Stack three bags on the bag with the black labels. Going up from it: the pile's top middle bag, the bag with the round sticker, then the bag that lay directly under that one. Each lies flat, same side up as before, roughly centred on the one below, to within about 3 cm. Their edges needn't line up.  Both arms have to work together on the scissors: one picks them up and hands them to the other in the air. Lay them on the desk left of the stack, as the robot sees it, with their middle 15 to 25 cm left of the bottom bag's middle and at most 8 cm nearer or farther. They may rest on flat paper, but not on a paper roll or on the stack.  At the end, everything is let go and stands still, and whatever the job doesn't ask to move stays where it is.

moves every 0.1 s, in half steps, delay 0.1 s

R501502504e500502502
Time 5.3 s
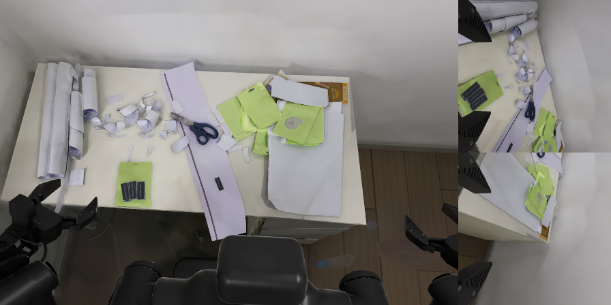C570 R626738298476558578596502529108e601752203 L401738313534556576590504457108e407745203

R500508516503500504500e499506508
R499514535505500505500e499510518
R493522551505498509500e498516531
R486528571506496513500e498520541
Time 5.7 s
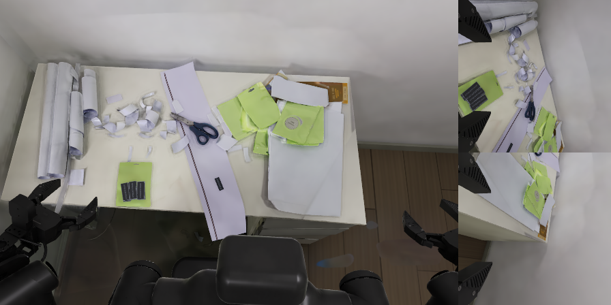C570 R626741304474555579596504529108e601754206 L401738313534556576590504457108e407745203

R478534588508496515500e495522551
R466538602508494515500e492524558
R452542616506492517500e491524566
R437544628506492517500e490522572
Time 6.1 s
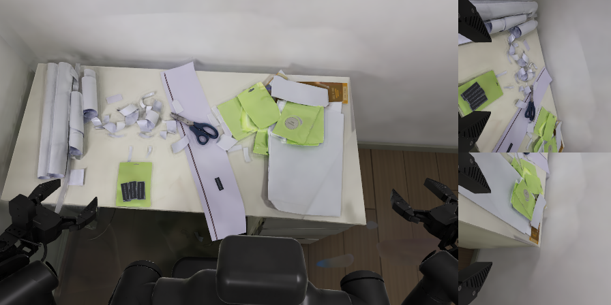C570 R621749324467548581594512531108e600758217 L401738313534556576590504457108e407745203

R420542636506492515500e486518577
R400542639504490516500e485516581
R384540639502488514500e484512585
R370538637501488510500e482506587
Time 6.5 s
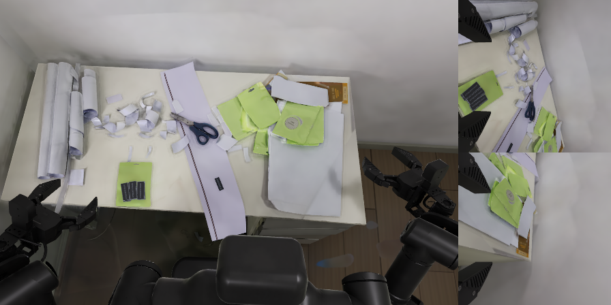C570 R604758352459542581591520536108e597761233 L401738313534556576590504457108e407745203

R355532631501486506500e482502587
R343532621498486502500e482496587
R341530607496488499500e480492586
R341530591495488495500e479488582
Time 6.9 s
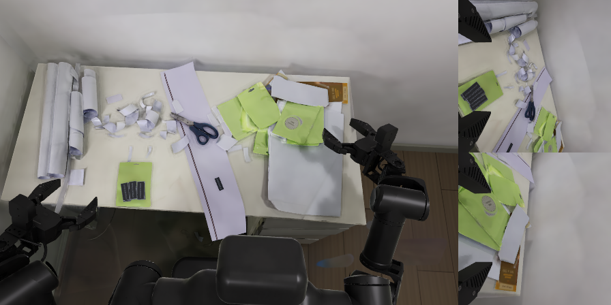C570 R575765377453543577588522542108e593760249 L401738313534556576590504457108e407745203

R347528578497488490500e480484575
R357530562496490486500e480480571
R371530548496492484500e481480565
R386528538498494482500e482478559
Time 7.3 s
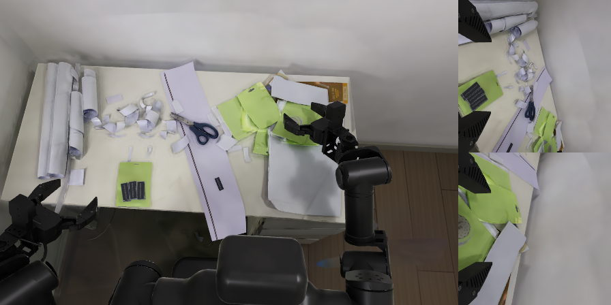C570 R548772391453549573588515546108e590757263 L401738313534556576590504457108e407745203

R403528530499494482500e485478551
R420526523499496482500e486480544
R440526516498498484500e489482538
R453518513500498486500e490484530
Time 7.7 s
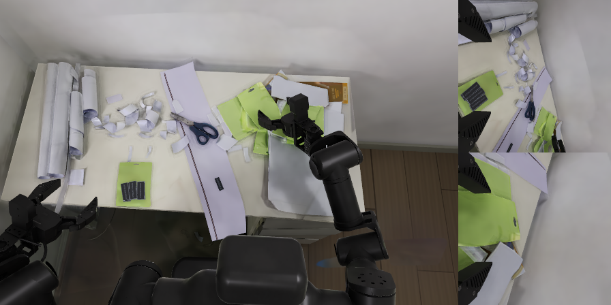C570 R532777396458555572588505547108e587754272 L401738313534556576590504457108e407745203

R471514508501498490500e493488521
R480508503499498494500e495494511
R492504501e499496506
hold
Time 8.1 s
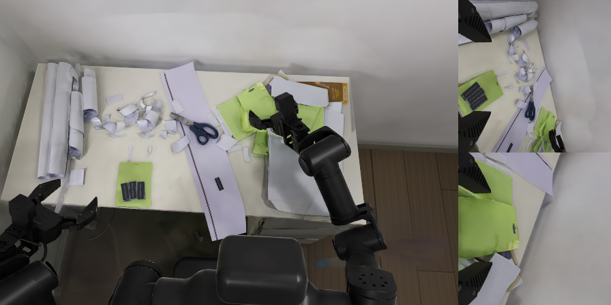C570 R528779397461557572588500548108e586752275 L401738313534556576590504457108e407745203

hold
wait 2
R498512500
R494524503
R494532501500498500500
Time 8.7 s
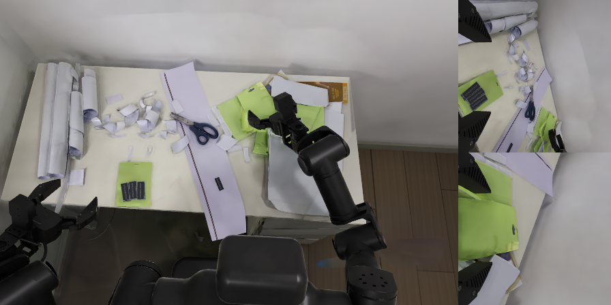C570 R528781398461557572588500548108e586752275 L401738313534556576590504457108e407745203

R492534499
R496524499
R497520496e512496500
R498520498e514494500
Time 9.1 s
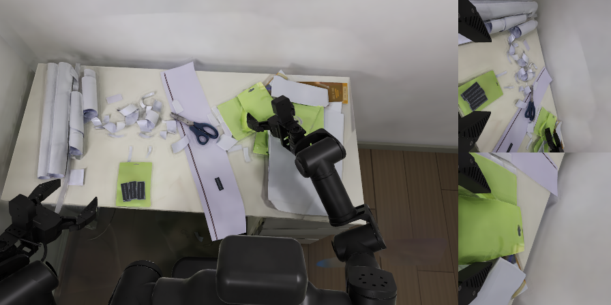C570 R526786398460557572587501549108e586752275 L401738313534556576590504457108e407745203

R506520497
R505514491
R506508487
R508506483
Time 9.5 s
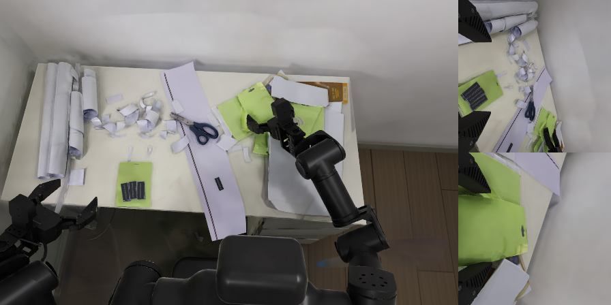C570 R527788397460557572587500549108e588752274 L401738313534556576590504457108e407745203

R510502482
R510502482
R508502483
R508502483
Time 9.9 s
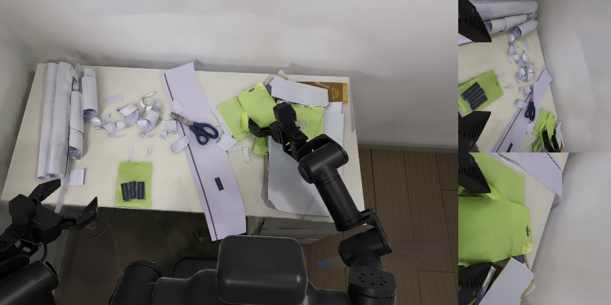C570 R529788394460557572587500549108e590753271 L401738313534556576590504457108e407745203

R507502489500500500460e515498494
R503502495500500500460e510496501
R502502498500498498460
R500504498500498498460
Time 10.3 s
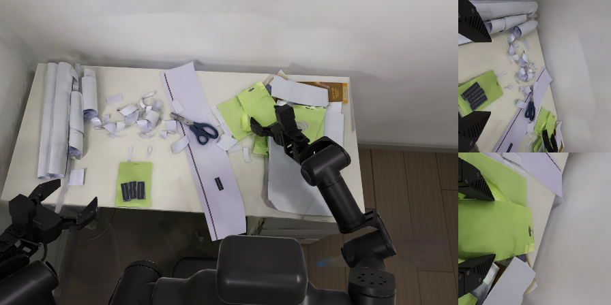C570 R529788392460557572587500549087e592753270 L401738313534556576590504457108e407745203

R502506498498500498460
R502506498498500500460
R502506498498500500460
R502498498497500506490
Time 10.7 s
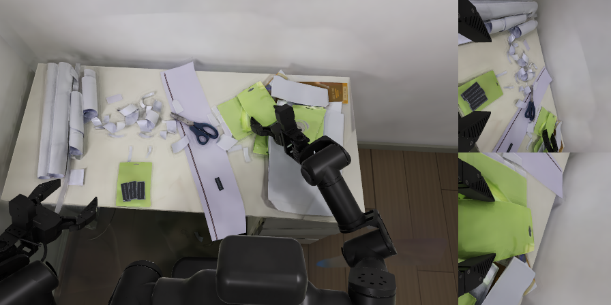C570 R529788392460557572587500549087e592753270 L401738313534556576590504457108e407745203

R502492498494500515490
R502488500493500519490
R502484502493500519490
R492486499497500510490
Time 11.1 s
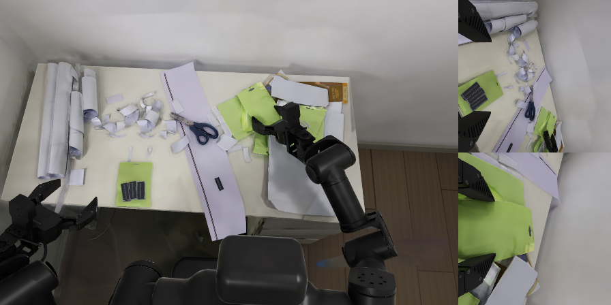C570 R529786392453556569586512549087e592753270 L401738313534556576590504457108e407745203

R481488497
R473488494
R475486495
R477488495502500500490
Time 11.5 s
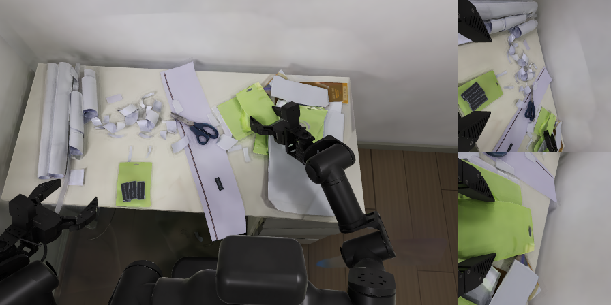C570 R526786391453555569586513549087e591753270 L401738313534556576590504457108e407745203

R481478497503500494490
R484468498505500489490
R486456502509500489490
R486456502509498489490
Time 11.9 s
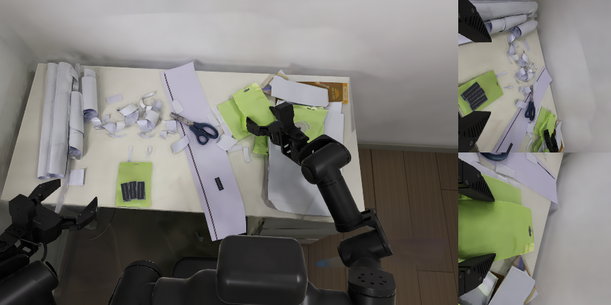C570 R524782390457557570587506548087e590753271 L401738313534556576590504457108e407745203

R486460502509498489490e505486520
R490468503507500493490
R494482501
R496490501
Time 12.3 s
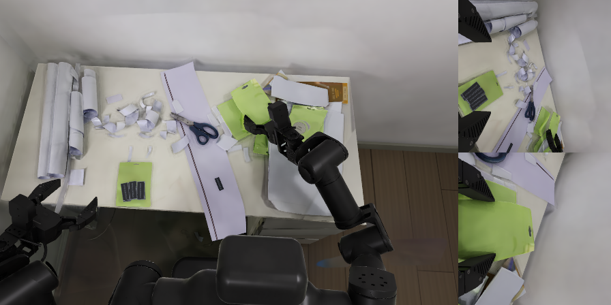C570 R523778390460558571587500548087e590752273 L401738313534556576590504457108e407745203

R496490503
R496490503
R496490503
R496492503
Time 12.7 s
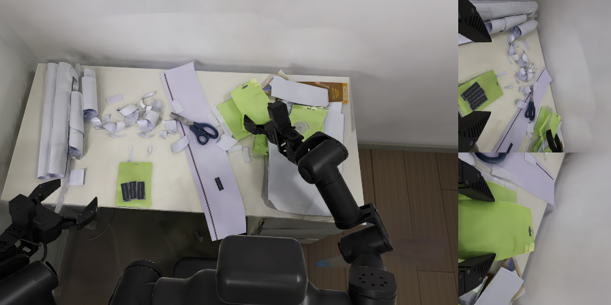C570 R523778390460557572587500549087e590752274 L401738313534556576590504457108e407745203

R498496500
hold
hold
hold
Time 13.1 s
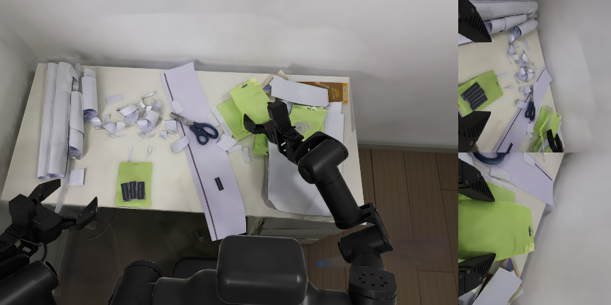C570 R523777390460557572587500549087e589751274 L401738313534556576590504457108e407745203

hold
R484498498500496502490e497498506
R442490492501488504490e490494516
R386482480501476506490e480488529
R333472463503464510490e469482539
R302468441503456510490e462476546
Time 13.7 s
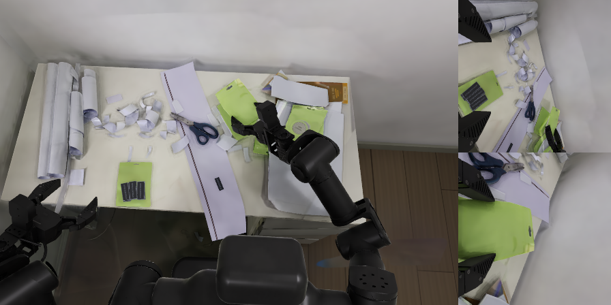C570 R502773386447554565579503562087e586749279 L401738313534556576590504457108e407745203

R286472415503452508490e457468550
R285476395505448505490e453462553
R299488375505444503490e453458553
R324504365504446499490e453452551
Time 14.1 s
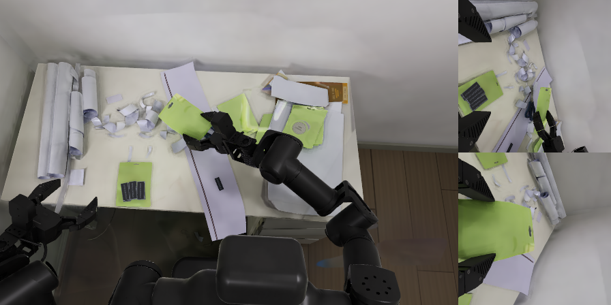C570 R458768364423548542551506586087e577742288 L401738313534556576590504457108e407745203

R356520365503450494490e452450547
R387536372505454489490e453448543
R420544388504460487490e459450536
R449552408504466485490e466454529
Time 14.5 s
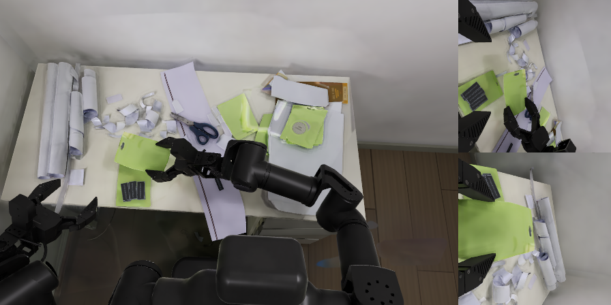C570 R433774337416551516520503598087e568733296 L401738313534556576590504457108e407745203

R470548431504474487490e473460524
R485540454505482489490e480470517
R495526477503490492490e489482510
R499510492e495492505
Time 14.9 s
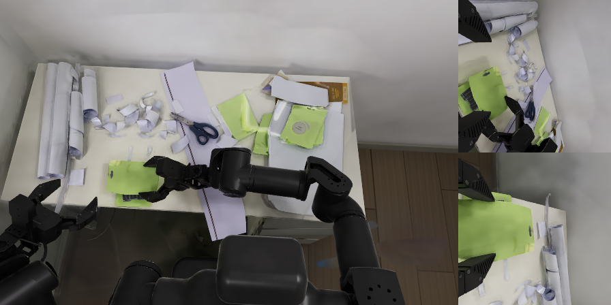C570 R428781326418557505507500600087e564727300 L401738313534556576590504457108e407745203

hold
R502502502
R502502502
R502502502
hold
R500514500
R498526500
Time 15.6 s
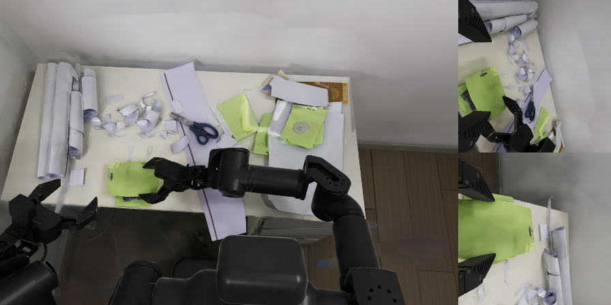C570 R428782327418557505506500600087e563727300 L401738313534556576590504457108e407745203

R497532496
R497524494
R499516496
R498512498
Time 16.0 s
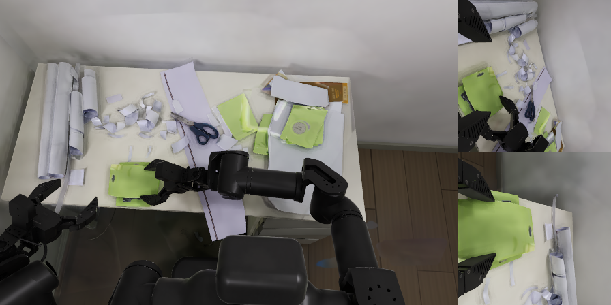C570 R428787326418558505506500600087e562729299 L401738313534556576590504457108e407745203

R498508500500500502522
R500504498500500502522
R500502500500500500520
R500502500500500500510
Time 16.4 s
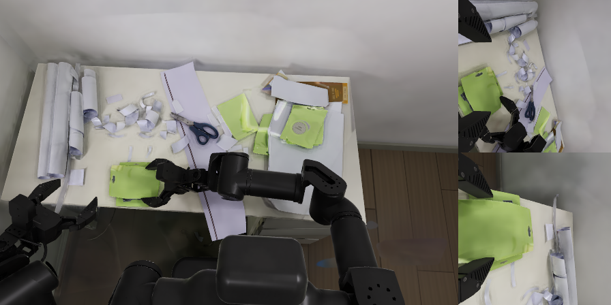C570 R428788326418557505506500600105e562730299 L401738313534556576590504457108e407745203

hold
hold
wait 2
R500488500
R500476500
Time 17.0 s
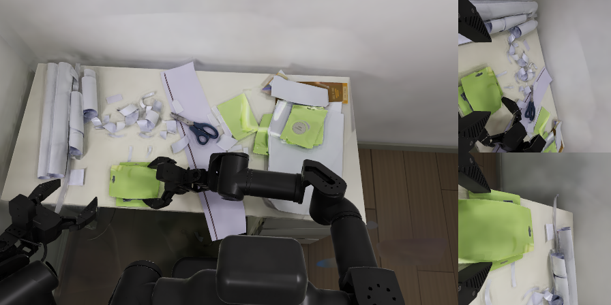C570 R428788326418557505506500600108e562729299 L401738313534556576590504457108e407745203

R500466502
R500464502
R500478502
R500478502502500500473
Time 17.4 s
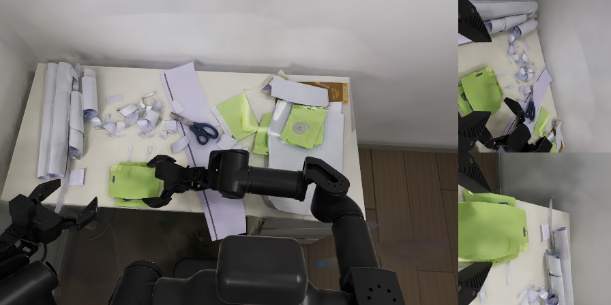C570 R428782326418557505506500600108e563727300 L401738313534556576590504457108e407745203

R504476501500500500473
R504468501500500500460
R506470501500500500462
R506468501500500502460
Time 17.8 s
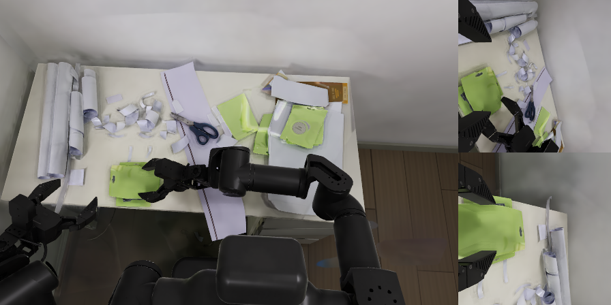C570 R429778326418558505506500600066e564725301 L401738313534556576590504457108e407745203

R506470501500500500461
R506470501502500500460
R504468501502500502460
R504482501500500500472
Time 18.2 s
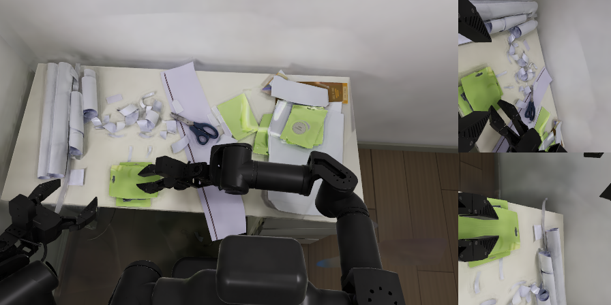C570 R430772326418557505506500600013e566723302 L401738313534556576590504457108e407745203

R502492502500500500487
R500496500
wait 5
R506496511498504500500e504502499
R524492539496512503500e518506498
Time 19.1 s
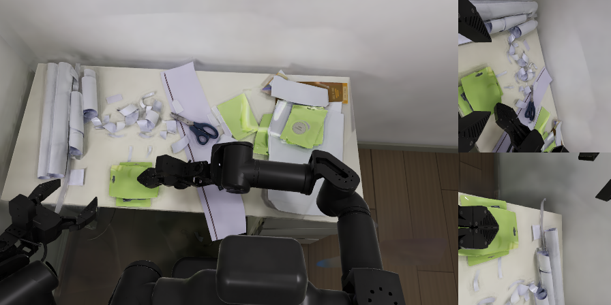C570 R430771327418557505506500600000e568723302 L401738313534556576590504457108e407745203

R549490576494522503500e535514493
R582492612490534503500e553522487
R616492639489544506500e568528478
R660498660488552504500e583530470
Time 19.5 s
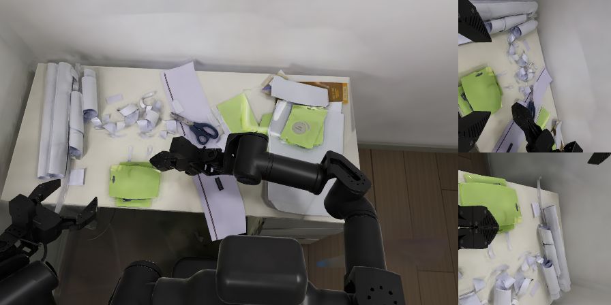C570 R446768348419555520528506596000e577726299 L401738313534556576590504457108e407745203

R699506664486556502500e592528463
R736512661486560500500e597526454
R773518646490562497500e601520445
R795520620491562495500e602514437
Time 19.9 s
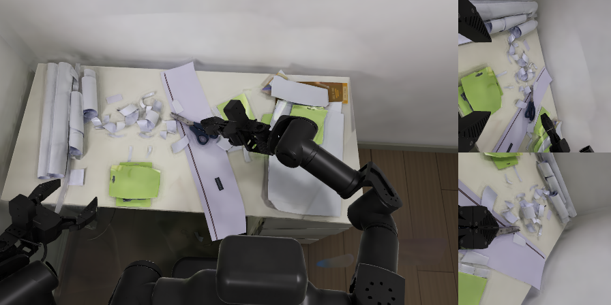C570 R493770380434559547565513575000e595730291 L401738313534556576590504457108e407745203

R812520592491560491500e598504434
R811510562492556487500e590496433
R799498533494552487500e582488434
R772488511496546486500e572482437
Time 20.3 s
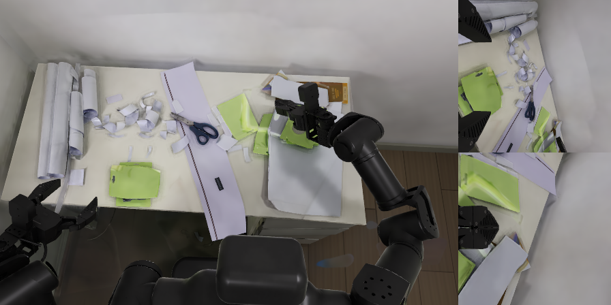C570 R555772395462566565590509543000e614730279 L401738313534556576590504457108e407745203

R737482493498540486500e561480443
R692478483498532486500e548480453
R639482483499522490500e534482467
R579488487499512494500e519490479
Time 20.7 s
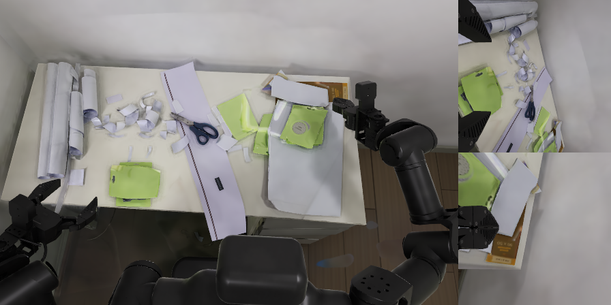C570 R596767393485569571598501521000e624727269 L401738313534556576590504457108e407745203

R531498492e507496493
R504502497
hold
hold
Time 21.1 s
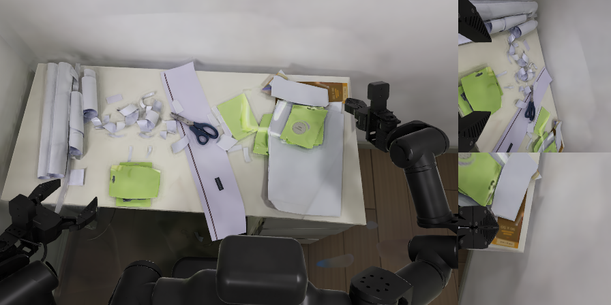C570 R600767392487569571598500519000e625726267 L401738313534556576590504457108e407746204

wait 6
L500500502e500500502
L505502507e501504504
L508504515502502498500e501508510
L515506522503504495500e502514516
L519508532505506495500e503518522
L526508539507506495500e504520528
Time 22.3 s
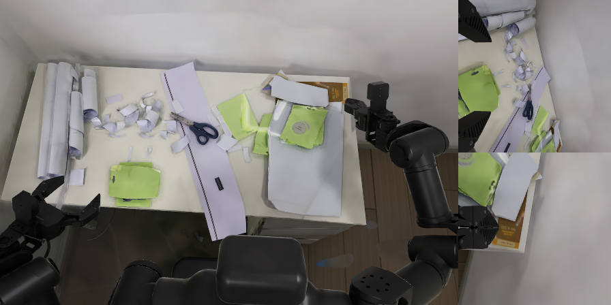C570 R600767392487569571598500519000e625726267 L404739317537553576589503455108e407748207

L533510546507506493500e505522534
L540510553507508493500e504524540
L548508558509512493500e504526546
L557506563511512492500e505526550
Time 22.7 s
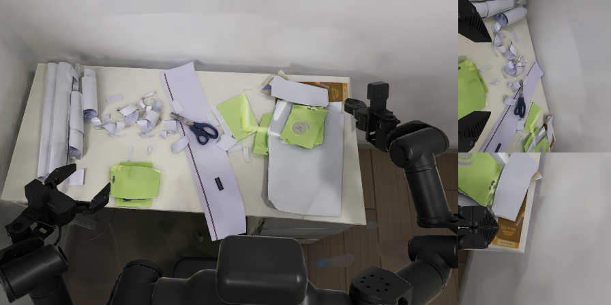C570 R600767392487569571598500519000e625726267 L412741327543547577587502450108e408752214

L564506568509512493500e506526556
L574502570509514493500e507524562
L585498575511516494500e507524568
L593494576511518494500e510522569
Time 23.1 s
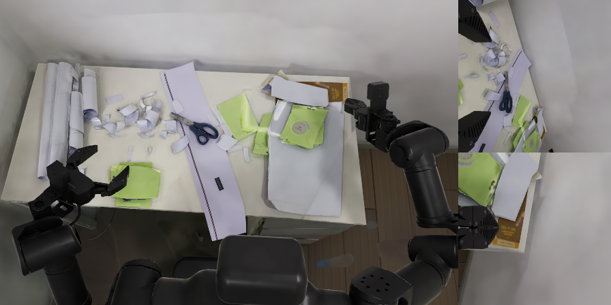C570 R600767392487569571598500519000e625726267 L425742341552540576582502443108e410757226

L605490574512520496500e510518573
L613486573514520498500e512514575
L625482569514522500500e515512577
L632480562514522502500e515506581
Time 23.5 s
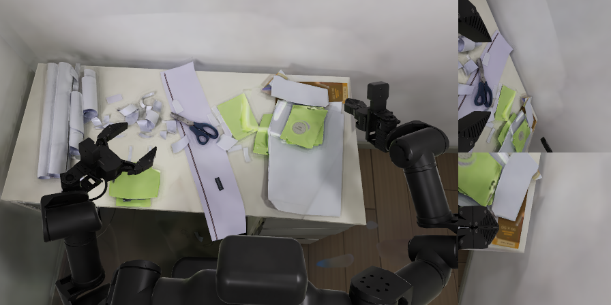C570 R600767392487569571598500519000e625726267 L447740356562533571574506433108e412760241

L639476555515522504500e515502581
L644476549515524506500e516496583
L649472540515524508500e516490585
L652474529516524512500e516486583
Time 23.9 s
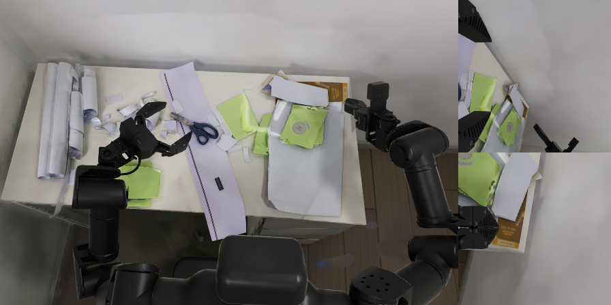C570 R600767392487569571598500519000e625726267 L475735367571528565563517424108e415760257

L652476519518524514500e517482578
L651482511520522515500e517478576
L648490502521522517500e516472572
L642496492519522520500e514468571
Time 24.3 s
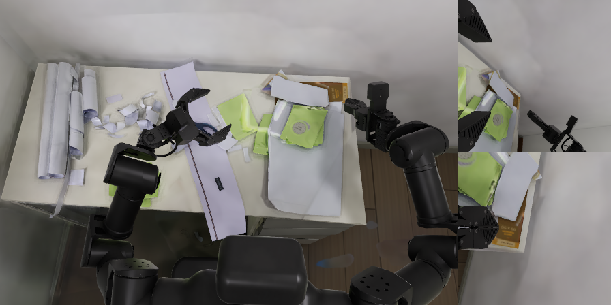C570 R600767392487569571598500519000e625726267 L505731370577528557548534419108e419755272

L633502485521522521500e514464569
L625510481523520523500e513462565
L614522478522518525500e513460561
L603530473524518525500e512456557
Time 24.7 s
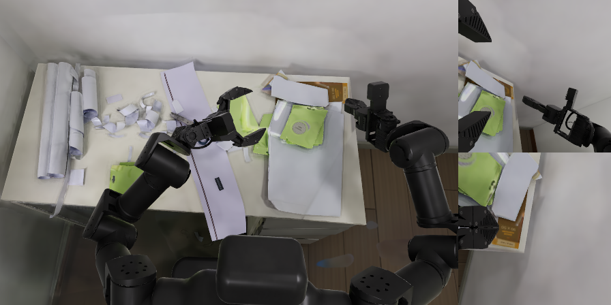C570 R600767392487569571598500519000e625726267 L531733367580532551530553421108e421748285

L591536473524518525500e509456551
L577548475524516527500e509454547
L564550479524516527500e506452544
L548558481524514527500e504452540
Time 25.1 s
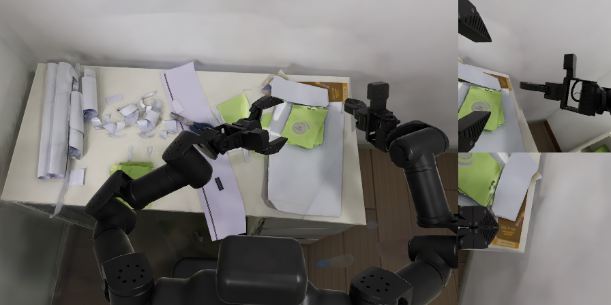C570 R600767392487569571598500519000e625726267 L547741362579537548511570429108e423740295

L535560487524512527500e503454536
L523564489522512527500e502454532
L513564494522510525500e500454528
L502564500522510525500e499456524
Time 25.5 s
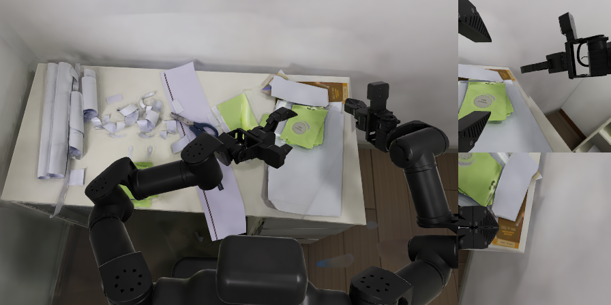C570 R600767392487569571598500519000e625726267 L552753360576543549492581441108e423730301

L492562503521510523500e497458521
L483558510519508522500e496460517
L477556511517506522500e496464515
L476548513517506520500e498466512
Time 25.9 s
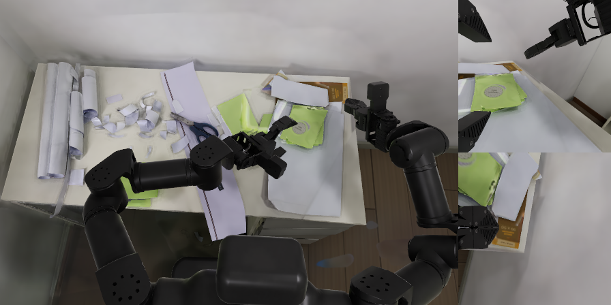C570 R600767392487569571598500519000e625726267 L550765361572547551476586454108e423723305

L474544514515506518500e495468511
L472538516512504516500e495472509
L472532514512504512500e497476506
L476526513510504511500e497478505
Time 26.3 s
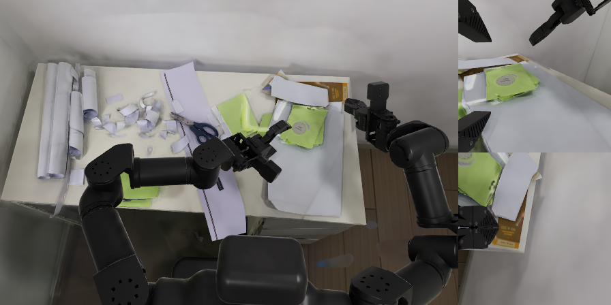C570 R600767392487569571598500519000e625726267 L545772363569550553465586464108e422717307

L478522513507502509500e499484504
L485514508505502507500e498488502
L490510503e500494502
L495504505e500496500
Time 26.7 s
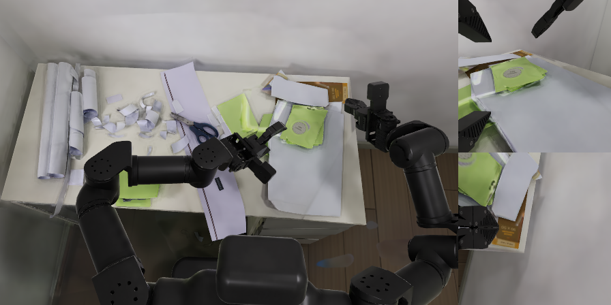C570 R600767392487569571598500519000e625726267 L542776365567552553460586467108e422715307

L498500502
hold
hold
hold
L500506500500498500481
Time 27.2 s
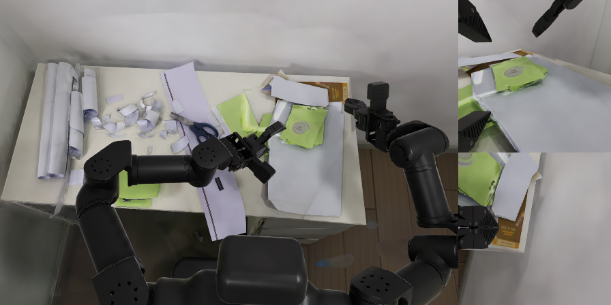C570 R600767392487569571598500519000e625726267 L542776365567552554460586467108e422714307

L502512500500498500481
L505516495500500500464
L504516497500500500472
L502516500500500500463
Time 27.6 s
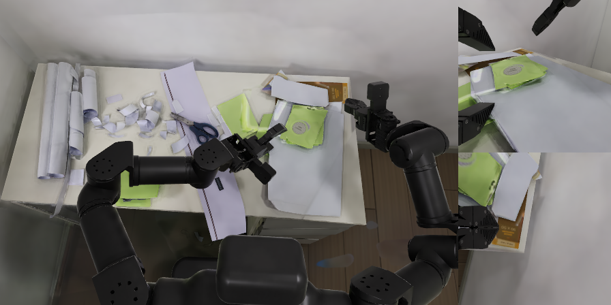C570 R600767392487569571598500519000e625726267 L543778365567551554461586467075e423715307

L502516500500500500474
L504516497500500500464
L506516497500500500474
L506518501500500500483
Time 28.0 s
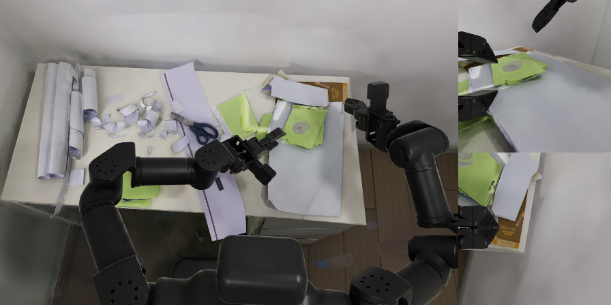C570 R600767392487569571598500519000e625726267 L543781365567551554461586467036e424717307

L507520507500500500494
L511518509
L513512508
L514506510
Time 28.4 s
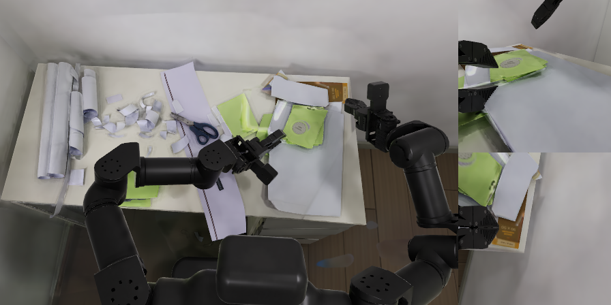C570 R600767392487569571598500519000e625726267 L545784366566551554461586467031e426718308

L516502512
L516500514
L516500512
L509502507
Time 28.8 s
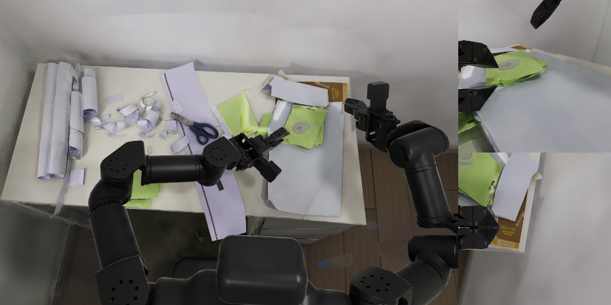C570 R600767392487569571598500519000e625726267 L548784369567551554461586467031e429719309

L506500503
L502498500500500500469
L502496500500500500469
L502496498500500500478
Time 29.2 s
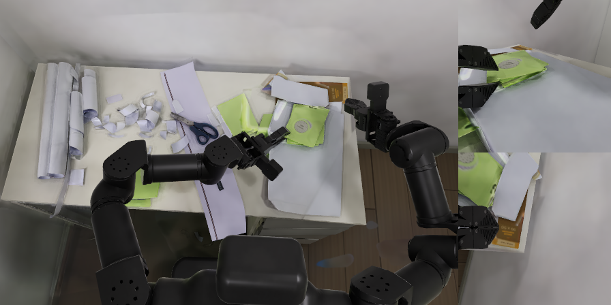C570 R600767392487569571598500519000e625726267 L549784369566551554461586467016e430719309

L502496500500500500484
L502490500500500500484
L500482500500500500485
L498474498
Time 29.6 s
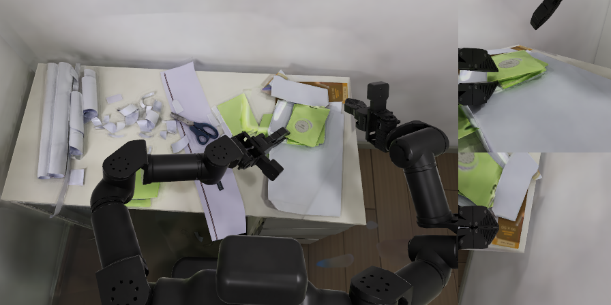C570 R600767392487569571598500519000e625726267 L549782369566551554461586467016e430718309

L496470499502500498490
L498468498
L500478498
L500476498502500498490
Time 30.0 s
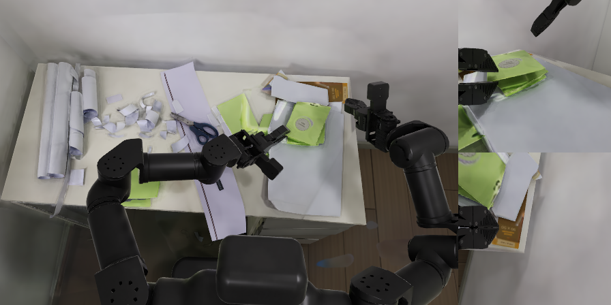C570 R600767392487569571598500519000e625726267 L548777369567550555461586468016e428716309

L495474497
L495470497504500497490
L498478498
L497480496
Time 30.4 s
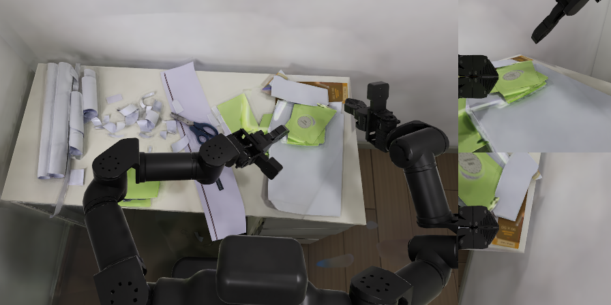C570 R600767392487569571598500519000e625726267 L547773368568549555462587469000e426714309

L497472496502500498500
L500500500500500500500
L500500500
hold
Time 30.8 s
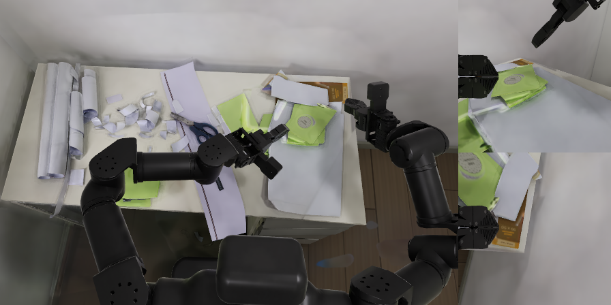C570 R600767392487569571598500519000e625726267 L547771368567549556462587469000e425714309

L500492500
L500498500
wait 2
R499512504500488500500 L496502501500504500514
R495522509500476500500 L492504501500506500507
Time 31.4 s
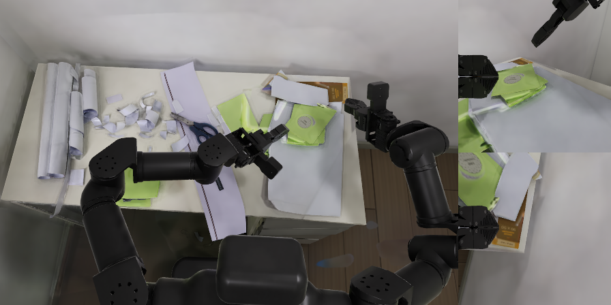C570 R598768392483569570597501523000e626725268 L547770367568549554462587470001e425713309

R503524508500478498500 L489506506500506500506
R501524508500476498500 L490506503500506500500
R499526508500472500500 L489506506500508500500
R503524508500476498500 L489504506500506502500
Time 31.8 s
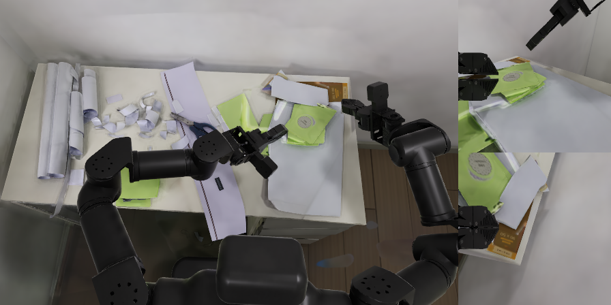C570 R597773394469569566591501542000e627722268 L545772367571549550461587471006e423713308

R505524507500480498500 L487504508500504502509
R501526508500480500500 L490506503500508500509
R499530506500480500500 L489508506500508500507
R499522504500486498500 L491504507
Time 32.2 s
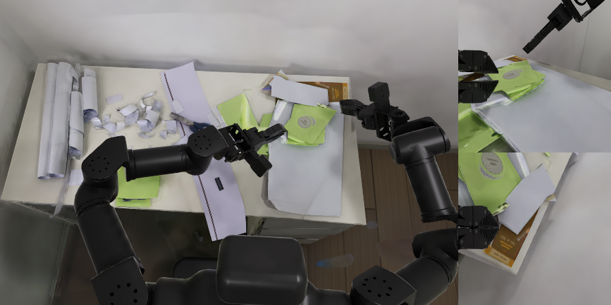C570 R597778396460569561583500555000e626722270 L543773368574549547459587473013e421712308

R502522502 L493502505502504502506
R500524502 L490504503500506502506
R500530498 L487506506500506502505
R500526498 L487508506500508500507
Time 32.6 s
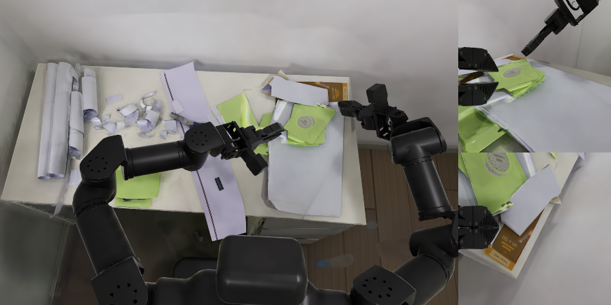C570 R597782396459569560582499557000e625723272 L542773368575550544457587475019e421711308

R500520498 L484510504500510500506
R491510495 L481510509500510502509
R482506490 L483508508500510502507
R476500489 L489504508500504502505
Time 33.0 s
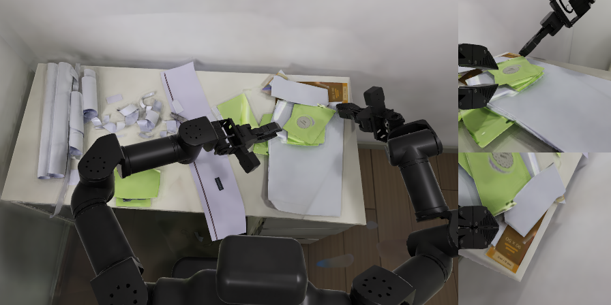C570 R596785395459569560582499557000e624724271 L539775369578550537455586478027e420710308

R479500491 L495504505
R479500491
R478500489
R478500489
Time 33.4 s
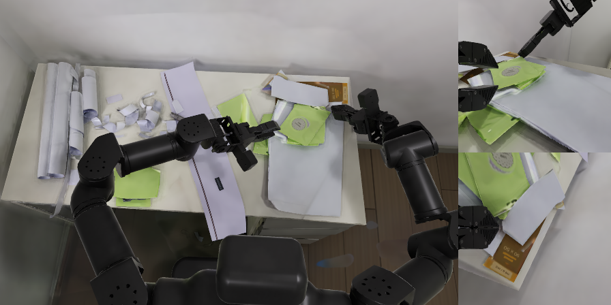C570 R591785394459569560582499557000e624725270 L539775369578551538455586478029e420710308

R479500491
R479500491
R479498491
R495490495500504500500
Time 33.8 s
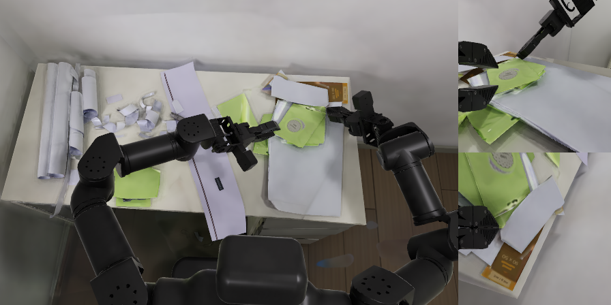C570 R587785392459569560582499557000e625725269 L539775369578551538454586478029e420710308

R512482500500508500500
R521478503500508500500
R519478503500508500500
R517478506500508500500
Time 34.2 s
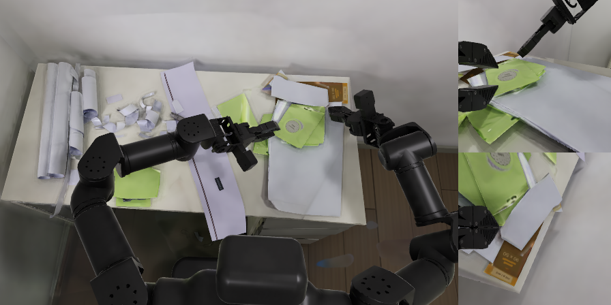C570 R590782392463570561586500552000e626724269 L539775369578551538454586478029e420710308

R515480504500512500500
R516480502502516500500
R514482498502514502500
R512488496500512500500
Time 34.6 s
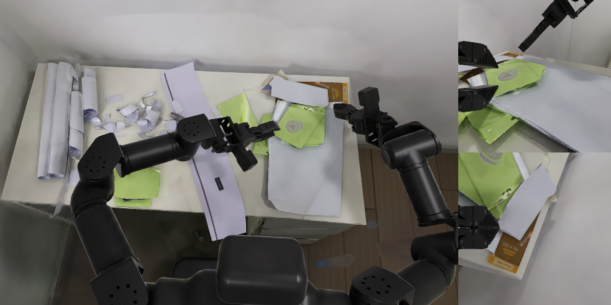C570 R593778393469569565590500543000e626724268 L539775369578551538454586478029e420710308

R512490496500512500500
R508488499500512500500
R508490497500510500500
R504488499500508502500
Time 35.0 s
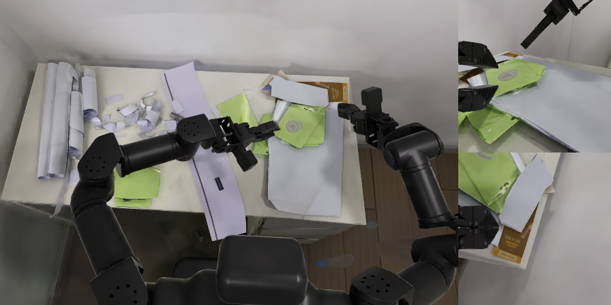C570 R596776392475569567594500535000e626725267 L539775369578551538454586478029e420710308

R506492499500508500500
R506492499500508500500
R502494498
R502494500500504500500
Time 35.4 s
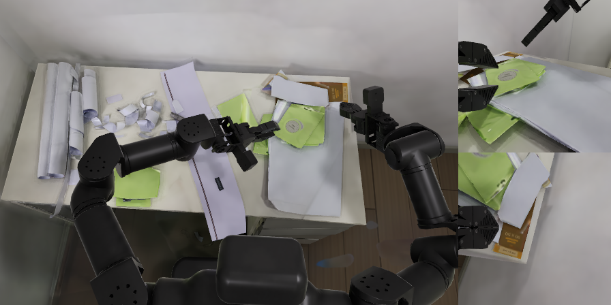C570 R597774392478570569595500530000e626725267 L539775369578551538454586478029e420710308

R504494499500506500500
R502494500500506500500
R502496498500504500500
R500496498500504502500
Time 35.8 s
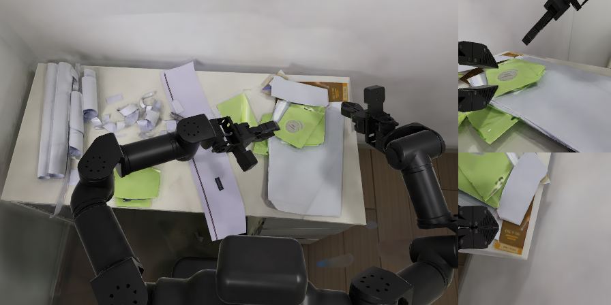C570 R598773392481570569597500526000e626725267 L539775369578551538454586478029e420710308

R502496500
R502496500502504500500
R504496499
R500496498500504500500
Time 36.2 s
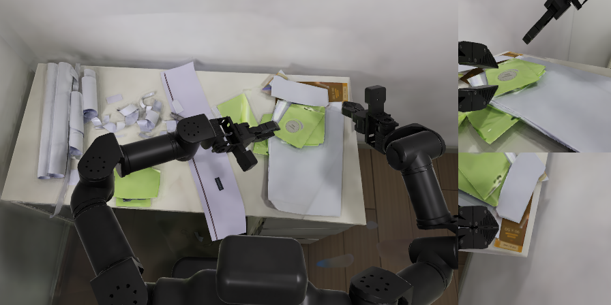C570 R599773392483569570597500523000e626726266 L539775369578551538454586478029e420710308

R502494500
R500494500500502500500
R502494500500504500500
R502494500
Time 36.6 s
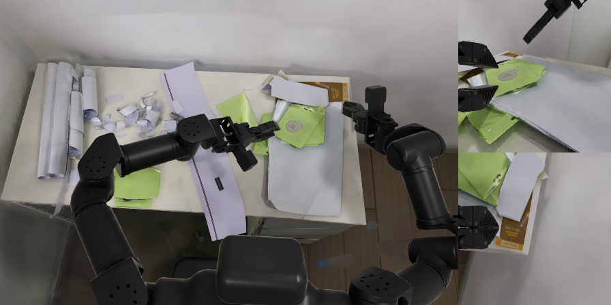C570 R600772392486570570598500520000e626726267 L539775369578551538454586478029e420710308

R500494500500504502500
R502498500
hold
hold
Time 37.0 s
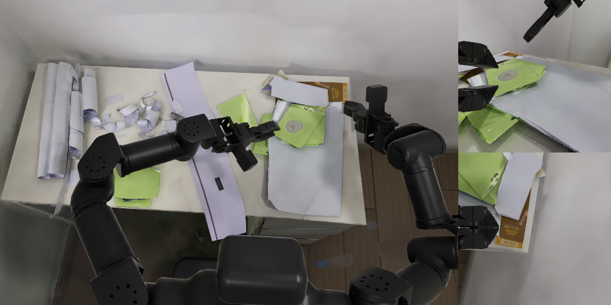C570 R600771392487570571598500518000e625727267 L539775369578551538454586478029e420710308

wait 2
L499510496500496500500
L499522492500492500500
L498530486498492500500
L498530486498490500500
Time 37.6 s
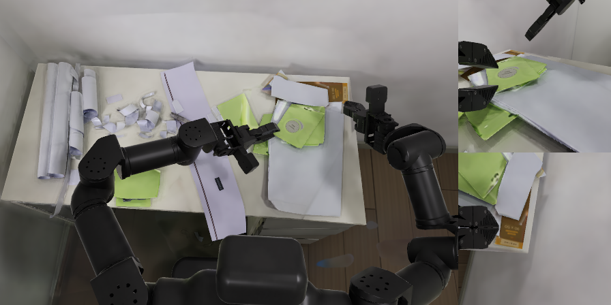C570 R600772392486570571598500518000e625727267 L538779368576551541455586476029e420712307

L499522490500492500500
L505520493
L506518503
L511516509
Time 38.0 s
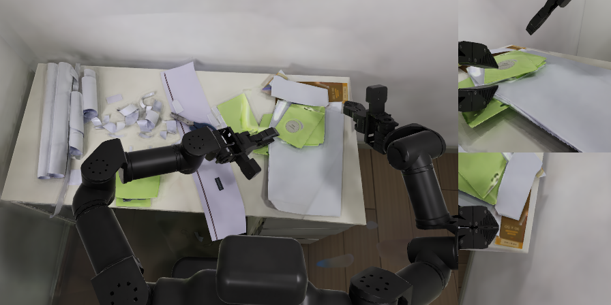C570 R600772392486570571598500518000e625727267 L539783367574551544456586474029e421714307

L512512511
L516504510
L516500512
L518498512
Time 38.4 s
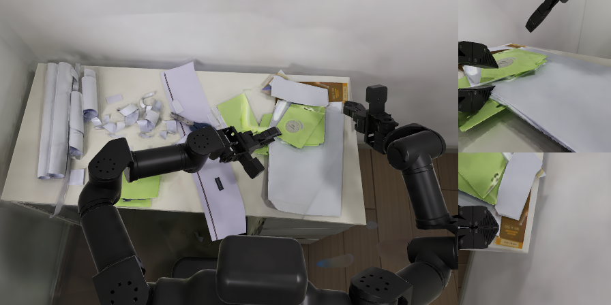C570 R600772392486570571598500518000e625727267 L542784369574551544456586474029e424715308

L516498512
L509498509
L505498505
L501496504500500498470
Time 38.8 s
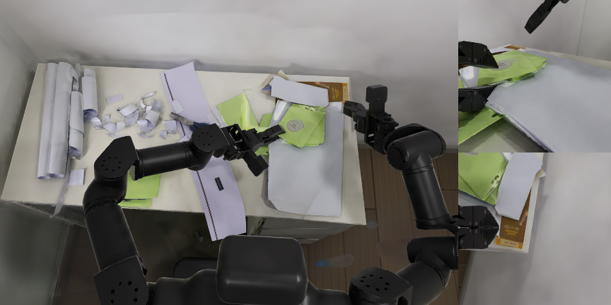C570 R600772392486570571598500518000e625727267 L544784370574551544456586474029e426716309

L500494502500500498470
L498496502500500500479
L498498502500498500484
L498490502500500500485
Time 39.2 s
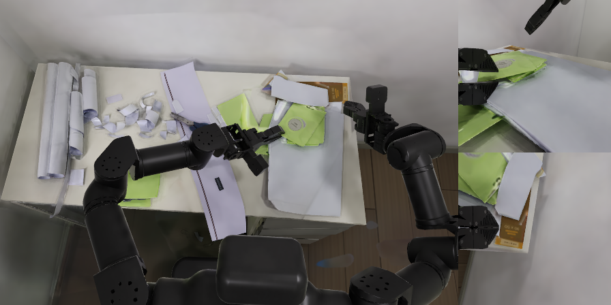C570 R600772392486570571598500518000e625727267 L545784370574550544457586474016e426715309

L498482500500500500485
L498472500
L498466500
L496464501501500496490
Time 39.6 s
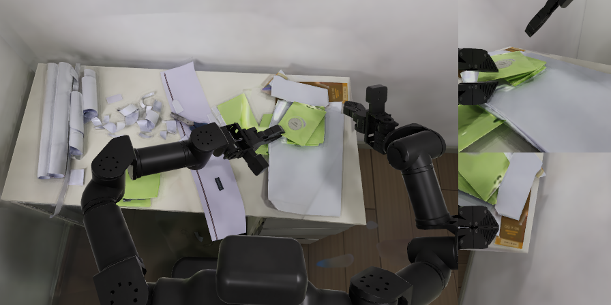C570 R600772392486570571598500518000e625727267 L544780370574551543456586474015e425714309

L496470501
L496472501
L496466501502500498490
L496464503
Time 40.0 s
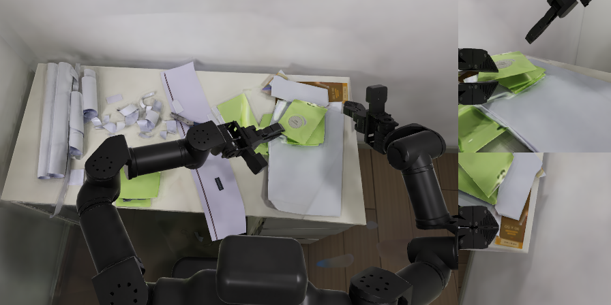C570 R600772392486570571598500518000e625727267 L543774370575549544458587475015e422712308

L496470501502500498490
L496468499
L494468501501498496490
L496464501
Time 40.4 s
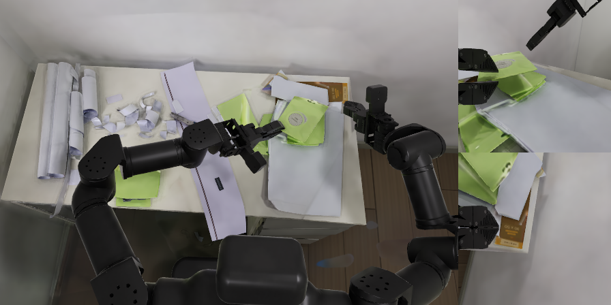C570 R600772392486570571598500518000e625727267 L542769369576547545459588475015e420710308

L498470498
L498468500504500497490
L496468501
L494466501
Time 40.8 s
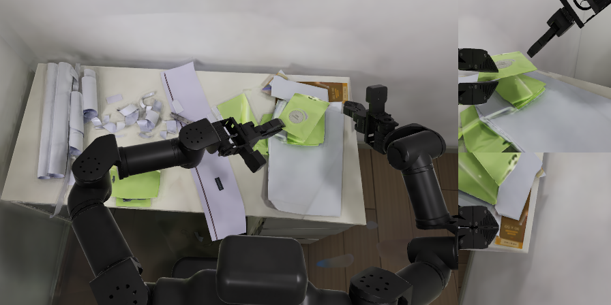C570 R600772392486570571598500518000e625727267 L542764369576546545461589476015e418708307

L496468501502500498490
L498480502
L498492502
L500494502
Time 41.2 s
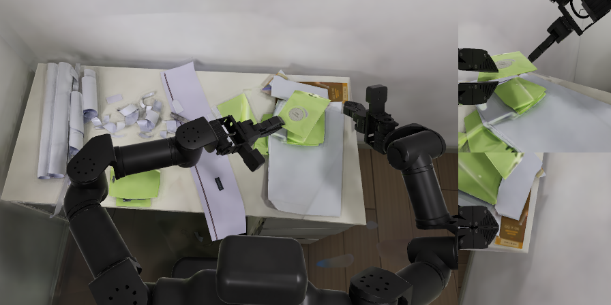C570 R600772392486570571598500518000e625727267 L541760368577545545461589477015e416707306

L500494502
L500496500
L500496500
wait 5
L494500503e495500497
L475502510502498498490e482502490
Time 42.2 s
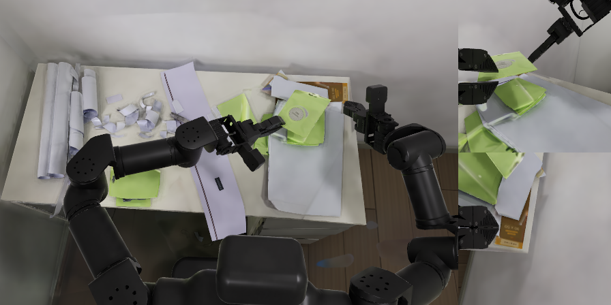C570 R600772392486570571598500518000e625727267 L541760369577545546461589477015e415707306

L448508515502496498490e465502481
L418516520502494500490e449502469
L394520521504494499490e437502456
L373522518504492499490e428500443
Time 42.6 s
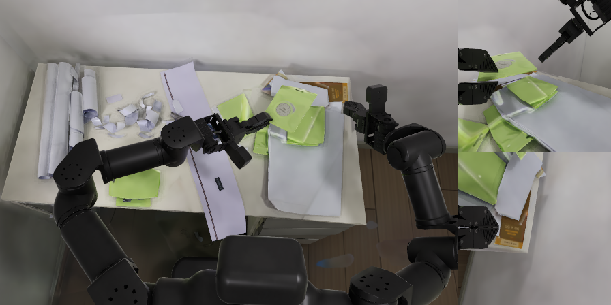C570 R600772392486570571598500518000e625727267 L525760373576542550464591479015e406707299

L354528512504490499490e422500432
L340528500504490499490e420496418
L326532484502488502490e420494404
L320530469502488502490e422490390
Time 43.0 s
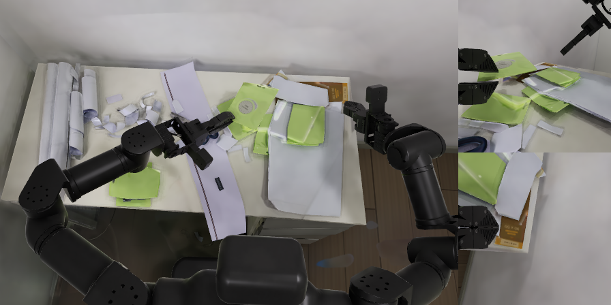C570 R600772392486570571598500518000e625727267 L492765375572539558466592479015e390706283

L319530450500488500490e431486380
L321530432498486500490e442480373
L327526415498486502490e453476367
L341522399496488503490e467474363
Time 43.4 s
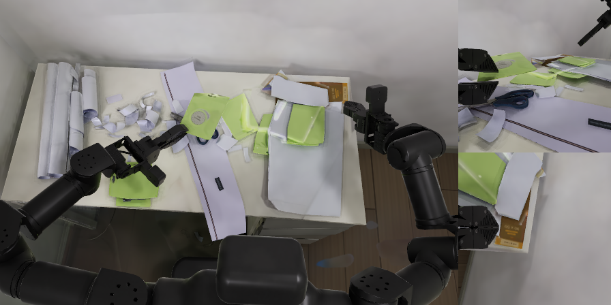C570 R600772392486570571598500518000e625727267 L455769362566539565468592477015e378702258

L353518389496488501490e481472365
L369512385496488499490e496472369
L384508381494488499490e507470376
L403504382494488499490e516468385
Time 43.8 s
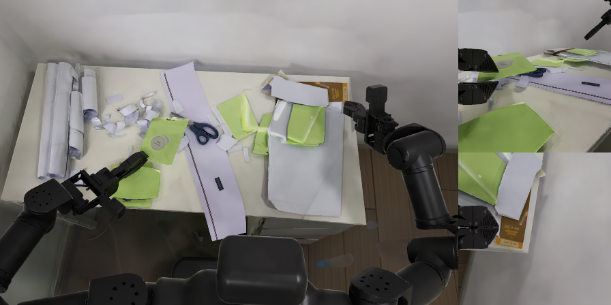C570 R600772392486570571598500518000e625727267 L427771339560541569470591472015e376696231

L421504386494488499490e524470396
L439502393492488499490e528472409
L455500407494490499490e528476423
L467498424496494499490e526482442
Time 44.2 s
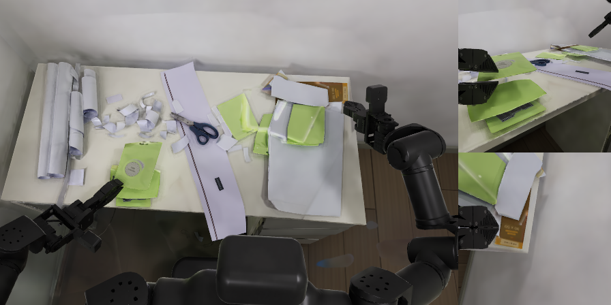C570 R600772392486570571598500518000e625727267 L413771318554543573473590467015e380691212

L480500442496496499490e521486459
L489500467e513492476
L498502486e505496491
L503502494
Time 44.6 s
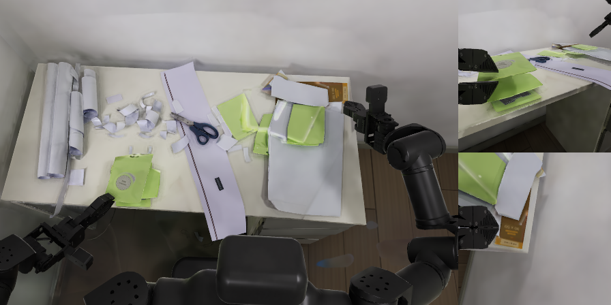C570 R600772392486570571598500518000e625727267 L409770311552543573474590465015e383689206

L501502496
L501502496
L501502496
L502502498
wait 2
L500514498498500498490
L500526498
L498532498498498498490
L496530501498498498490
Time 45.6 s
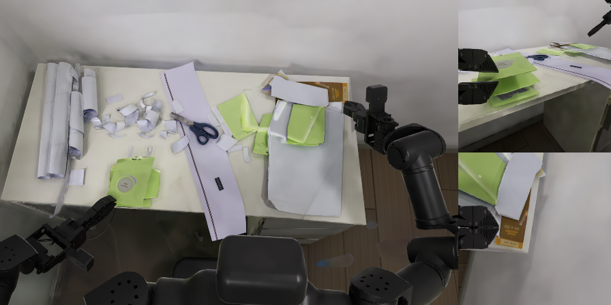C570 R600772392486570571598500518000e625727267 L410774310553544572476590463015e383690207

L496530501
L496530501498500500490
L496530501
L496528501498500498490
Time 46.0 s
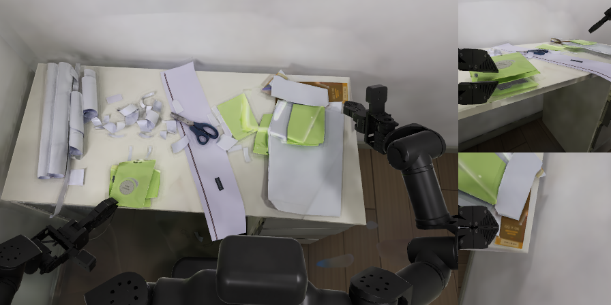C570 R600772392486570571598500518000e625727267 L410780309554545572476589462015e381692210

L496522501
L496516503
L498512502
L498512502
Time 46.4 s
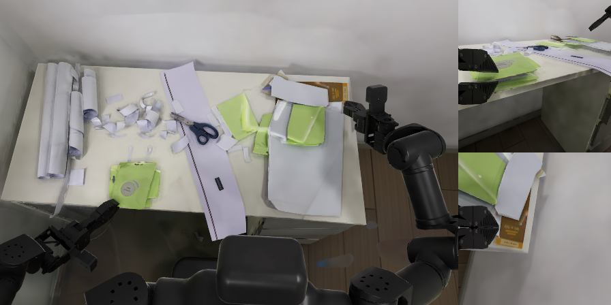C570 R600772392486570571598500518000e625727267 L410784309554545571477589461015e380693212

L498506502500498500514
L497502505500498502510
L497500505500500502508
hold
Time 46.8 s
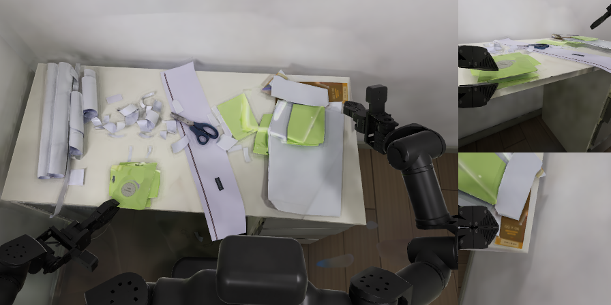C570 R600772392486570571598500518000e625727267 L409785309553545571476589461023e380693212

hold
hold
hold
L500500500500500500511
L500500500500500500511
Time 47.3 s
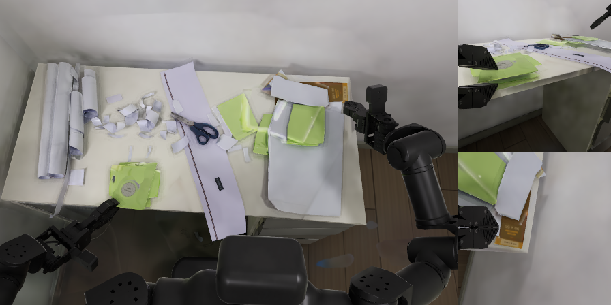C570 R600772392486570571598500518000e625727267 L409785310554545571476589461025e380693212

L500500500500500500508
hold
hold
hold
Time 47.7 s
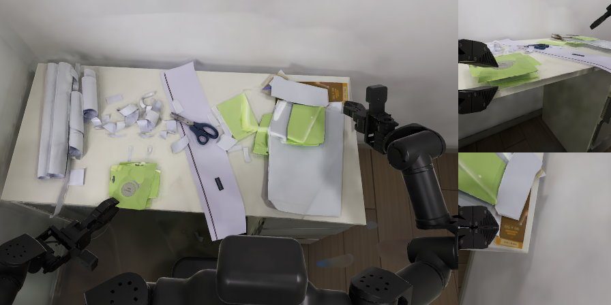C570 R600772392486570571598500518000e625727267 L409785309554545571476589461033e380693212

hold
L500500498
L497500496
L490500487
L485500478
L480500474
L485500482
L490490489
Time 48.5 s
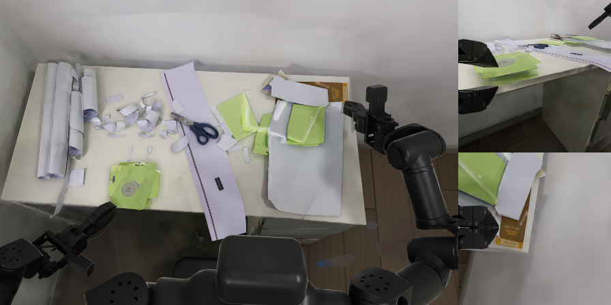C570 R600772392486570571598500518000e625727267 L406785306554545571476589461033e381692210

L495478491
L495472493
L497470492
L497470492
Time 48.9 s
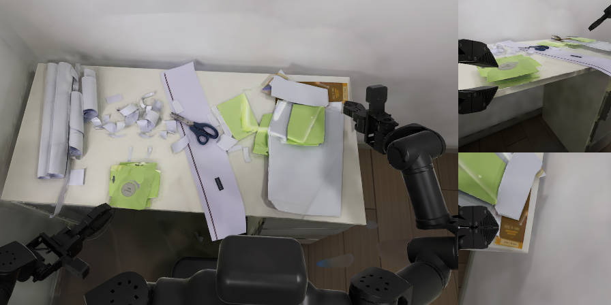C570 R600772392486570571598500518000e625727267 L405780304554545571476589461033e382691208

L497478494
L499478496
L501474496
L499470496
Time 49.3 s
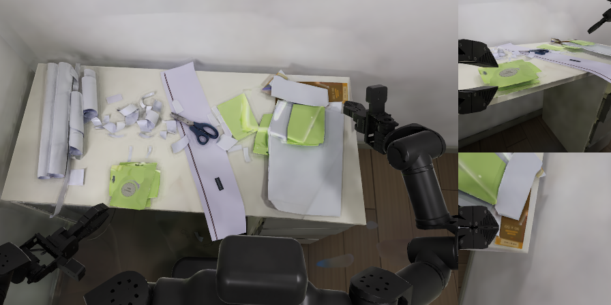C570 R600772392486570571598500518000e625727267 L404775303553545571476589461033e383688206

L499470496
L499470496
L501470496
L501470496
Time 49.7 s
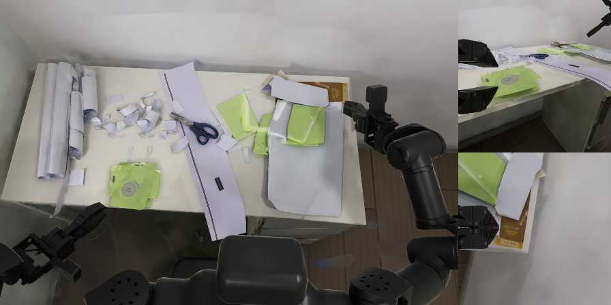C570 R600772392486570571598500518000e625727267 L404769303553545571476589461033e385686204

L502478498
L502490498
hold
hold
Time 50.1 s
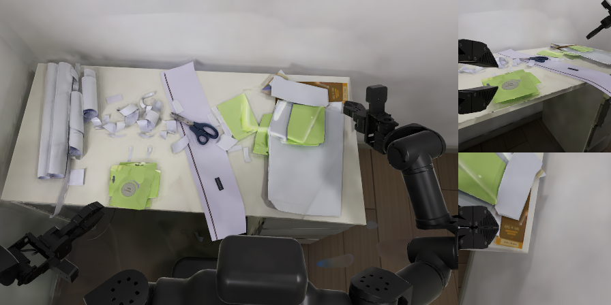C570 R600772392486570571598500518000e625727267 L404766302553545571476589461033e385685203

hold
L505500505e498500502
L509502523502500500500e492506513
L517502548506502499500e484512527
L528504571508504497500e476520544
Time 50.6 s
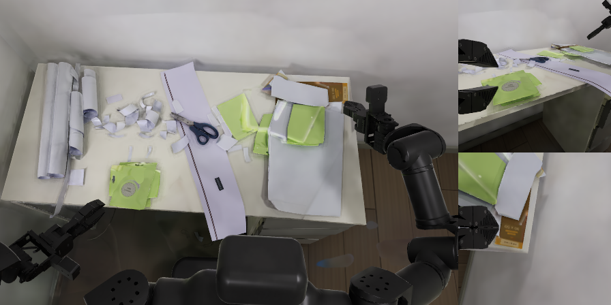C570 R600772392486570571598500518000e625727267 L405766307554544572476590463033e384686206

L541504591510504497500e472526556
L551506608512502496500e469530569
L569502618511504494500e471534583
L586502625509504495500e473538597
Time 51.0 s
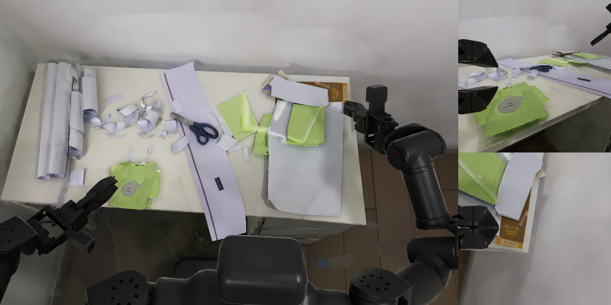C570 R600772392486570571598500518000e625727267 L416767328557537574478593470033e378692220

L601498633509504495500e479540610
L619498631509504493500e489540621
L634496625507504493500e500540627
L649498615503504494500e513538634
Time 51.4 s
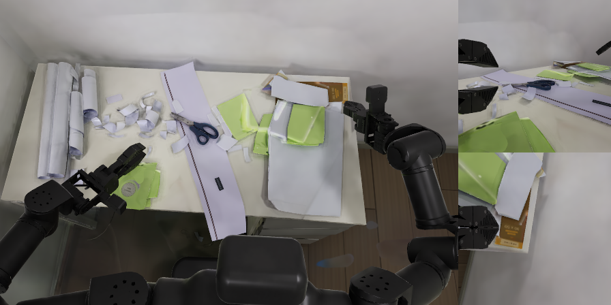C570 R600772392486570571598500518000e625727267 L438767356559530575482595476033e376699244

L664496602501504494500e525534638
L675500585497504494500e539532638
L679500566495506497500e553524634
L680502548494506499500e567518630
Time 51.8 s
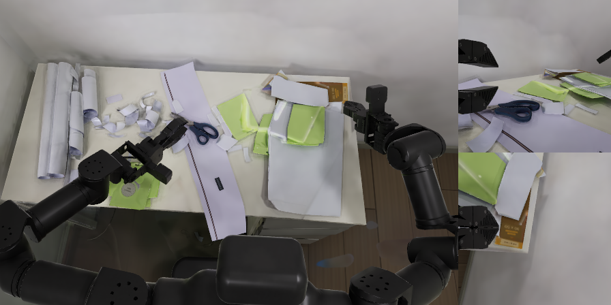C570 R600772392486570571598500518000e625727267 L473767375562529573485595474033e384706271

L681506527490506503500e577514620
L679508507491506505500e586508611
L668508491491506507500e592504598
L656514472489508510500e597500585
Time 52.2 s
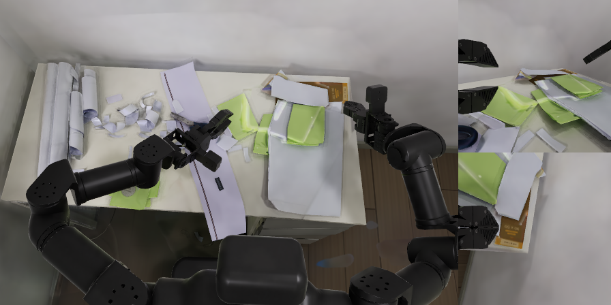C570 R600772392486570571598500518000e625727267 L509770378563537569481593468033e400708294

L642514462491508511500e597496573
L625516454494506513500e595494561
L606516449494506513500e589492548
L588516449494506513500e580492537
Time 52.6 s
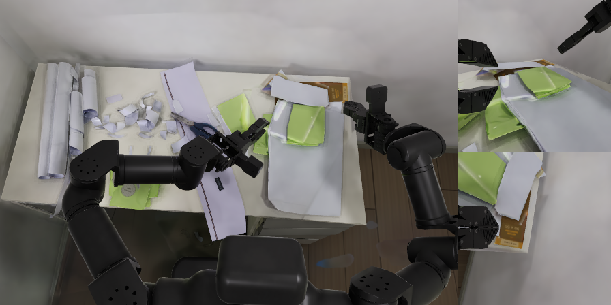C570 R600772392486570571598500518000e625727267 L535773369562547563471588463033e419707307

L571512456498506512500e571492529
L553510462499504510500e557492520
L536510471499502508500e542494512
L520506483e523496507
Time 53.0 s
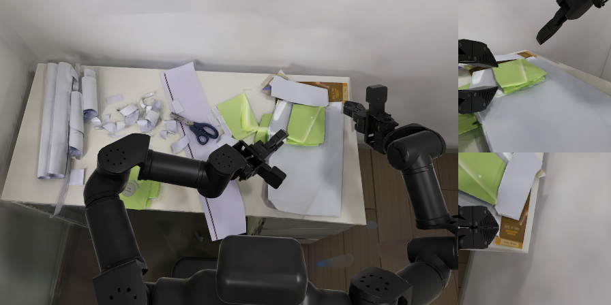C570 R600772392486570571598500518000e625727267 L547775361560552561464585462033e431706312

L505502493e508498503
hold
hold
hold
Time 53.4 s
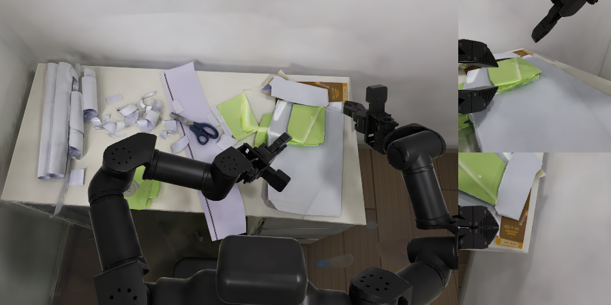C570 R600772392486570571598500518000e625727267 L547776360560552560463585463033e433706313

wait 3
R488500500 L502506502
R476502499 L502514502
R466504501 L502518502
R468504500 L502520502
R468504500 L503518504
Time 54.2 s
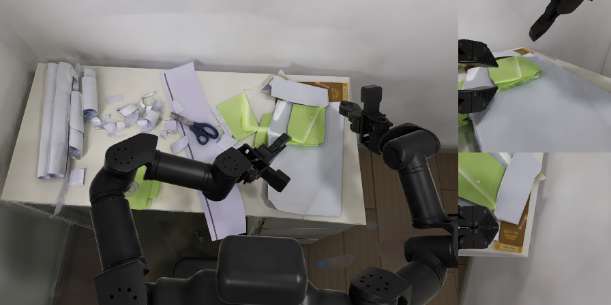C570 R596772392487570571598500518000e623729268 L548778361560552561463585463033e434707313

R468504500 L503518504
R466504501 L502518502
R466504501 L504518501
R468504500 L504516501
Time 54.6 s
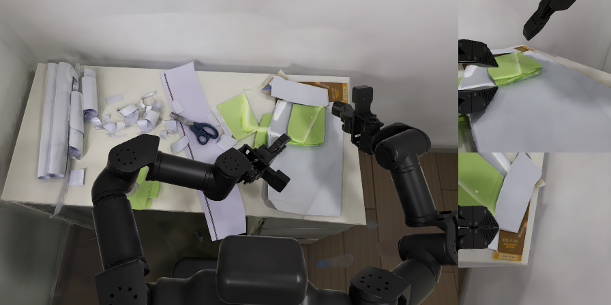C570 R590773392487570571598500518000e621731269 L548781361560552561463585463033e435709313

R468506500 L505514503
R472506500 L505512503
R474508500 L505512503
R474510500 L505512503
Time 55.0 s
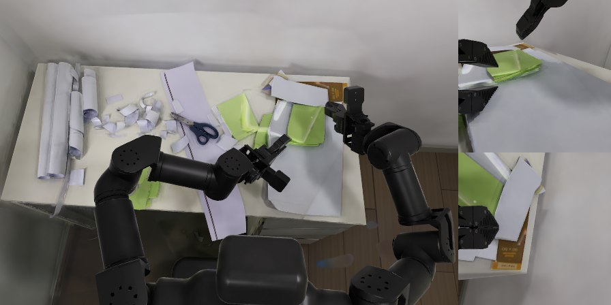C570 R584774392487569571598500518000e619733271 L549784362560552561463585463033e436710313

R471512498 L507510507
R472512500 L511506509
R474512500 L512502511
R474512500 L512504511
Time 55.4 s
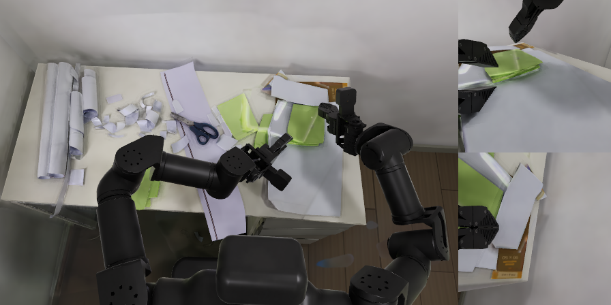C570 R579776392486570571598500518000e616735271 L550784364560552561463585463033e437711313

R474512500 L507504507
R474512500 L502504502
R478514501
R484516500
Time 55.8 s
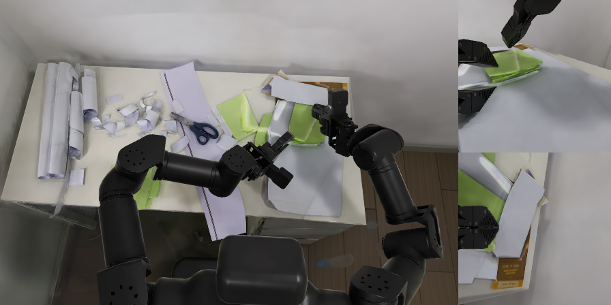C570 R574778392486569571598500519000e614737272 L551784365560552561463585463033e439711313

R494520499
R500522498
R500520498
R500518500 L502500500
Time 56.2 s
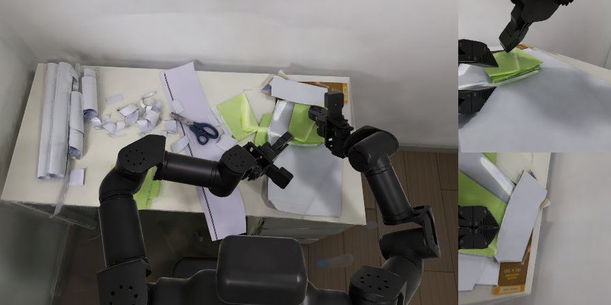C570 R573782392486569571598500519000e613738272 L551784365560552561463585463033e439711313

R500516500
R500520498
R499518496 L505498503
R501516494 L507496507
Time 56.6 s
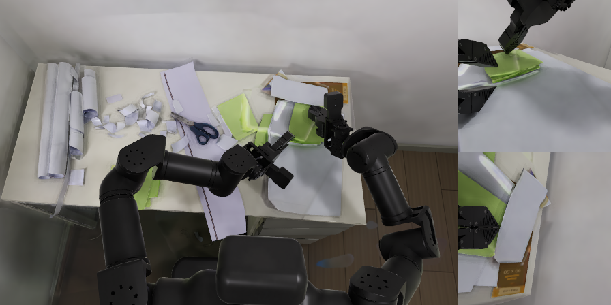C570 R573782394486568572598500518000e613738272 L552785365560552560463585463033e439711313

R501514492 L509494509
R499514492 L510490511
R499514492 L510488513
R499514492 L510488515e504506499
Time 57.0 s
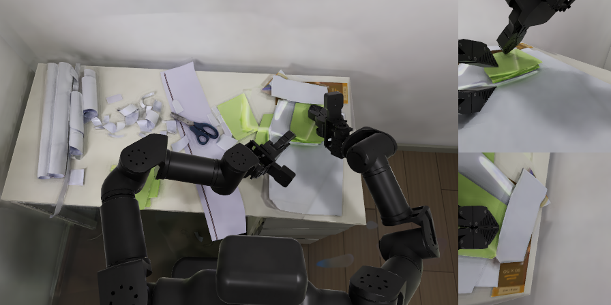C570 R574782394487568572598500518000e613738272 L553784366560553560463585462033e440711313

R499514492 L508488513e502508498
R499514492 L504488512
R499502492 L501488510502500498466
R499488494 L501488508502500500466
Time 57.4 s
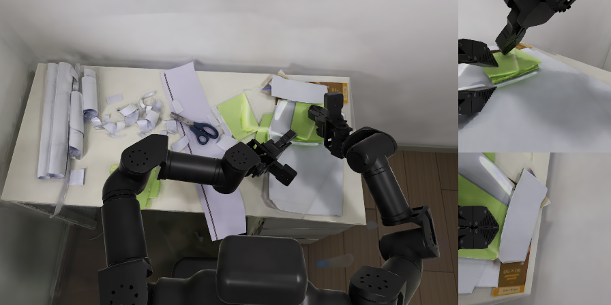C570 R574782393487568572598500518000e613738272 L554785366560554559462584461026e441712313

R501480494 L502486512504498499475
R508474497 L502484514504498497492
R511466505 L497488494
R511462509 L492484483502500498500
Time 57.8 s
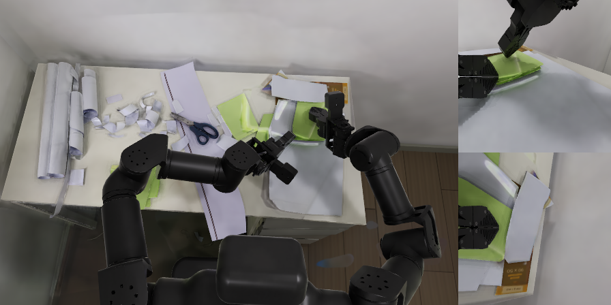C570 R574780391486571569598501519000e614737272 L554782367560553560463585462000e440711313

R507466507 L493484481
R517470506 L496482486504502497500
R525472505 L495478493505500495500
R521476505 L495484495
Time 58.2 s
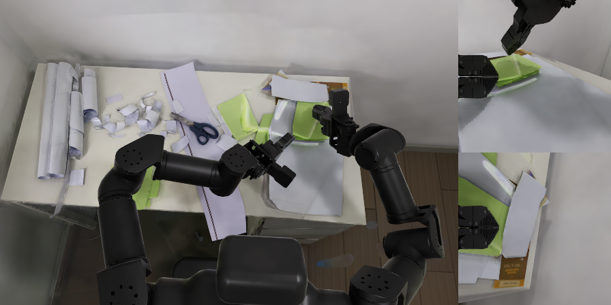C570 R577777391486571570598500519000e615735272 L552778365561549562466587465000e437711313

R519476503 L497486492503500495500
R518476501 L497484494505500495500
R521476503 L495488495503500495500
R517480504 L497488492503502495500
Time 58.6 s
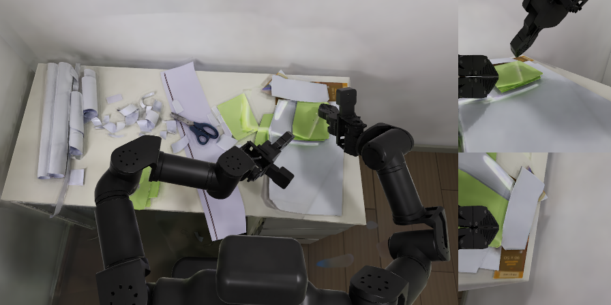C570 R581774391487570570598500518000e618734271 L552775364563545563468589467000e435711312

R517480504 L497488494
R517480504 L499488492504500497500
R515480504 L499488494
R512480502 L497492494502500498500
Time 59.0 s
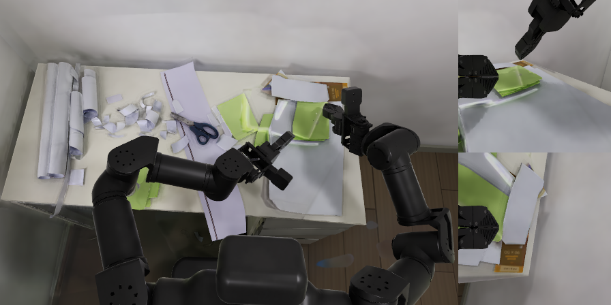C570 R584773390487570570598500519000e619732270 L551773363564542564470591470000e434711312

R511482505 L497492494502500498500e489508495
R511482505 L497492496504500497500
R510484503 L497496494
R511482505 L497494496502500498500
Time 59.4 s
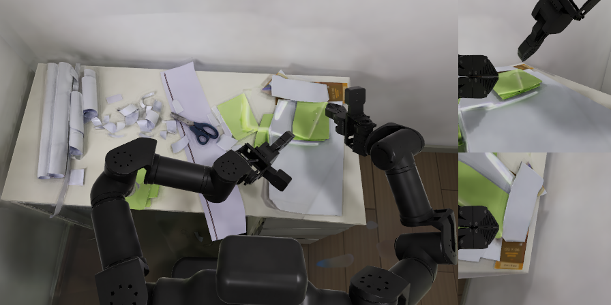C570 R586772390487570570598500519000e620731270 L551771363565540565472592471000e432712312

R507484505 L497494496
R507486505 L497496496
R507484505
R507484505
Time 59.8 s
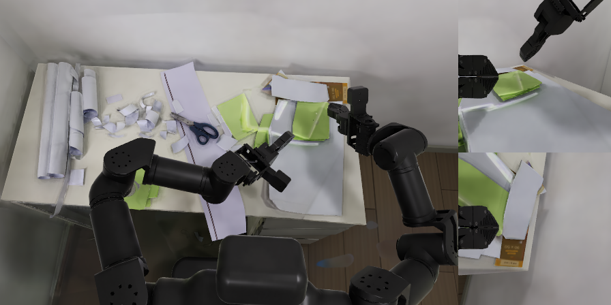C570 R587771390486570570598500519000e621731269 L551770363565539565472592472000e432712311

R507484505
R507484505
R507484505
R505486505
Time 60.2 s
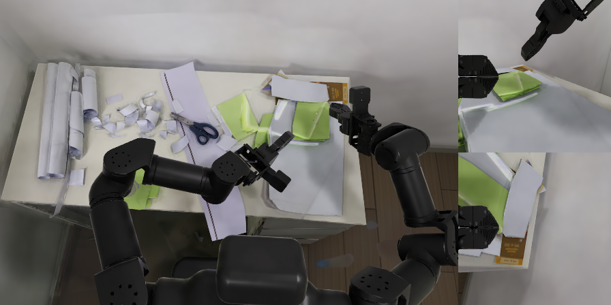C570 R588771390487570570598500519000e621730269 L551770363565539565472592472000e432712311

R505486505
R505486505
R507484505
R506484503
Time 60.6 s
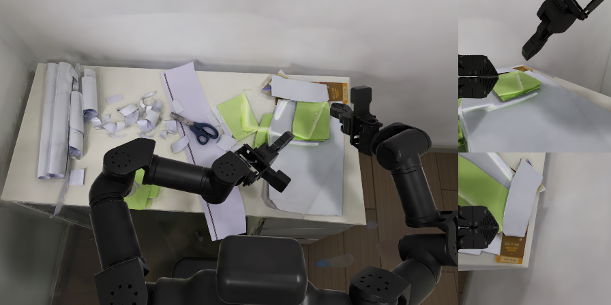C570 R589770390486570570598500519000e622730269 L551770362565539565472592472000e432712311

R507484505
R505486505
R505486503
R503486506
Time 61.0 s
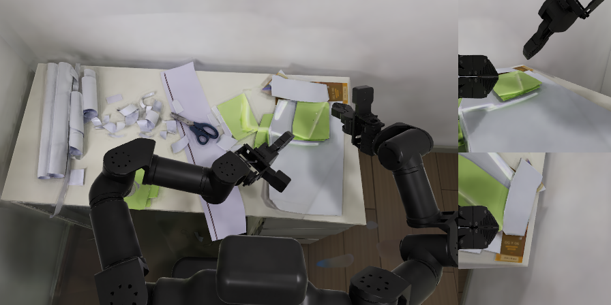C570 R590770389486570570598500519000e622730268 L551770362565539565472592472000e432712311

R501488506
R501488506
R501490506
R501492504
R500494502
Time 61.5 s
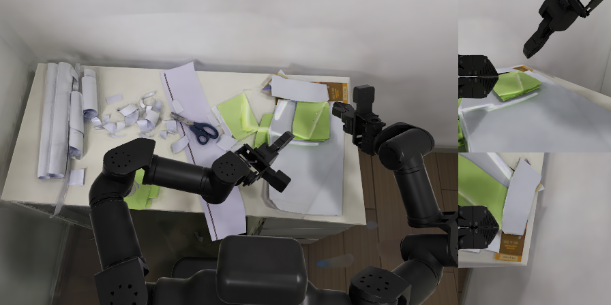C570 R590769390486570570598501519000e623729268 L551770362565539565472592472000e432712311

R500496502
hold
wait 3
R505508507 L500502498500500500514
R508518515500496500500 L498502498500500500507
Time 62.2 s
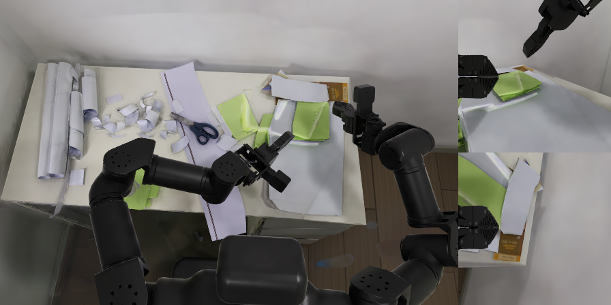C570 R591768391487569571598500518000e622729269 L550770362565539565472592472001e431712311

R506524515 L497502496498500500506
R508526515500496498500 L495504497
R508524517 L497502496
R508526515498496500500 L497502496
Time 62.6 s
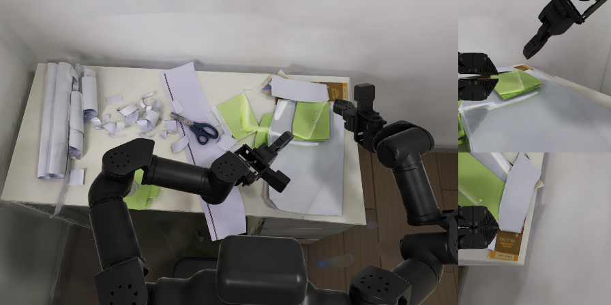C570 R592773394485569571598499521000e622729270 L550770362565540565472592471006e431712311

R506524517 L497502496498500502500
R508524517500496500500 L495504497
R504528512 L495502497
R503532504 L495506495498500502500
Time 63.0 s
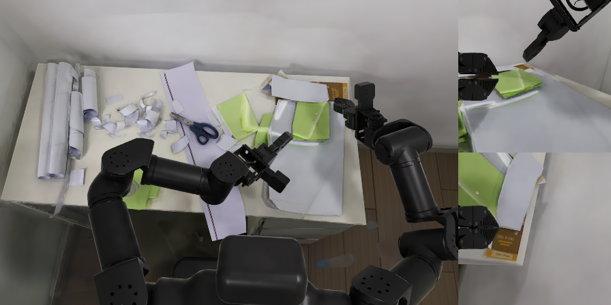C570 R594777398483569571597499524000e621729271 L549771361564541565472591471006e430711311

R500534502 L493506495
R500536502498498500500 L493504495
R500534502 L494504497498500502500
R500526500 L496502499
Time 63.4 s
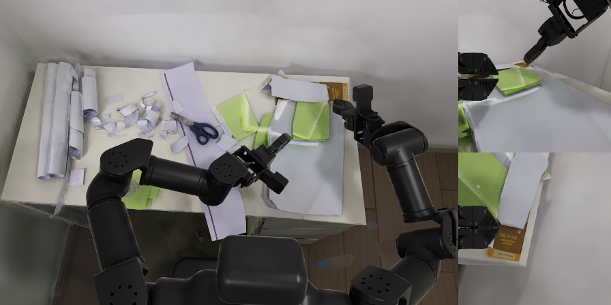C570 R595783399483569570597499525000e620730271 L548772361563543565470590469006e430711311

R498520498 L493504495496500503507
R497520496 L486508490494498503507
R491514493 L486506490496498503510
R488510488 L491506491496500503507
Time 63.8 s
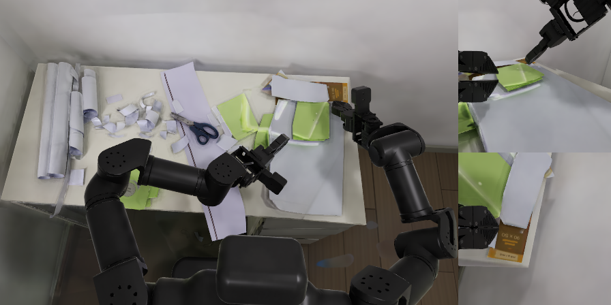C570 R594785399483569570597499524000e620731271 L546772359562545564469589467012e429710311

R484504490 L491506493497500505505
R486504490 L491506493499500504506
R486504490 L493504493498500502505
R486504490 L493506493
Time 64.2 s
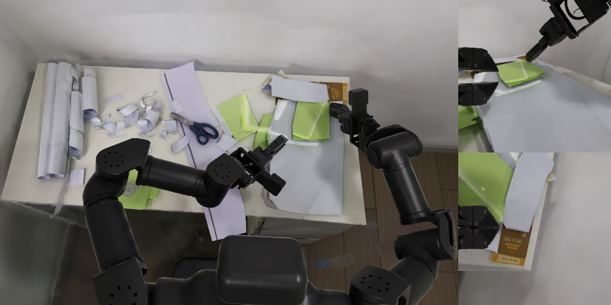C570 R592785397483569570597499525000e620732270 L544773358561548563467588465019e428709311

R489504491 L493504495498500502500
R491504491 L493506495498500502505
R491504491 L494504497498500502505
R491504491 L494504497
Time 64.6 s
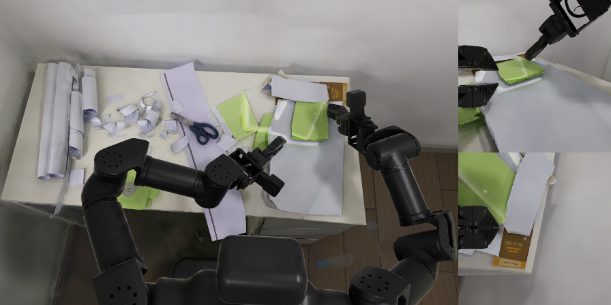C570 R590785396483569570597499525000e620732270 L543774357560549563466587464023e427709311

R491504493 L495504497498500500500
R493504493 L495504497
R493504493 L497504494498500502500
R493504495 L499504494
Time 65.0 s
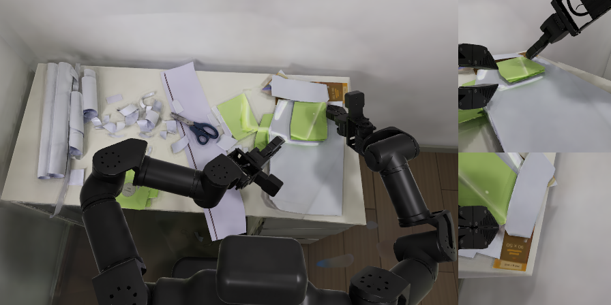C570 R589785395483569570597499525000e620732269 L541774357560550562466586463025e426709310

R493504495 L499502496498500500505
R493504495 L497504496498500500505
R493504493 L497502496
R493504493 L497504494
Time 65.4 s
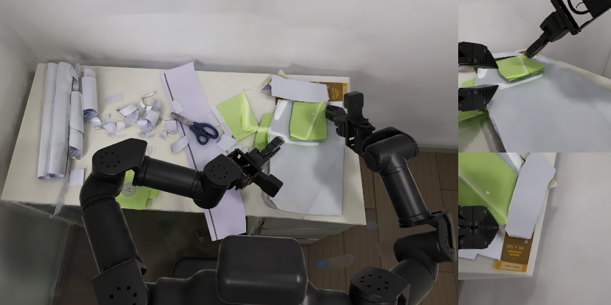C570 R589785395483569570597499525000e620733269 L541775357559551562465586463029e426709310

R493504493 L497504494498500502500
R493504495 L495504497
R493504495 L497502496
R493504493 L497504496
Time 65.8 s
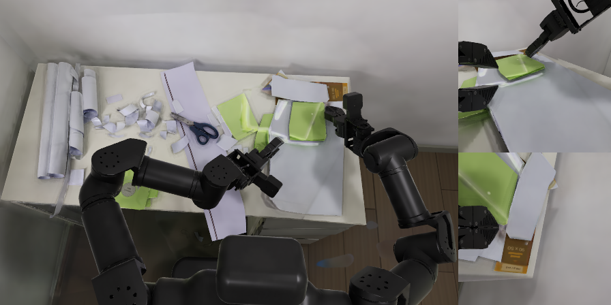C570 R588785394483569570597499525000e620733269 L540775356559552562465585462029e426708310

R491504493 L497504496498500502500
R493504495 L498502498
R495504497
R495502497
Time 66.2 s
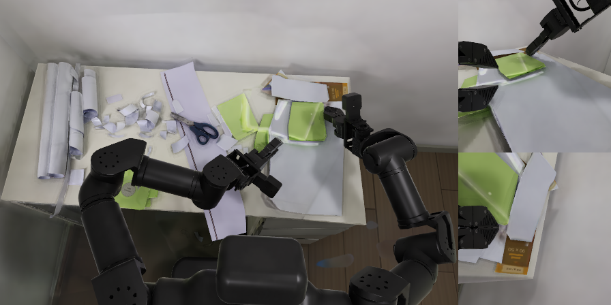C570 R587785394483569570597499525000e620733268 L540775356558553562464585461029e426708310

R497502496
R498502498
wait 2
R493504493
R488504488
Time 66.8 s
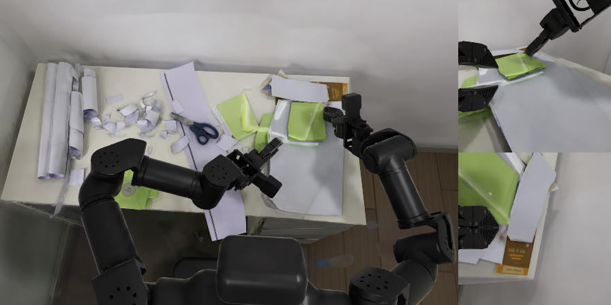C570 R587786393483569570597499525000e620733268 L540775356558553562464585461029e426708310

R488504489
R490504489
R490504489
R488504488
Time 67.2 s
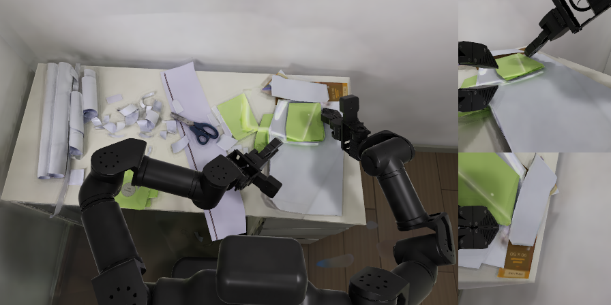C570 R584786392483569570597499525000e620734267 L540775356558553562464585461029e426708310

R490504489
R491504491
R491504491
R491504491
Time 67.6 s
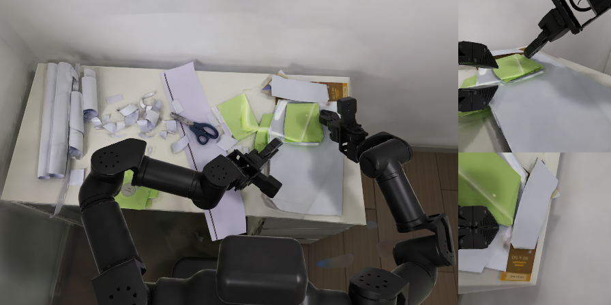C570 R583786390483569570597499524000e620735266 L540775356558553562464585461029e426708310

R491504491
R493504493
R493504493
R493504493
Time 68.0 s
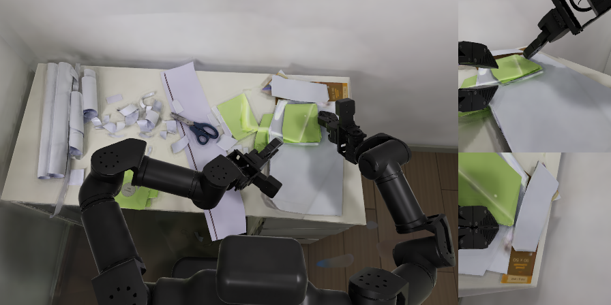C570 R582786389483569570597499524000e620735266 L540775356558553562464585461029e426708310

R493504495
R493504495
R493504493
R493504493
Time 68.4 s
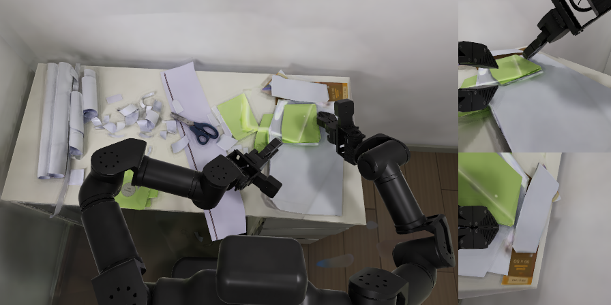C570 R581786389483569570597499525000e620735266 L540775356558553562464585461029e426708310

R495504495
R495504495
R493504495
R493504493
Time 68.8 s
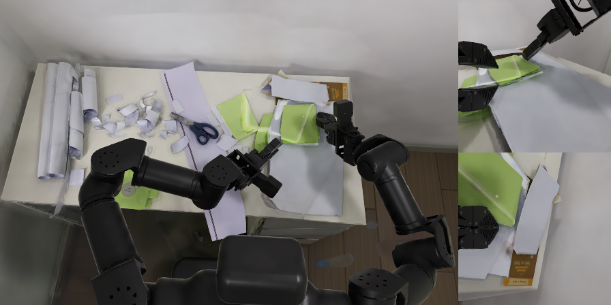C570 R580786388483569570597499524000e620736265 L540775356558553562464585461029e426708310

R493504493
R493504493
R495504495
R495504497
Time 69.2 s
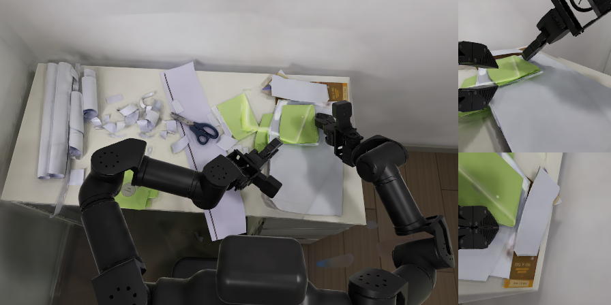C570 R579786387483569570597499525000e620736265 L540775356558553562464585461029e426708310

R497504496
R497504496
R497504496
R498504498
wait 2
R504500499 L503510506
R510496499 L504520512500498500500
R514492500 L502528518
R518490501 L502528518500496500500
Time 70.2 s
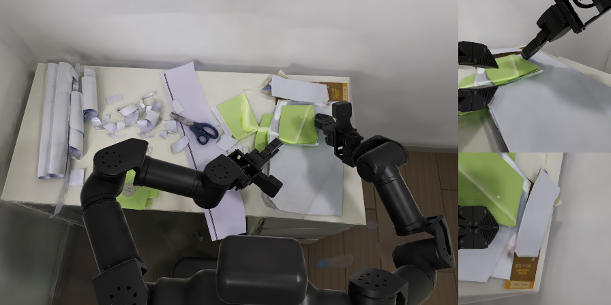C570 R579786387482569570597500525000e620736265 L541778357558553562464585461029e427710311

R519488503 L501528518
R517488506 L502524516500496500500
R518478510 L500516512
R522468511 L499508508
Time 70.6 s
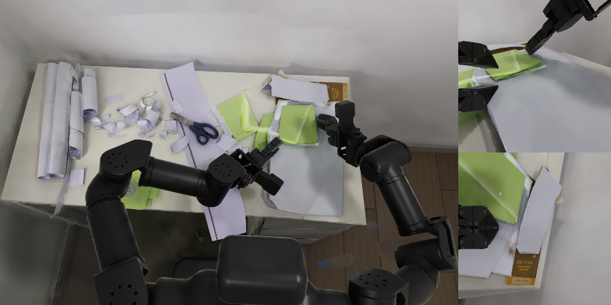C570 R582785386482570569597500525000e621734265 L542783359557553562465585460029e429712311

R522462513502504500500 L499504508
R522462511502506500500 L501504504
R520464511504506499500 L500504502
R518466512 L499504504
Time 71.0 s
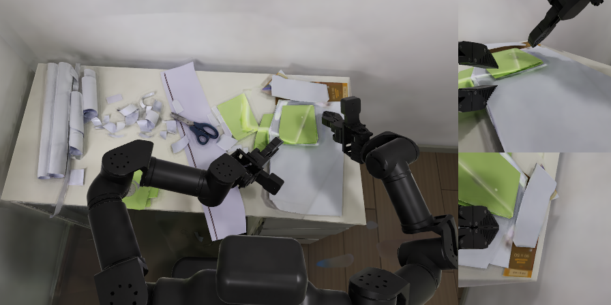C570 R585780387484570569597500523000e622733266 L542784360557553563465585460029e430713311

R516470510 L501504504
R516470510502502500500 L501504504
R514472510 L501504504
R514474512504504499500 L499504504
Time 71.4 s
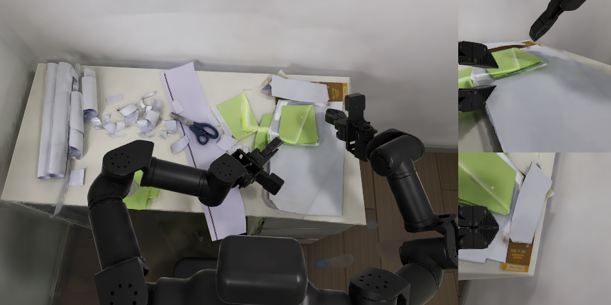C570 R586776388484570569597500523000e623731266 L542784360557553563465585460029e430713311

R514476510 L498504502
R511478507 L498502502
R511478507502504500500 L499502504
R511478509 L499502504
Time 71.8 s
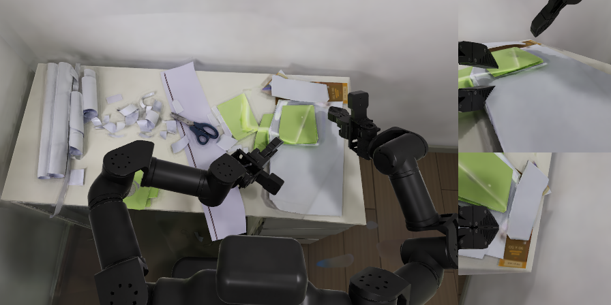C570 R588774388485570569598500521000e623731267 L542785360557553563465585460029e430713311

R509478509
R509482509 L502502500
R509482509
R509484507
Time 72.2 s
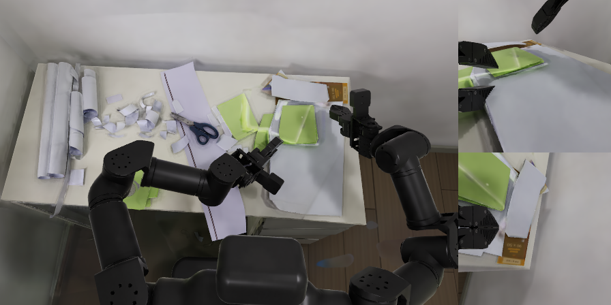C570 R589772389486570570598500520000e623730267 L542785360557553563465585460029e430713311

R509484507
R509484507 L498502500
R509484507 L500502502
R509486507 L500502500
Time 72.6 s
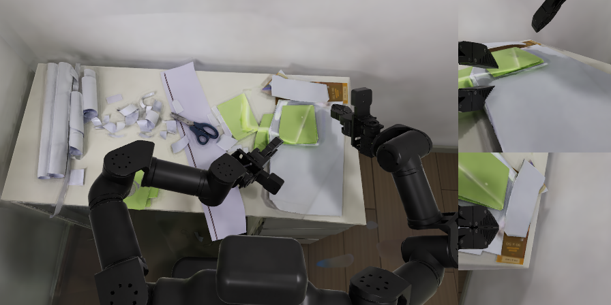C570 R589771389486570570598500520000e623729268 L542785361557553563465585460029e431714311

R509486507502504500500 L500504500
R509486507
R507484507
R507486507
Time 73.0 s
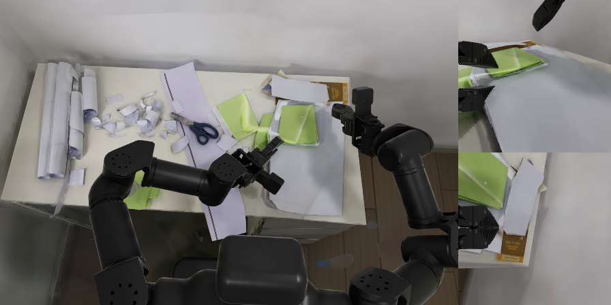C570 R590770389486570570598500519000e623729268 L542785361557553563465585460029e431714311

R509486507
R509486507
R509486507
R509486507
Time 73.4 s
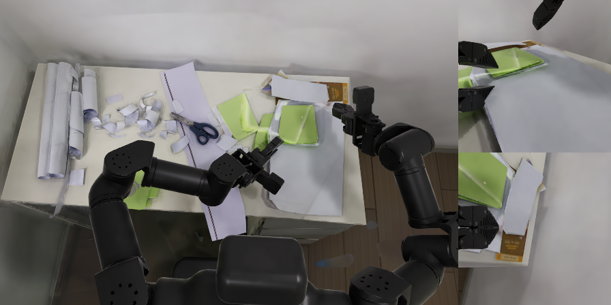C570 R590769389486570570598500519000e623729268 L542785361557553563465585460029e431714311

R507488505
R507488505
R507490505
R505490505
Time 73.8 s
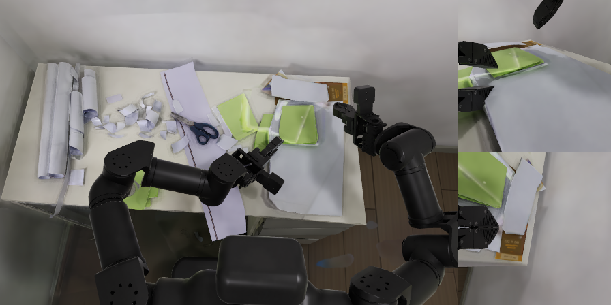C570 R591769389486570570598500519000e623729268 L542785361557553563465585460029e431714311

R503492506
R503494504
R502496502
hold
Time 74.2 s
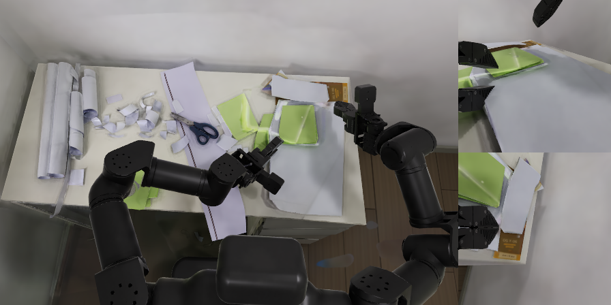C570 R591768390487570570598500519000e623728268 L542785361557553563465585460029e431714311

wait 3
L503502504
L507502509
L508504511
L505504509
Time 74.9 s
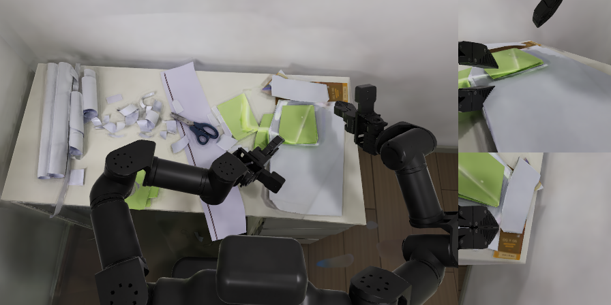C570 R591768390487570570598500519000e623728268 L544785362557552563465585461029e432714311

L503504506
L503504506
L503504506
L503504506
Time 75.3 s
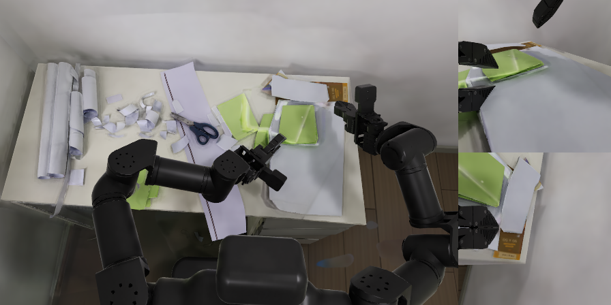C570 R591768390487570570598500519000e623728268 L545785364557552563465585461029e433714311

L502504502
L502504502
L503504504
L503504504
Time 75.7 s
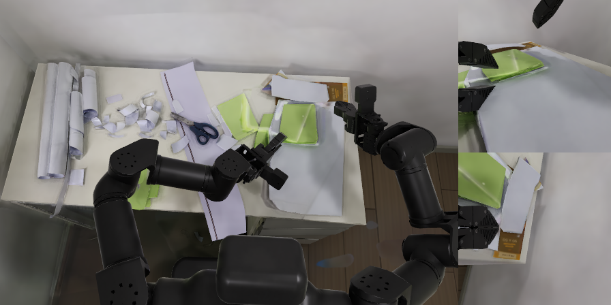C570 R591768390487570570598500519000e623728268 L546785365557552563465585461029e434714311

L502504502
L500504502
L500502502
L500500502
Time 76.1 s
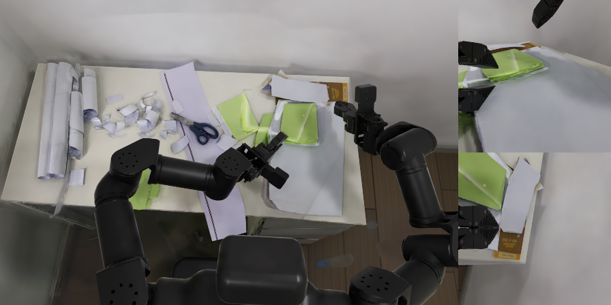C570 R591768390487570570598500519000e623728268 L546785365557553563465585461029e435714312

L503500504
L503498504
hold
L500498502
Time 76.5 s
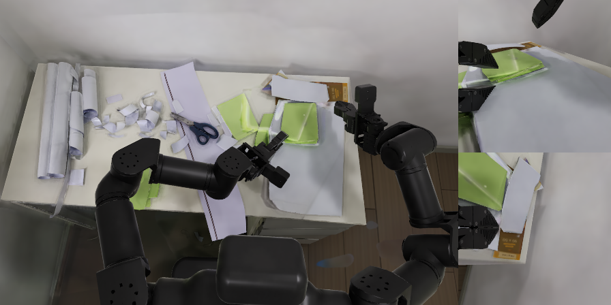C570 R591767390487570570598500519000e623728268 L547785366557553563465585460029e435714312

L500494502500500500470
L498490502500500500470
L501488504502500500479
L503488504502500498490
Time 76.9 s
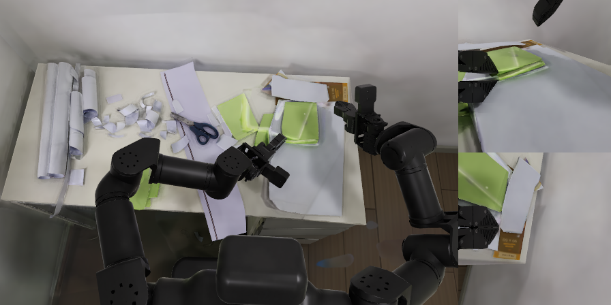C570 R591767390487570570598500519000e623728268 L546785366556554563465584459010e435714312

L504490501502500498491
L504488501502500498491
L504488501
L503492504
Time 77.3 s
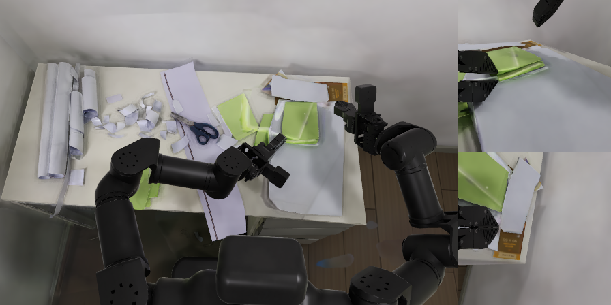C570 R591767390487570570598500519000e623728268 L546785365557554563465584459009e435714312

L501494504
L500496502
hold
hold
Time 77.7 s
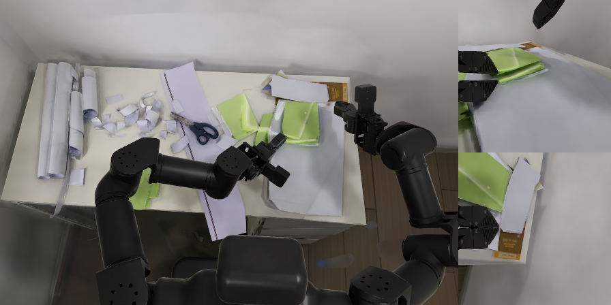C570 R591767390487570570598500519000e623728268 L546784366557553563465585460009e435713312

hold
L497496492
L492494483
L493490479
L493490481502500500491
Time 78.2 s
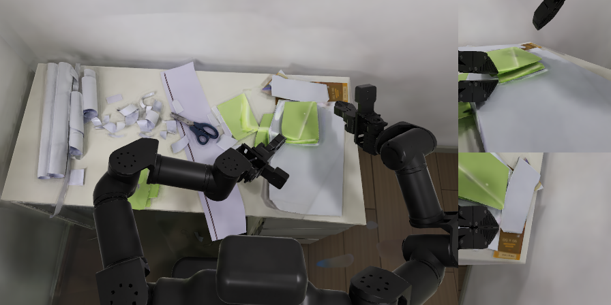C570 R591767390487570570598500519000e623728268 L545783363557553563466585460009e433713312

L494484487504500497491
L495480491504502497491
L495476493504502497491
L495474495504500497491
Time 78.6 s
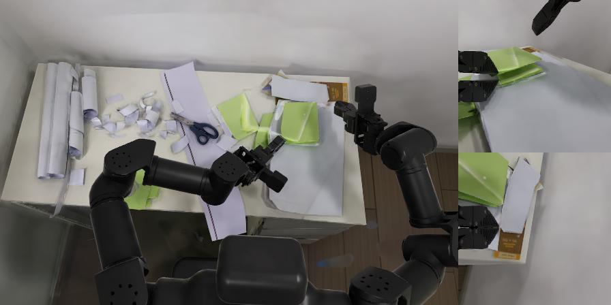C570 R591767390487570570598500519000e623728268 L544779362558550564467587462009e431712311

L497474492503500495491
L499472494505500495491
L495474495
L497474492504500497491
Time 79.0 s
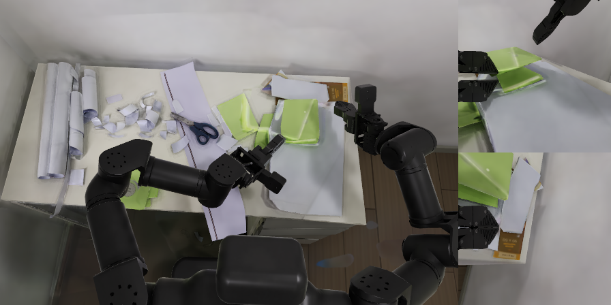C570 R591767390487570570598500519000e623728268 L543773360559547566469588465009e429711311

L497484496
L501498496
L500500500
hold
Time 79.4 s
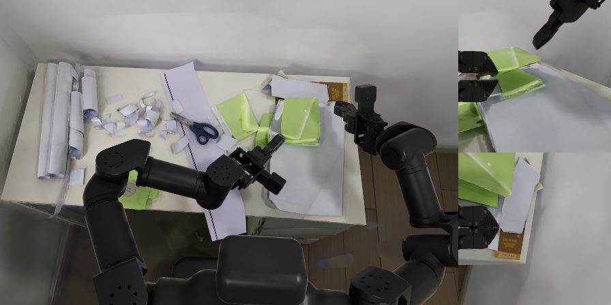C570 R591767390487570570598500519000e623728268 L543771360559545567470589466009e428710311

L500500502e496502499
L497494508501500496491e489504495
L494488517503500492491e481506493
L488482530505500489491e472508488
L483476539508502487491e466510485
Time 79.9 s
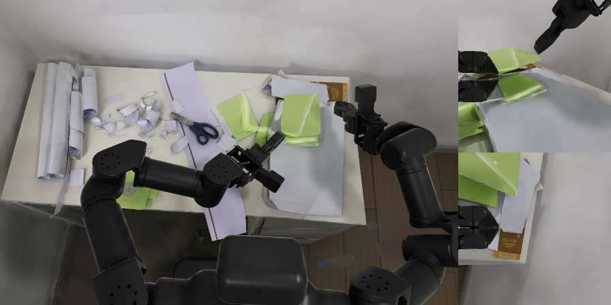C570 R591767390487570570598500519000e623728268 L542768363562540567475591469009e424711309

L472472546510500484491e459512479
L461468550512500482491e454514474
L451464551514500482491e447514469
L437468553516500484492e444514463
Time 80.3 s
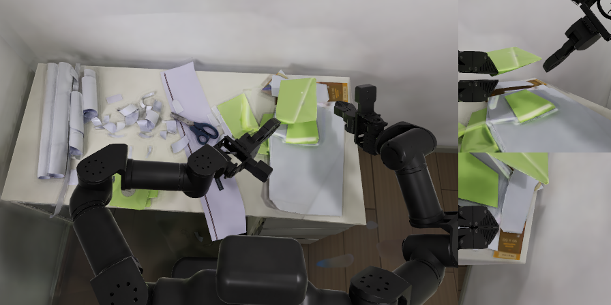C570 R591767390487570570598500519000e623728268 L535760373567525570486597478009e415714304

L424468549518502485492e442514458
L409474543519502489492e439510452
L396478537519502491492e438508448
L386486524520504495492e437504442
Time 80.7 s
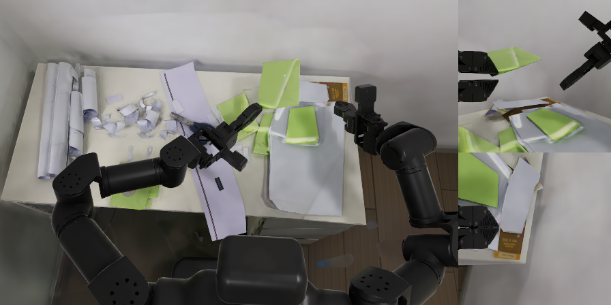C570 R591767390487570570598500519000e623728268 L519752381571508570495600493009e403715294

L375496513518504499492e439500438
L368506498514506502492e440494434
L365516485513508506492e444490431
L357526471510508511492e448484429
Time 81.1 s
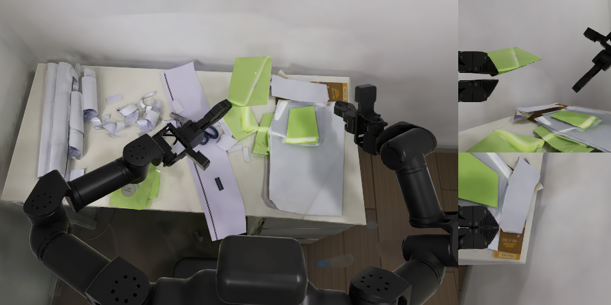C570 R591767390487570570598500519000e623728268 L493752380575500566494600507009e390714281

L354532456506510513492e451478426
L351536442502510514492e455472425
L349542432496510517492e462468427
L352544420490510518492e468464430
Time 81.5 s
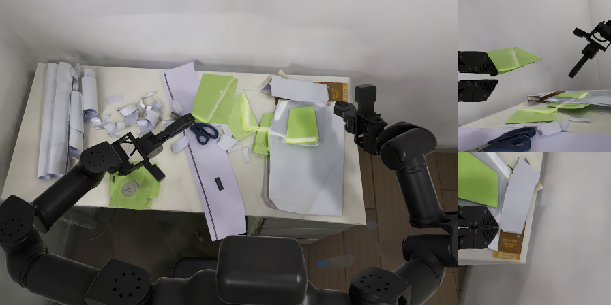C570 R591767390487570570598500519000e623728268 L464759368580506559484598510009e381709266

L352538412486508518492e472460431
L356534407484506518492e478458432
L363526402482504517492e483456438
L371518401480502515492e488454443
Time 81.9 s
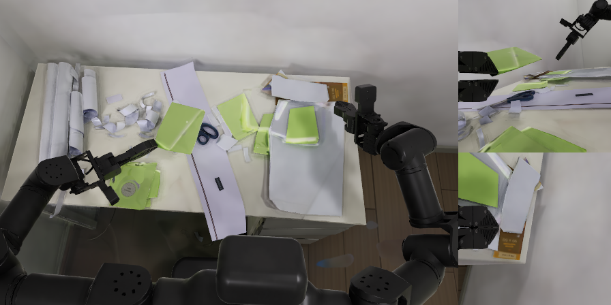C570 R591767390487570570598500519000e623728268 L435765348582523553473596501009e376700253

L381510401478502515492e493454450
L392504406478500513492e496456456
L405496414479498511492e498460460
L421494422481496509492e501464465
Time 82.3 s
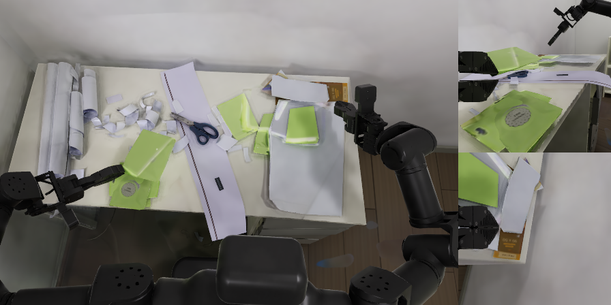C570 R591767390487570570598500519000e623728268 L413766328580538547464592487009e375692244

L434490434483496508492e502470471
L448490447485496506492e503476479
L463490463490496503492e502482488
L477496477494498503492e501490494
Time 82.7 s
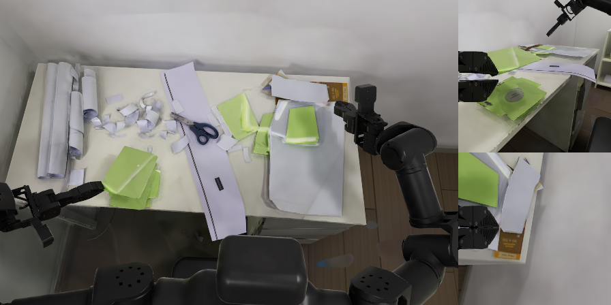C570 R591767390487570570598500519000e623728268 L402764317577546545460589478009e375687239

L490500489e500496498
hold
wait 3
R500500500500500500514 L500512498
R500500500500500500514 L500524500498500502492
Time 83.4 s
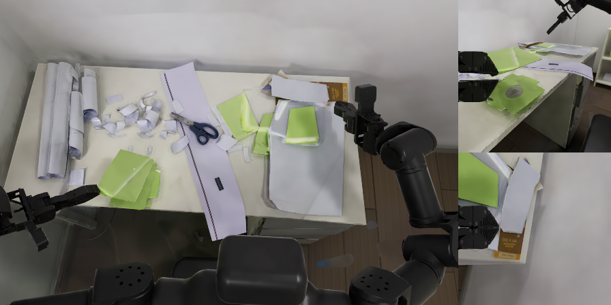C570 R591767390487570570598500519001e623728268 L400764316576547545460588476009e375686238

R500500500500500500512 L500532500
R500500500500500500505 L500532500496500503492
L498534498497500505492
L498532500
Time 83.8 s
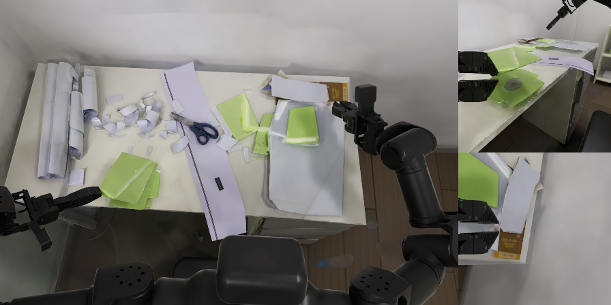C570 R591767390487570570598500519013e623728268 L400770316575549544458587475009e375687240

L500532498498500502492
L502532498496500503492
R500500500500500500514 L500532498
R500500500500500500514 L498532500499500504492
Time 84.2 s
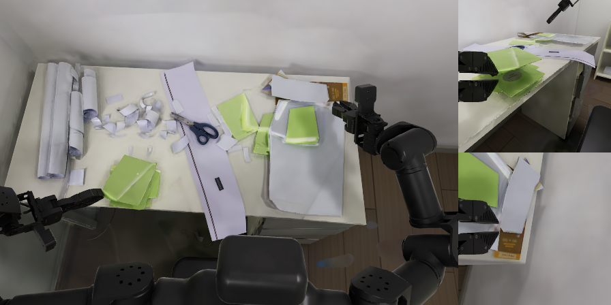C570 R591767390487570570598500519017e623728268 L400776316574551543456586474009e375689241

R500500500500500500510 L498534500
L500522500
R500500500500500500515 L502516498
R500500500500500500514 L500514500
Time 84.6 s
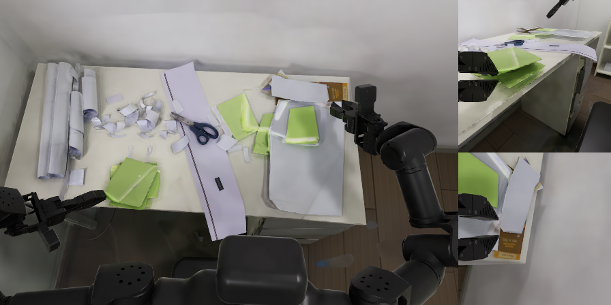C570 R591767390487570570598500519030e623728268 L400780316574552543455585474009e375691243

R500500500500500500524 L500512500498500500516
R500500500500500500518 L500504500498500500516
R500500500500500500512 L500502500500500500513
L500502500500500500506
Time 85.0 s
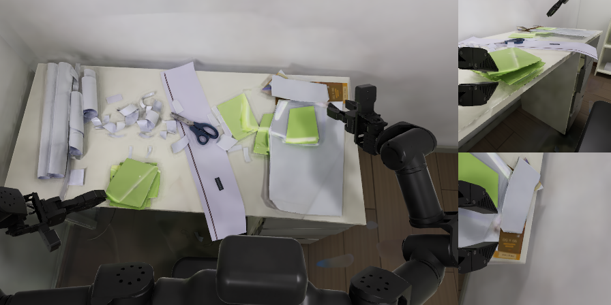C570 R591767390487570570598500519053e623728268 L400782316574553543455585473022e375691243

hold
hold
hold
hold
R500500500500500500514 L500500500500500500510
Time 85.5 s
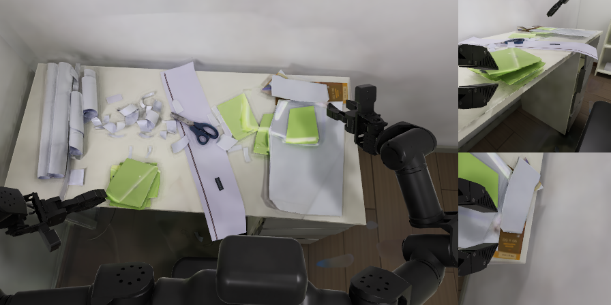C570 R591767390487570570598500519054e623728268 L400782316574553543455585473023e375691243

R500500500500500500514 L500500500500500500510
R500500500500500500510 L500500500500500500508
hold
hold
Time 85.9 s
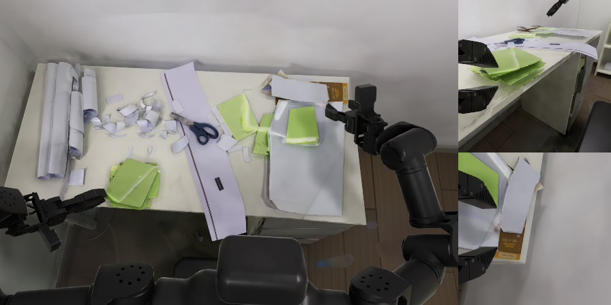C570 R591767390487570570598500519067e623728268 L400782316574553543455585473033e375691243

hold
hold
R500500500500500500514 L500500498
R500500500500500500514 L497500496
R500500500500500500525 L487500492
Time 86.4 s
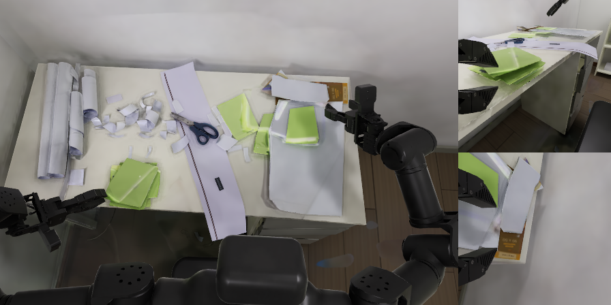C570 R591767390487570570598500519077e623728268 L400782315574553542455585473033e375691243

R500500500500500500518 L478500487
R500500500500500500512 L474500485
L480498489
L487490494500500500506
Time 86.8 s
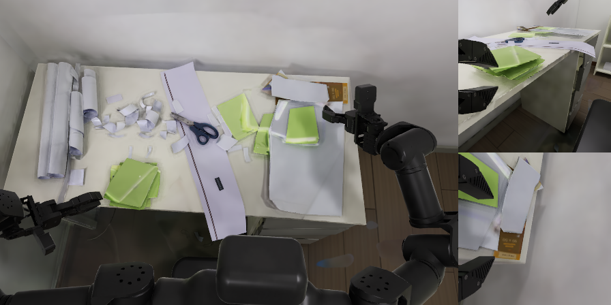C570 R591767390487570570598500519095e623728268 L396782313574553542455585473033e375691243

L491484495500500500506
L490478497500498500505
L492478497
L494482499
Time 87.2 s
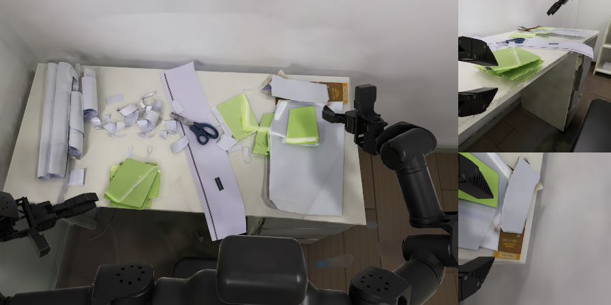C570 R591767390487570570598500519095e623728268 L394779311573553542455585472039e375690242

L496486501
L498486500502502500509
L498484500502500500509
L498484502502500500507
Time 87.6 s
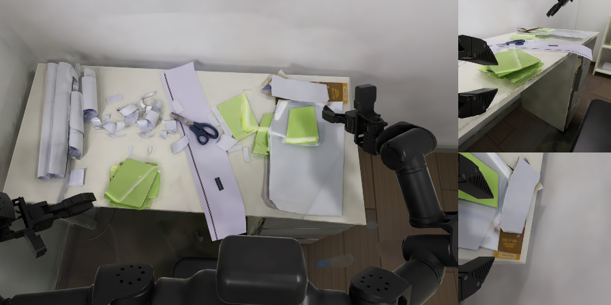C570 R591767390487570570598500519095e623728268 L393777311573553543455585473045e375689241

L500486502
L500486502
L500488500
L500490500
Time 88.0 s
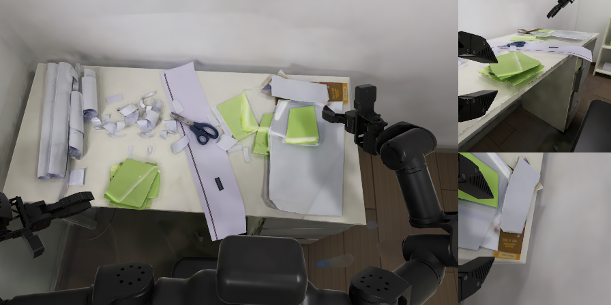C570 R591767390487570571598500519095e623728268 L392775311573553542454585473047e375688241

L502490502
L500490502
L500490502
L500490500
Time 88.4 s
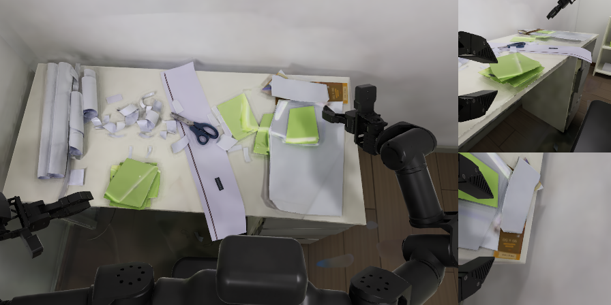C570 R591767390487570571598500519095e623728268 L393774311574553542454585473047e375688240

L500490500
L502492502
L502492502
L502492502
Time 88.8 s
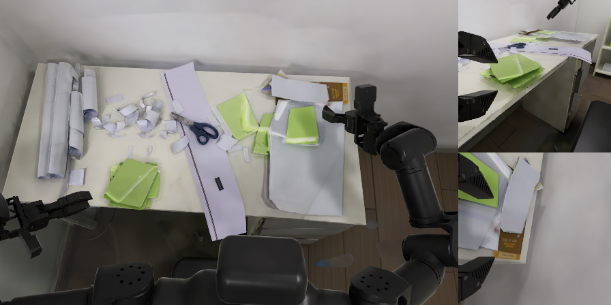C570 R591767390487570571598500519095e623728268 L392773311573553542454585473047e375687240

L500490502
L500490502
L500492500
L500492500
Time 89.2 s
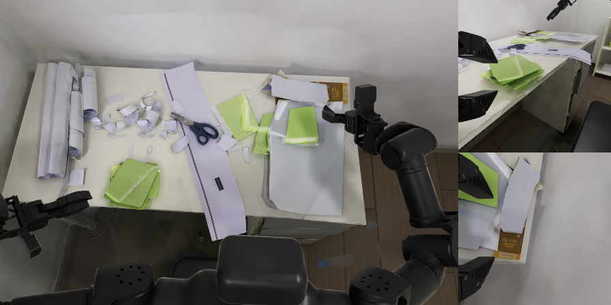C570 R591767390487570571598500519095e623728268 L392771311573553542454585473047e375687240

L500492500
L502494502
L502496502
L502496502
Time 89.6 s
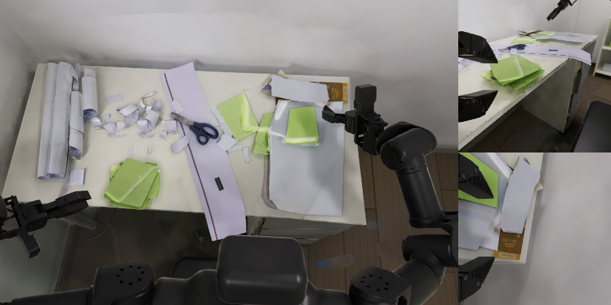C570 R591767390487570571598500519095e623729268 L392771311574553542454585473047e375687239

L502496502
L502496502
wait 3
R488504502500498502500e498502500
R451510509501494504500e488506512
R397518514501486508500e474510528
R347524515499478510500e461512542
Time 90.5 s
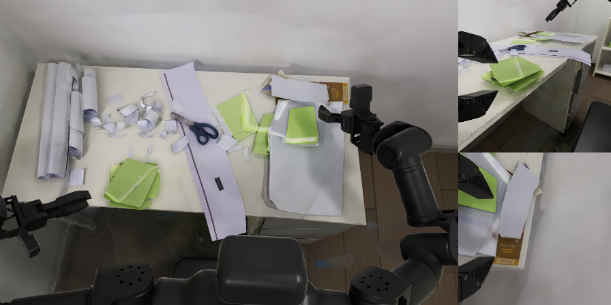C570 R582769392482569570597502523095e620729272 L392771311574553542455585473047e375687239

R308524511499472510500e451510553
R279520505501468510500e440504561
R260516491503464508500e432500566
R260514475503460506500e428492567
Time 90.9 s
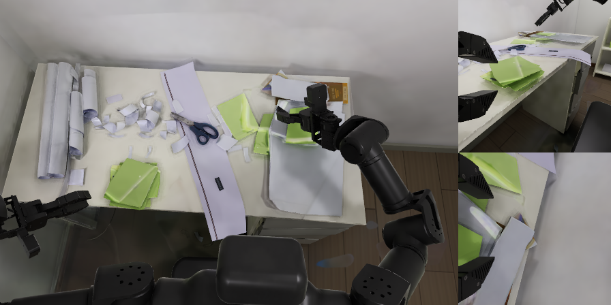C570 R539773393463566565590508543095e609730282 L392771311574553542455585473047e375687239

R266512458504460501500e426484565
R287512447506462497500e425478559
R314512441507464495500e431474552
R347514443507468493500e437472543
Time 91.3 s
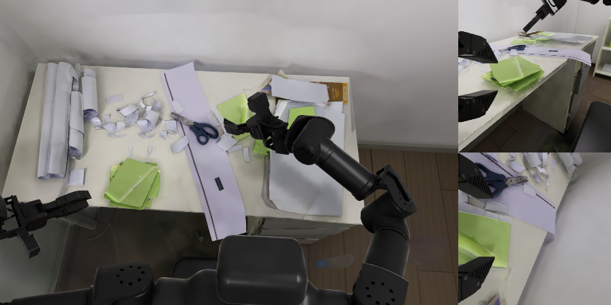C570 R495775383446563556575506566095e596727293 L392771311574553542455585473047e375687239

R382516448507472491500e446474536
R416514459505480493500e459478526
R454510476503488495500e476486513
R484506490e491494505
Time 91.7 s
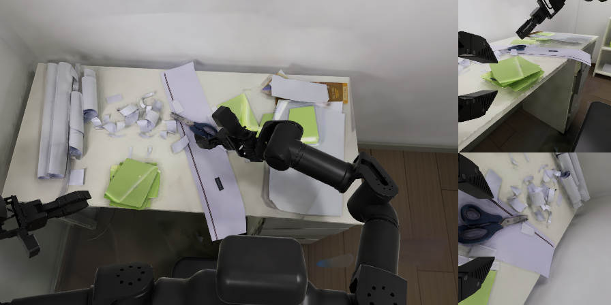C570 R477778374441564549564501576095e587723299 L392771311574553542455585473047e375687239

hold
hold
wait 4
R498512500
R498524500
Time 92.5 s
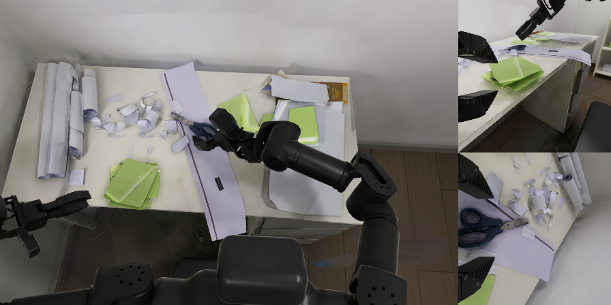C570 R477778375441564549564500577095e586723299 L392771311574553542455585473047e375687239

R499532496
R501534494
R499534496
R499530496
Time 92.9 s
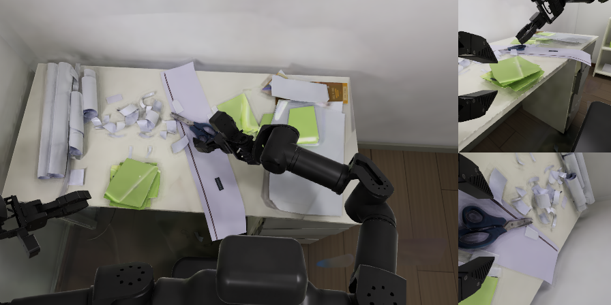C570 R477784374441564549564500577095e586725298 L392771311574553542455585473047e375687239

R499524496
R499522496
R499522496
R500522498
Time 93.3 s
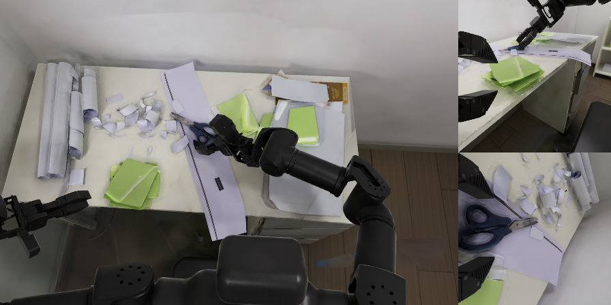C570 R477788374441564549564500577095e585727298 L392771311574553542455585473047e375687239

R500512498500500500460
R500506498500500500460
R500502498500500500460
R500504498500500498460
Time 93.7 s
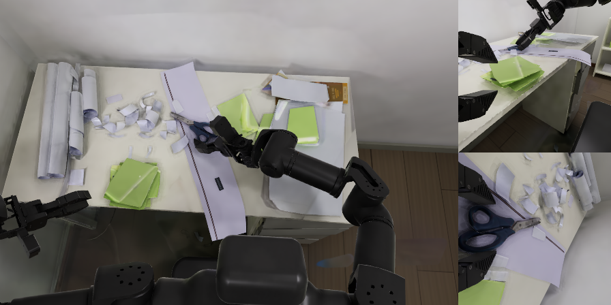C570 R477789374441564549564500577080e585728297 L392771311574553542455585473047e375687239

R500502498500500498460
R502504498498500500460
R502496498
R502486498
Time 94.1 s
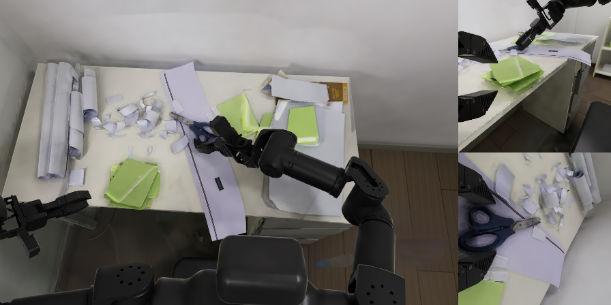C570 R476789374441564549564500577080e585727298 L392771311574553542455585473047e375687239

R500476500
R498466502
R499460504
R499460504
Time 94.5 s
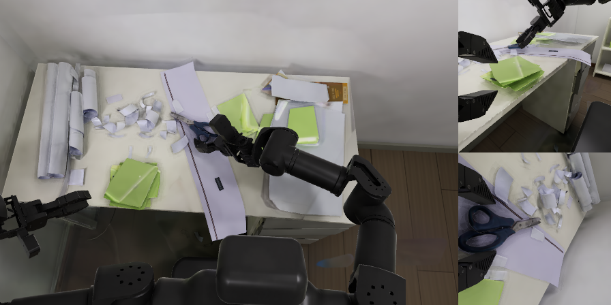C570 R477785373441565548564501577080e586726298 L392771311574553542455585473047e375687239

R499462504
R496462503
R498472502
R499482504
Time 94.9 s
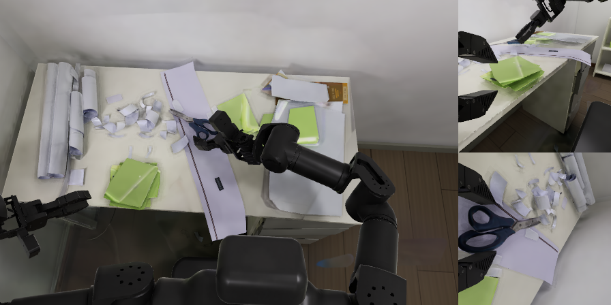C570 R477780373441565549564501577080e586724299 L392771311574553542455585473047e375687239

R499492504
R498492502
R498492502
R498492502
R498494502
hold
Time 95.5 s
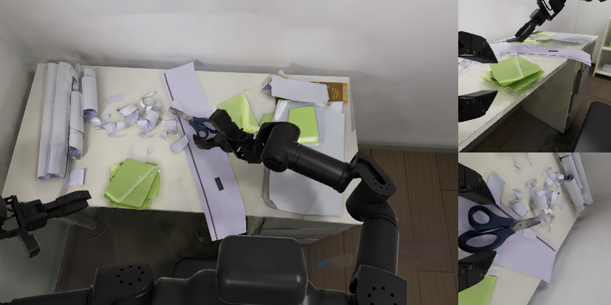C570 R477779374441564549564500577080e587723299 L392771311574553542455585473047e375687239

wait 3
R495490491502498500490e504494501
R487466467504492501490e517478506
R481440436506484503490e533458507
R483428409506480501490e544440508
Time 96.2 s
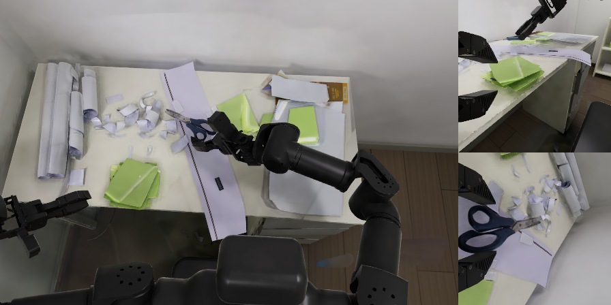C570 R474772367438562547560500580080e590718300 L392771311574553542455585473048e375687239

R490434384504478499490e549430505
R504448370502478498490e552428499
R519466372497480496490e550434493
R524478396497486494490e539448493
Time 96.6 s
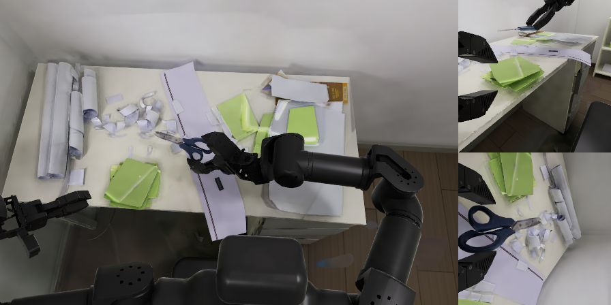C570 R473761342431563537547500588080e599707300 L392770311574553542455585473048e375687239

R519490435497492496490e525466492
R508496473e512486496
R506502497
R502502500
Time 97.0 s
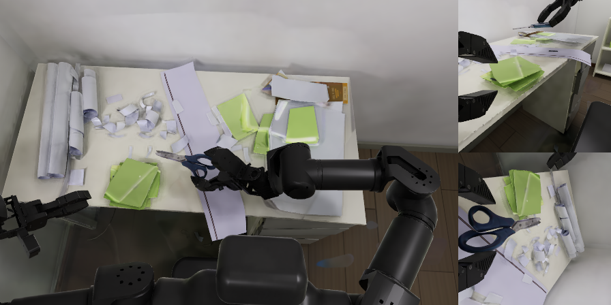C570 R476760333431564534544500590080e603701299 L392770311574553542455585473048e375686239

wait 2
Le500498500
L498498502500498500500e500496498
L495494505498494502500e501492496
L491492505499492504500e501486494
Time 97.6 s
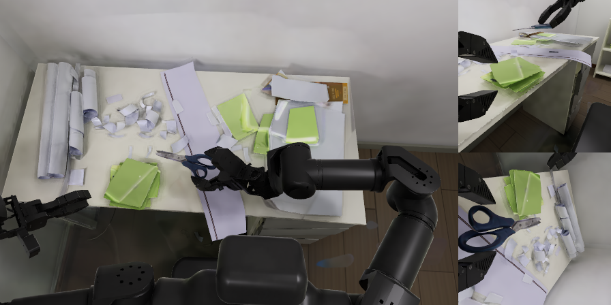C570 R476760333431564534544500590080e603701299 L392770312573553544455585472048e375685239

L491486507498492502500e503482494
L489484510498490502500e503478495
L486480512497488505500e505472493
L482478515497486506500e507468493
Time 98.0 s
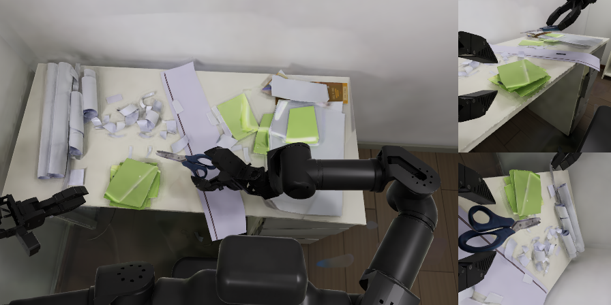C570 R476760333431564534544500590080e603701299 L390766314568555549456584467048e376681238

L484474518497484506500e507464495
L482472519495484507500e510460497
L483468521493484507500e510458503
L484466527493484507500e513456504
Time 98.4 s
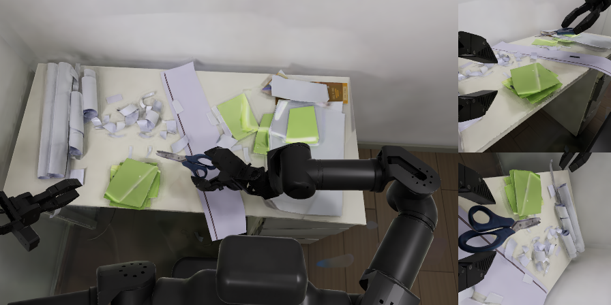C570 R476760333431564534544500590080e603701299 L387759318559559555457581460048e378673237

L486462528491484507500e515452508
L490462530489484508500e518450512
L495462533489484508500e523448517
L501464536487484508500e525448523
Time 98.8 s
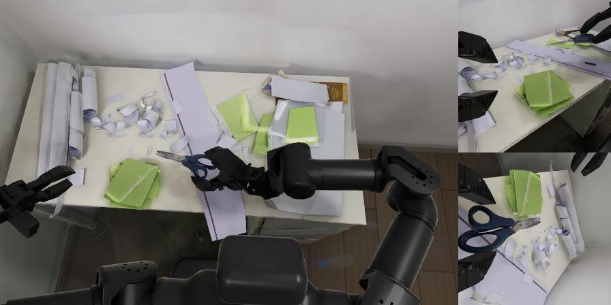C570 R476760333431564534544500590080e603701299 L385750325550565558460576449048e382664240

L509466537485486508500e528448528
L517466538485488506500e529450534
L526470539482488504500e532454542
L534476538480490503500e535456548
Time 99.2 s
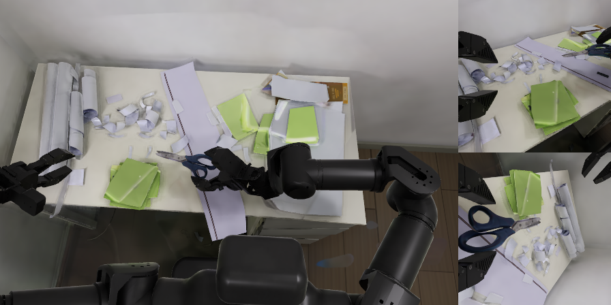C570 R476760333431564534544500590080e603701299 L388741334541572556464569437048e388654246

L543484536478492501500e536462554
L551490535476494501500e538466555
L561496534476494499500e541470559
L571502531475496497500e543474561
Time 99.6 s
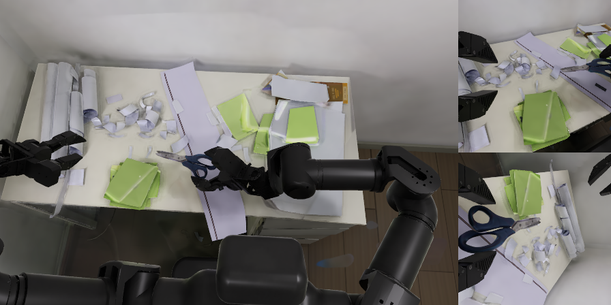C570 R476760333431564534544500590080e603701299 L398737342538580546468558425048e396646256

L578512521471498496500e543480563
L583516517469498496500e545486564
L587520512471500494500e545490562
L592524505471502494500e545496562
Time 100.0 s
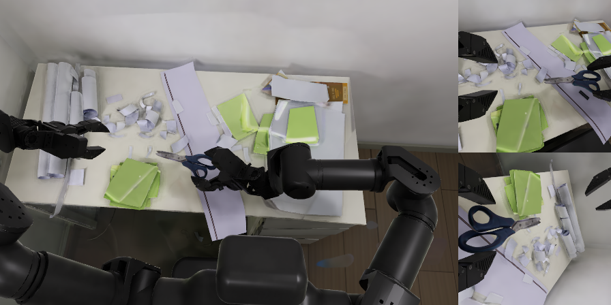C570 R476760333431564534544500590080e603701299 L416738347541586531472544414048e405642269

L591530497469502492500e545502560
L592530493469502492500e544506558
L589532488469502492500e542510555
L587530484471502492500e539512551
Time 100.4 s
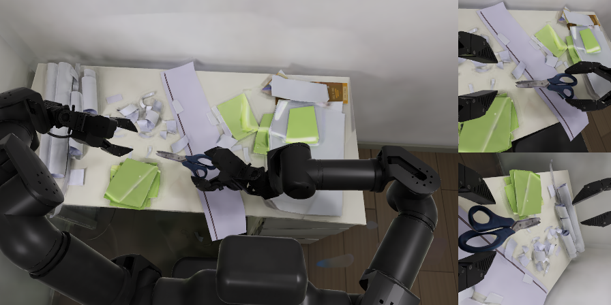C570 R476760333431564534544500590080e603701299 L435742346547587511474526407048e414643280

L580530481471502492500e537514547
L574526480473504492500e534516544
L566524479477504493500e530516538
L557522478479502493500e526516531
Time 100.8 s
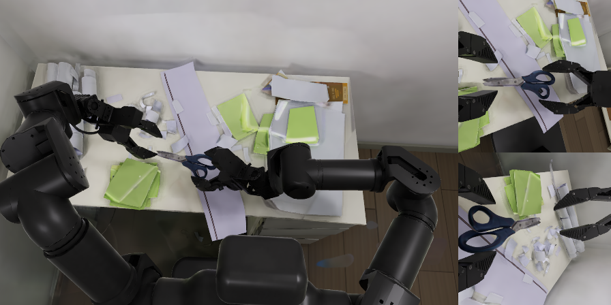C570 R476760333431564534544500590080e603701299 L450746343553585495474510404048e421645288

L550518479481502495500e522514525
L538516483485502496500e517512522
L527510488489502495500e512510516
L515508492494502497500e508508511
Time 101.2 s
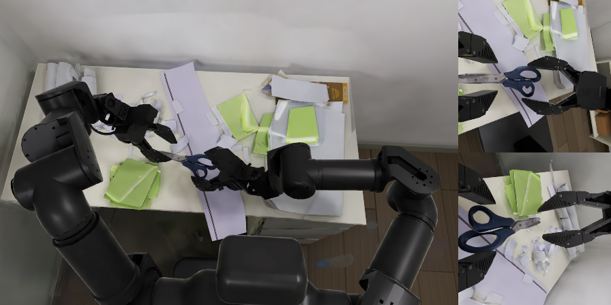C570 R476760333431564534544500590080e603701299 L458749340556582485473501404048e424647292

L505506495e503504504
hold
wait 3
L502518502e503510510
L504552501e503528524
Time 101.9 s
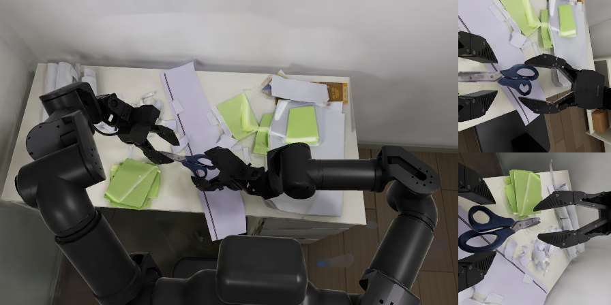C570 R476760333431564534544500590080e603701299 L459750340556581485472501404048e425649294

L504560497e504532528
L503534495e502518514
L500508500
hold
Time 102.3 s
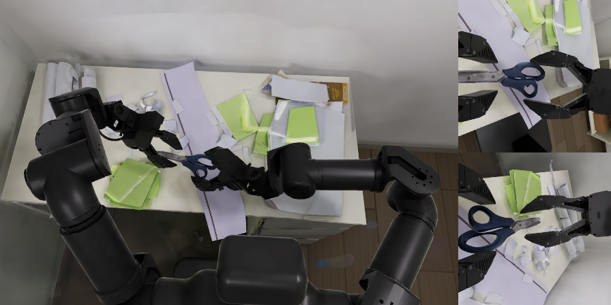C570 R476760333431564534544500590080e603701299 L460758339556581484472501404048e425653297

hold
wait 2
L500500500498500502460
L500500500498500502460
L500500500500500500461
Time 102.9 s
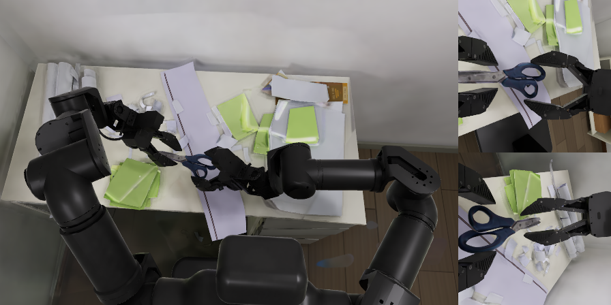C570 R476760334431564534544500590080e603701299 L460758339556581484472500404021e425653297

L500500502500500500479
L500500500500500500480
L500500500500500500480
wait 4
R500500500500500500522
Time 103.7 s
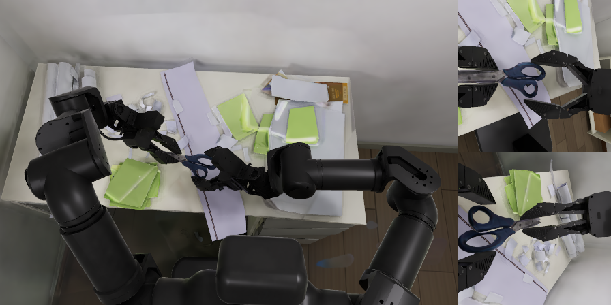C570 R476760334431564534544500590080e603701299 L460758339556581484472500404021e426653297

R500500500500500500522
R500500500500500500519
R500500502500500500509
hold
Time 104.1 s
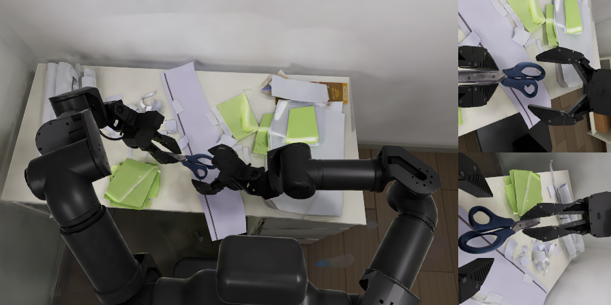C570 R476760333431564534544500590100e603701299 L460758339556581484472500404021e426653297

hold
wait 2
R504488499500502500508
R510478497500500500508
R511470494502500500506
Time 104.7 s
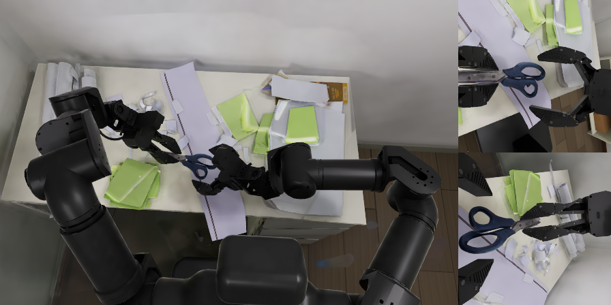C570 R477758333431564534544501590104e604700299 L460758339556581484472500404021e426653297

R511470494
R509470495
R512470496
R512470496
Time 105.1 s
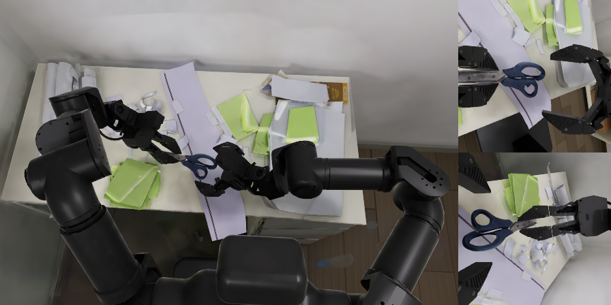C570 R479753332431564534545500589108e606697298 L460758339556581484472500404021e426653297

R509476495
R506486497
R502496500
hold
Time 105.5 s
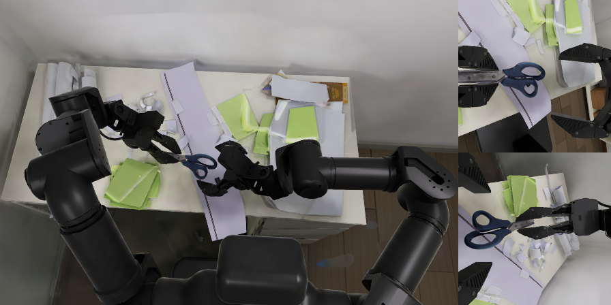C570 R480750331431564534545500589108e607696297 L460758339556581484472500404021e425652297

hold
L489498506502494500490e495496495
L457492522506480503490e479490481
L409484539511462505490e456480462
L363480545515446504490e438476444
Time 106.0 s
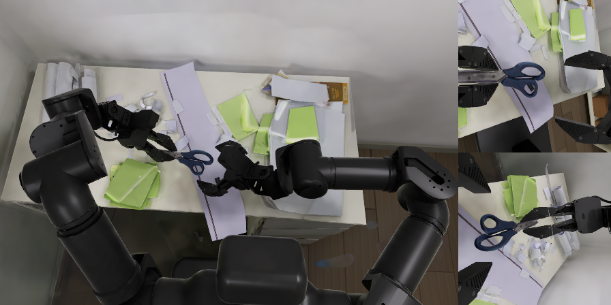C570 R480750331431564534545500589108e607696297 L451756344556583495485504401021e420651293

L326482538517432504490e423478426
L303488521515422504490e415482409
L294500496512418500490e413492399
L300520467509416495490e415506397
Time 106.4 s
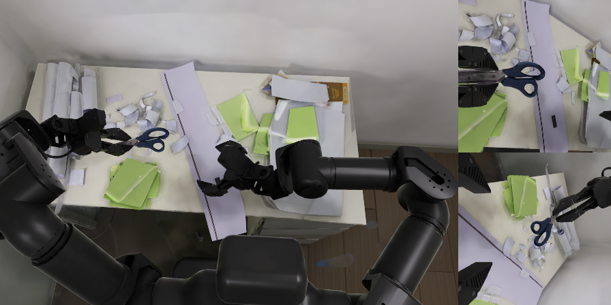C570 R480750331431564534545500589108e607695297 L413754349546583532537515408021e405649277

L318546439505418491490e419522396
L351570418498426488490e426534403
L391584410494436485490e438544414
L427592411492446485490e448548429
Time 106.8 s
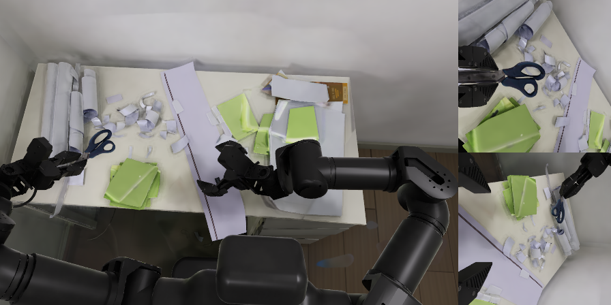C570 R480750331431564534545500589108e607695297 L381768335529580553580510441021e391654259

L459586423492458487490e460544443
L482570440492470489490e472536459
L495542464495482493490e485522478
L500516486497494496490e495508491
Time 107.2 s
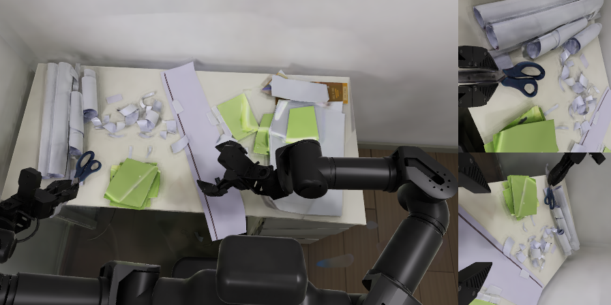C570 R480750331431564534545500589108e607695297 L375782322522581554592502460021e384661250

hold
hold
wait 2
L500512500
L500524500
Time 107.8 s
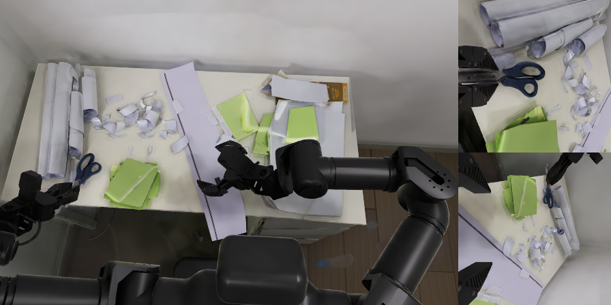C570 R480750331431564534545500589108e607695297 L376783322522581554592501460021e383662249

L500530500500500502490
L500522500
L500512502
L500510500
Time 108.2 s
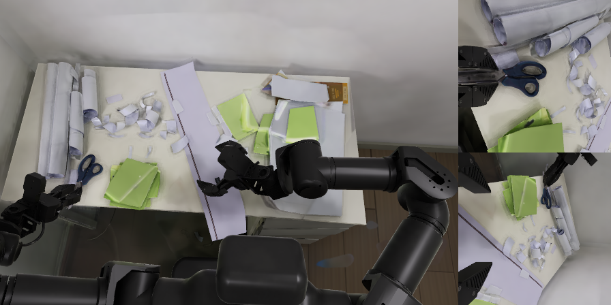C570 R480750331431564534545500589108e607695297 L376787322522581554592502460020e382665250

L500510500
L500512498
L501512494498500500521
L501512492498500500521
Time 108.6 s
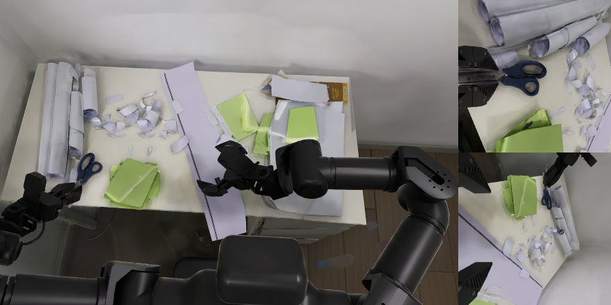C570 R480750331431564534545500589108e607695297 L375787323522581555592503460022e381666250

L501510492498500498518
L500502498500500500508
hold
hold
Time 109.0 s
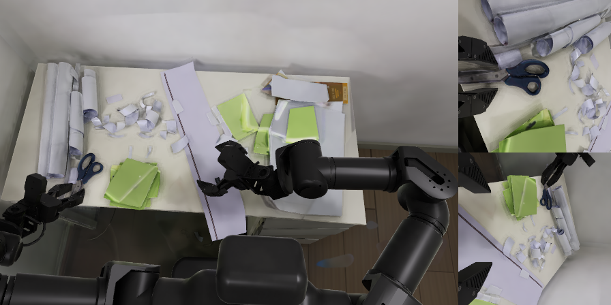C570 R480750331431564534545500589108e607695297 L375789322522581555592502460040e381667250

hold
hold
L502490498500500500508
L499478496500500500508
L498468498500500500507
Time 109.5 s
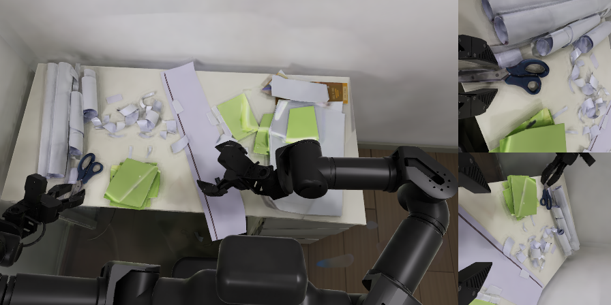C570 R480750331431564534545500589108e607695297 L376787322522581554592502460045e382665250

L498468500
L500470498
L500478498
L500476498500500500512
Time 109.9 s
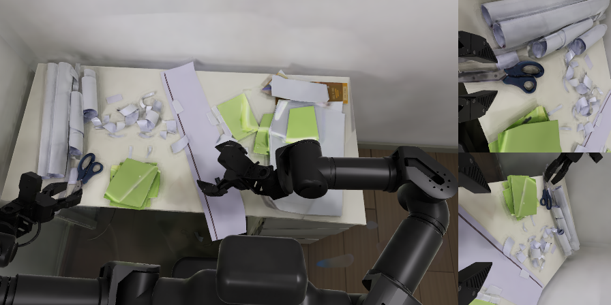C570 R480750331431564534545500589108e607695297 L375781321522581554592502460048e384660249

L497474496500500500512
L495470497500500500509
L497470496
L500478498
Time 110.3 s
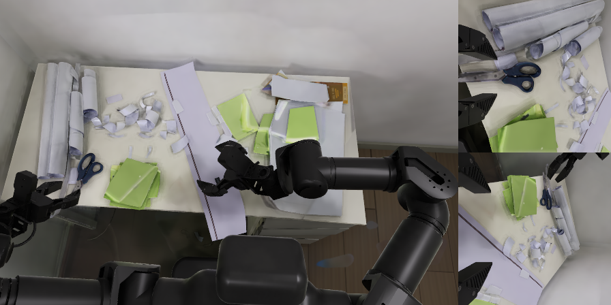C570 R480750331431564534545500589108e607695297 L375776320522581554592502460059e386657248

L500490498
hold
hold
hold
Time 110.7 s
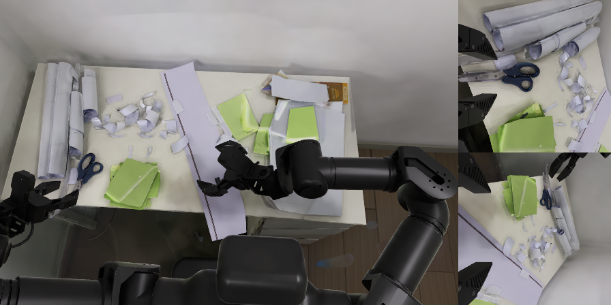C570 R480750331431564534545500589108e607695297 L375775320522581554592502460059e387655247

hold
hold
hold
hold
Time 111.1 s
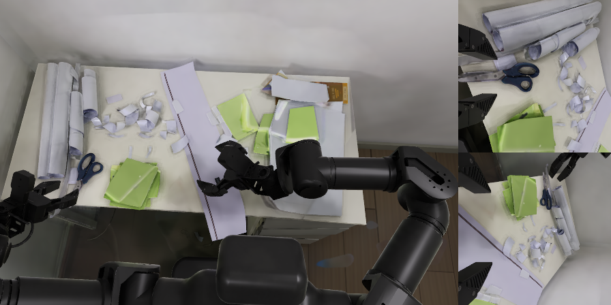C570 R480750331431564534545500589108e607695297 L375774320522581554592502460059e387655247

hold
hold
hold
hold
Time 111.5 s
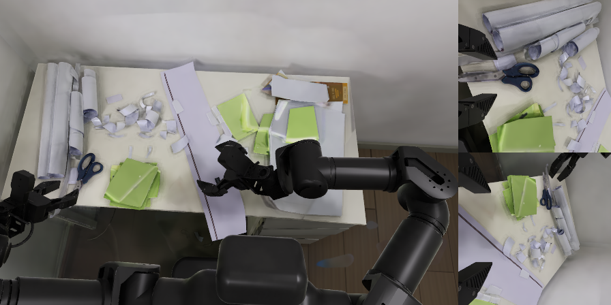C570 R480750331431564534545500589108e607695297 L375774320522581554592502460059e387655247

hold
hold
hold
hold
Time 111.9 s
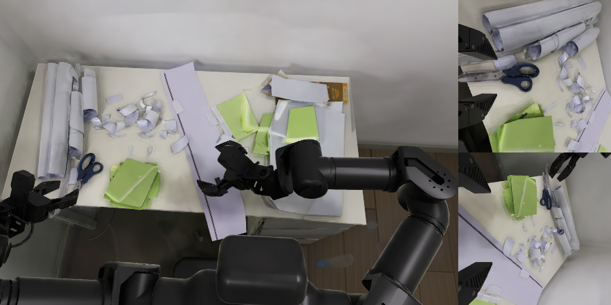C570 R480750331431564534545500589108e607695297 L375774320522581554592502460059e387655247

done
